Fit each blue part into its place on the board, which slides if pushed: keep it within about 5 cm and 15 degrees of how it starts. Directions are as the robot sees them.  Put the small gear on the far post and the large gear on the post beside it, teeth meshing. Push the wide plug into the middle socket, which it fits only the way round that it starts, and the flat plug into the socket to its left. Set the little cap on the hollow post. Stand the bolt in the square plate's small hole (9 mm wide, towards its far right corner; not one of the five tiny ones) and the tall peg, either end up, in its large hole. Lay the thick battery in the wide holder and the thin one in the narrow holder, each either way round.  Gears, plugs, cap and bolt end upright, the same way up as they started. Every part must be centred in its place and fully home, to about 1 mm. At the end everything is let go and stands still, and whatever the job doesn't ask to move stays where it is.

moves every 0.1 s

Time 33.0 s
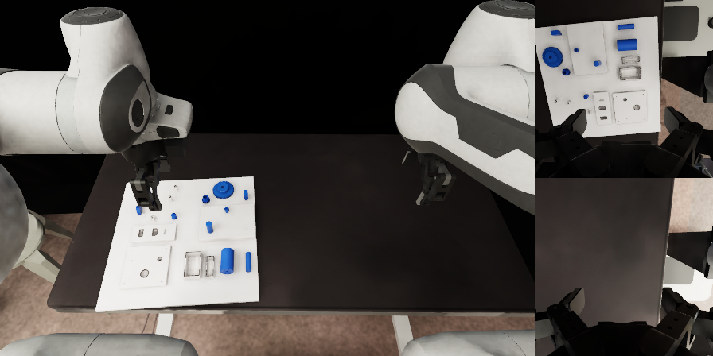C551 R572633353499600502504502400085e577551233 L452636350501600500500500400085e451550232

L501505502500496500500
L502510504500491500500
L506524509500480500500
L509533513500472500500
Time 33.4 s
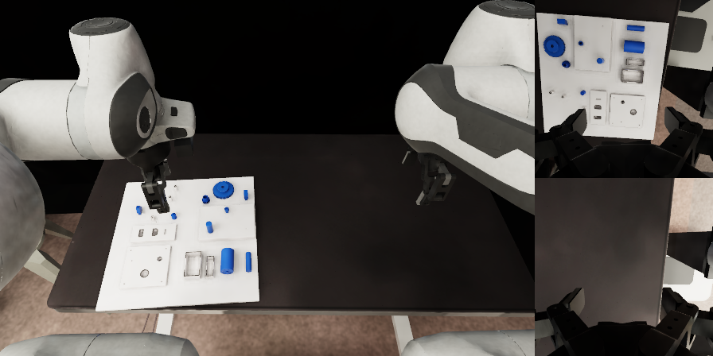C551 R572633353499600502504502400085e577551233 L453642352501600500521500402085e453549236

L511542516500467500500
L511543517500463500500
L511544517500462501500
L512544518500462501500
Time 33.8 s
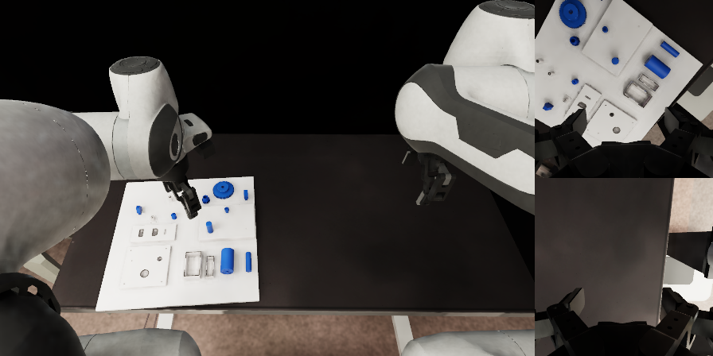C551 R572633353499600502504502400085e577551233 L457659358501600500569499428085e457544252

L512544518501462501500
L511544518501463500500
L511543517500464500500
L511541517500465500500
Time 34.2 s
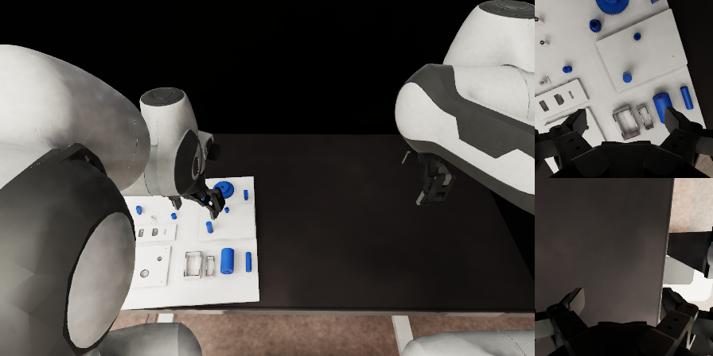C551 R572633353499600502504502400085e577551233 L462677365501600500597499476085e457543271

L509534515500471501500
L507527512500477501500
L504517508500485500500
L503511506500491500500
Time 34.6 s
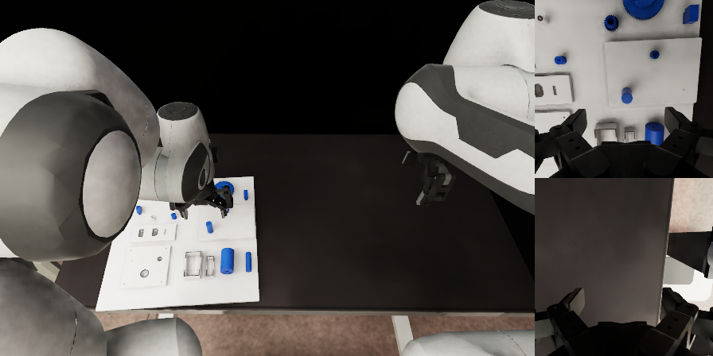C551 R572633353499600502504502400085e577551233 L464687369500600500600500505085e455544285

L501504503500496500500
L501501502
hold
hold
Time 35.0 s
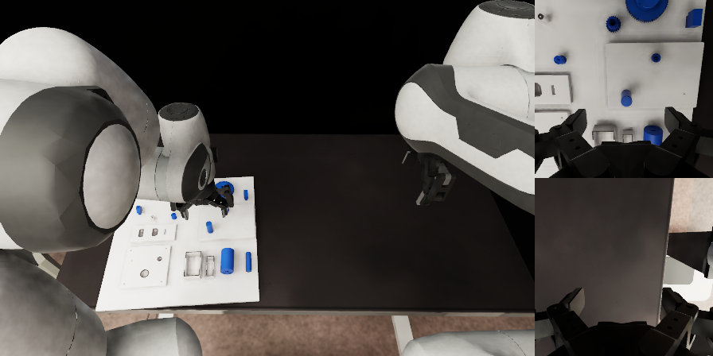C551 R572633353499600502504502400085e577551233 L464688369500600500600500508085e454544287

hold
L501506501500500500460
L501512501500501500460
L502520502501501500460
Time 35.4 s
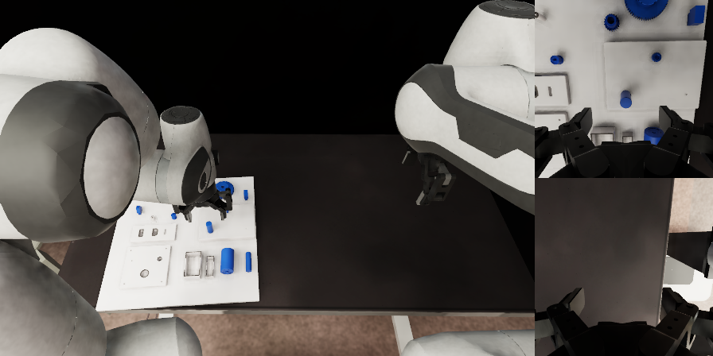C551 R572633353499600502504502400085e577551233 L465691369500600500600500507069e453545290

L501523503501501500460
L500523502500501500468
L499522502500500500477
L500516502500500500486
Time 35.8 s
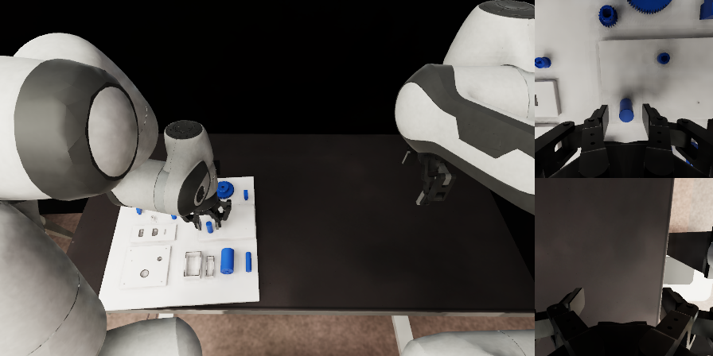C551 R572633353499600502504502400085e577551233 L465700369500600500600500506036e450548299

L501512501500500500494
L501505501
L500501502
L500500501501500500467
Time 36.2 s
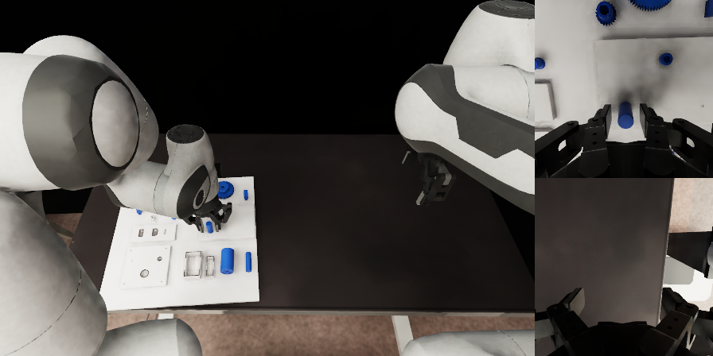C551 R572633353499600502504502400085e577551233 L465702370500600500600500506031e449550302

L500500501501500500467
L500500500500500501470
L500500499500500501479
L500500500500500500485
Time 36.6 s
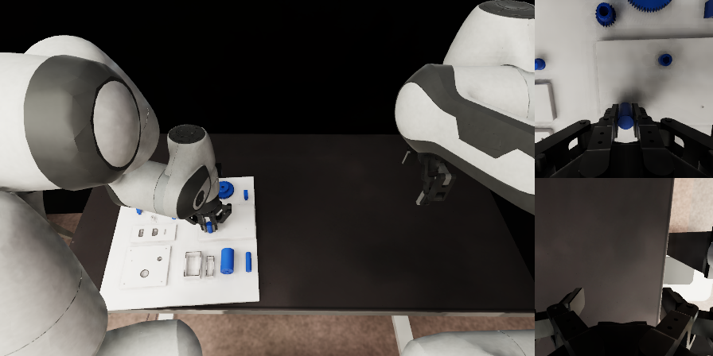C551 R572633353499600502504502400085e577551233 L465702370500600500600500506015e449550302

L499500500500500500485
L499500500500500500485
hold
hold
L500493500
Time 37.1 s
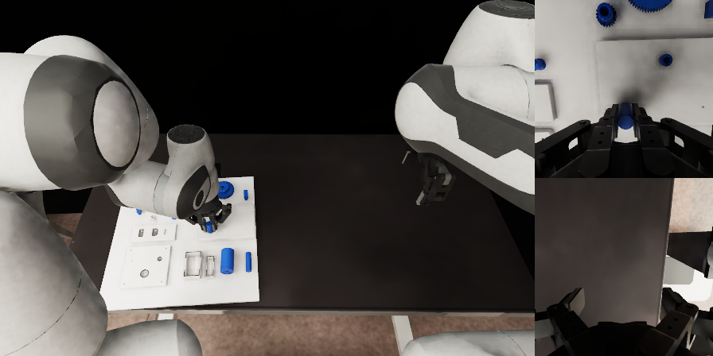C551 R572633353499600502504502400085e577551233 L465702370500600500600500506015e449549301

L500486500
L495479496
L490477492
L472486479
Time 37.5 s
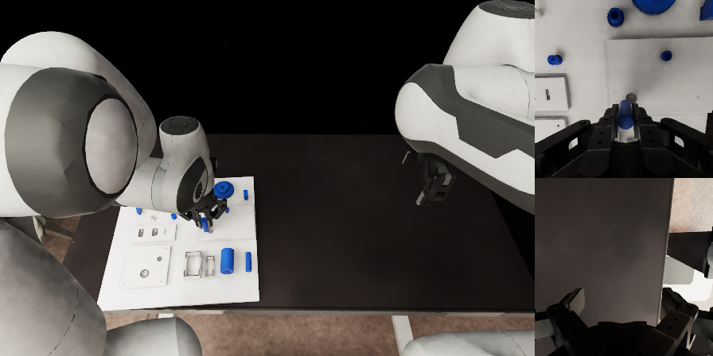C551 R572633353499600502504502400085e577551233 L461694368499600500600501506015e451546292

L460494469
L449500461
L449500463
L451499464
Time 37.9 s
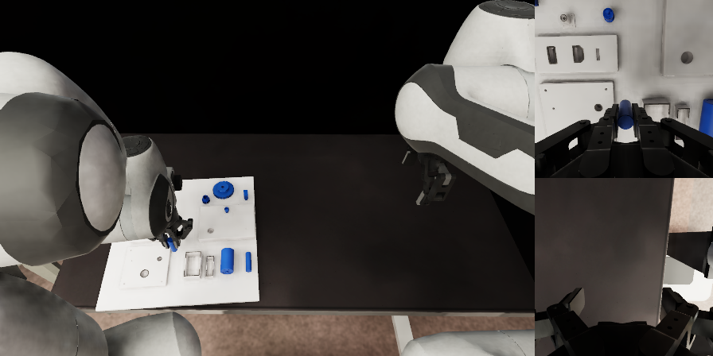C551 R572633353499600502504502400085e577551233 L442694352499600500600501506015e452543281

L452499465
L461504472
L471509480
L487513492
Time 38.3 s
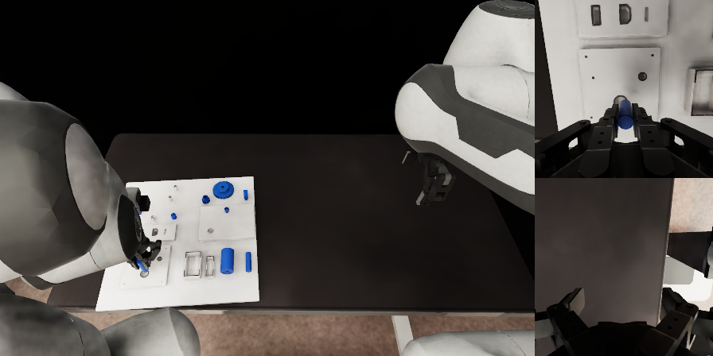C551 R572633353499600502504502400085e577551233 L428696340500600500600500506015e451543276

L494514498
L499508501
L499503502
L499499502
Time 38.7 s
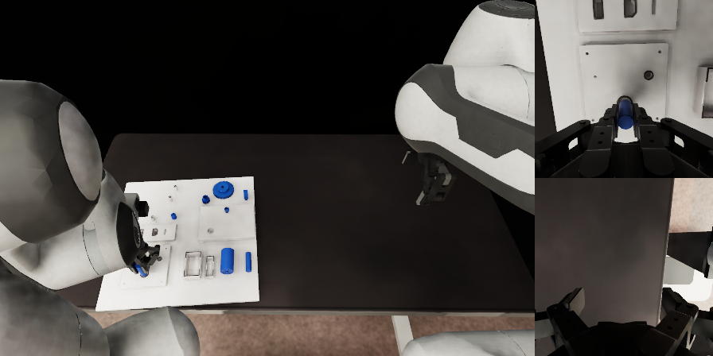C551 R572633353499600502504502400085e577551233 L427699340500600500600500506015e448543281

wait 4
L500501501
hold
L500502501
L500503501
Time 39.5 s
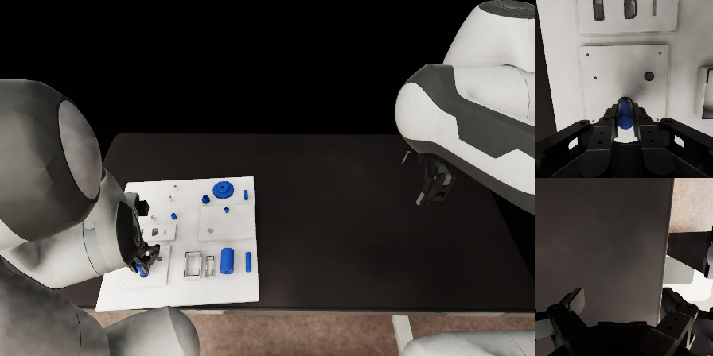C551 R572633353499600502504502400085e577551233 L427699340500600500600500506015e448543281

L500503501
L500503501
L500502501
L500503501
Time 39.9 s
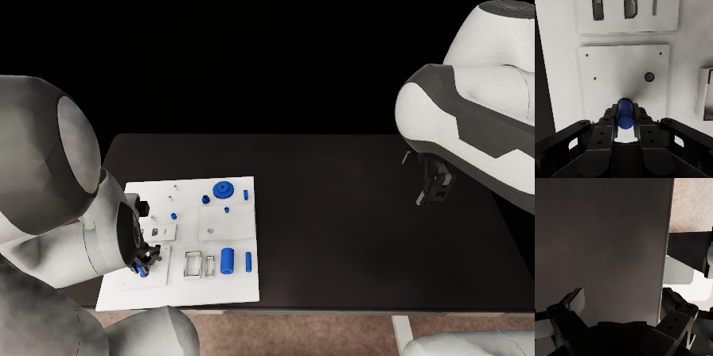C551 R572633353499600502504502400085e577551233 L427700340500600500600500506015e447544282

L500505500
L500506500
L500505500
L500503500
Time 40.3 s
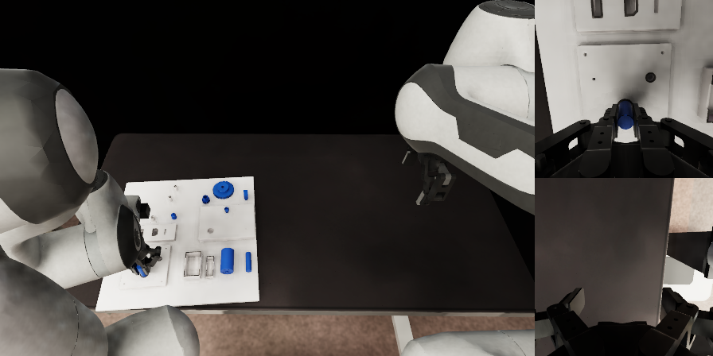C551 R572633353499600502504502400085e577551233 L427702340500600500600500506015e446544284

hold
hold
hold
L500501500501500500514
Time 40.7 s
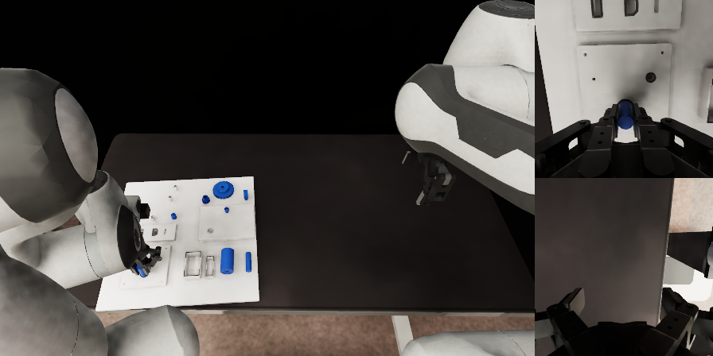C551 R572633353499600502504502400085e577551233 L427702340500600500600500506015e446544285

L500500500501500500512
L500500500500500500512
L500500500500500500505
L500492501
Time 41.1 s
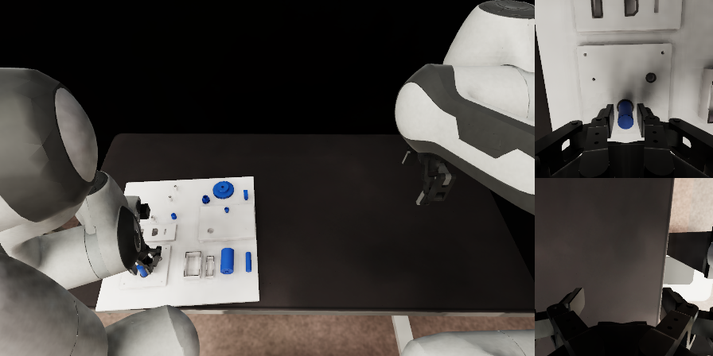C551 R572633353499600502504502400085e577551233 L427702340500600501600500506027e447544283

L500485500
L504473500
L509467499
L527477500
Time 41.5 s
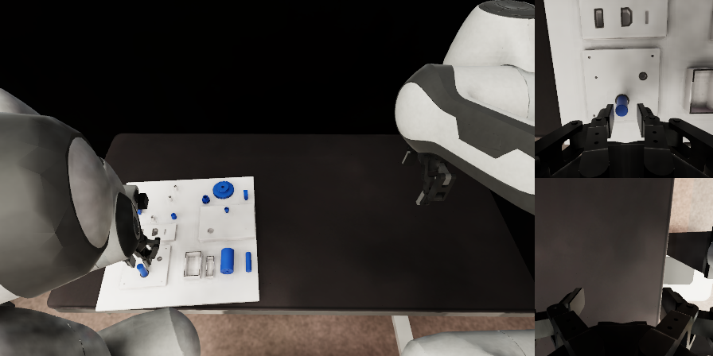C551 R572633353499600502504502400085e577551233 L429692341499600501600501506027e454542272

L543490501
L559501503
L562500505
L563499506
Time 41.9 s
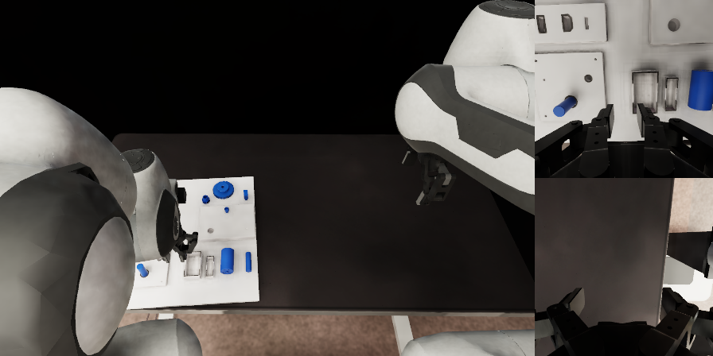C551 R572633353499600502504502400085e577551233 L452691343499600501600501506027e459543267

L564499505
L564500505
L563500505
L557502504
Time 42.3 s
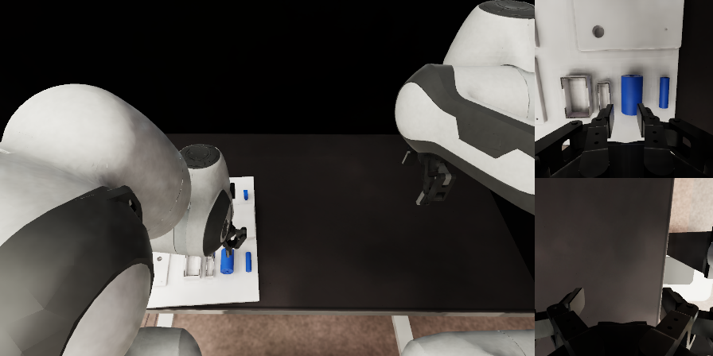C551 R572633353499600502504502400085e577551233 L478691346500600501600500506027e461543271

L551503504
L533514504
L519524503
L504525502
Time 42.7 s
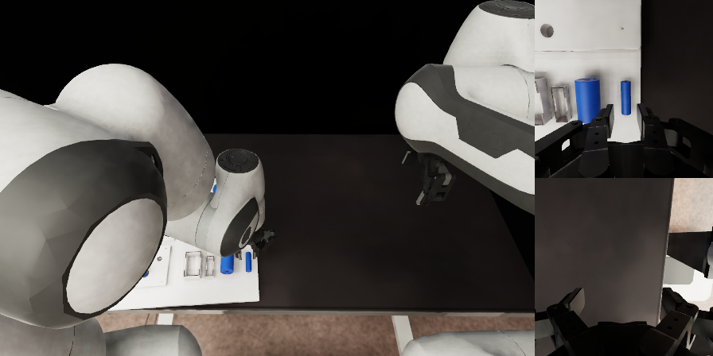C551 R572633353499600502504502400085e577551233 L491695347499600500600501506027e461544282

L501517502
L500504503
L500501501
L500500500
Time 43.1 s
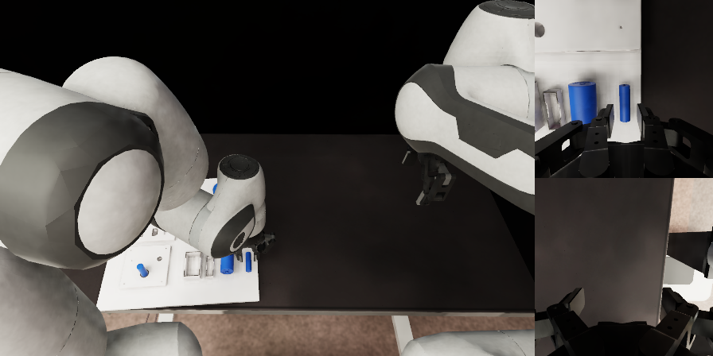C551 R572633353499600502504502400085e577551233 L491700348500600501600500506027e459546290

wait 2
L499506501
L499513501
L500517501
L501515502
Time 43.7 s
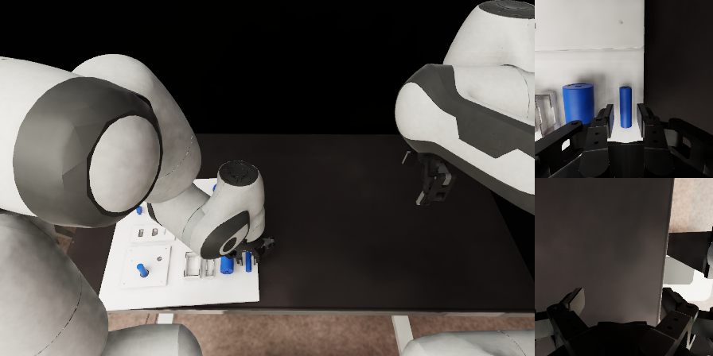C551 R572633353499600502504502400085e577551233 L491705347500600500600500506027e457548297

L500506502
L500501501
L499499501500501500473
L499499501500501500473
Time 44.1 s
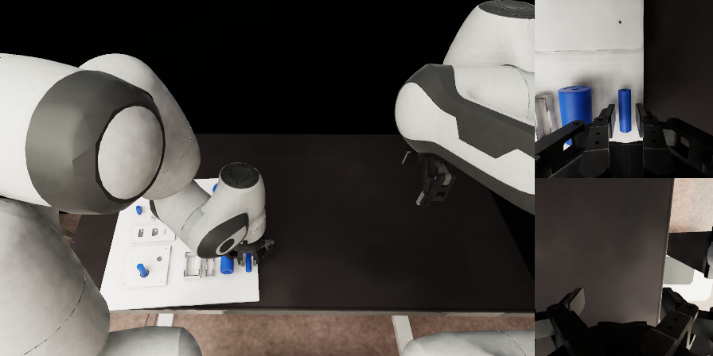C551 R572633353499600502504502400085e577551233 L491706348500600500600500505020e456549299

L499499501500500500476
L500499501500500500485
L500499500500500500486
L500499500500500500486
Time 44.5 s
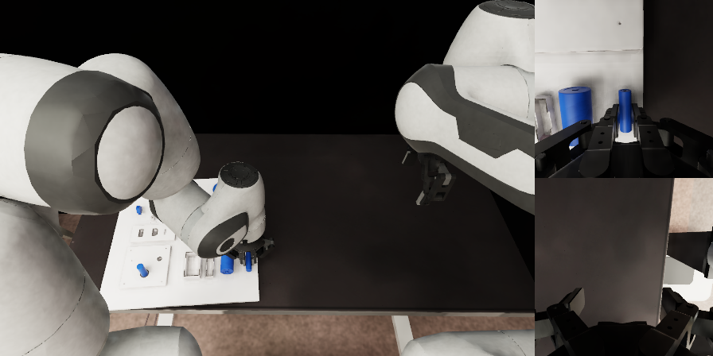C551 R572633353499600502504502400085e577551233 L491706348500600500600500506014e456549299

L499500500500500500486
hold
hold
L500493500
L500486500
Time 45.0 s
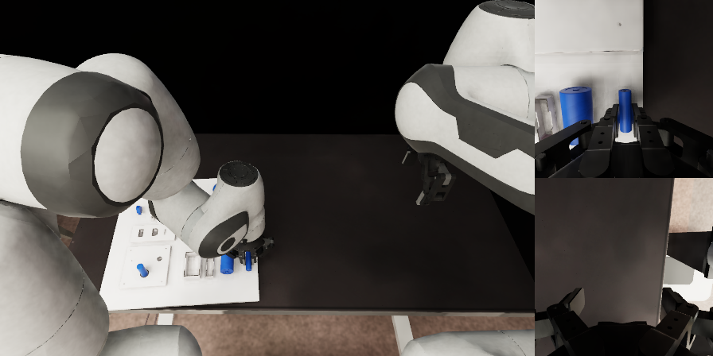C551 R572633353499600502504502400085e577551233 L491704348500600500600500506014e457548296

L495474499
L492468498
L475476496
L462488494
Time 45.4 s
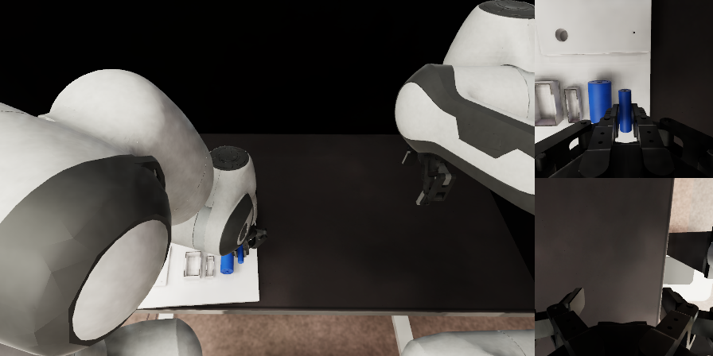C551 R572633353499600502504502400085e577551233 L484694347499600501600501506014e462544278

L452501494
L454503496
L470510498
L481518499
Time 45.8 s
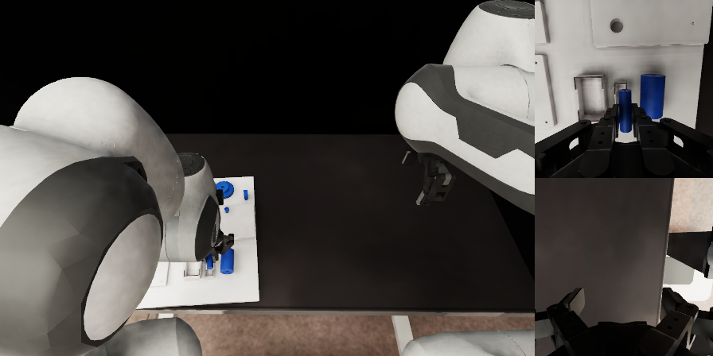C551 R572633353499600502504502400085e577551233 L468696344500600500600500506014e461543276

L494520500
L498516502
L502506502
L503502502
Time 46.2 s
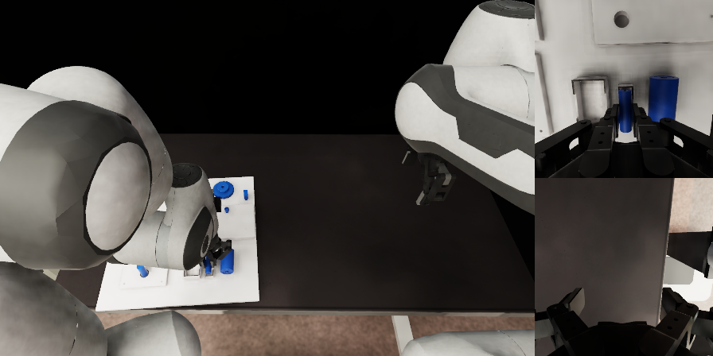C551 R572633353499600502504502400085e577551233 L467702345500600500600500505014e457544285

hold
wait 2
L501501500
L501502500
L501503500
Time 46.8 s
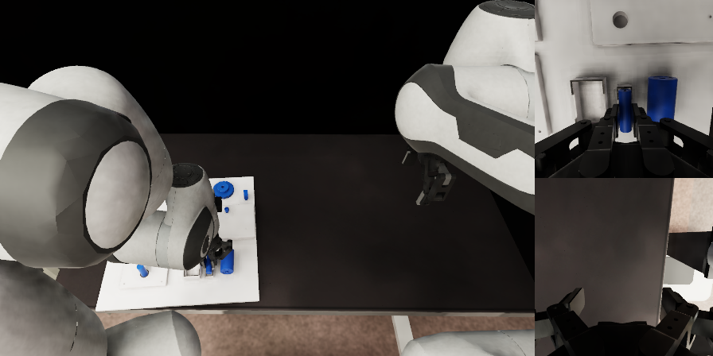C551 R572633353499600502504502400085e577551233 L467702345500600500600500506014e456544286

L500503501
hold
L500501501
L500502500
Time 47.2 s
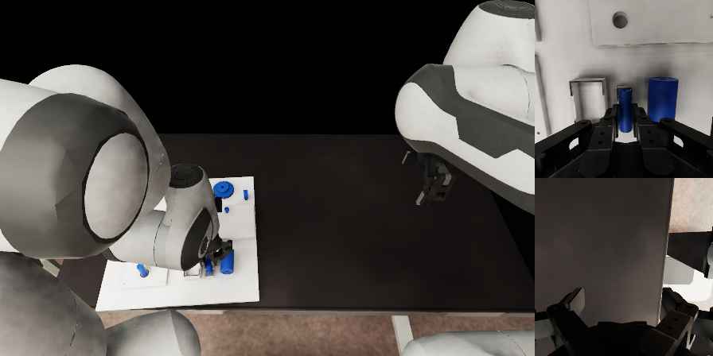C551 R572633353499600502504502400085e577551233 L467702345500600500600500506014e456545287

L500503500
L499503500
L499503500
L500502501
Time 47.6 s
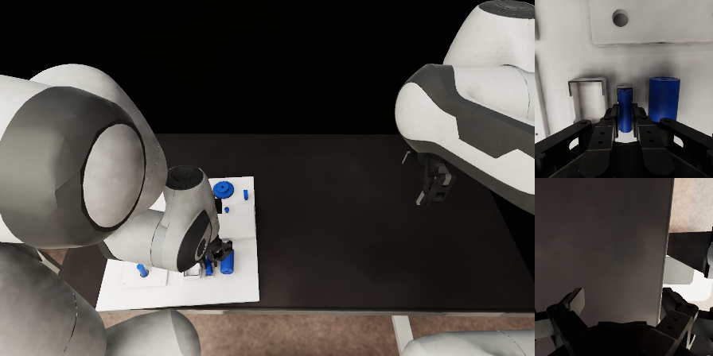C551 R572633353499600502504502400085e577551233 L467703345500600500600500506014e455545289

hold
hold
hold
hold
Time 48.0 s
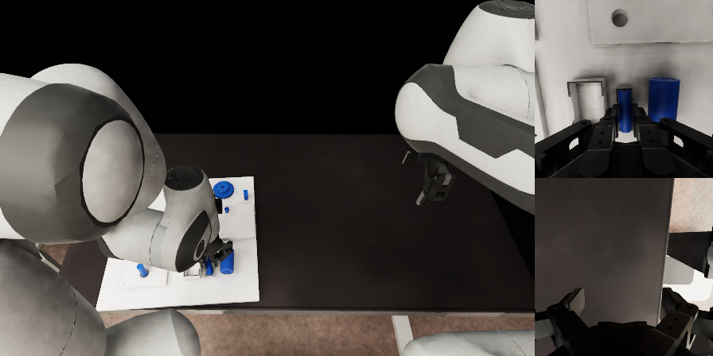C551 R572633353499600502504502400085e577551233 L467704345500600500600500506014e454545289

L500500500500501500514
L500500500500501500508
L500500500500501500508
hold
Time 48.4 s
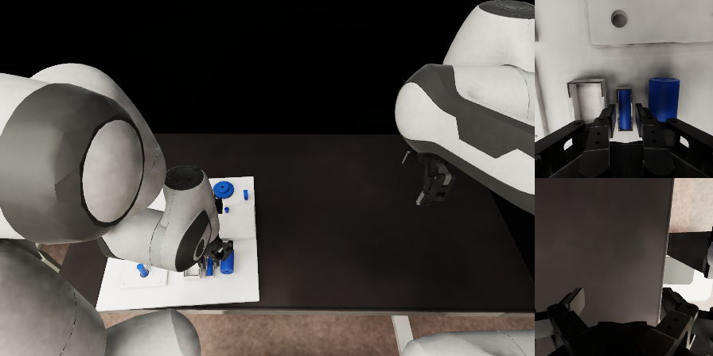C551 R572633353499600502504502400085e577551233 L467704345500600500600500505023e455545288

L500494500
L500487500
L506477500500500500525
L514473500500500501525
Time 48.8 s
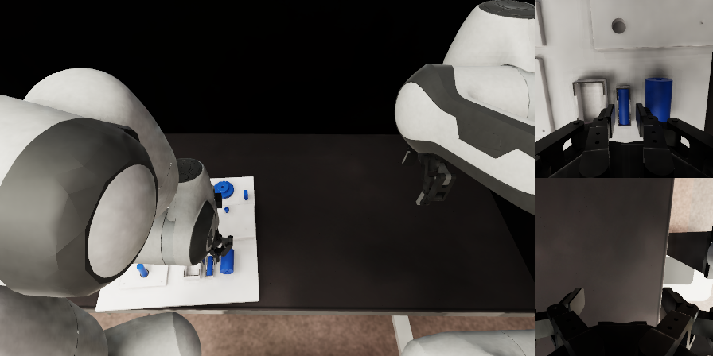C551 R572633353499600502504502400085e577551233 L468698346500600501600500505029e459544282

L525484502499499500523
L529496505499499500514
L521507504499499500506
L510509503
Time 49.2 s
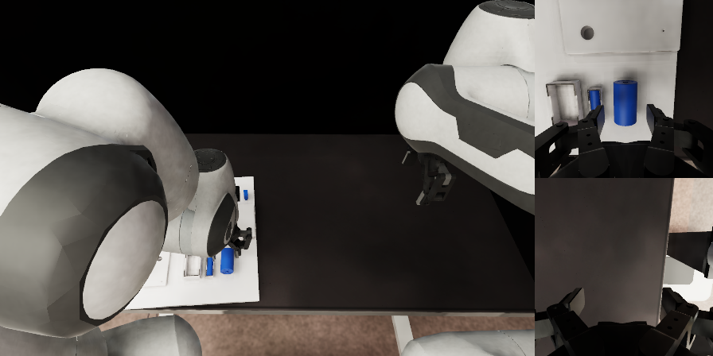C551 R572633353499600502504502400085e577551233 L478696347500600500600500506047e461544279

L500506501
L501502500
hold
hold
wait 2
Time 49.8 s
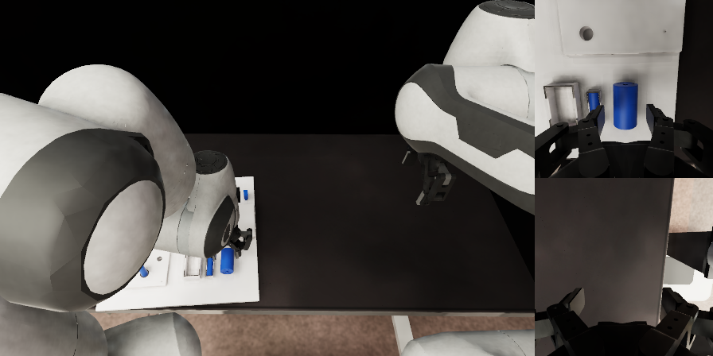C551 R572633353499600502504502400085e577551233 L478697348500600500600500506047e460544283

L500507499500502500500
L500514499500503500500
L500519500
L500518501
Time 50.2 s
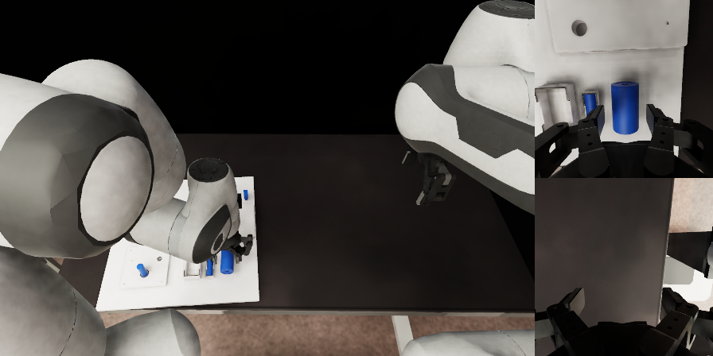C551 R572633353499600502504502400085e577551233 L478702347500600500600500504047e456545289

L500509502
L501503502
L501499501500500500460
L501499500500500500460
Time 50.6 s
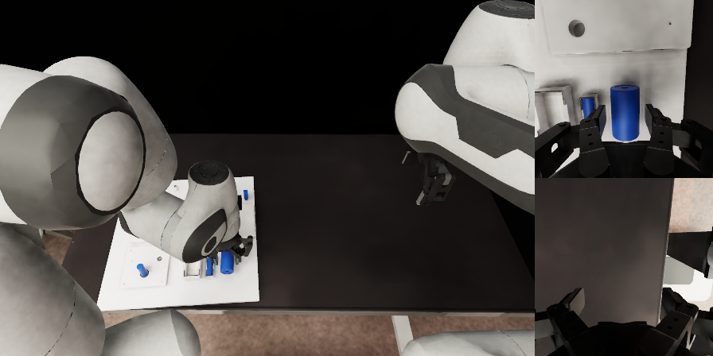C551 R572633353499600502504502400085e577551233 L478704347500600500600500504040e454546293

L500500500500500500460
L500500500500500500465
L500500500500500500469
L500500500500500500469
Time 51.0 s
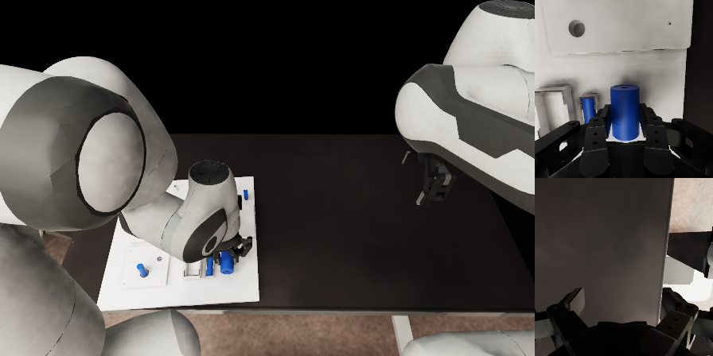C551 R572633353499600502504502400085e577551233 L478704347500600500600500504031e454546292

L500494500500500500469
L500488500
L491479499
L484476497
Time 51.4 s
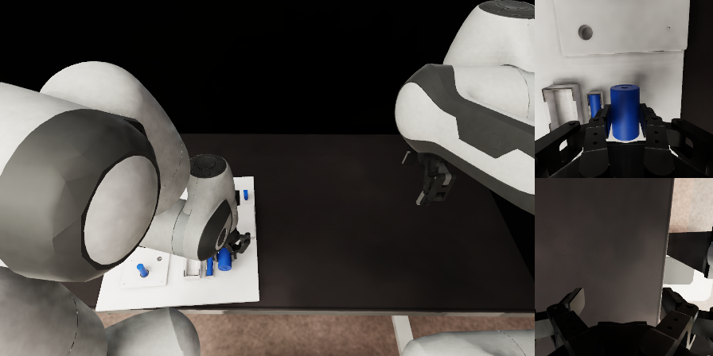C551 R572633353499600502504502400085e577551233 L476698347499600500600501504031e459544284

L468484497
L459494497500499499490
L457503497
L465504499500499499490
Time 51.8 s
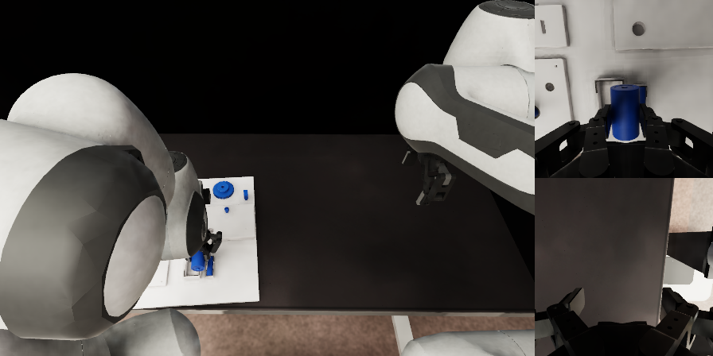C551 R572633353499600502504502400085e577551233 L460696345500600500600500505031e461543276

L483505500
L491508500
L498506500
L499503501
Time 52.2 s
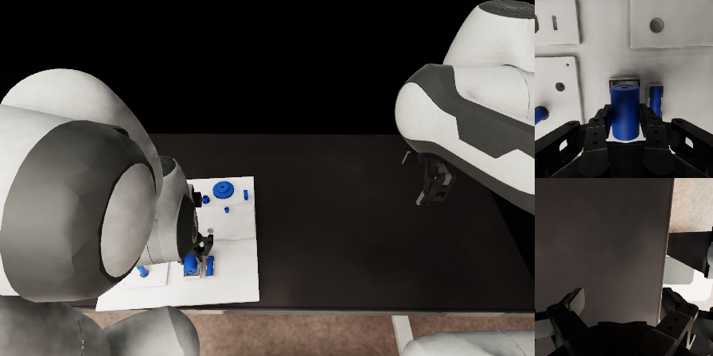C551 R572633353499600502504502400085e577551233 L456698345500600500600500506031e459543280

hold
hold
hold
hold
L500501501
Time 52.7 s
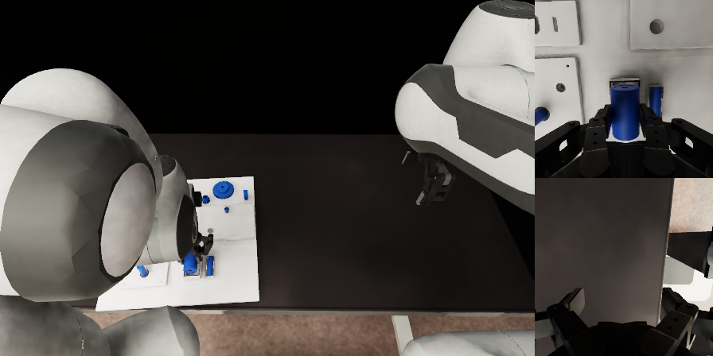C551 R572633353499600502504502400085e577551233 L456698345500600500600500506031e458543280

L500503502
L501506502
L501507501
L500506500
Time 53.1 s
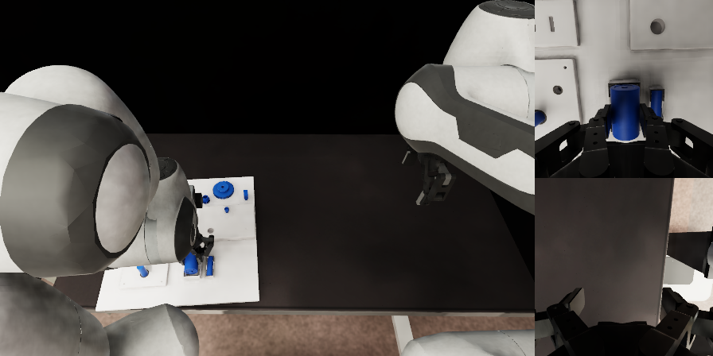C551 R572633353499600502504502400085e577551233 L456700346500600500600500506031e457544283

L500505500
L500504500
L500504499
L500503500
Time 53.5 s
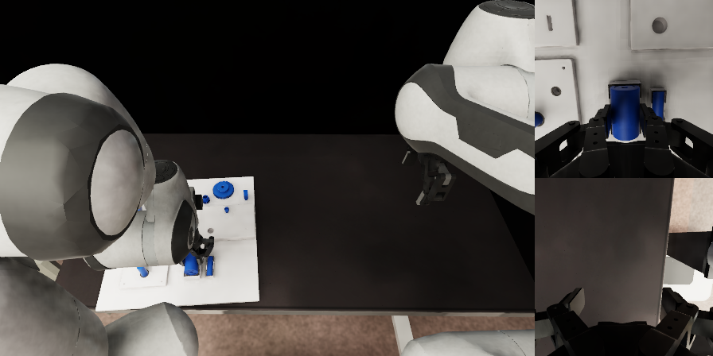C551 R572633353499600502504502400085e577551233 L456701346500600500600500506031e455544285

L500502500
L500502500
L500502500
L501503500
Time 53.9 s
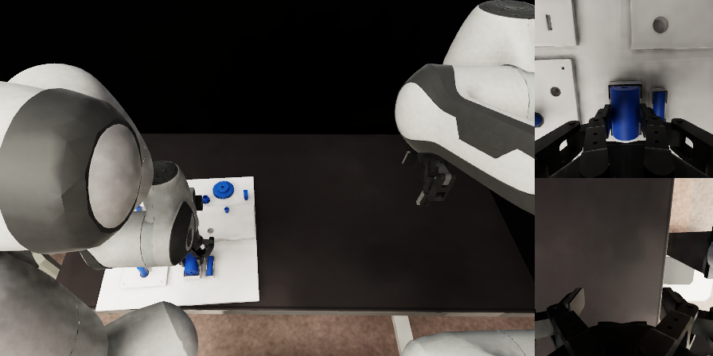C551 R572633353499600502504502400085e577551233 L456702345500600500600500506031e454544286

L501503499
hold
hold
hold
hold
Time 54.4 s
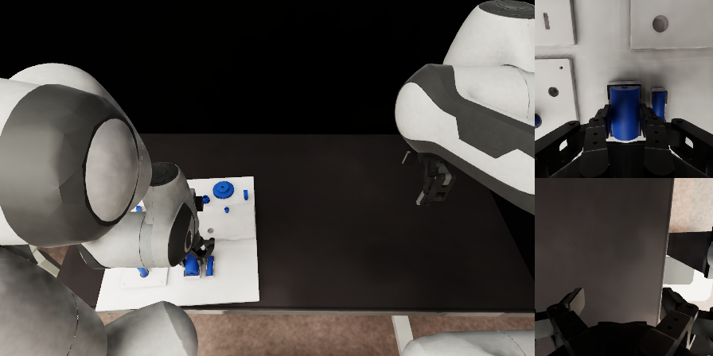C551 R572633353499600502504502400085e577551233 L456702345500600500600500506031e453545287

L500500500500500500514
L500500500500500500509
L500500500500500500509
hold
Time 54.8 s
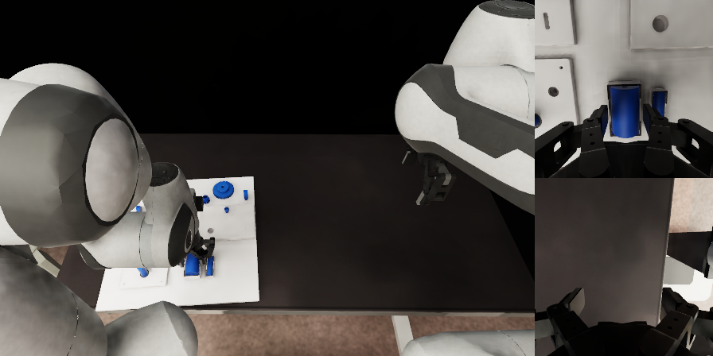C551 R572633353499600502504502400085e577551233 L456702345500600500600500506040e454544286

L500494500
L500487500
L503479505500501501490
L506476509500501501490
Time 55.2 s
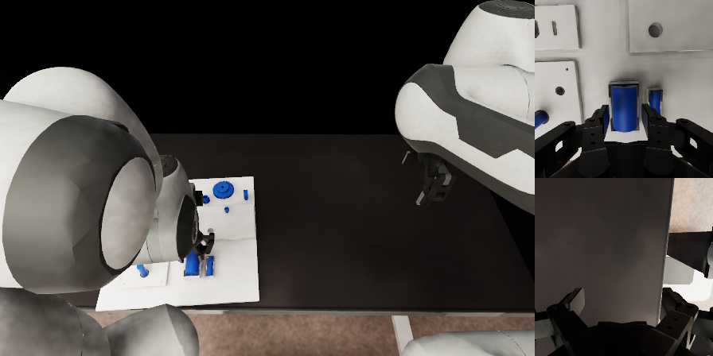C551 R572633353499600502504502400085e577551233 L457697347499600501600501505033e458544281

L513486525499500500493
L519495538
L526502550
L526502553
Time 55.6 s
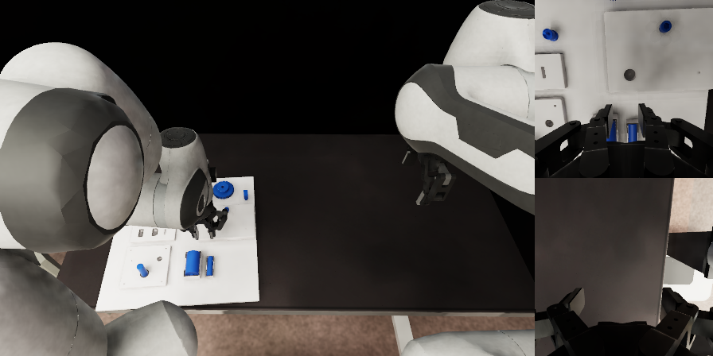C551 R572633353499600502504502400085e577551233 L465695363500600500600500505030e453545289

L525500551
L525500549
L520503539500499501500
L515505532
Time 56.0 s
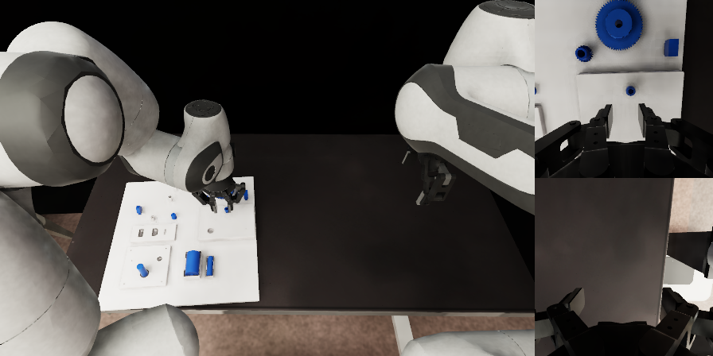C551 R572633353499600502504502400085e577551233 L474695382500600501600500506030e445551304

L506508517
L502509509
L499506501
hold
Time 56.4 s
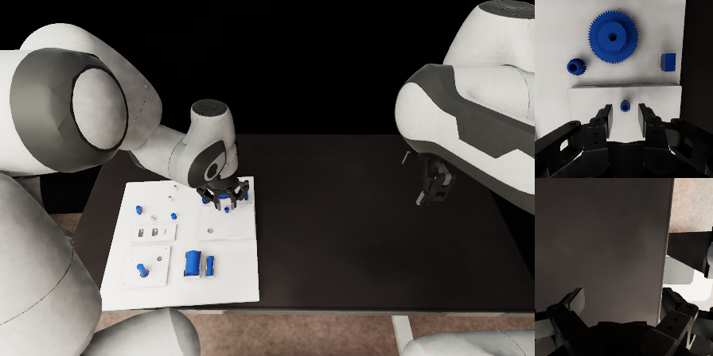C551 R572633353499600502504502400085e577551233 L475698385500600500600500506030e444554309

hold
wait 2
L500505501
L500510501
L501513501
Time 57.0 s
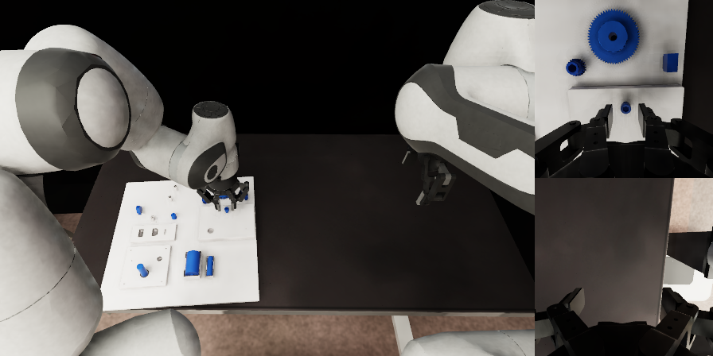C551 R572633353499600502504502400085e577551233 L475700385499600500600501506030e444554310

L501512501
L500507501
L500503501
L500501501500500499470
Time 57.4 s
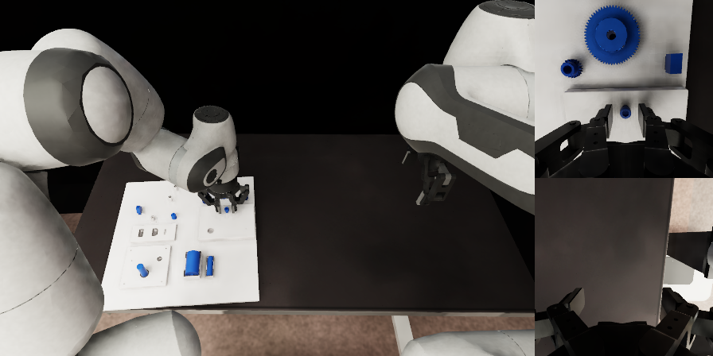C551 R572633353499600502504502400085e577551233 L475702385499600500600501506028e443556312

L500500501500500499470
L501500500500500499473
L501501500500500500482
L500501500500500500489
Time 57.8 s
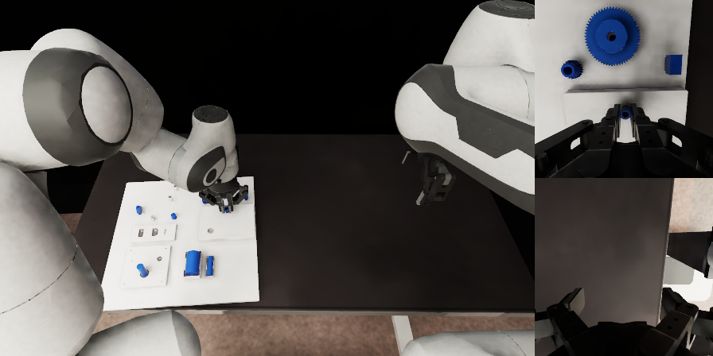C551 R572633353499600502504502400085e577551233 L475702385500600500600500506012e443556312

L500501500500500500488
L500500500500500500488
L500494500
L500488500
L497479497
L494475494
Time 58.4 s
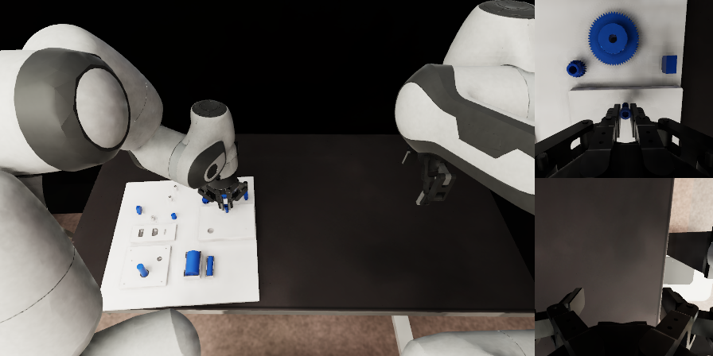C551 R572633353499600502504502400085e577551233 L474697385500600501600500506012e444553308

L478482482
L466492472
L455499463
L455498462
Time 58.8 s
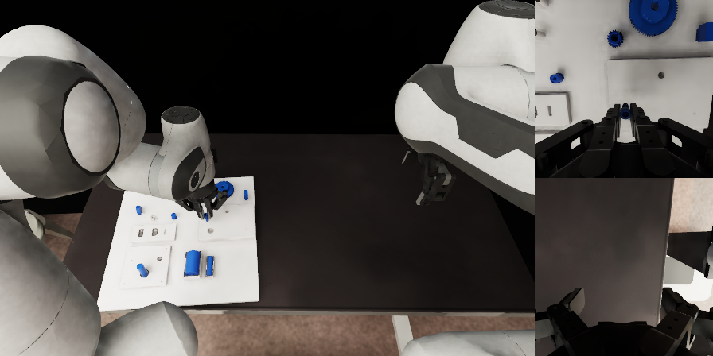C551 R572633353499600502504502400085e577551233 L460695373500600500600500506012e447548296

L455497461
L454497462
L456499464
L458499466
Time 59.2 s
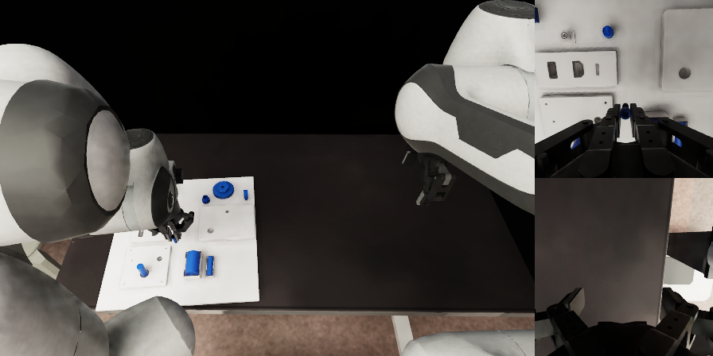C551 R572633353499600502504502400085e577551233 L442694357500600500600500506011e452544285

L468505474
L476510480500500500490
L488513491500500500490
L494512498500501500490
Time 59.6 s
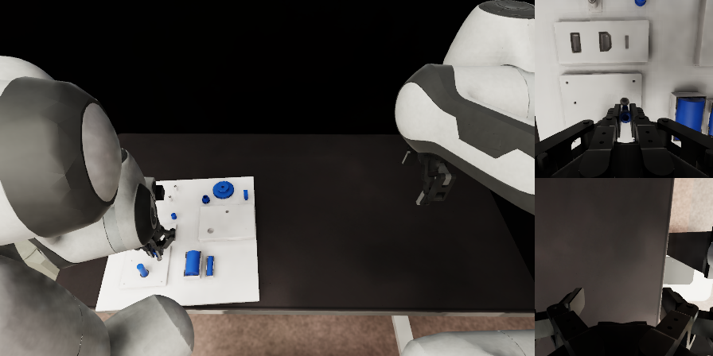C551 R572633353499600502504502400085e577551233 L434698350500600500600500506011e450544285

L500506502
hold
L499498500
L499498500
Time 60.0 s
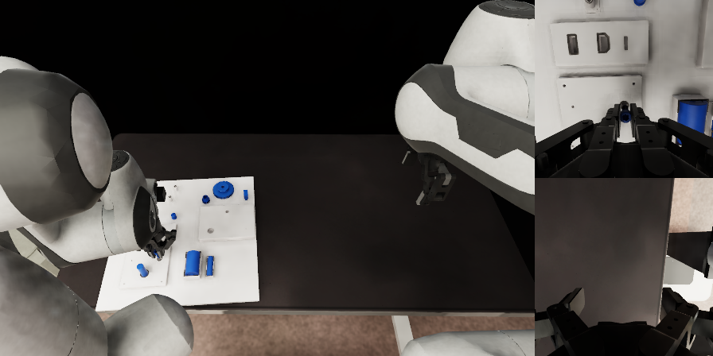C551 R572633353499600502504502400085e577551233 L434699350500600500600500506011e448544287

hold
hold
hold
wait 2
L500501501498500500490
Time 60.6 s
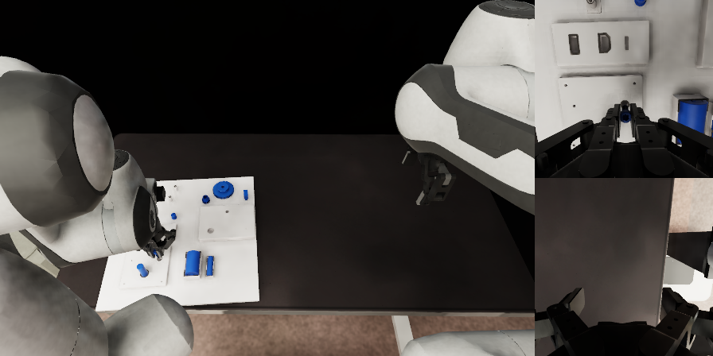C551 R572633353499600502504502400085e577551233 L434699350500600500600500506011e449544286

L500501503496500500490
L499501505497500500490
L499502505
L500504500
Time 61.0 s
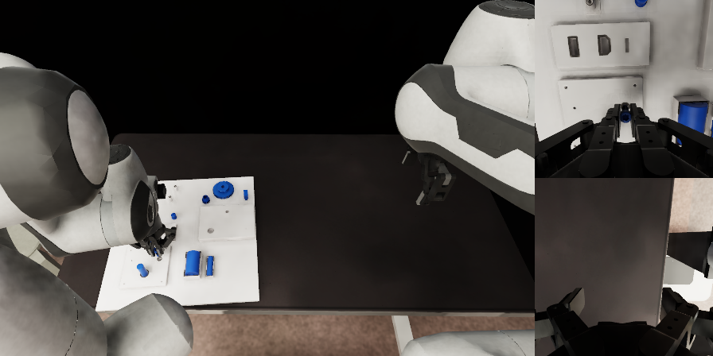C551 R572633353499600502504502400085e577551233 L434699351500600496600500505011e447545288

L500504500
L500503501
L499503501
L499503501
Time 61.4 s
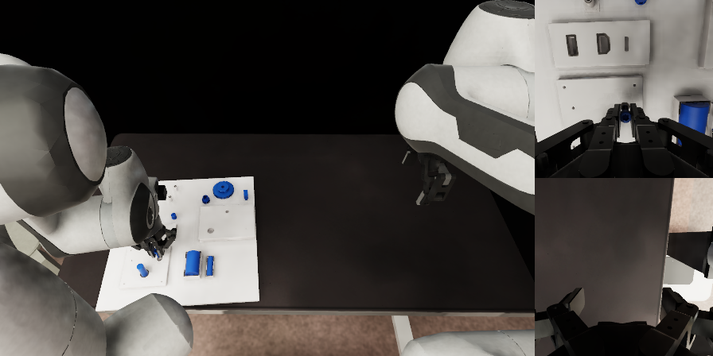C551 R572633353499600502504502400085e577551233 L434700350500600496600500505011e446545288

L499503501
L499504502
L500505502
L500507502
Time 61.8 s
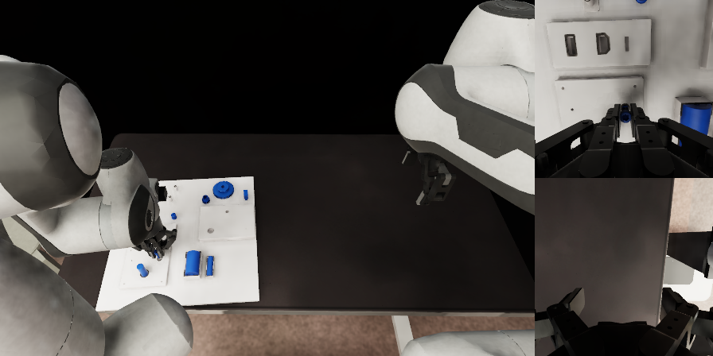C551 R572633353499600502504502400085e577551233 L434701351500600496600500505011e445545289

L500507501
L499504501
L500500500
hold
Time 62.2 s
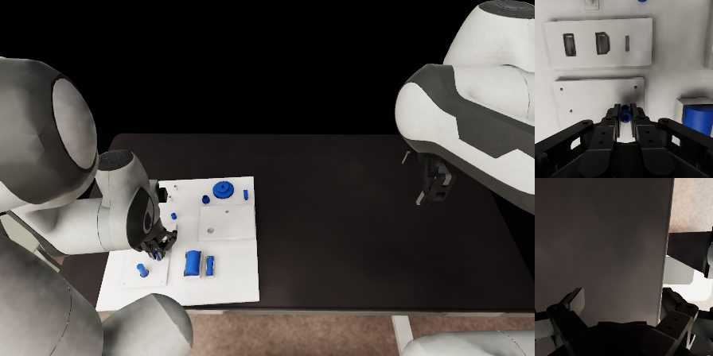C551 R572633353499600502504502400085e577551233 L434702351500600496600500505011e444546291

hold
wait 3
L500501501
L500502502
L500502502
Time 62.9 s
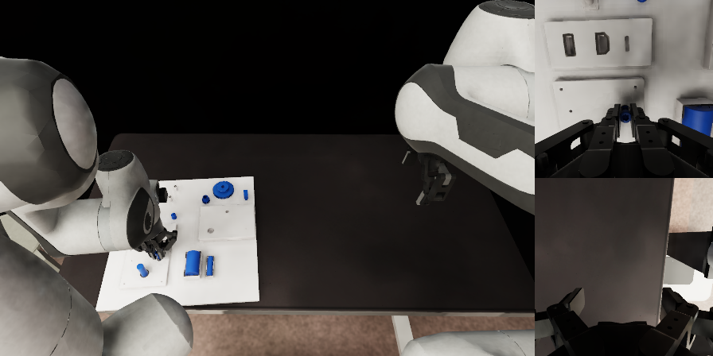C551 R572633353499600502504502400085e577551233 L434702351500600497600501505011e444546291

L499502501
L500500500
hold
hold
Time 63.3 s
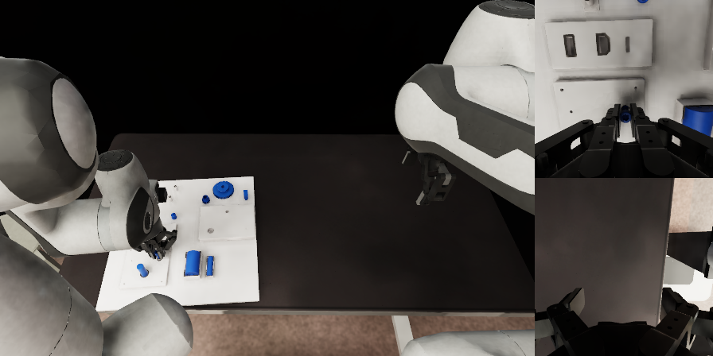C551 R572633353499600502504502400085e577551233 L434702351500600497600500506011e443546291

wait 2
L500501500
L500502500
L500502500
L500502500
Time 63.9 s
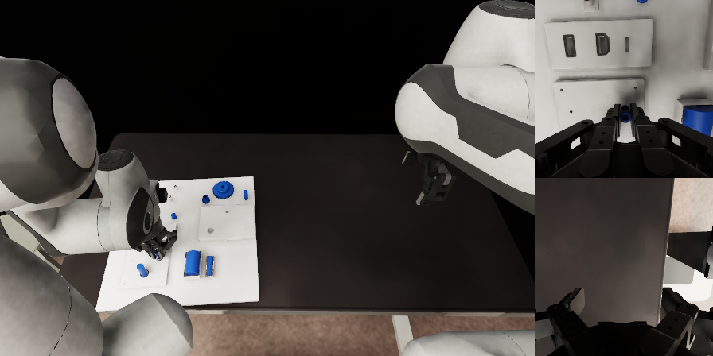C551 R572633353499600502504502400085e577551233 L434702351500600497600501505011e443546291

hold
hold
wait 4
L500502500500500500514
L500502500500500500512
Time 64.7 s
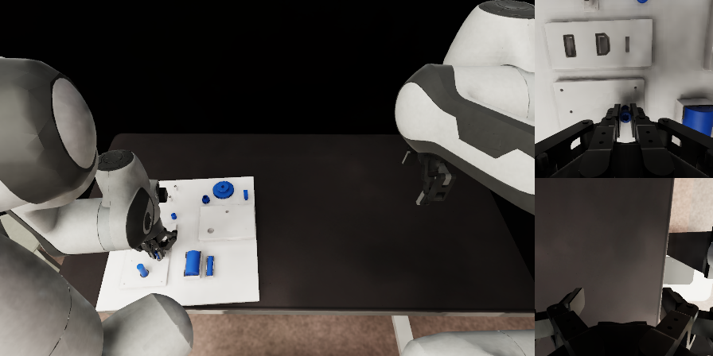C551 R572633353499600502504502400085e577551233 L434703351499600497600501505015e443546291

L500502500500500500512
L500501501500500500506
L500493502
L500486501
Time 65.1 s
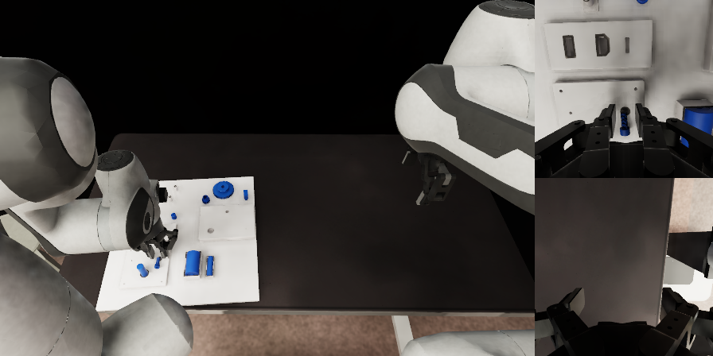C551 R572633353499600502504502400085e577551233 L434702351500600497600500505023e445546290

L502473501
L505465502
L518474512500500500507
L528486521500500500507
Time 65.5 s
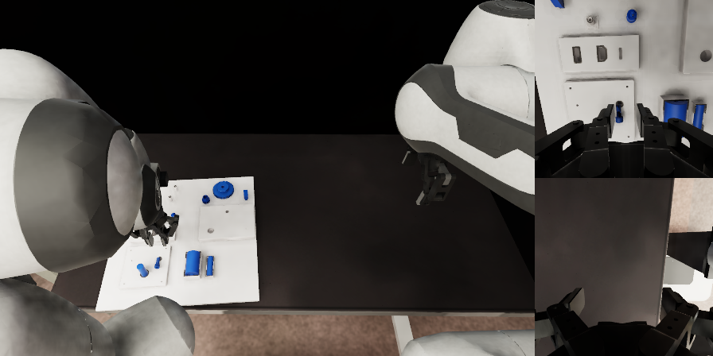C551 R572633353499600502504502400085e577551233 L438691355499600497600501505028e455543281

L540499532
L543501536
L545500539501499500500
L544501538
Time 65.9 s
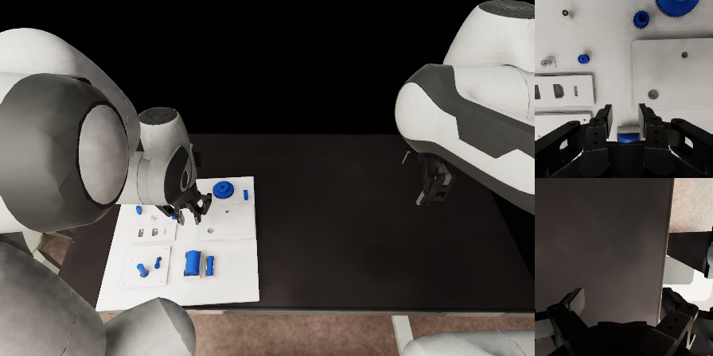C551 R572633353499600502504502400085e577551233 L456691370500600499600500506030e450546291

L543501537
L544501538
L544500539
L543500539501500501500
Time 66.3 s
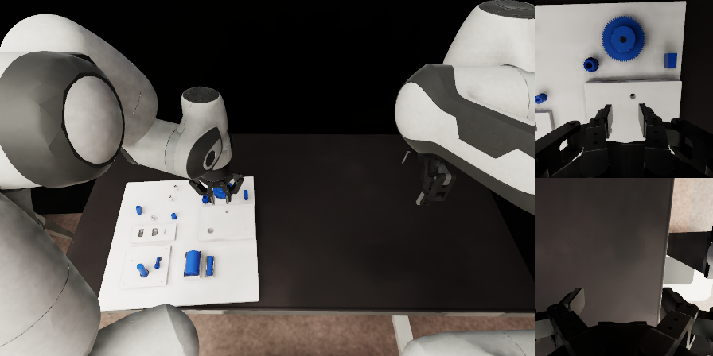C551 R572633353499600502504502400085e577551233 L474691387500600499600500506030e446551304

L540501535
L536502532
L523511523
L514520516
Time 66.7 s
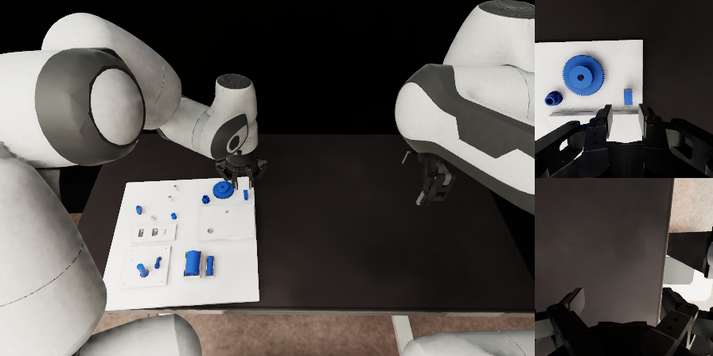C551 R572633353499600502504502400085e577551233 L487694398499600499600501506030e446558315

L504521505
L501513503
L499502502
hold
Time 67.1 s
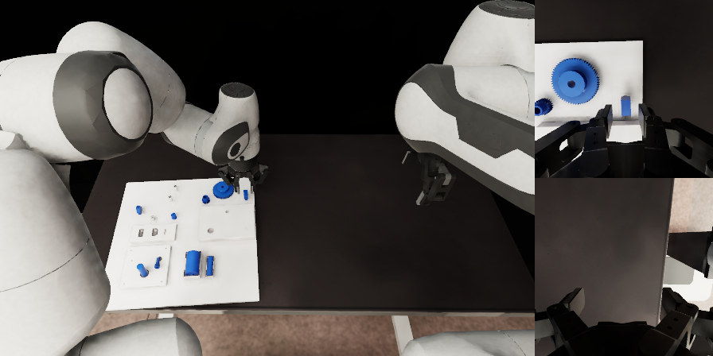C551 R572633353499600502504502400085e577551233 L487699399499600499600501506030e446561320

hold
hold
hold
L500506500501499500500
L500512500
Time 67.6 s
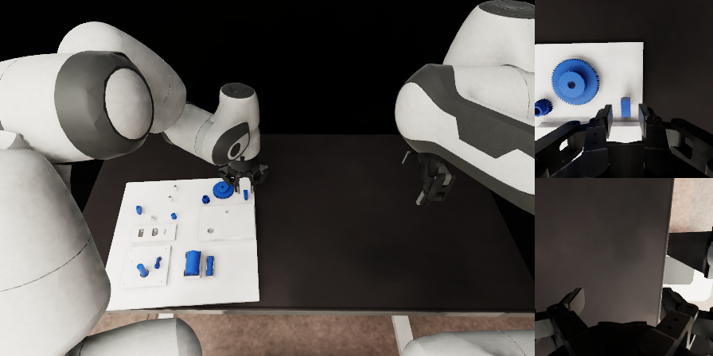C551 R572633353499600502504502400085e577551233 L487700399499600500600501507030e446561320

L501515500
L500513500
L500505502
hold
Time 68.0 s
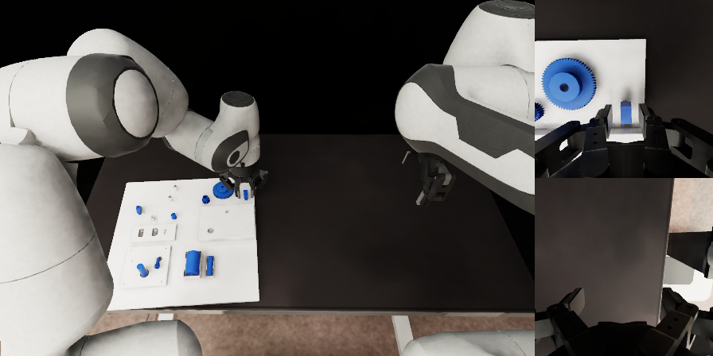C551 R572633353499600502504502400085e577551233 L487704399499600500600501507030e446564323

L501500501500499500470
L500500500500499500470
L500500500500500500473
L500500500500500500481
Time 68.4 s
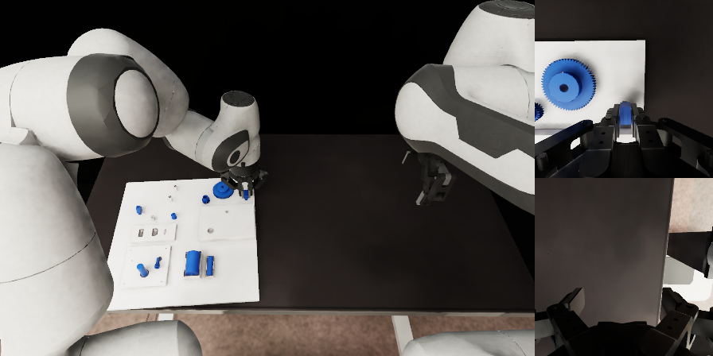C551 R572633353499600502504502400085e577551233 L487704399499600500600501507012e447563322

L500500500500500500488
L500500500500500500488
L500493500500500500488
L500487500
L492478496
L484474491
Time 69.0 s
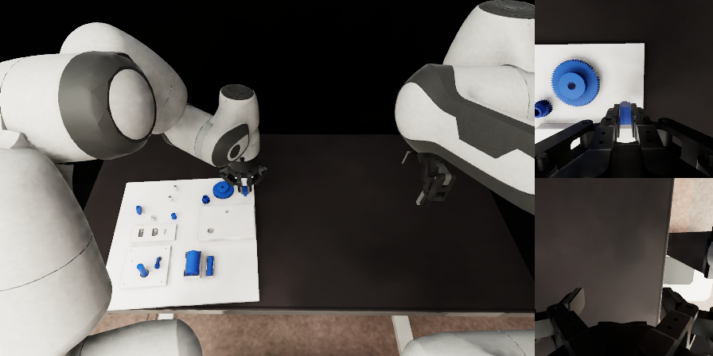C551 R572633353499600502504502400085e577551233 L486698399499600501600501507012e446560319

L466483483
L456494478
L449502474
L448500475
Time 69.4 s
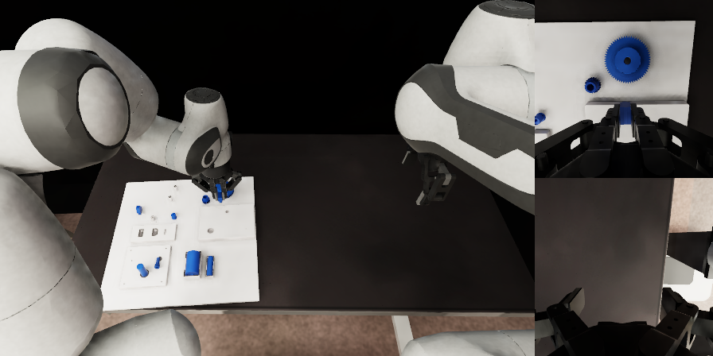C551 R572633353499600502504502400085e577551233 L468696390499600500600501508012e443554309

L448497475
L448497475
L448500474500501499490
L447500475
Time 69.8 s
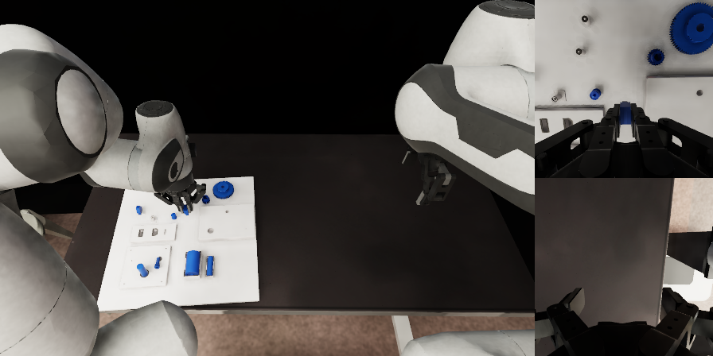C551 R572633353499600502504502400085e577551233 L446695379499600500600501507012e441549300

L450499477
L455499479
L468506484
L477513488
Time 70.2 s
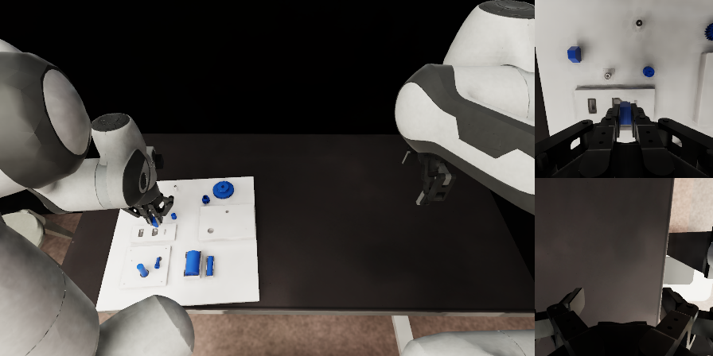C551 R572633353499600502504502400085e577551233 L429697371500600500600500507012e439548296

L490515494
L496513498
L499506501
L500502501
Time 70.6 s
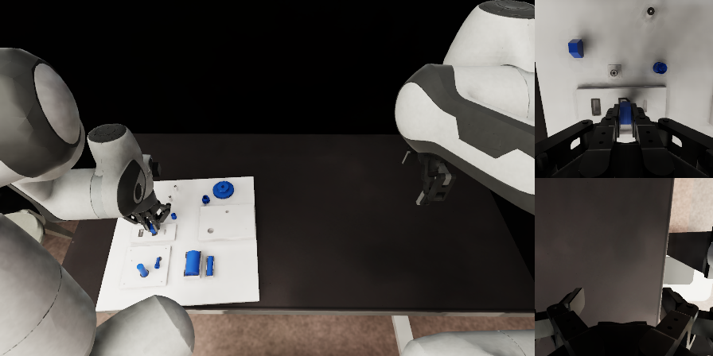C551 R572633353499600502504502400085e577551233 L427701370500600500600500507012e436550298

hold
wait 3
L500501499
L500502499
L500502500
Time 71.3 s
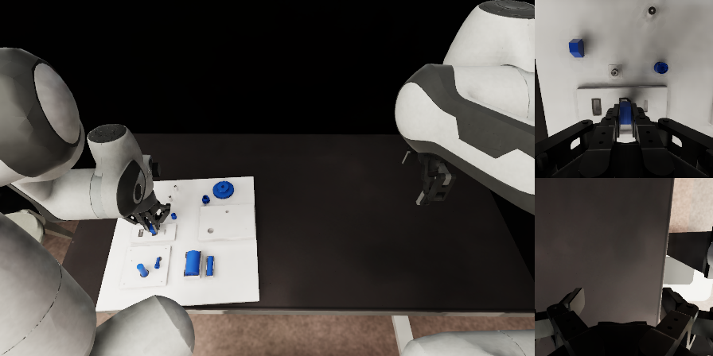C551 R572633353499600502504502400085e577551233 L427701369500600500600500507012e436550298

L500502501
L500502501
L500502501
L500503501
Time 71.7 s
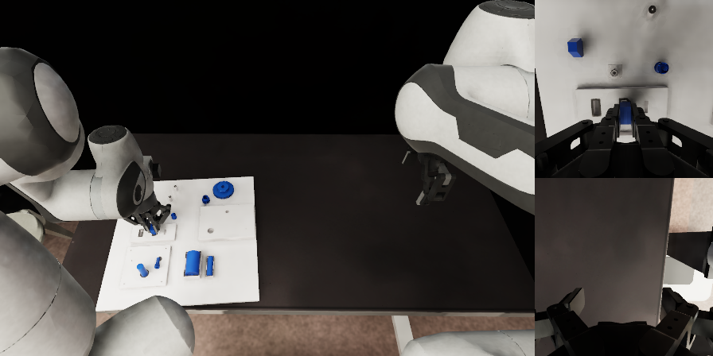C551 R572633353499600502504502400085e577551233 L427702369500600500600500507012e436550299

L500504501
L500505501
L500505501
L500505501
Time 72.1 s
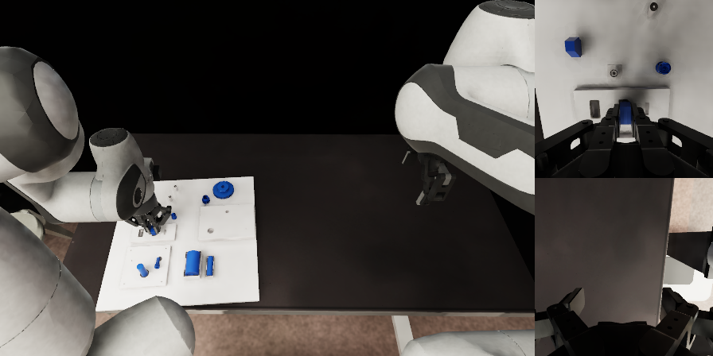C551 R572633353499600502504502400085e577551233 L427704369500600500600500507012e435551300

L500504501
L500502501
hold
hold
hold
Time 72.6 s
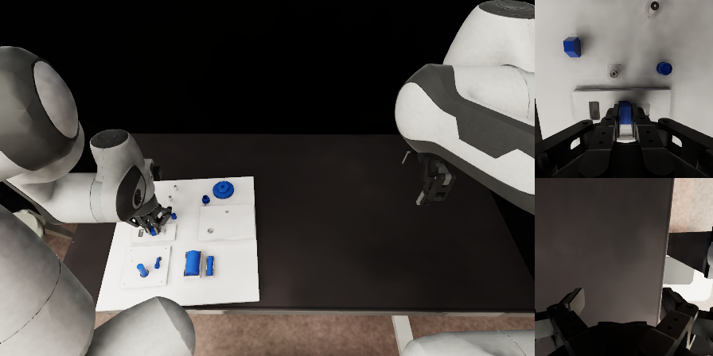C551 R572633353499600502504502400085e577551233 L427704369500600500600500507012e434551301

L500500500500501501514
L500500500500501501511
L500500500500500500511
hold
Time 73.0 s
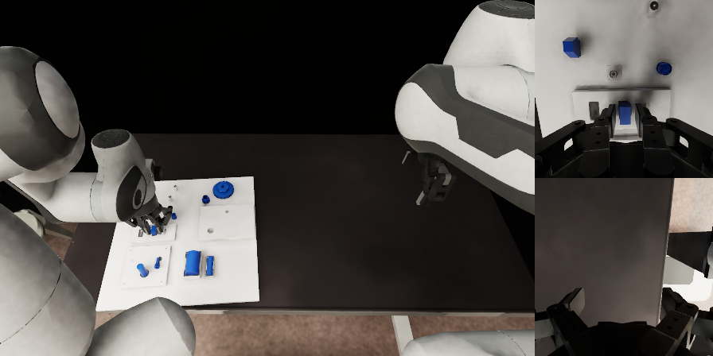C551 R572633353499600502504502400085e577551233 L427704369499600500600501506023e434551301

L500493500
L501486500
L496478505500500500505
L491476509499500500505
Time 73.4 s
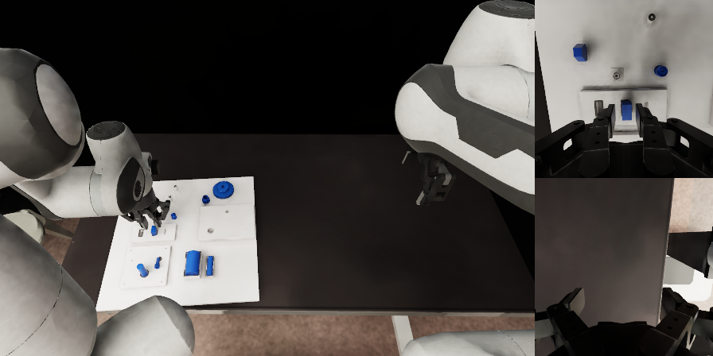C551 R572633353499600502504502400085e577551233 L426698371499600501600501506026e436550298

L481487524
L474496535
L473504536
L476505530
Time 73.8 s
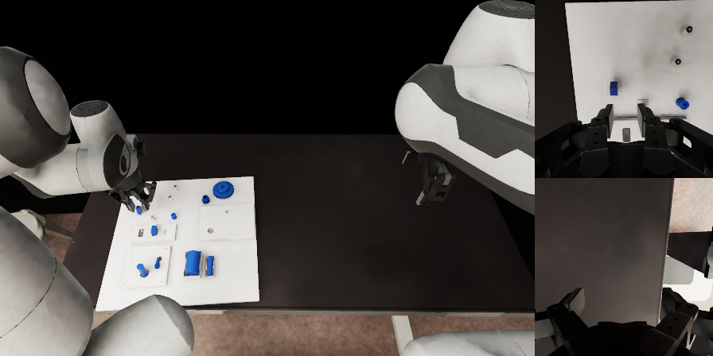C551 R572633353499600502504502400085e577551233 L416697383500600500600500506028e432552302

L487504517
L493505510
L498506502
L499502501
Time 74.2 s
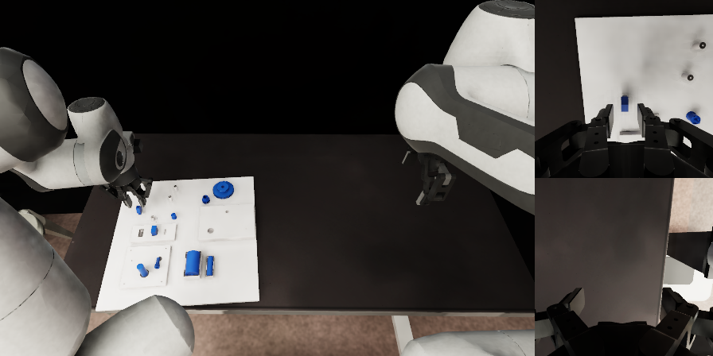C551 R572633353499600502504502400085e577551233 L413698387500600500600500506028e429555305

hold
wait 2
L500505499500501500500
L500512499500502500500
L500516500
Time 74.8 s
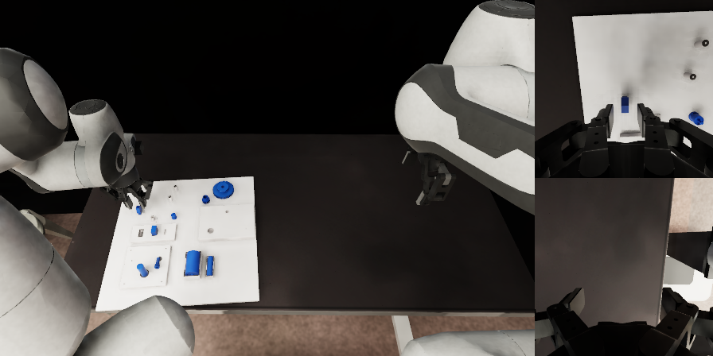C551 R572633353499600502504502400085e577551233 L413701387500600500600500505028e428556306

L500515501
L499506501
hold
L500500500501500501472
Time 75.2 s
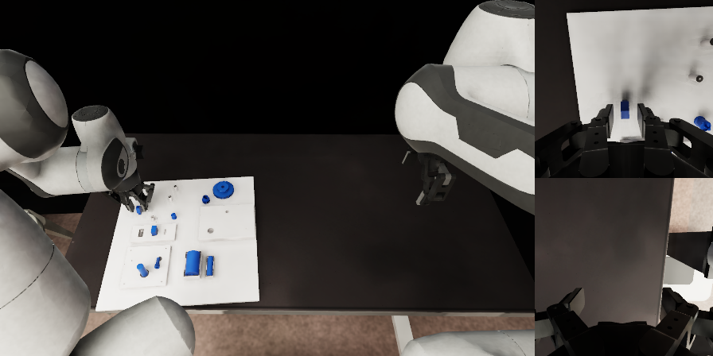C551 R572633353499600502504502400085e577551233 L413703387500600500600500504026e427557308

L500500500501500501472
L500500499500500500475
L500500500500500500484
L499500500500500500491
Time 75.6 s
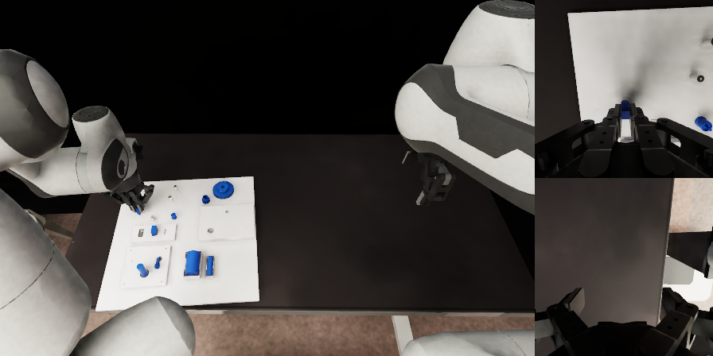C551 R572633353499600502504502400085e577551233 L413703387499600500600500504009e427557308

L500500500500500500491
L500500500500500500491
L500493500
L500485500
L502476492
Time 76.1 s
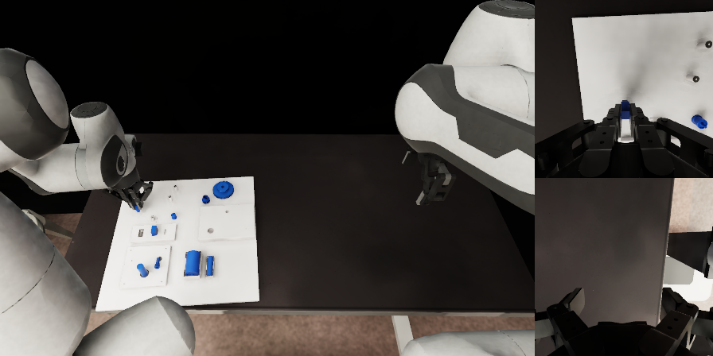C551 R572633353499600502504502400085e577551233 L413700387499600501600501504009e429555306

L505472483
L509483466
L511494455500499499491
L510510460
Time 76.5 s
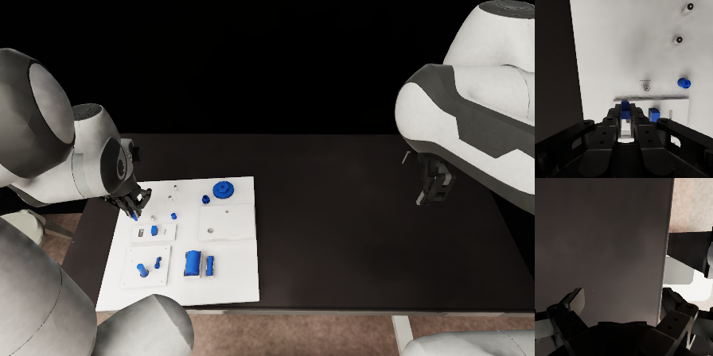C551 R572633353499600502504502400085e577551233 L417694373500600500600500505009e436549297

L506516473
L503517490
L500515497
L499508501
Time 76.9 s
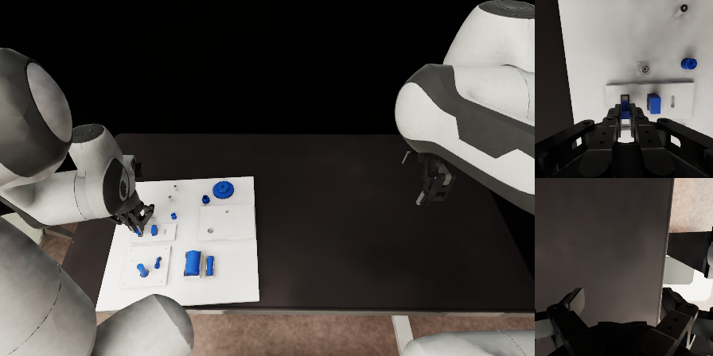C551 R572633353499600502504502400085e577551233 L418700368500600500600500505009e435549297

L500503502
hold
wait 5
L500501500
L500502501500499501491
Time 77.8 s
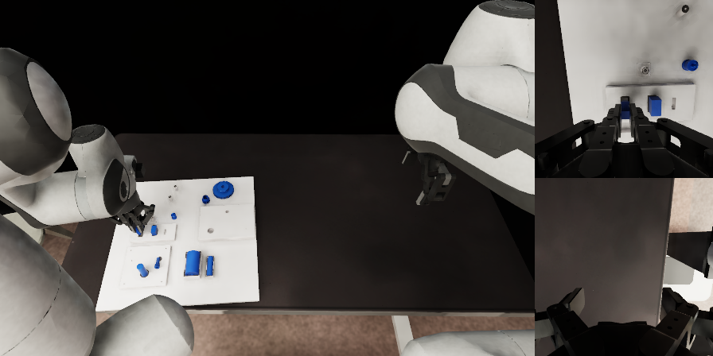C551 R572633353499600502504502400085e577551233 L418700368500600500600500506009e434550298

L500503501
L500503501
L500502500
L499501500
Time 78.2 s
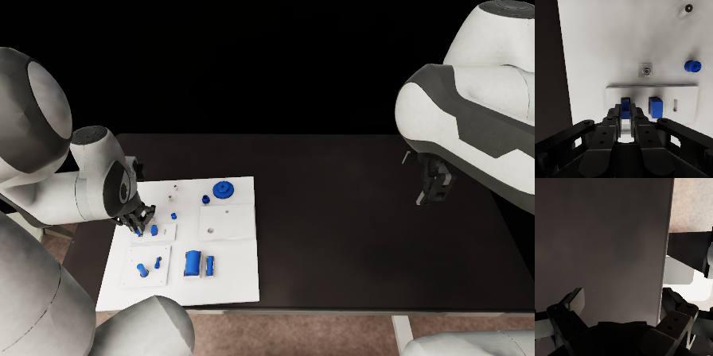C551 R572633353499600502504502400085e577551233 L418701369499600500600501506009e434550299

L500502500
L500502500
L500504501
L501505501
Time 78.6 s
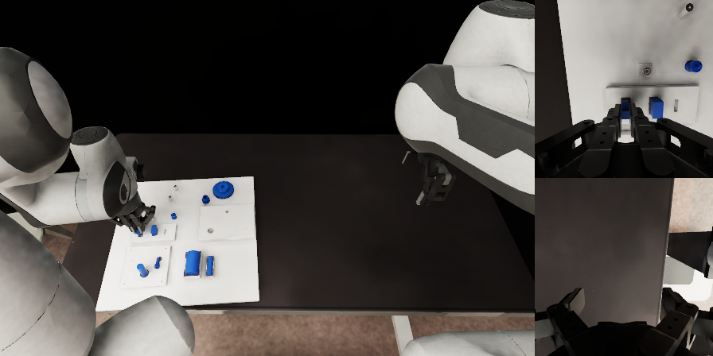C551 R572633353499600502504502400085e577551233 L418702369499600500600501506009e434550299

L500500500
hold
hold
hold
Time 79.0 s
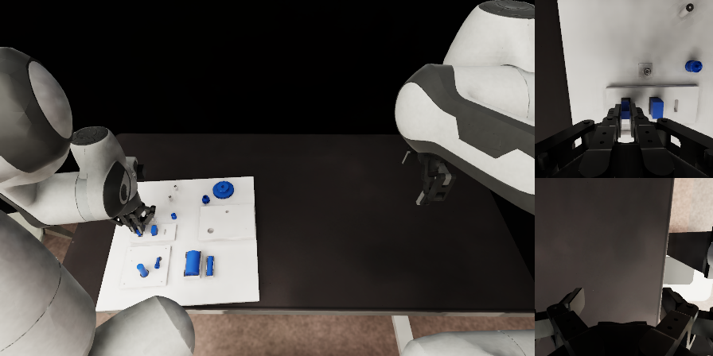C551 R572633353499600502504502400085e577551233 L418702369499600500600501506009e434550299

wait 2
L500499500
L500498500
L501498500
L501499500
hold
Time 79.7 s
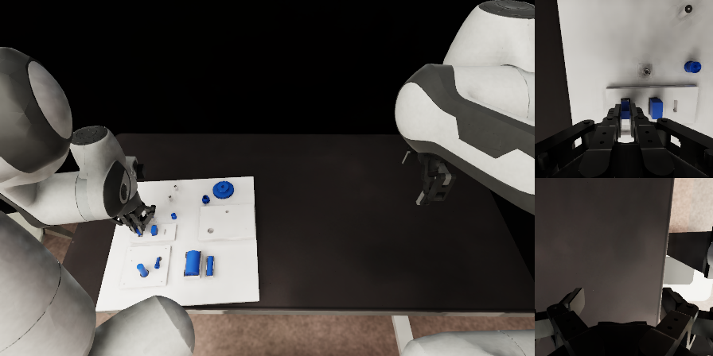C551 R572633353499600502504502400085e577551233 L418702369499600500600501506009e434550299

L500501500
hold
L500502500
hold
L500502500
L500502500
L500502501
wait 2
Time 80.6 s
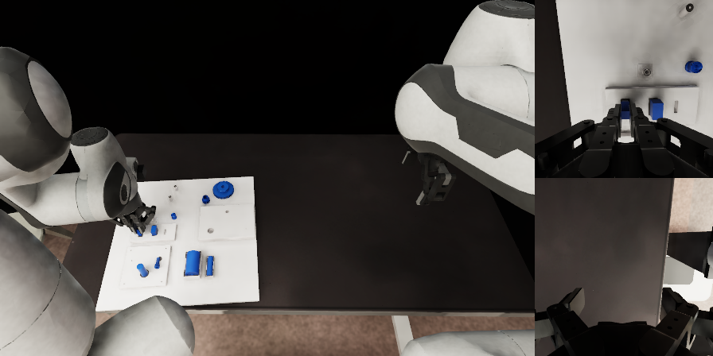C551 R572633353499600502504502400085e577551233 L418702369499600500600501506009e434551299

hold
hold
L500502500
L500503501
L500505500
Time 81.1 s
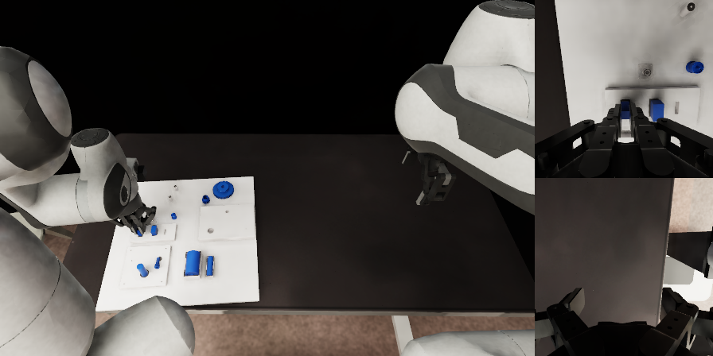C551 R572633353499600502504502400085e577551233 L418703369499600500600501506009e433551300

L500505500
L500502500
hold
hold
hold
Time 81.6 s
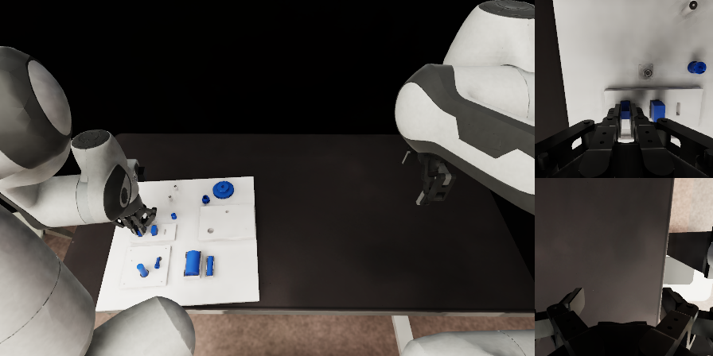C551 R572633353499600502504502400085e577551233 L418704369499600500600501506009e433551301

L500500500499500500514
L500500500499500500511
L500500500499500500511
hold
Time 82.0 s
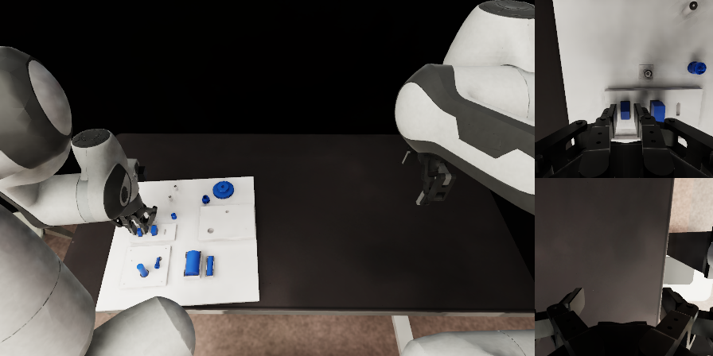C551 R572633353499600502504502400085e577551233 L418704369499600500600501506020e433551300

L500493499
L500486500
L507479504500500500510
L515479507500500500510
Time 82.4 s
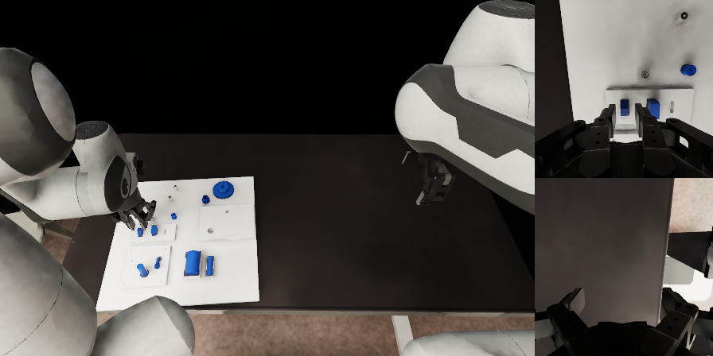C551 R572633353499600502504502400085e577551233 L419698370499600500600501506027e436550298

L532488516500501499507
L541496524
L541502526
L533505522
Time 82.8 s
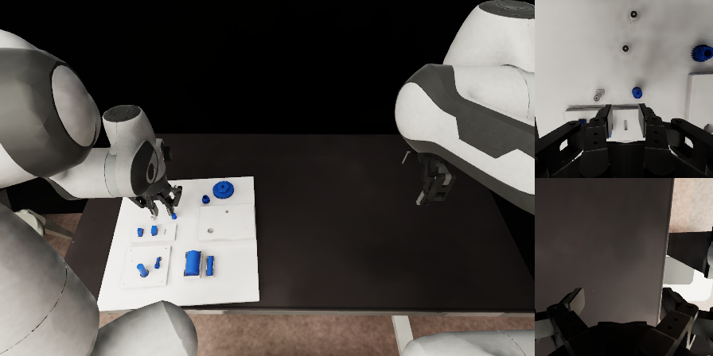C551 R572633353499600502504502400085e577551233 L435697380500600500600500506030e439550301

L515507512
L507509506
L500506501
L500502501
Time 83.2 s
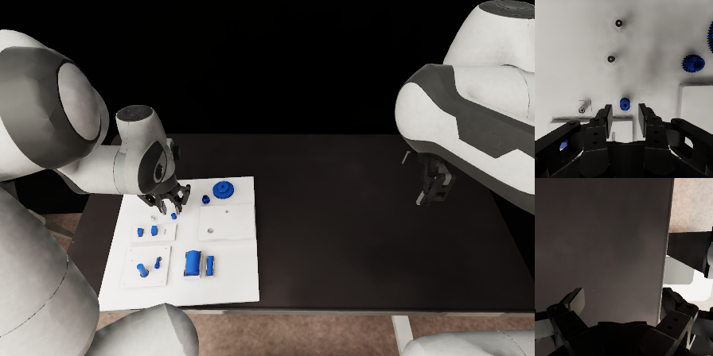C551 R572633353499600502504502400085e577551233 L438700382500600500600500506030e438552305

hold
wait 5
L500506500
L499513500
L500518500
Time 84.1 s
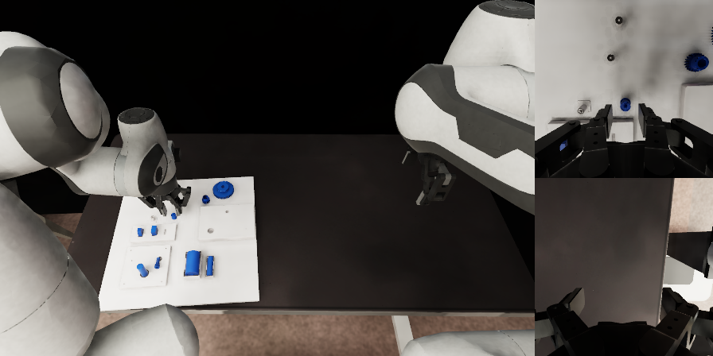C551 R572633353499600502504502400085e577551233 L438702382499600500600501506030e438553306

L500517502
L500509503
L500503503
L500500501500500500470
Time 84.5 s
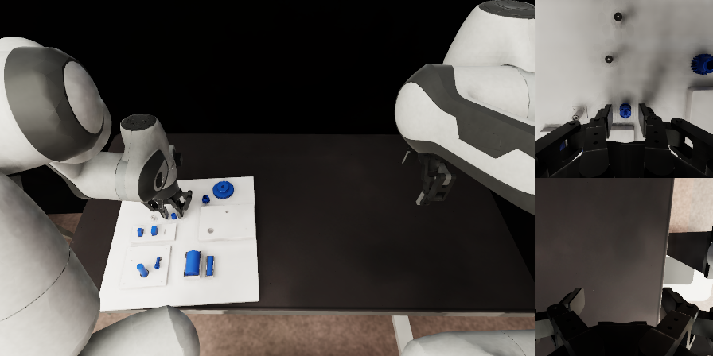C551 R572633353499600502504502400085e577551233 L438705382499600500600501506029e436555309

L500500501500500500470
L500500501500500500473
L500500500500500500482
L500501500500500500488
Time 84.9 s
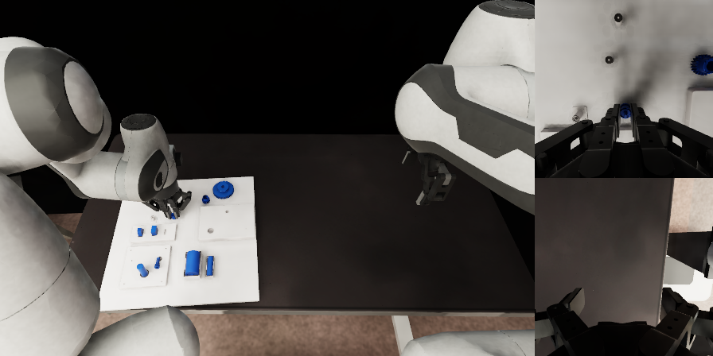C551 R572633353499600502504502400085e577551233 L438705382499600500600501506012e437555308

L500501500500500500488
L500493500500500500488
L500485500
L492475497
L483471493
L471486490
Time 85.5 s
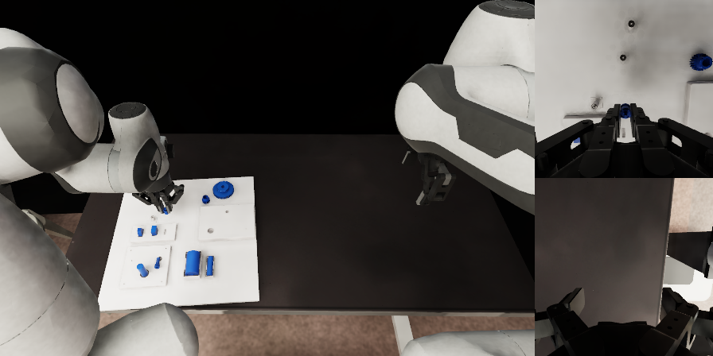C551 R572633353499600502504502400085e577551233 L433696381499600500600501506011e438551303

L467500490
L479512493
L491513498
L502507501
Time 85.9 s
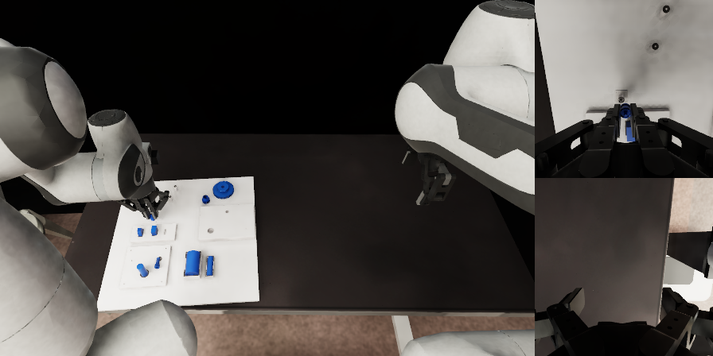C551 R572633353499600502504502400085e577551233 L425700378500600500600500506012e436551302

L501502501
L498499501
hold
hold
L498499502502500500490
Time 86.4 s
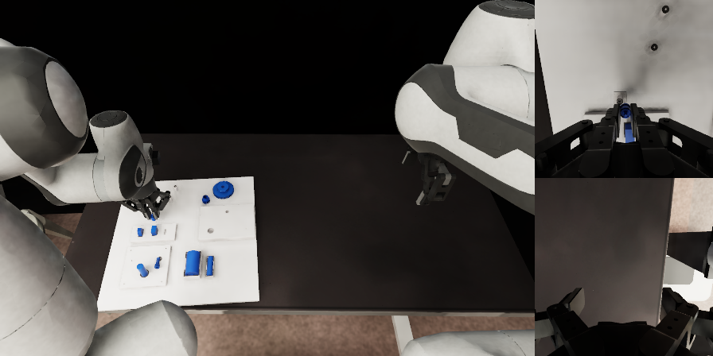C551 R572633353499600502504502400085e577551233 L425700378500600500600500506012e435552303

L496498503
L494498505
L493498507
L500500500
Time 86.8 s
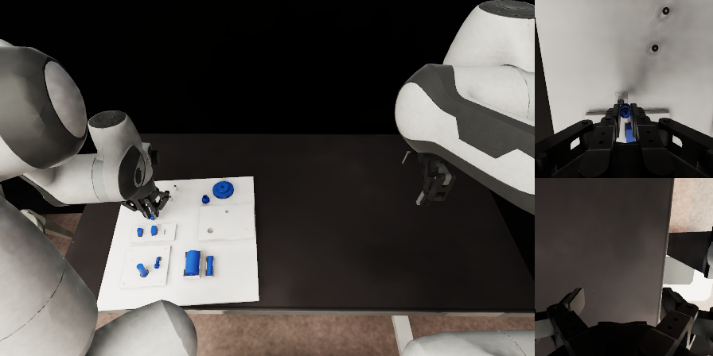C551 R572633353499600502504502400085e577551233 L424700379499600501600501506012e435552303

L500500500
L505502496
hold
hold
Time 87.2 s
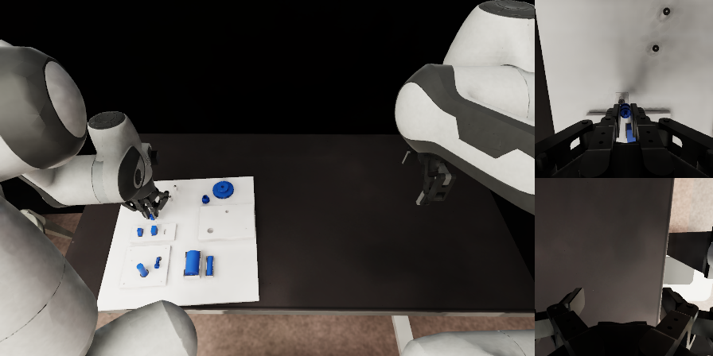C551 R572633353499600502504502400085e577551233 L425700379499600502600501506012e435552303

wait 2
L501499500
L497498504
L495499508501500500490
L495500506
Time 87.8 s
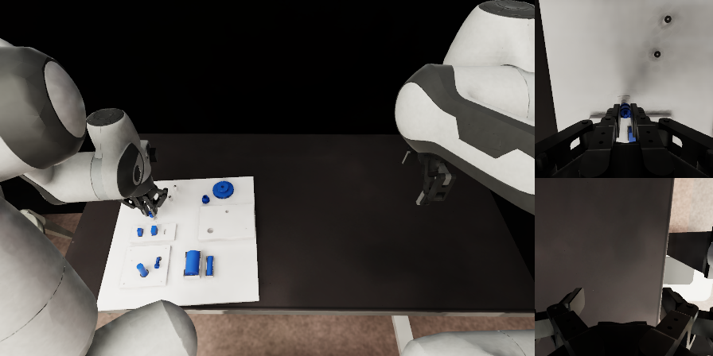C551 R572633353499600502504502400085e577551233 L424699381499600502600501506012e435552303

L499503502
L500503500
L500502501
L500503500
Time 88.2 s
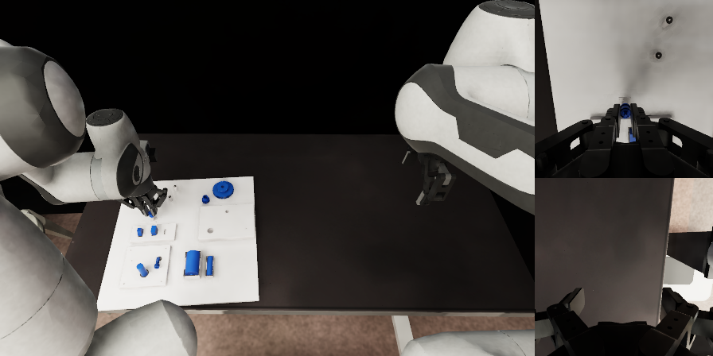C551 R572633353499600502504502400085e577551233 L424699381499600502600500506012e435552303

L500504501
L500503500
L500502501
hold
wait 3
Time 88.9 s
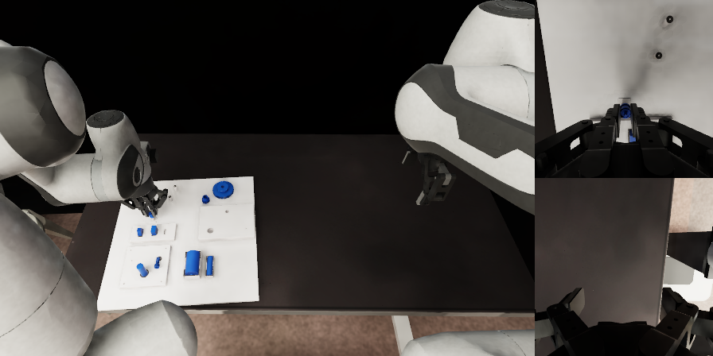C551 R572633353499600502504502400085e577551233 L424700381499600502600500506012e435552304

L500500500
L500498500
L499497499502500500490
L499497499503500500490
L499499499
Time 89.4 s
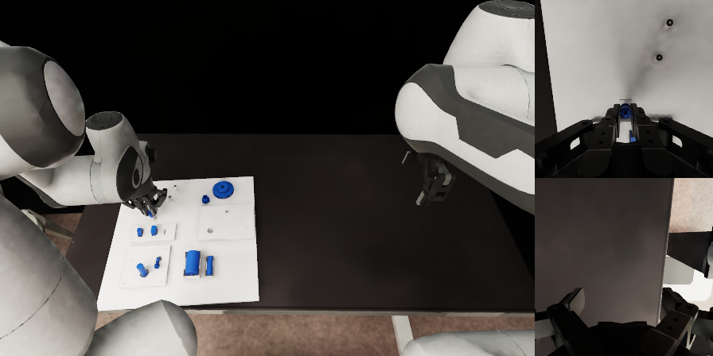C551 R572633353499600502504502400085e577551233 L423700381499600505600501506012e435552303

L500501497
hold
L500501500
hold
L500502500
hold
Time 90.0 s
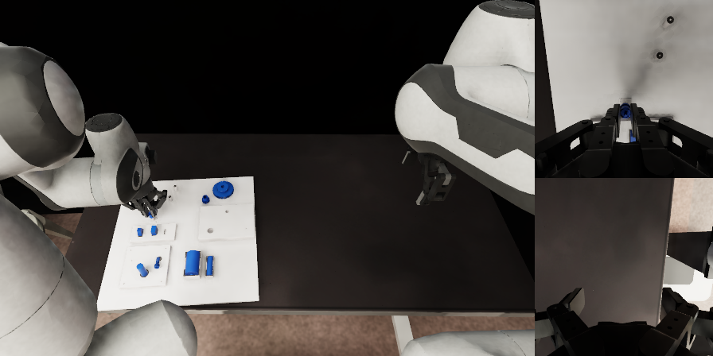C551 R572633353499600502504502400085e577551233 L423700380499600505600500506012e435552303

L500502500
hold
hold
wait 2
L500503500
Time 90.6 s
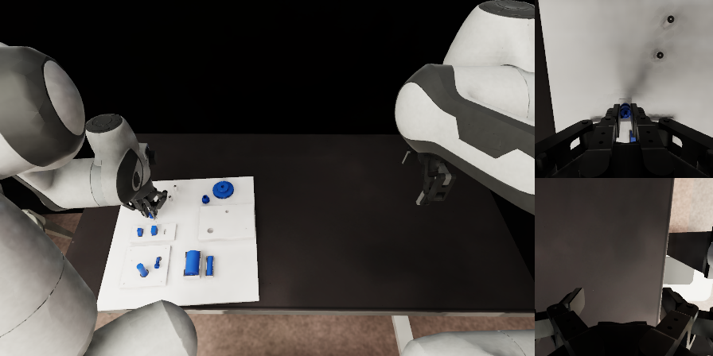C551 R572633353499600502504502400085e577551233 L423701380499600505600500506012e434552304

L500505500
L500504500
L500502500
hold
hold
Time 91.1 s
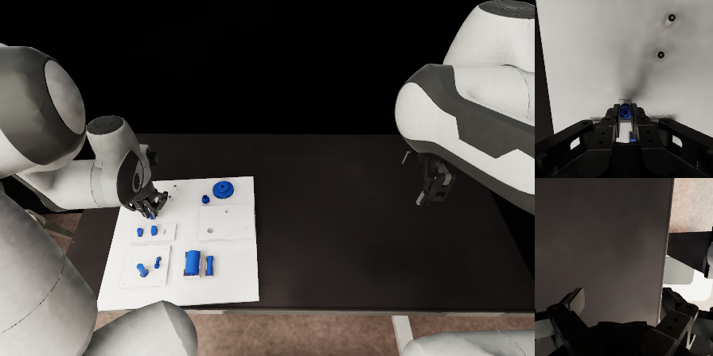C551 R572633353499600502504502400085e577551233 L424702380499600505600500506012e434553304

L500501500500500500514
L500501500500500500512
L500501500500500500512
L500500500500500500505
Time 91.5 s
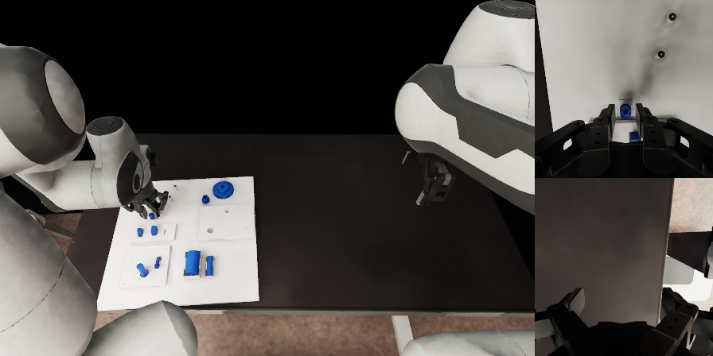C551 R572633353499600502504502400085e577551233 L423702380499600505600500506024e434553304

L500493501
L500486500
L505479502500500500526
L511477503499500500526
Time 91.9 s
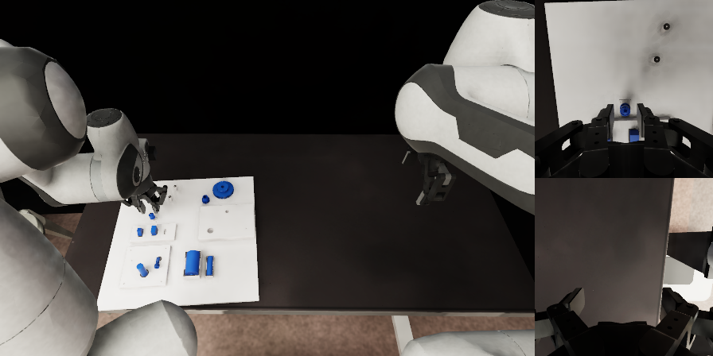C551 R572633353499600502504502400085e577551233 L424697382499600505600501506031e436551302

L527487510499500499523
L539496517498500499515
L550501524498500499507
L551501526497500500500
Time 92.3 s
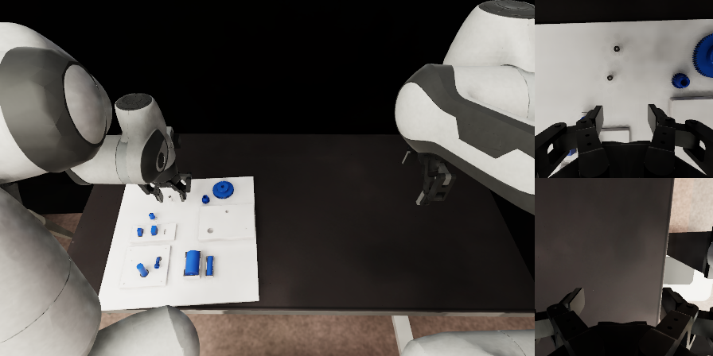C551 R572633353499600502504502400085e577551233 L441695390500600504600500506050e440552305

L550499527
L551500526497499500500
L549501525
L545501524
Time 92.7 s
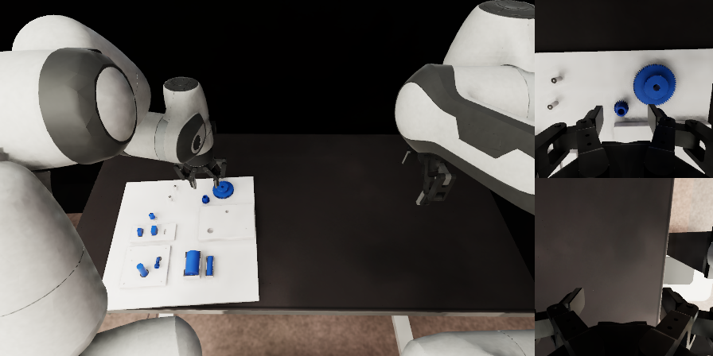C551 R572633353499600502504502400085e577551233 L462695401500600501600500506050e444557313

L533507518498500500500
L523515512
L509517506
L502513503
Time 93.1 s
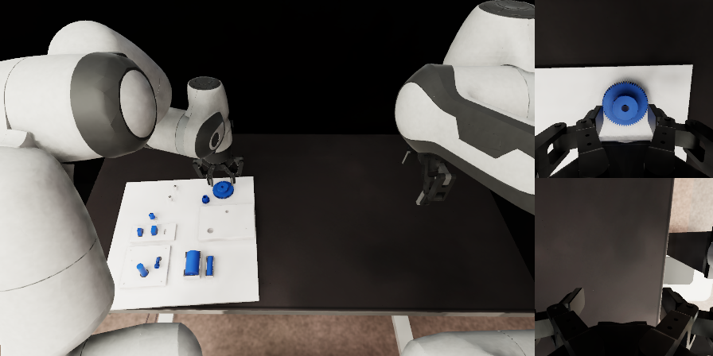C551 R572633353499600502504502400085e577551233 L470700406501600499600500506050e446562320

L499504500
hold
hold
hold
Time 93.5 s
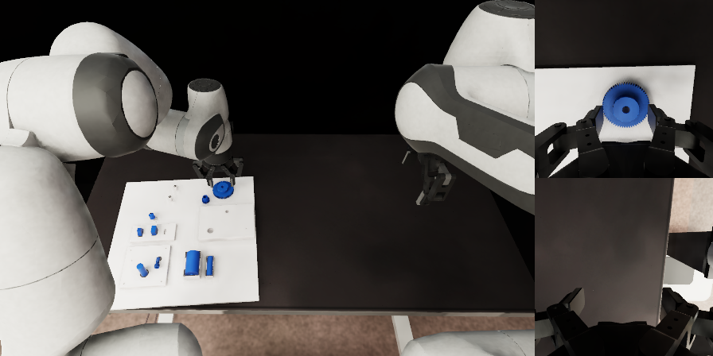C551 R572633353499600502504502400085e577551233 L470701406500600499600500506050e446562321

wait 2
L500503500
L501507500
L501510500
L501510500
L500505501
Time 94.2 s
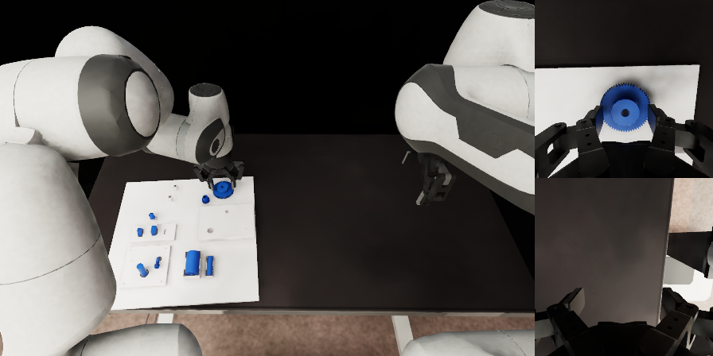C551 R572633353499600502504502400085e577551233 L470704406501600499600500506050e446564323

hold
L501500501500500500460
L501501500500500501460
L500501500500500501460
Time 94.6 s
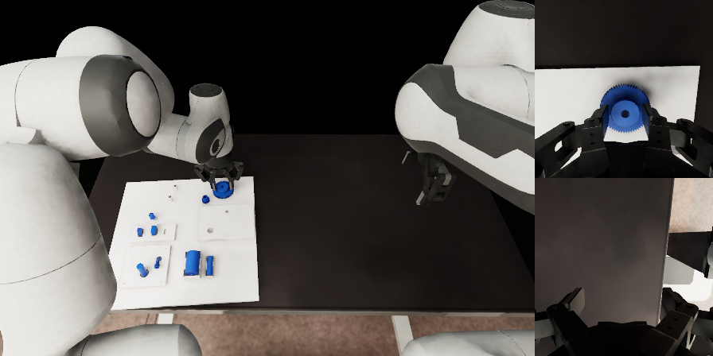C551 R572633353499600502504502400085e577551233 L470704406500600499600500506034e446564323

L500501500500500500462
L500500500500500500469
L500500500500500500469
L500500500500500500469
hold
L500493500
L500486500
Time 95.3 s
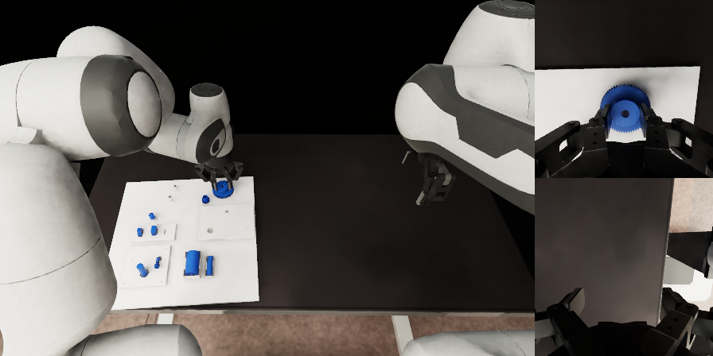C551 R572633353499600502504502400085e577551233 L470703406500600500600500506031e446563322

L490477497
L479474494
L459484490
L448495488
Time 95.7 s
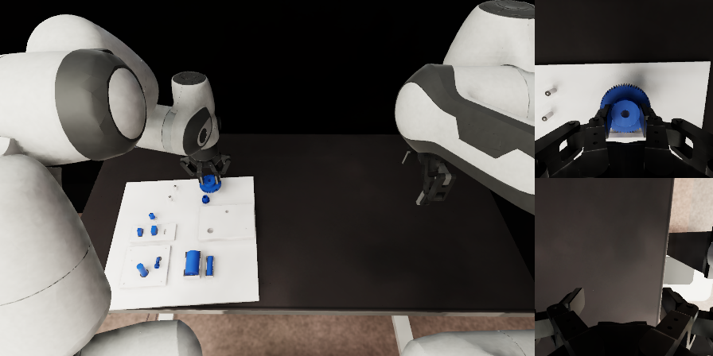C551 R572633353499600502504502400085e577551233 L459695404499600499600501506031e444558316

L442502487
L443500488
L454499490
L463500491
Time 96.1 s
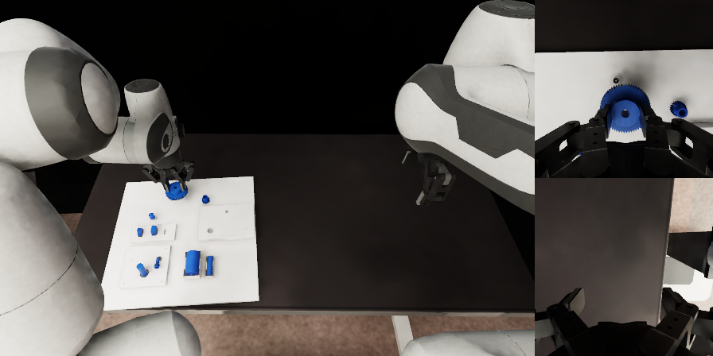C551 R572633353499600502504502400085e577551233 L437696399500600499600500507031e438556312

L480505495
L491508497
L499505500
L500502500
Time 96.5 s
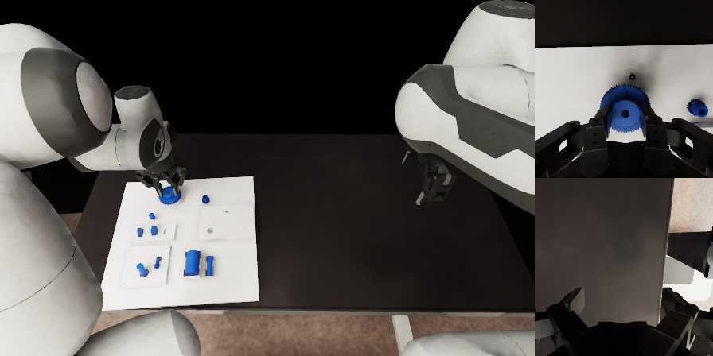C551 R572633353499600502504502400085e577551233 L433699397500600499600500506031e437557313

L499498501
hold
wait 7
L499500499
L499501499
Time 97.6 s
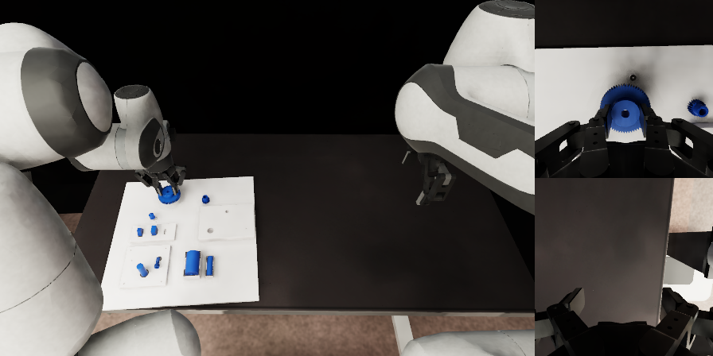C551 R572633353499600502504502400085e577551233 L433698397500600499600500506031e437557312

L500502500
hold
L500502501
L500503501
L500504501
L500504501
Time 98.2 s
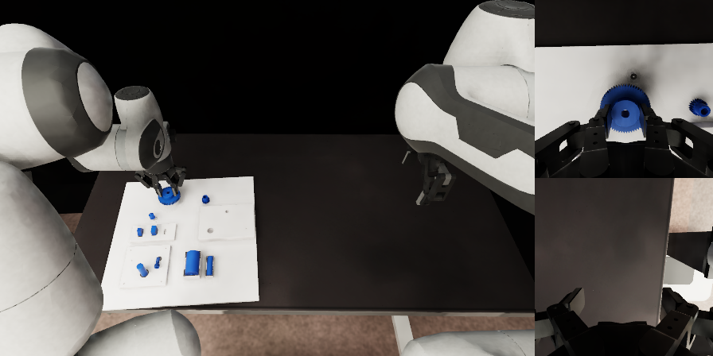C551 R572633353499600502504502400085e577551233 L433699397500600499600500506031e437557313

L500505502
L500506502
L500507502
L500507502
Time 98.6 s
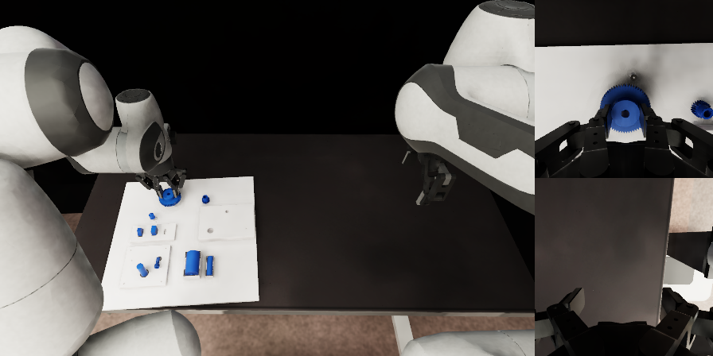C551 R572633353499600502504502400085e577551233 L433701397500600499600500506031e437558314

L500507502
L500507502
L500507501
L500507501
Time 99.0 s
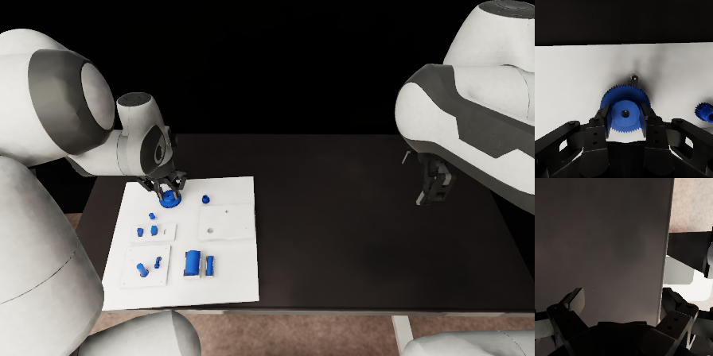C551 R572633353499600502504502400085e577551233 L433703397500600499600500506031e436559315

L500505501
L500503501
hold
hold
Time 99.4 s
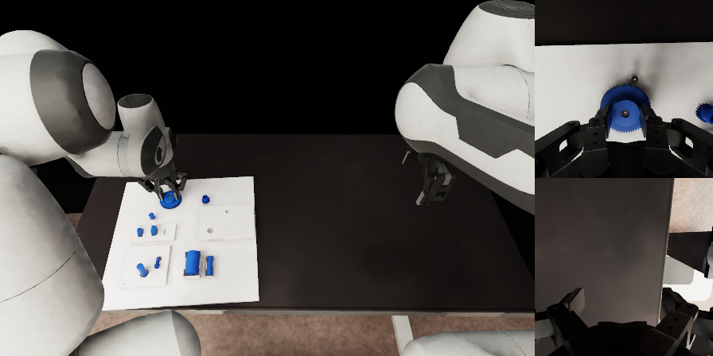C551 R572633353499600502504502400085e577551233 L433704397500600499600500506031e436559316

L500501501500500500514
L500501501500500500512
L500501501500500500512
L500500501500500500506
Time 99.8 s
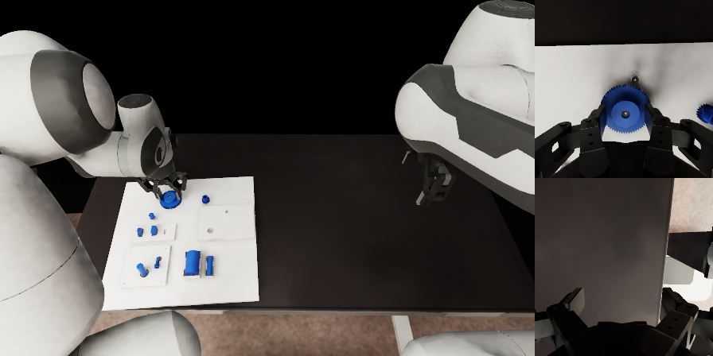C551 R572633353499600502504502400085e577551233 L433704397500600499600500506043e436559316

L500493500
L501486500
L511481498499500499490
L522481497499500499491
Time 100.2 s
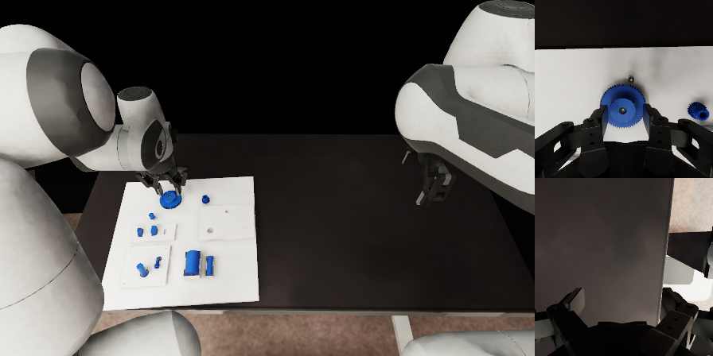C551 R572633353499600502504502400085e577551233 L435699398500600499600500506036e438558313

L540491495500500499493
L550497495
L549502494
L538501497
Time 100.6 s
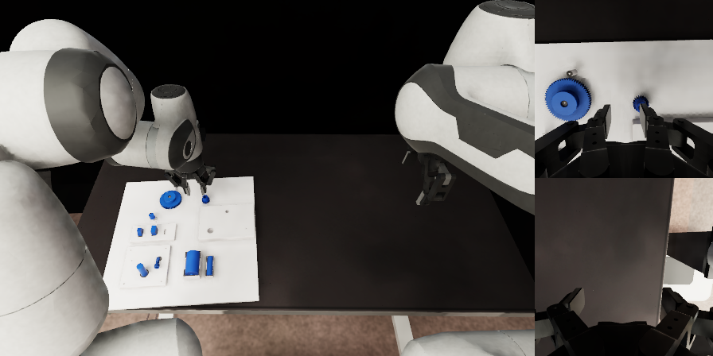C551 R572633353499600502504502400085e577551233 L454698397500600499600500506033e444556313

L519503498
L510506499
L503506499
L500502500
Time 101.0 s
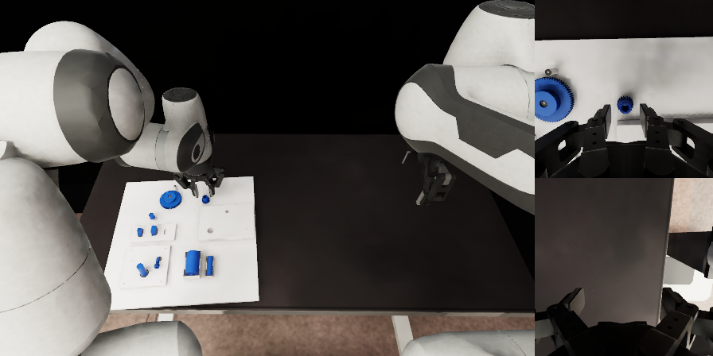C551 R572633353499600502504502400085e577551233 L458700397500600499600500507033e445557314

hold
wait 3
L500504499
L500509499
L501512499
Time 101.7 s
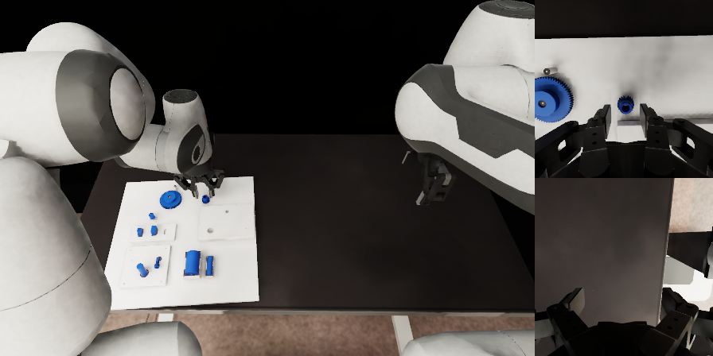C551 R572633353499600502504502400085e577551233 L458701396500600499600500506033e445557315

L501512501
L500506501
L500502502
L500500502500501500467
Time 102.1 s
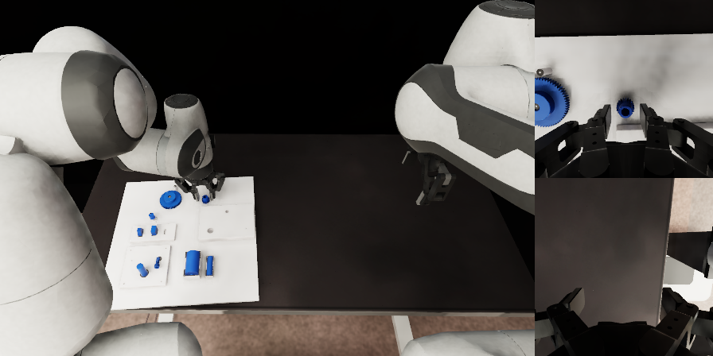C551 R572633353499600502504502400085e577551233 L458703396500600499600500506032e445559316

L500500501500501500467
L500501500500500500470
L500501501500500500479
L500501500500500500486
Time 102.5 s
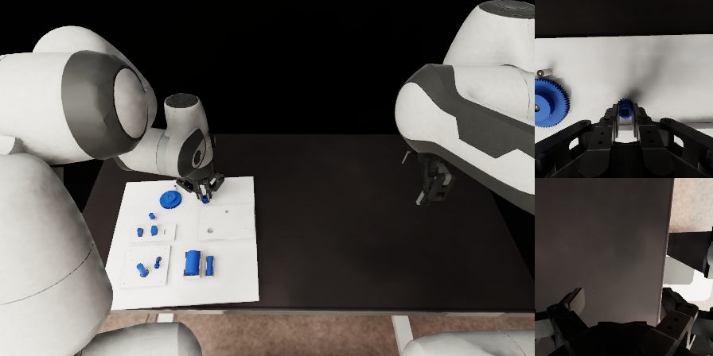C551 R572633353499600502504502400085e577551233 L458703397500600499600500506014e445558316

L500501500500500500486
L500494501500500500486
L500488501
L492478503
L485473504500501500490
L469482510500503500490
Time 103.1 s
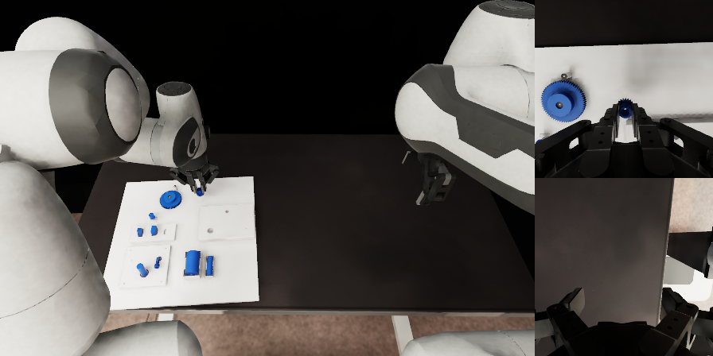C551 R572633353499600502504502400085e577551233 L453696398499600500600501505014e444556313

L460494515499504499490
L461504515499504499490
L467505514500504499490
L485505507
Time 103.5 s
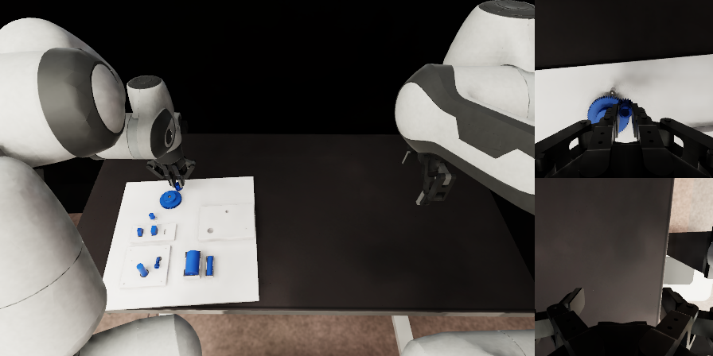C551 R572633353499600502504502400085e577551233 L438697403500600499600500499014e439558315

L493506504
L499505501
L500501501
L500498501
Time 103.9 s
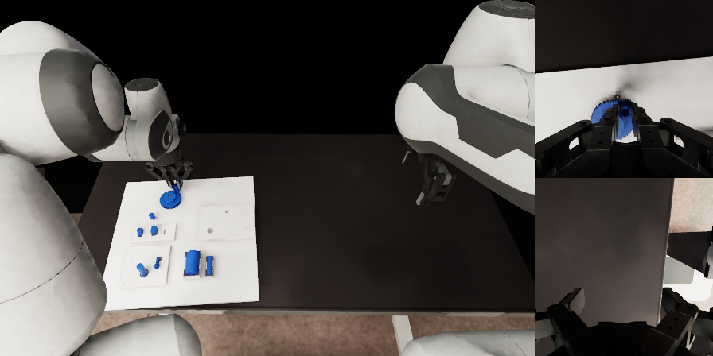C551 R572633353499600502504502400085e577551233 L437698404501600500600499499014e438559316

L500498500
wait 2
L498498502
L496499504
L496499505499500500490
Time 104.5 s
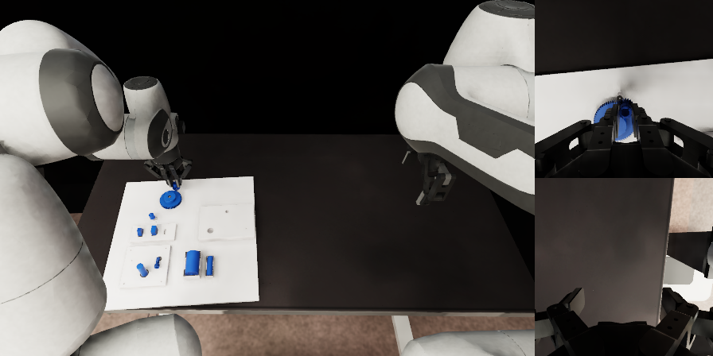C551 R572633353499600502504502400085e577551233 L436698404500600500600500499014e438559316

L496500506
L497501507
L496501506
L498502503
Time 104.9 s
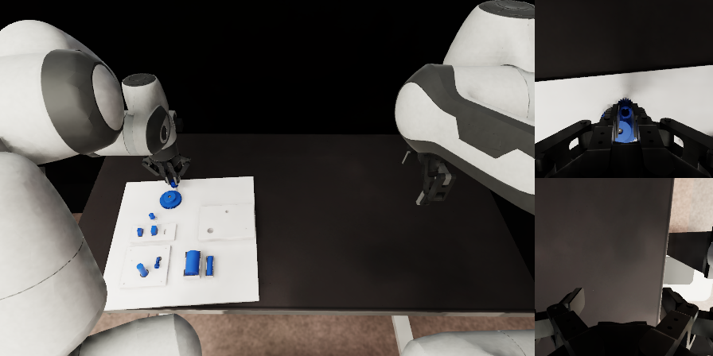C551 R572633353499600502504502400085e577551233 L435698406500600499600500499014e438560317

L500502502
L501503501
L501503501
L500502501
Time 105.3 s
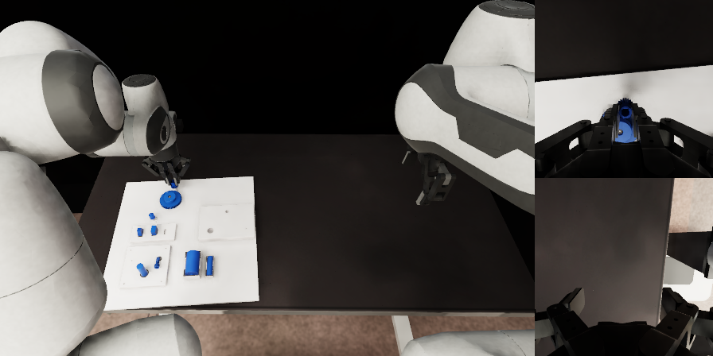C551 R572633353499600502504502400085e577551233 L435698406500600499600500499014e438561318

L500502502
L500503502
L500503501
L500505502
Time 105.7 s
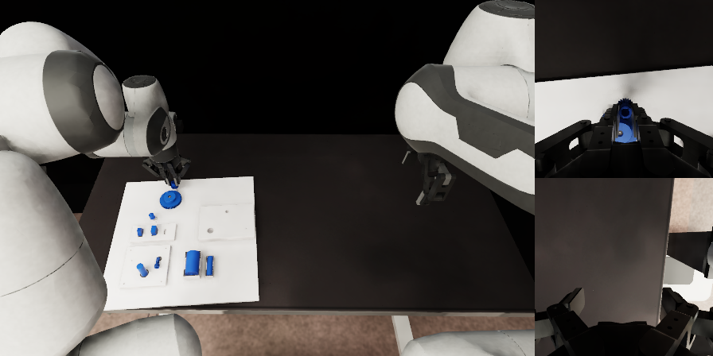C551 R572633353499600502504502400085e577551233 L435699406500600499600499499014e437561318

L500505502
L500507502
L500507502
L500506502
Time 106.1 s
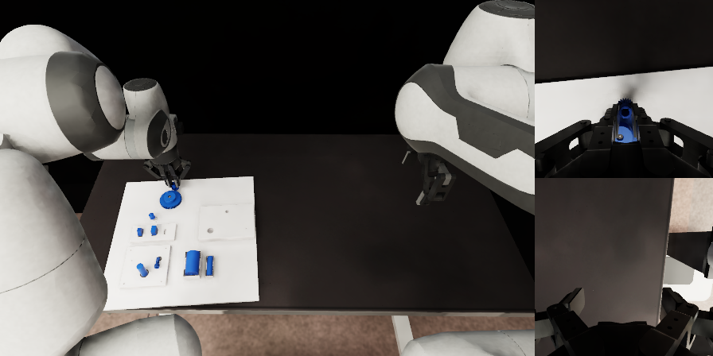C551 R572633353499600502504502400085e577551233 L435701407501600499600499499014e437562319

L501506502
L500506501
L500507500
L500505500
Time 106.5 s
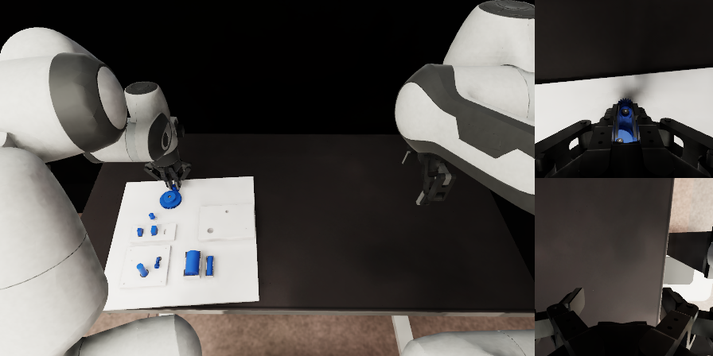C551 R572633353499600502504502400085e577551233 L435703406500600499600499499014e437563320

L501502501
L500500500
hold
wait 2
L500500500500500500514
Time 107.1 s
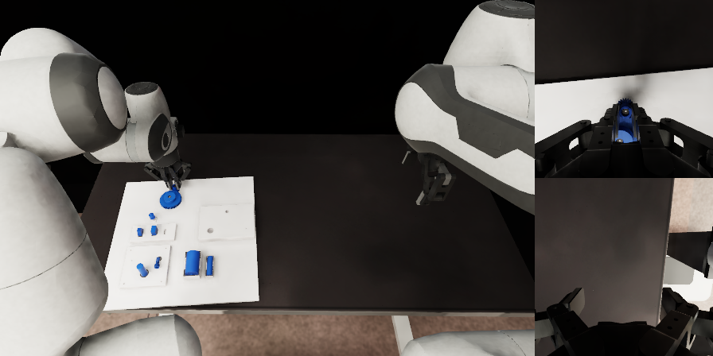C551 R572633353499600502504502400085e577551233 L435703406500600499600500499014e437563320

L500500500500500500512
L500500500500500500512
L500500500500500500505
L500492500
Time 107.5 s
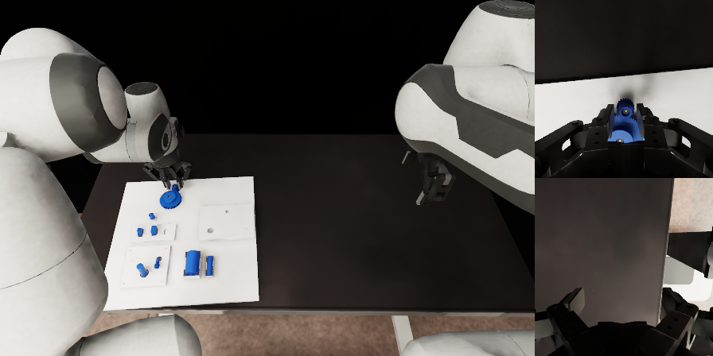C551 R572633353499600502504502400085e577551233 L435703407500600499600500499026e437562319

L500485500
L501468494500500500540
L503458489499500499540
L506453472500499499540
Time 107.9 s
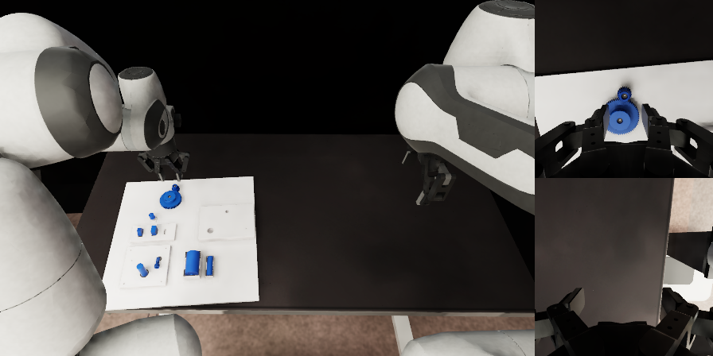C551 R572633353499600502504502400085e577551233 L435690404500600499600500500041e440556311

L508455460500498500540
L510459450500498500540
L510458452500498500531
L509458455500498499523
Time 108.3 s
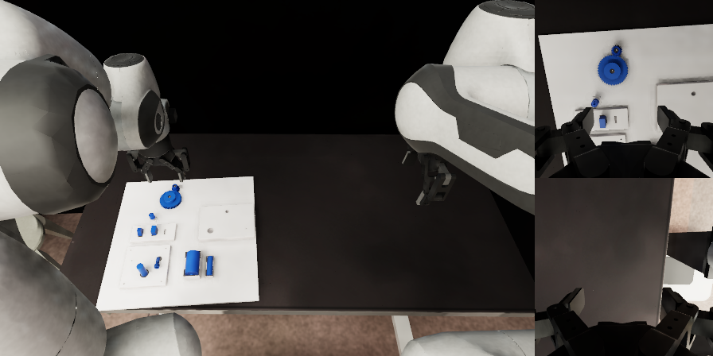C551 R572633353499600502504502400085e577551233 L439672386500600500600500503074e449545288

L508460454500498500515
L508467461500498500507
L507472468
L505483480
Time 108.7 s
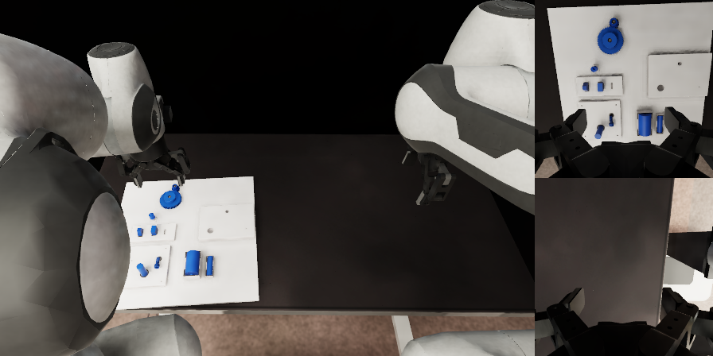C551 R572633353499600502504502400085e577551233 L443659371499600500600501505085e457542267

L503489487500499499500
L502496495
L502499499
hold
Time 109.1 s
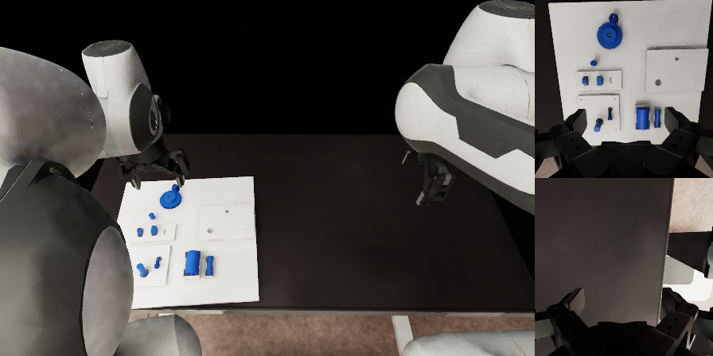C551 R572633353499600502504502400085e577551233 L443657369500600501600500506085e459543262

hold
hold
L499506497498500500460
L497512493497500500460
L491527483495500500460
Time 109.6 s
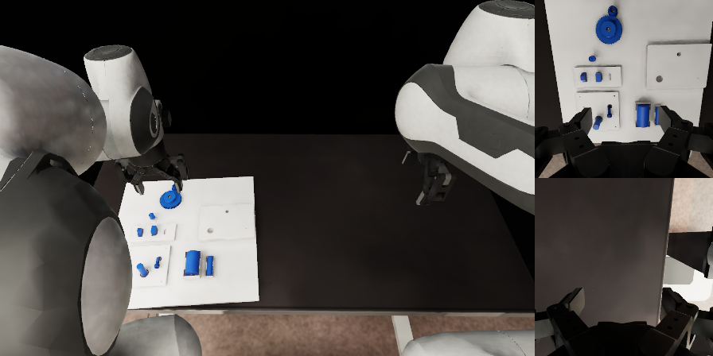C551 R572633353499600502504502400085e577551233 L443660366500600497600500506069e458543265

L486538476494499500460
L483548470492499500460
L482550471491499500466
L484549473491499500475
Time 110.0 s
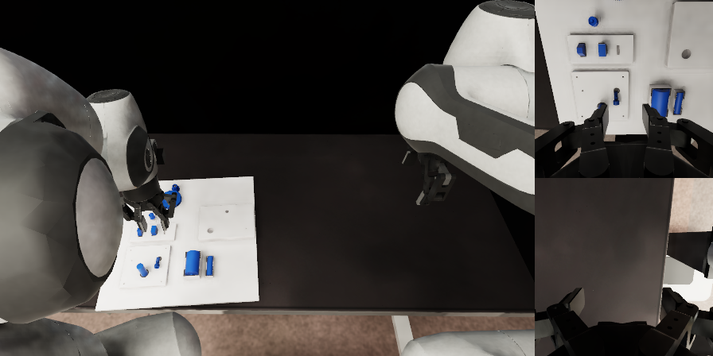C551 R572633353499600502504502400085e577551233 L437679354501599484600500508034e454543273

L485548475492499500484
L491542483496500500492
L496537489
L499524495
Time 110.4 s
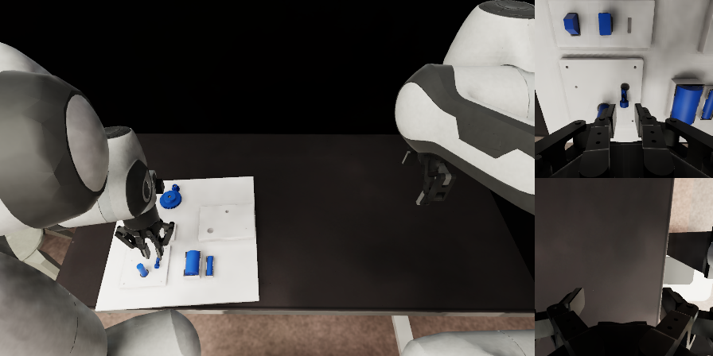C551 R572633353499600502504502400085e577551233 L434696347502598479600500509022e448544286

L499516496
L498505501
hold
hold
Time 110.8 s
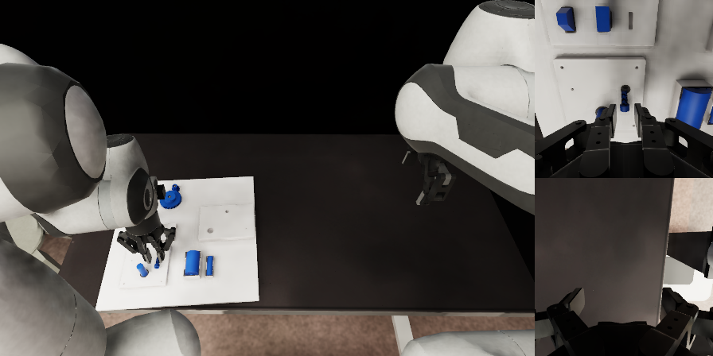C551 R572633353499600502504502400085e577551233 L434699346502598479600500509022e446545289

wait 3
L500506499
L500512497
L500515496
L499514497
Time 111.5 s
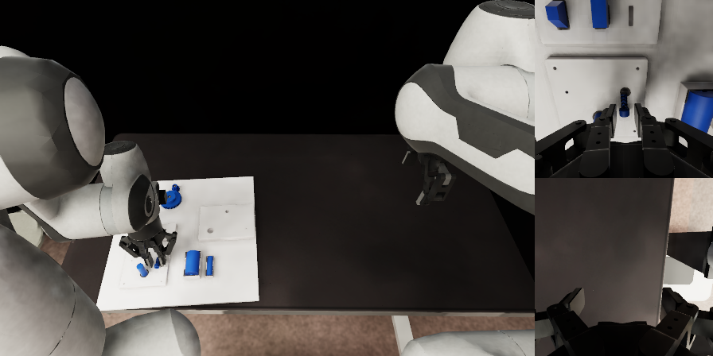C551 R572633353499600502504502400085e577551233 L434703345502598479600500509022e444546293

L499507499
L500503499
L500500500500499500478
L500499500500499500478
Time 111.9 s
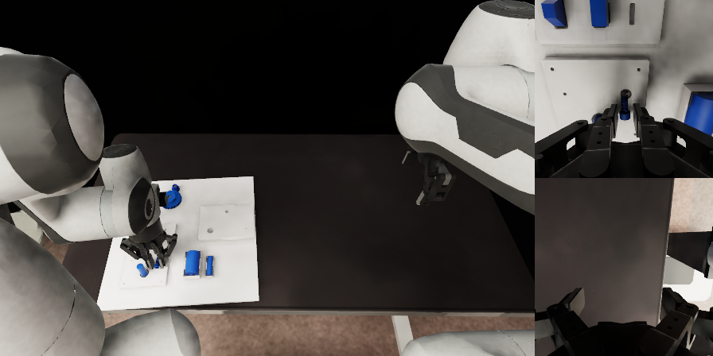C551 R572633353499600502504502400085e577551233 L434704345502598479600500509015e444547294

L500500500500500500481
L499500499500500500489
L500500499500500500488
L500500499500500500488
L500493500
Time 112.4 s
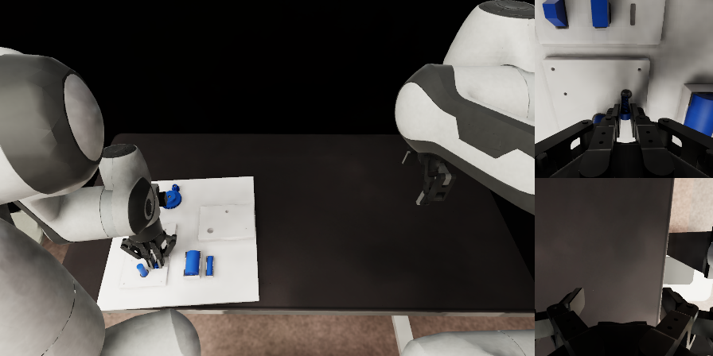C551 R572633353499600502504502400085e577551233 L434704345502598479600500509012e444547293

L501486501
L504476505500503500490
L509473508500505500490
L516482514500516499490
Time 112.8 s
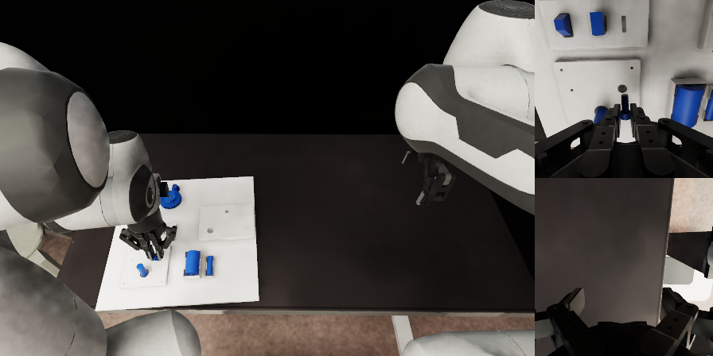C551 R572633353499600502504502400085e577551233 L436696348500598480600500501012e448545287

L519492519500526499490
L522500522501531500490
L522501524501531500490
L523500525501531499490
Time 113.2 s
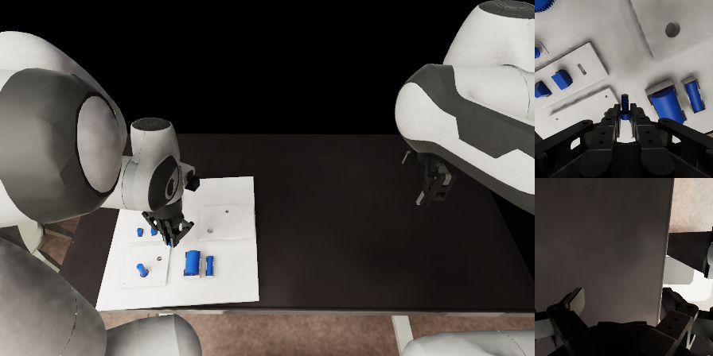C551 R572633353499600502504502400085e577551233 L444695357492598483591500458012e449545290

L523500525500532499490
L523500525500532500490
L523500525501531500490
L523500525501531500490
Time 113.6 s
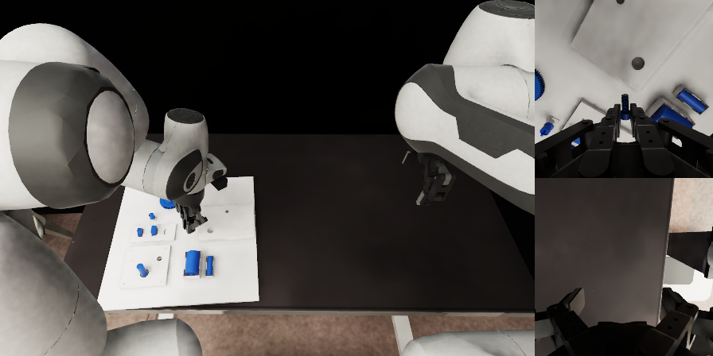C551 R572633353499600502504502400085e577551233 L453695367486598489561500421012e450547296

L522500525501532499490
L519502521500528500490
L515504518500524500490
L510512511500515500490
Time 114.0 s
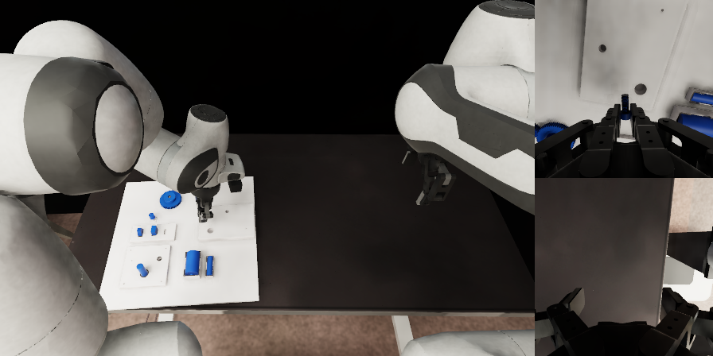C551 R572633353499600502504502400085e577551233 L460696375483598495526500403012e450549301

L507518508501506499490
L503517504
L501511503
L501504502
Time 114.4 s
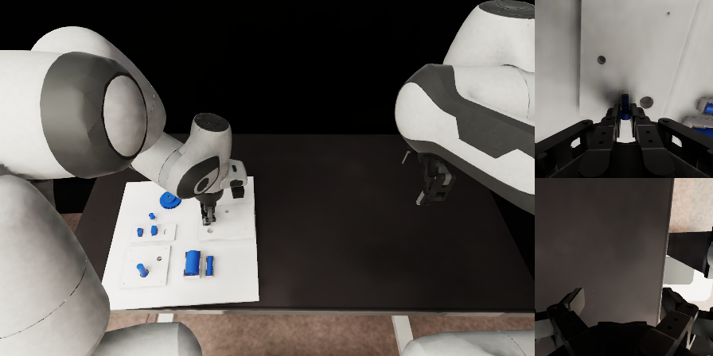C551 R572633353499600502504502400085e577551233 L461702376484599496523500403012e449552307

L501504501
L501503501
L500501502
L500500502
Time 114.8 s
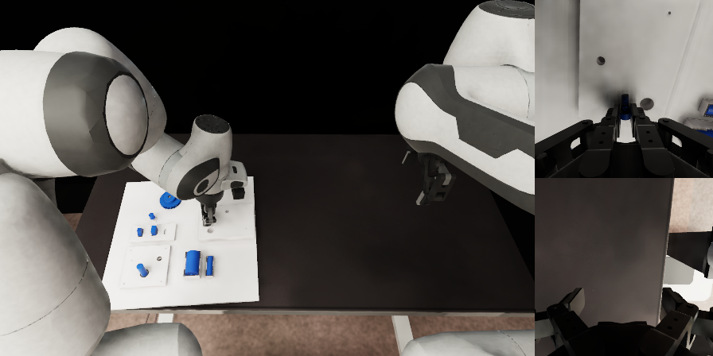C551 R572633353499600502504502400085e577551233 L461703376484599496523500403012e449553308

hold
hold
L501500502
hold
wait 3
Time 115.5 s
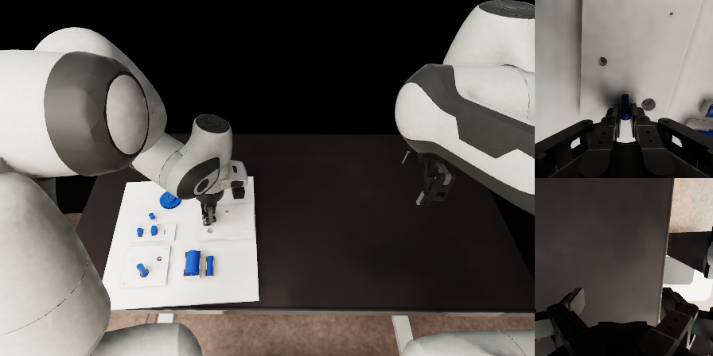C551 R572633353499600502504502400085e577551233 L461703376484599496523500403012e449553308

L500500500500500500514
L500500500500500500513
L500500500500500500513
L500500500500500500506
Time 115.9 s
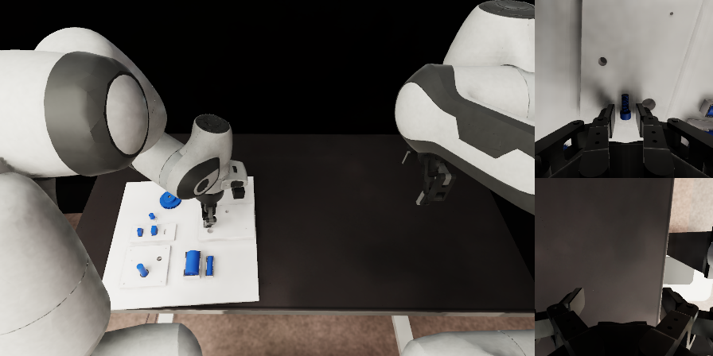C551 R572633353499600502504502400085e577551233 L461703376484599496523500403025e449553308

L500499500500500498500
L500498500501500495500
L500497499502500489500
L498497497503500486500
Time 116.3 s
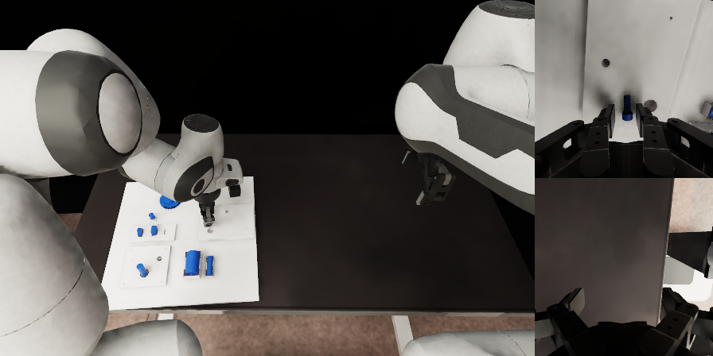C551 R572633353499600502504502400085e577551233 L461703377493600499523500403025e446552307

L498497497503500482500
L499497498504500479500
L500497498505500476500
L500498498505501475500
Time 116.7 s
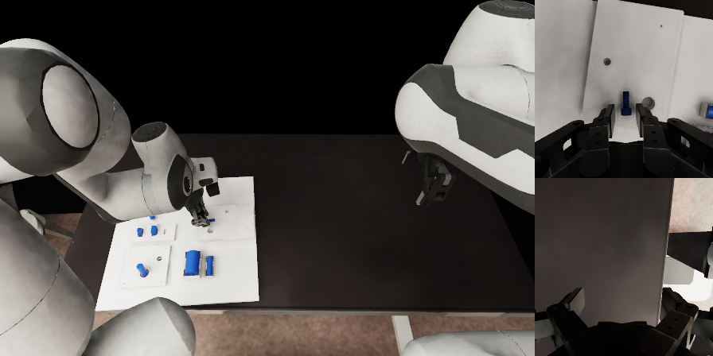C551 R572633353499600502504502400085e577551233 L460702376522597505524500403025e435553304

L501499499505501474500
L501498501506500473500
L500499500506500475500
L501499499505501477500
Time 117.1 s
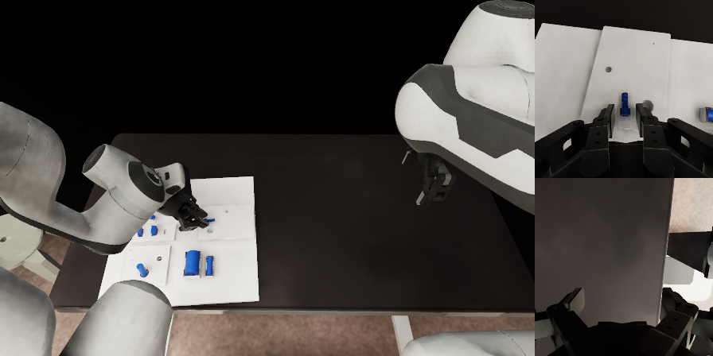C551 R572633353499600502504502400085e577551233 L460702376554583513524500403025e408562299

L502498500504501481500
L501497502504500483500
L500498501503500489500
L501499500502500493500
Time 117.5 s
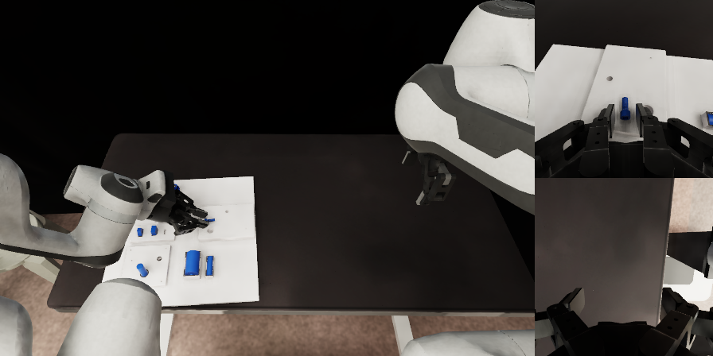C551 R572633353499600502504502400085e577551233 L460702376570569518524501403025e392573293

hold
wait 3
L500501500
L501502500
L501503500
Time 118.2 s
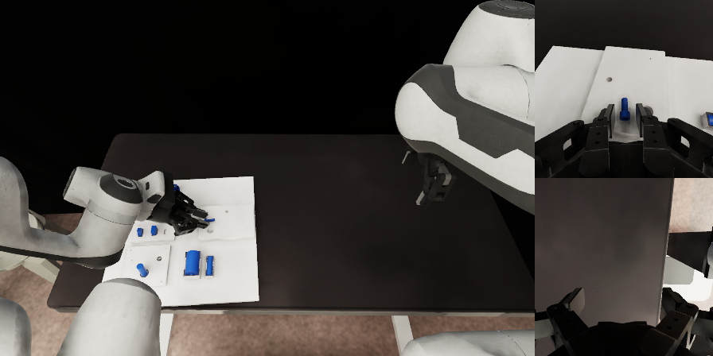C551 R572633353499600502504502400085e577551233 L461702376571568517523501403025e391574293

L501503501
L500503501
L500502501
hold
hold
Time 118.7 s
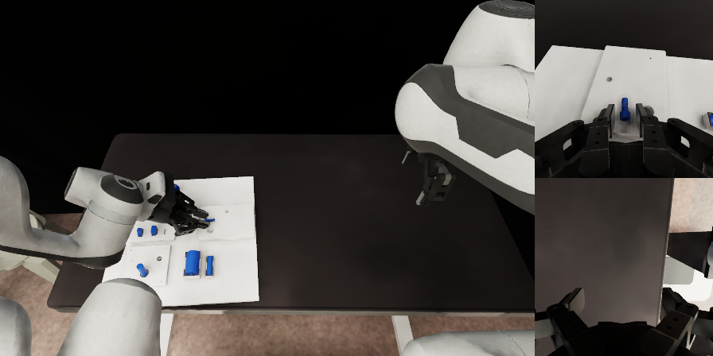C551 R572633353499600502504502400085e577551233 L461702376571568517523501403025e391575294

L500502500500500500475
L500502500500500500475
L500502500500500500478
L500502500500500500487
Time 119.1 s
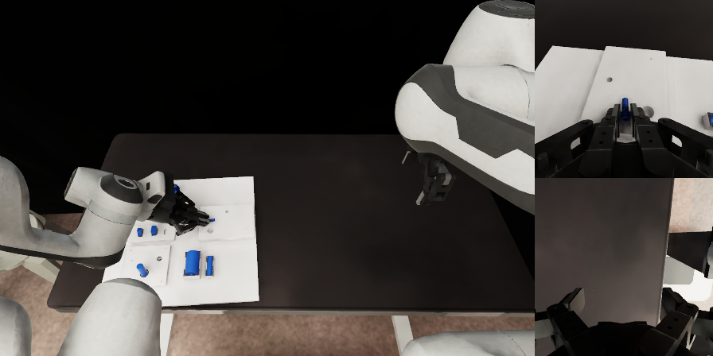C551 R572633353499600502504502400085e577551233 L461702376571568517523500403012e392574294

L500501500500500500488
L500501500500500500488
L499501499500500500488
hold
L499497499499500502490
L499493499499500504490
L497485498498500510490
L497479495497500513490
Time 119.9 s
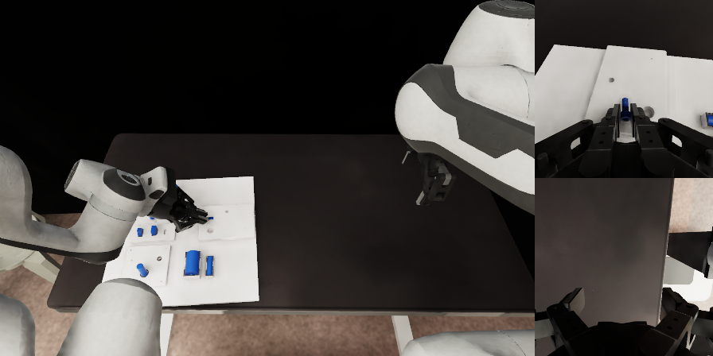C551 R572633353499600502504502400085e577551233 L460699377565574516523501403012e398568293

L494482491496500516490
L492489489496500517490
L489496487496500519490
L488498486495500520490
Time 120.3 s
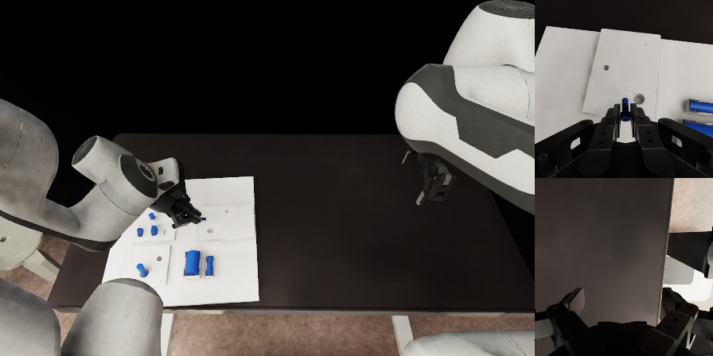C551 R572633353499600502504502400085e577551233 L456695373545589512523501403012e420553292

L487499484495500521490
L485500484495499521490
L484500483495499520490
L485500483495500520490
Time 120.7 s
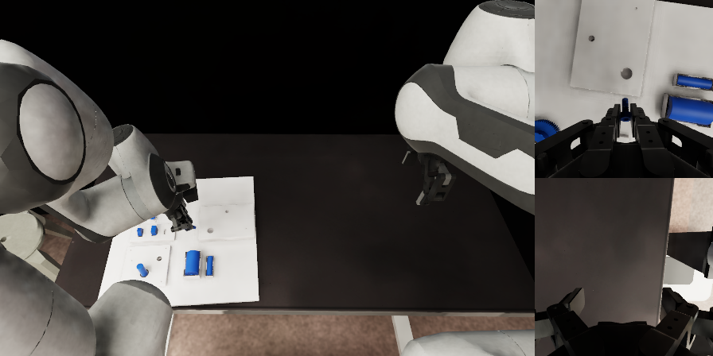C551 R572633353499600502504502400085e577551233 L451694367518598505523501403012e443546291

L484500483495500521490
L483501484495499521490
L483501484495499521490
L481500485495499521490
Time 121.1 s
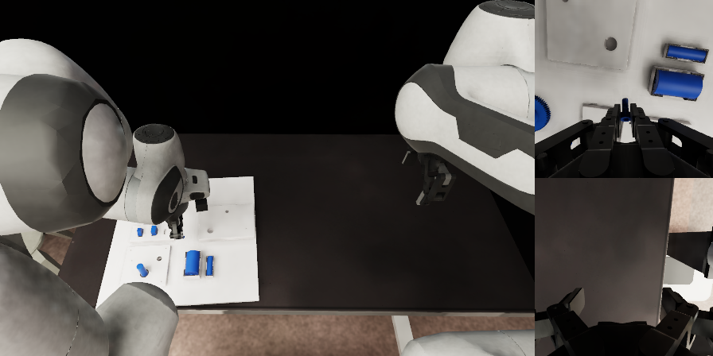C551 R572633353499600502504502400085e577551233 L446695361490599498522500403012e451545288

L482499485495499522490
L483498486496500522490
L483498486496500522490
L484499485496499521490
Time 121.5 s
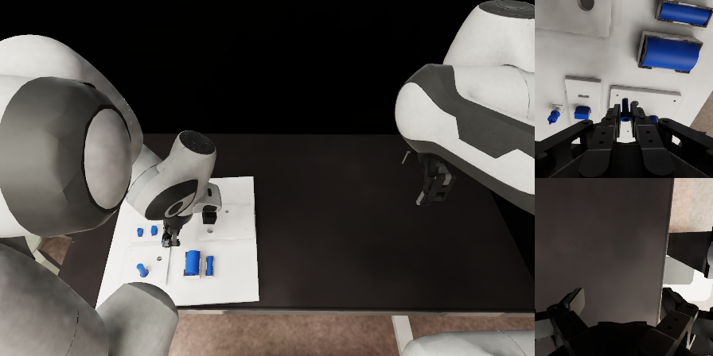C551 R572633353499600502504502400085e577551233 L439694354461592491522500402012e451545289

L486501489496499518490
L489502492497499516490
L490507494498499511490
L491510494499500508490
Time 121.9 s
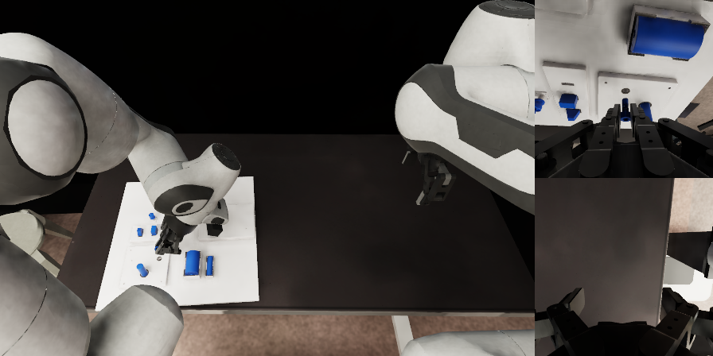C551 R572633353499600502504502400085e577551233 L436696351445582486523499403012e440548297

L493512497500500504490
L494511499
L497506502
L496501501
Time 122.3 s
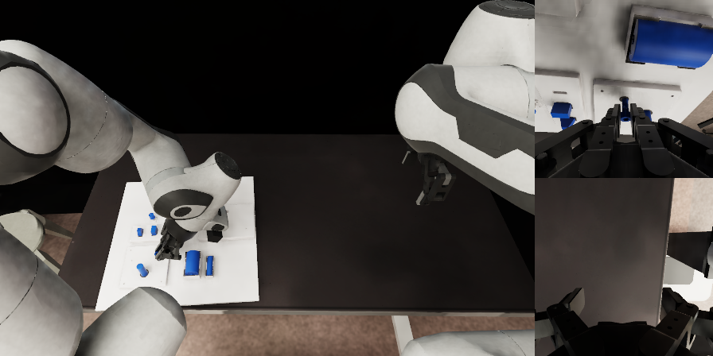C551 R572633353499600502504502400085e577551233 L435700350444581486522499403012e434552302

L497498500
L497498500
L497498500
L497498500
L498498500
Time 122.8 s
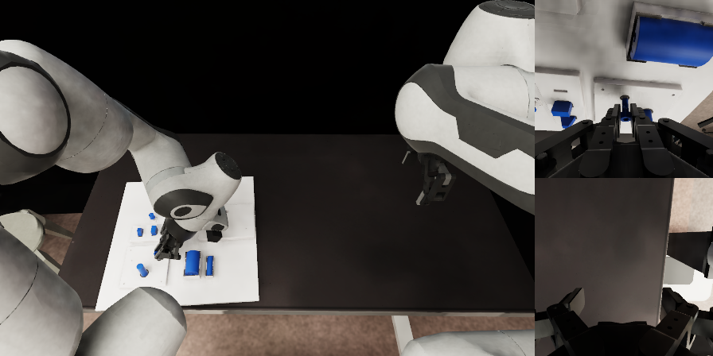C551 R572633353499600502504502400085e577551233 L435700350443581486523499403012e434551302

hold
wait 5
L501500500
L502500500
L501501500
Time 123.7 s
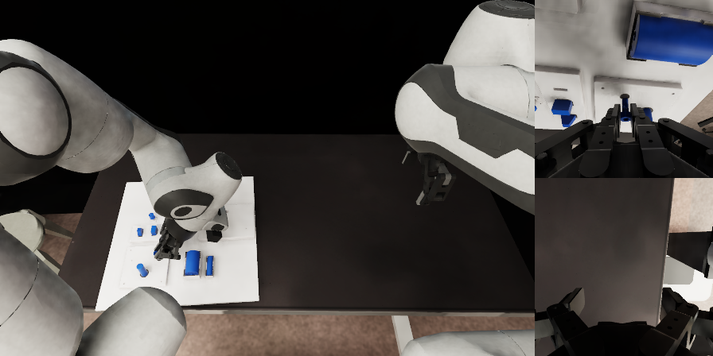C551 R572633353499600502504502400085e577551233 L435699350443581486523500403012e434551301

L501502500
L500502501
L500503501
L500503501
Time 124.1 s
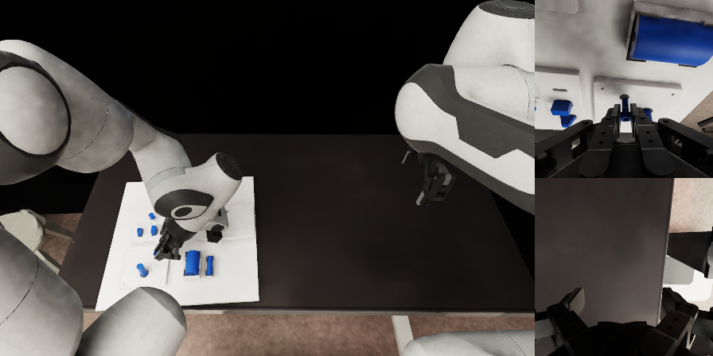C551 R572633353499600502504502400085e577551233 L435700350443581486523499403012e434552302

L501503501
L501503501
L500503502
L500504501
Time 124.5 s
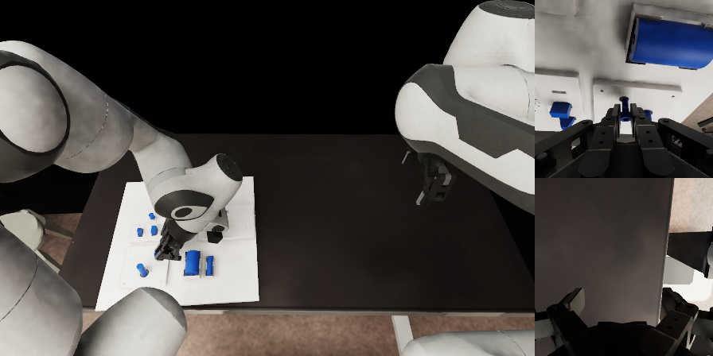C551 R572633353499600502504502400085e577551233 L435700350442581486523499403012e434552302

L500505501
L500500500
hold
hold
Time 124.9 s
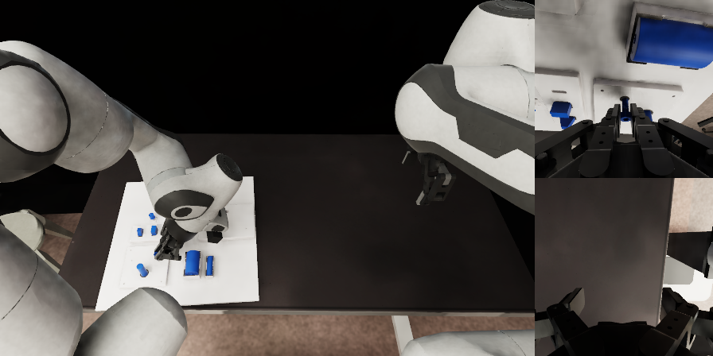C551 R572633353499600502504502400085e577551233 L435700350442580486523500403012e434552303

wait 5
L500499500
L501499501
hold
hold
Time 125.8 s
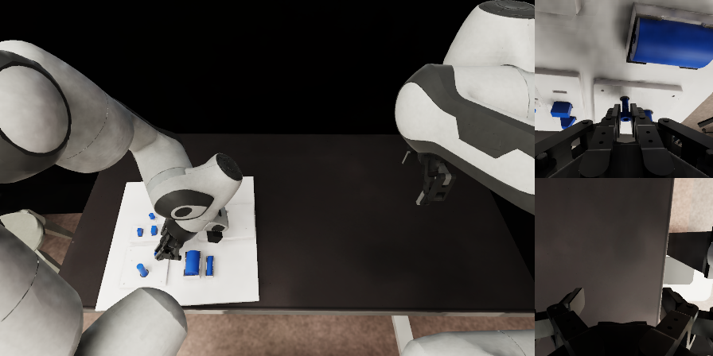C551 R572633353499600502504502400085e577551233 L435700350443581486523500403012e434552302

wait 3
L501500501
hold
L500501501
hold
L500502500
L500502501
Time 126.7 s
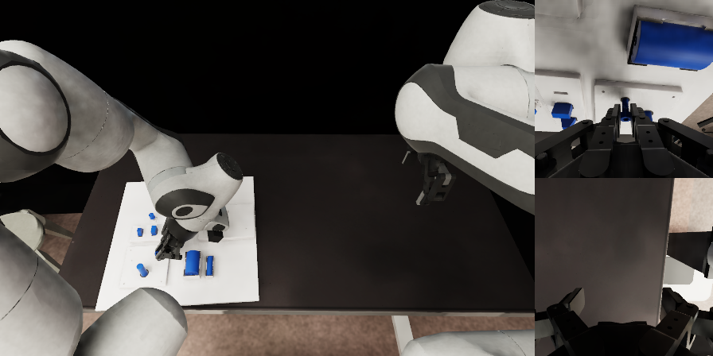C551 R572633353499600502504502400085e577551233 L435700350443581486523499403012e434552303

L500503501
L500503501
L500500500
hold
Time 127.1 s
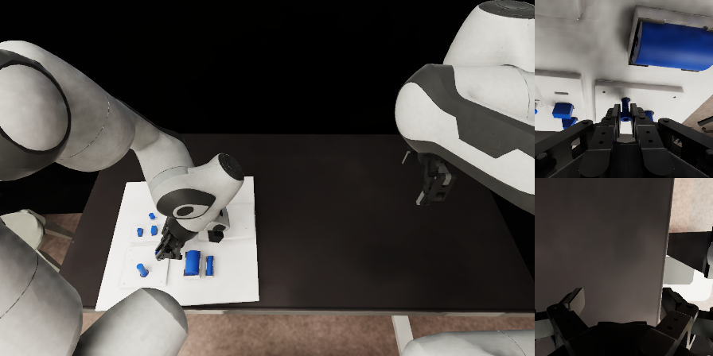C551 R572633353499600502504502400085e577551233 L435700351442580486523499403012e433552303

hold
hold
hold
hold
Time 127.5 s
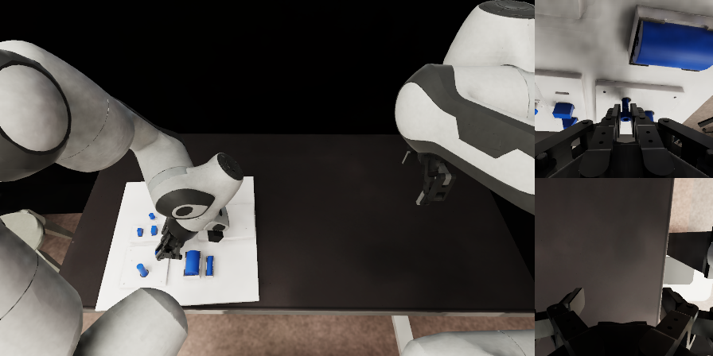C551 R572633353499600502504502400085e577551233 L435700351442581486523500403012e434552303

hold
L500501499
hold
L500501499
hold
L500501498
L500501498
L500501498
L500502499
L500502499
L500503499
L500504499
L500505500
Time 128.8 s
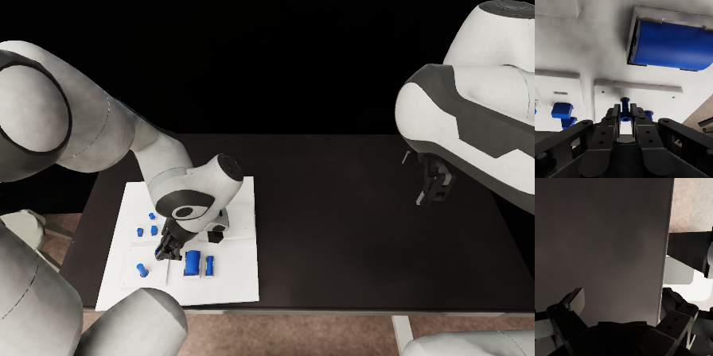C551 R572633353499600502504502400085e577551233 L435700350442580486522500403012e434552303

L500500500
hold
L500499500
hold
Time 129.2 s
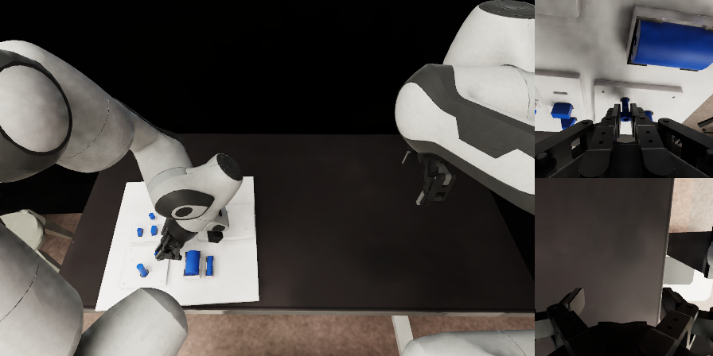C551 R572633353499600502504502400085e577551233 L435700350443581486523500403012e434552303

hold
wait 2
L499498500
L499499501
hold
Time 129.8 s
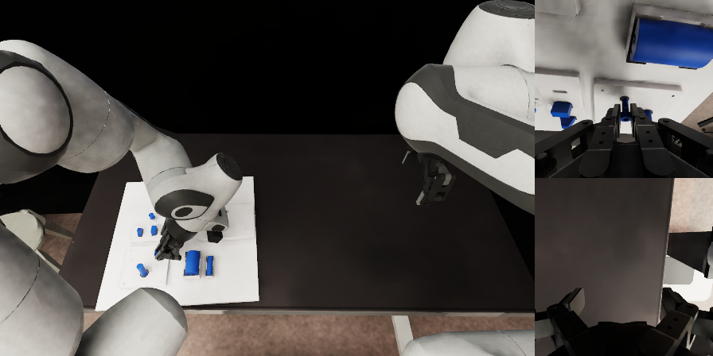C551 R572633353499600502504502400085e577551233 L435700350443581486523499403012e434552302

L500500501
L500501501
hold
L499502501
hold
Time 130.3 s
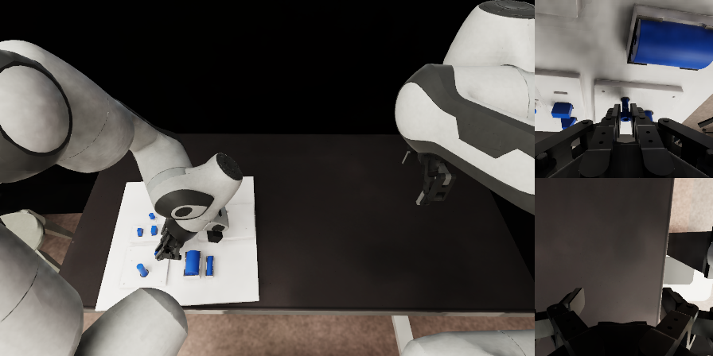C551 R572633353499600502504502400085e577551233 L435700350443581486523499403012e434552302

hold
L500501500
hold
L500503500
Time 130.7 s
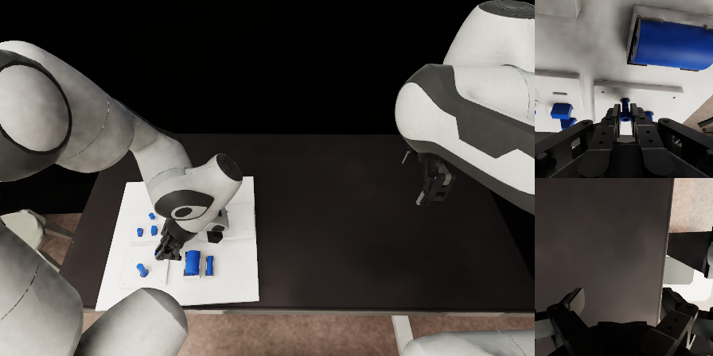C551 R572633353499600502504502400085e577551233 L435701350443581486523499403012e434552303

L500503500
L500503500
L500503501
L500503500
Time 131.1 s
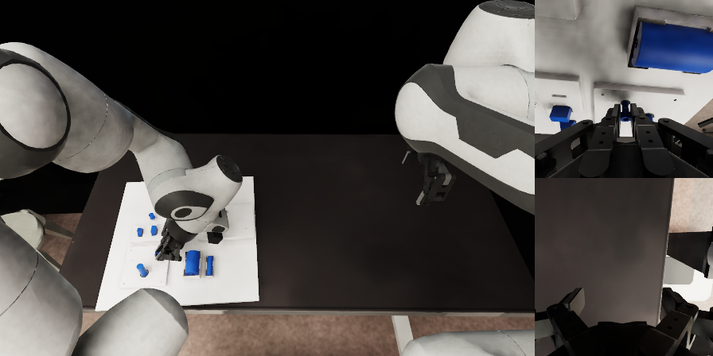C551 R572633353499600502504502400085e577551233 L435702350443581486523499403012e433553304

L500503500
hold
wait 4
L500501500
hold
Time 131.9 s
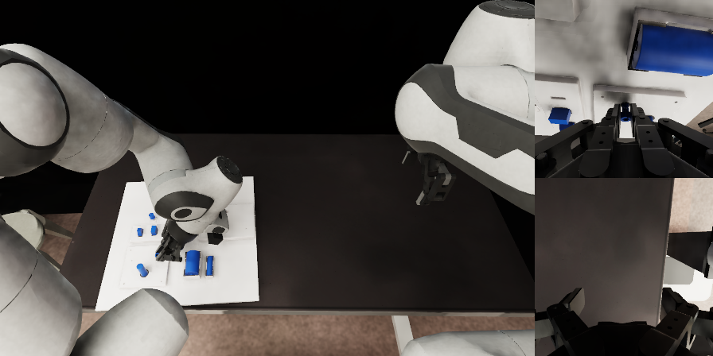C551 R572633353499600502504502400085e577551233 L435703350443581486523499403012e432554305

hold
L500500500500500501514
L500500500500500501513
L500500500500500500513
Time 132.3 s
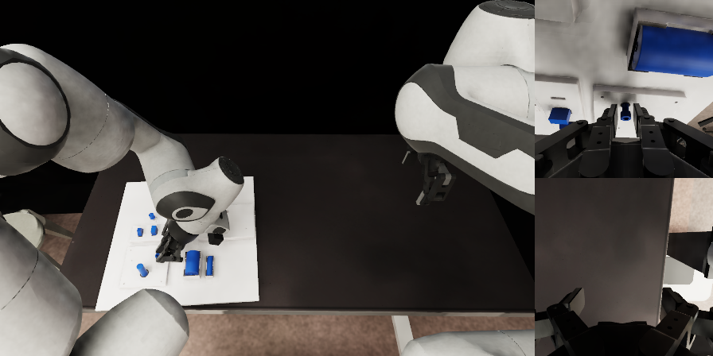C551 R572633353499600502504502400085e577551233 L435703350442580486523500403022e432554305

L500500500500500500506
L503494500
L507487501
L513472503501500500540
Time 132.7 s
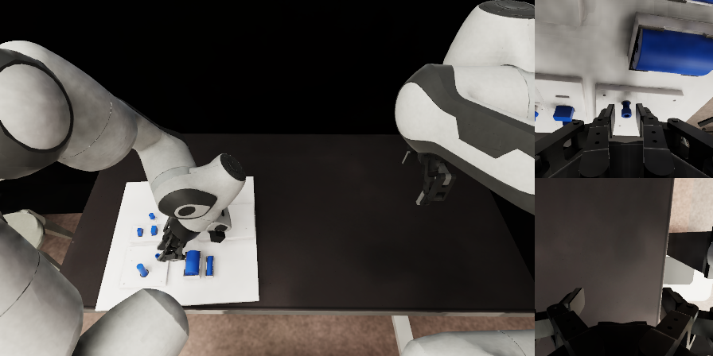C551 R572633353499600502504502400085e577551233 L437699351442580486523500403026e436552302

L517462505501499500540
L513464506505488496540
L508472506508478493540
L500477509509474490540
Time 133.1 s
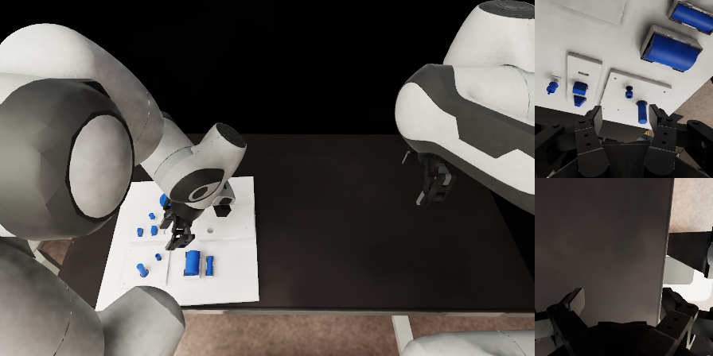C551 R572633353499600502504502400085e577551233 L441686355451585482544507410056e454545288

L501475510510473490533
L505473511511473491525
L504474510511474491516
L503476509511474491508
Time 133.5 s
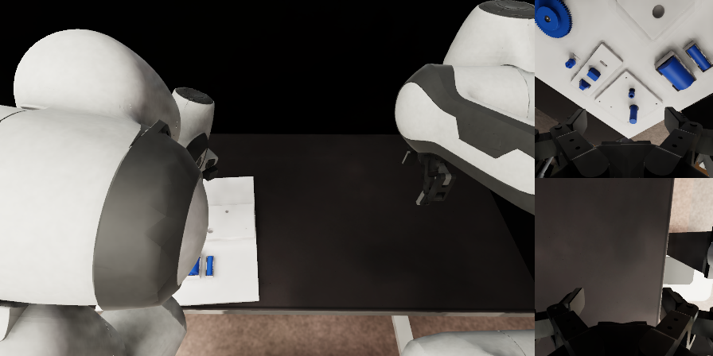C551 R572633353499600502504502400085e577551233 L442676360469593482576513437085e467544277

L503475510511473490500
L504473510511473491500
L505473511510473491500
L503475510510474491500
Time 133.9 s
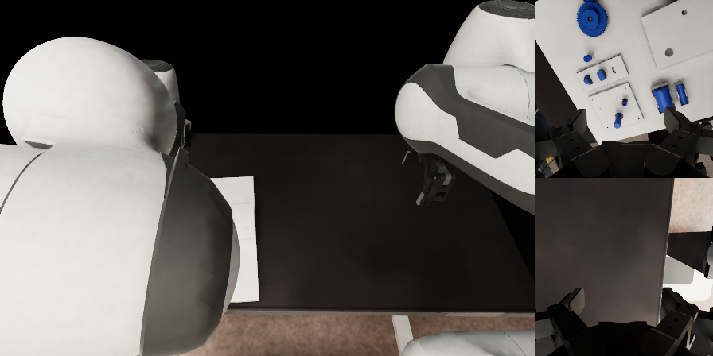C551 R572633353499600502504502400085e577551233 L443666365487599489596509474085e473545270

L503477510510476491500
L503481507508481493500
L504485505506484495500
L503491503504489497500
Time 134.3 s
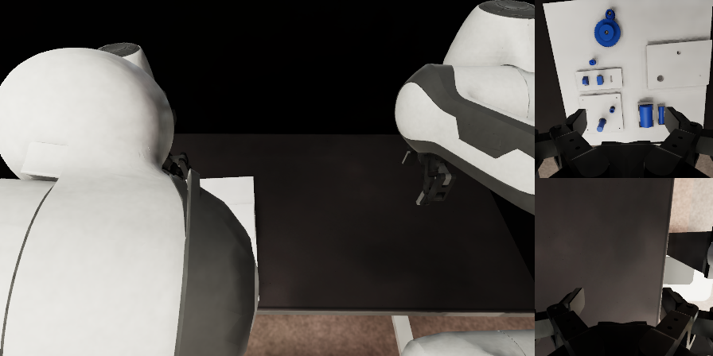C551 R572633353499600502504502400085e577551233 L444658369498600499600502502085e475546266

L502494502503494498500
L502498500
hold
hold
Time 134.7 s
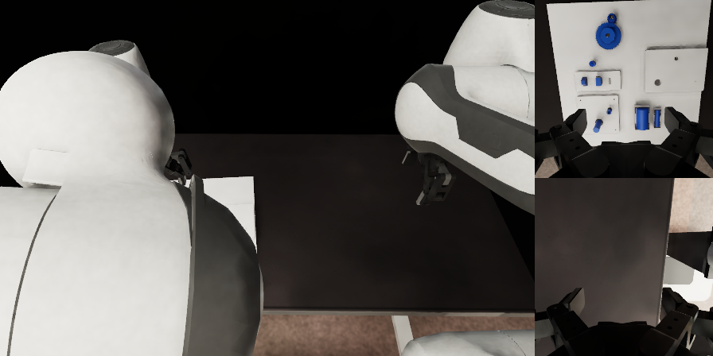C551 R572633353499600502504502400085e577551233 L444657369499600500600501506085e476546265

hold
L499505503500500500461
L497510508500500500461
L493525520500500500464
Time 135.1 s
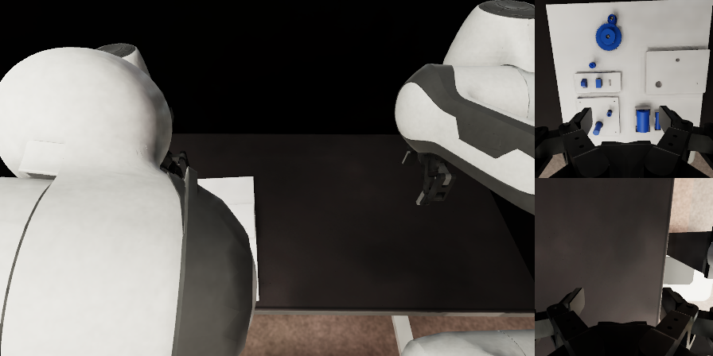C551 R572633353499600502504502400085e577551233 L443660371499600501600501506069e472546269

L489535530500500500473
L487545539500500500481
L485548542499500500490
L486550543
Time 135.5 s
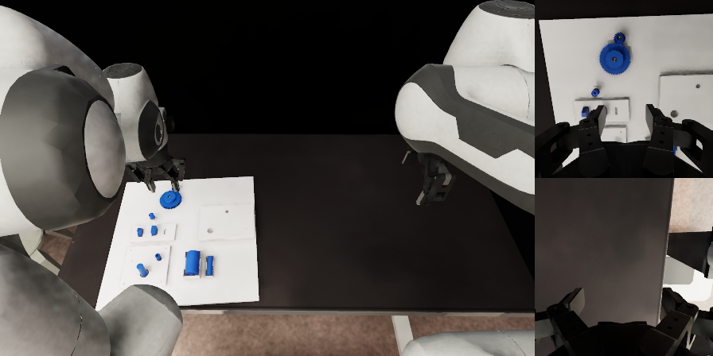C551 R572633353499600502504502400085e577551233 L438678384499600500600501505045e447546290

L485550544
L488547534
L492541524
L497529512
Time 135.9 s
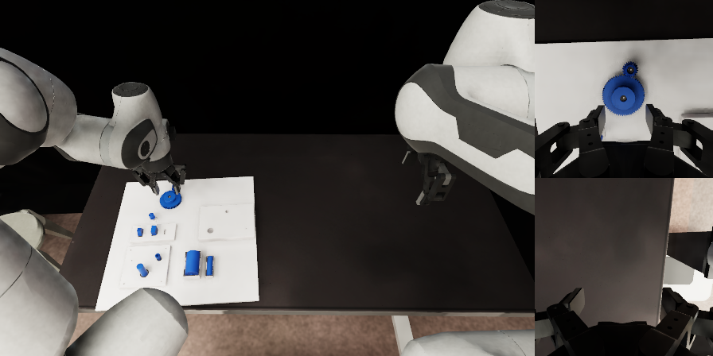C551 R572633353499600502504502400085e577551233 L433697396499600499600501505045e423558307

L497525506
L498518503
L498513502
L499505502
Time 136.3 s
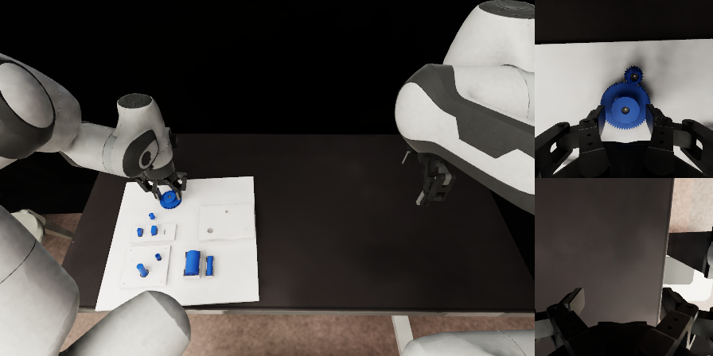C551 R572633353499600502504502400085e577551233 L433703396499600500600501506045e421562312

L500502502
L500500502501500500460
L500500502501500500460
L499501501500500500460
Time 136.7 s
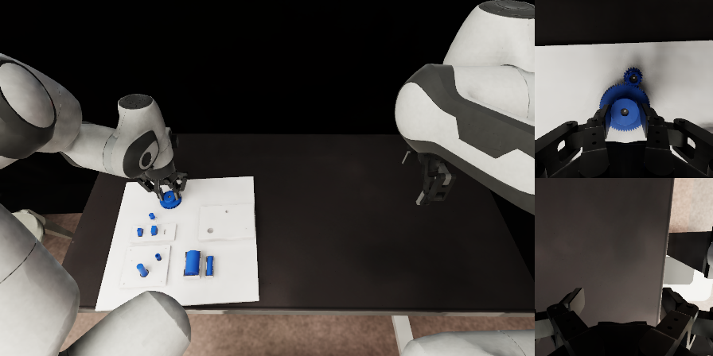C551 R572633353499600502504502400085e577551233 L433703397499600500600501505032e421562312

L499501500500500500466
L499501500500500500469
L499501500500500500469
L499501500500500500469
L499501501
hold
L500500501
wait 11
L501500500
hold
hold
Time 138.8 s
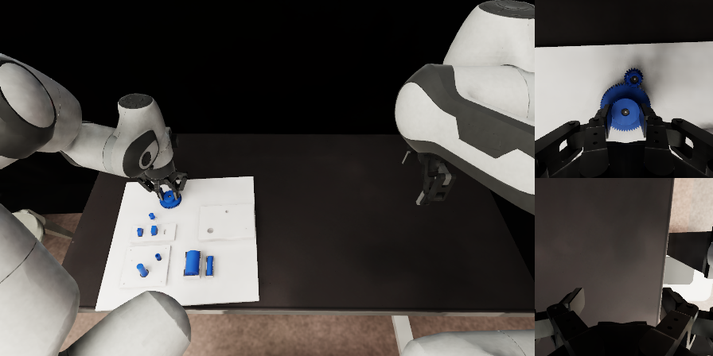C551 R572633353499600502504502400085e577551233 L433703397499600500600501505031e421562312

hold
hold
L501500500500499500514
L501500500500499500513
L501500500500500500513
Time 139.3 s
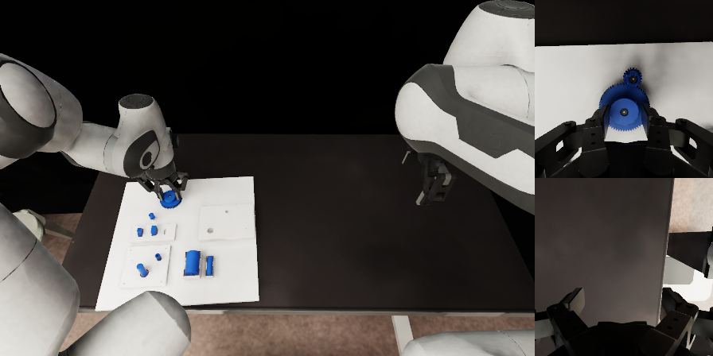C551 R572633353499600502504502400085e577551233 L433704397499600500600501506040e421562312

L499499500500500500508
L498492501
L499486500
L501470496500500500540
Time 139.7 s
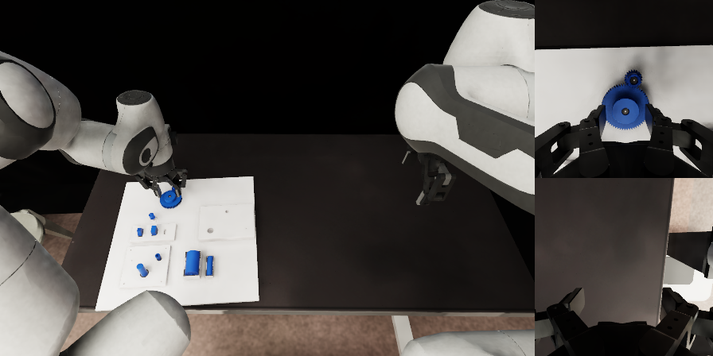C551 R572633353499600502504502400085e577551233 L433700398499600501600501506046e423560310

L503460492500500500540
L505452479500500500538
L509453469499500500530
L512455460499500500522
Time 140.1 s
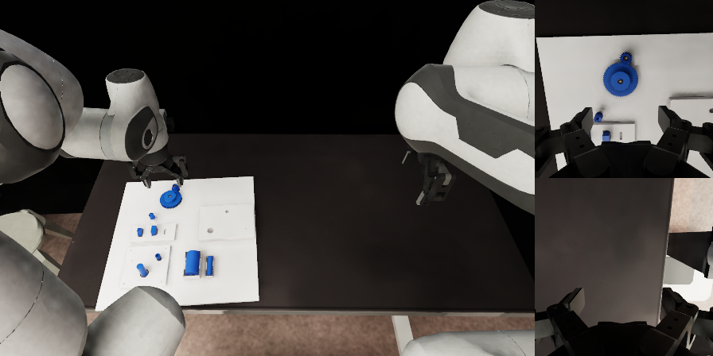C551 R572633353499600502504502400085e577551233 L436682390499600500600501506076e438549295

L513454460500500500513
L513455461500500499505
L513456462
L510465470
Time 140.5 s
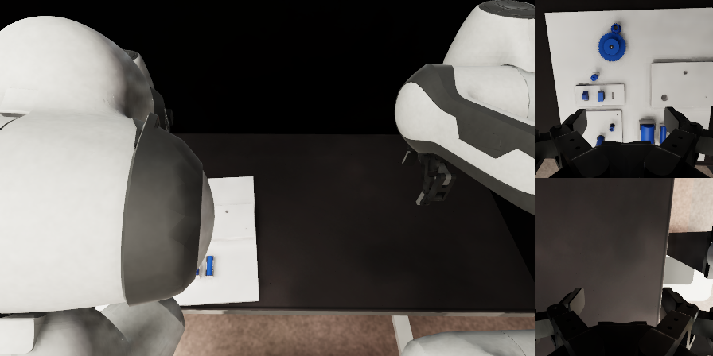C551 R572633353499600502504502400085e577551233 L442664375499600501600501506085e469545275

L507473475
L503485483
L503489489
L502495495
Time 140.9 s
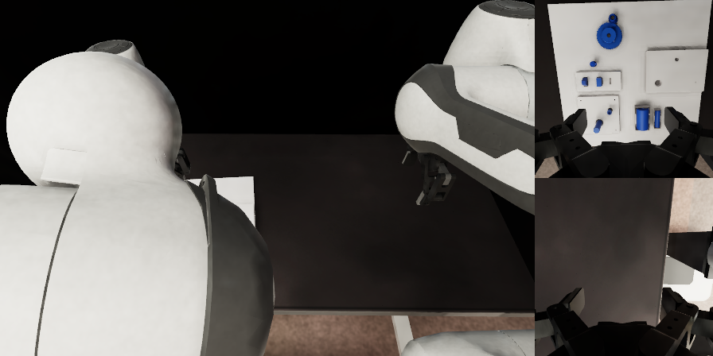C551 R572633353499600502504502400085e577551233 L443657369500600500600500506085e478547265

L501499498
hold
hold
hold
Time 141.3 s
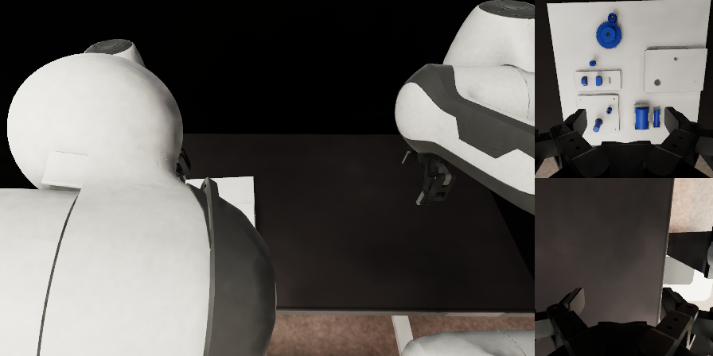C551 R572633353499600502504502400085e577551233 L444657369500600500600500506085e478547265

hold
hold
hold
hold
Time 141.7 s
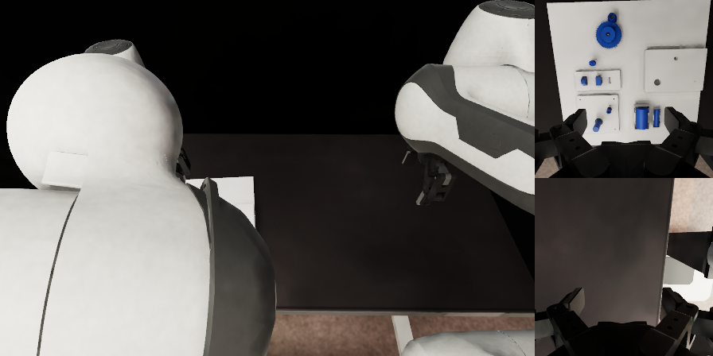C551 R572633353499600502504502400085e577551233 L444657369500600500600500506085e478547265

hold
hold
hold
hold
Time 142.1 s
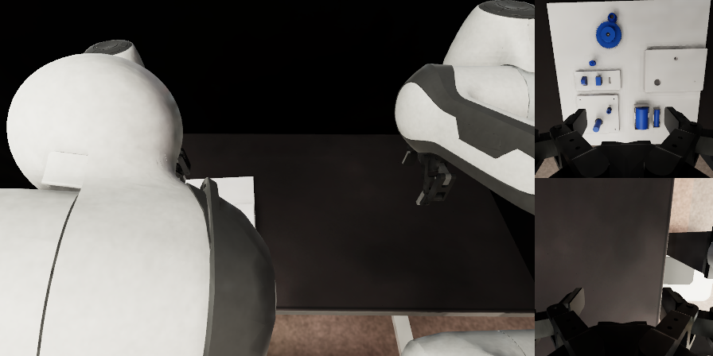C551 R572633353499600502504502400085e577551233 L444657369500600500600500506085e478547265

done
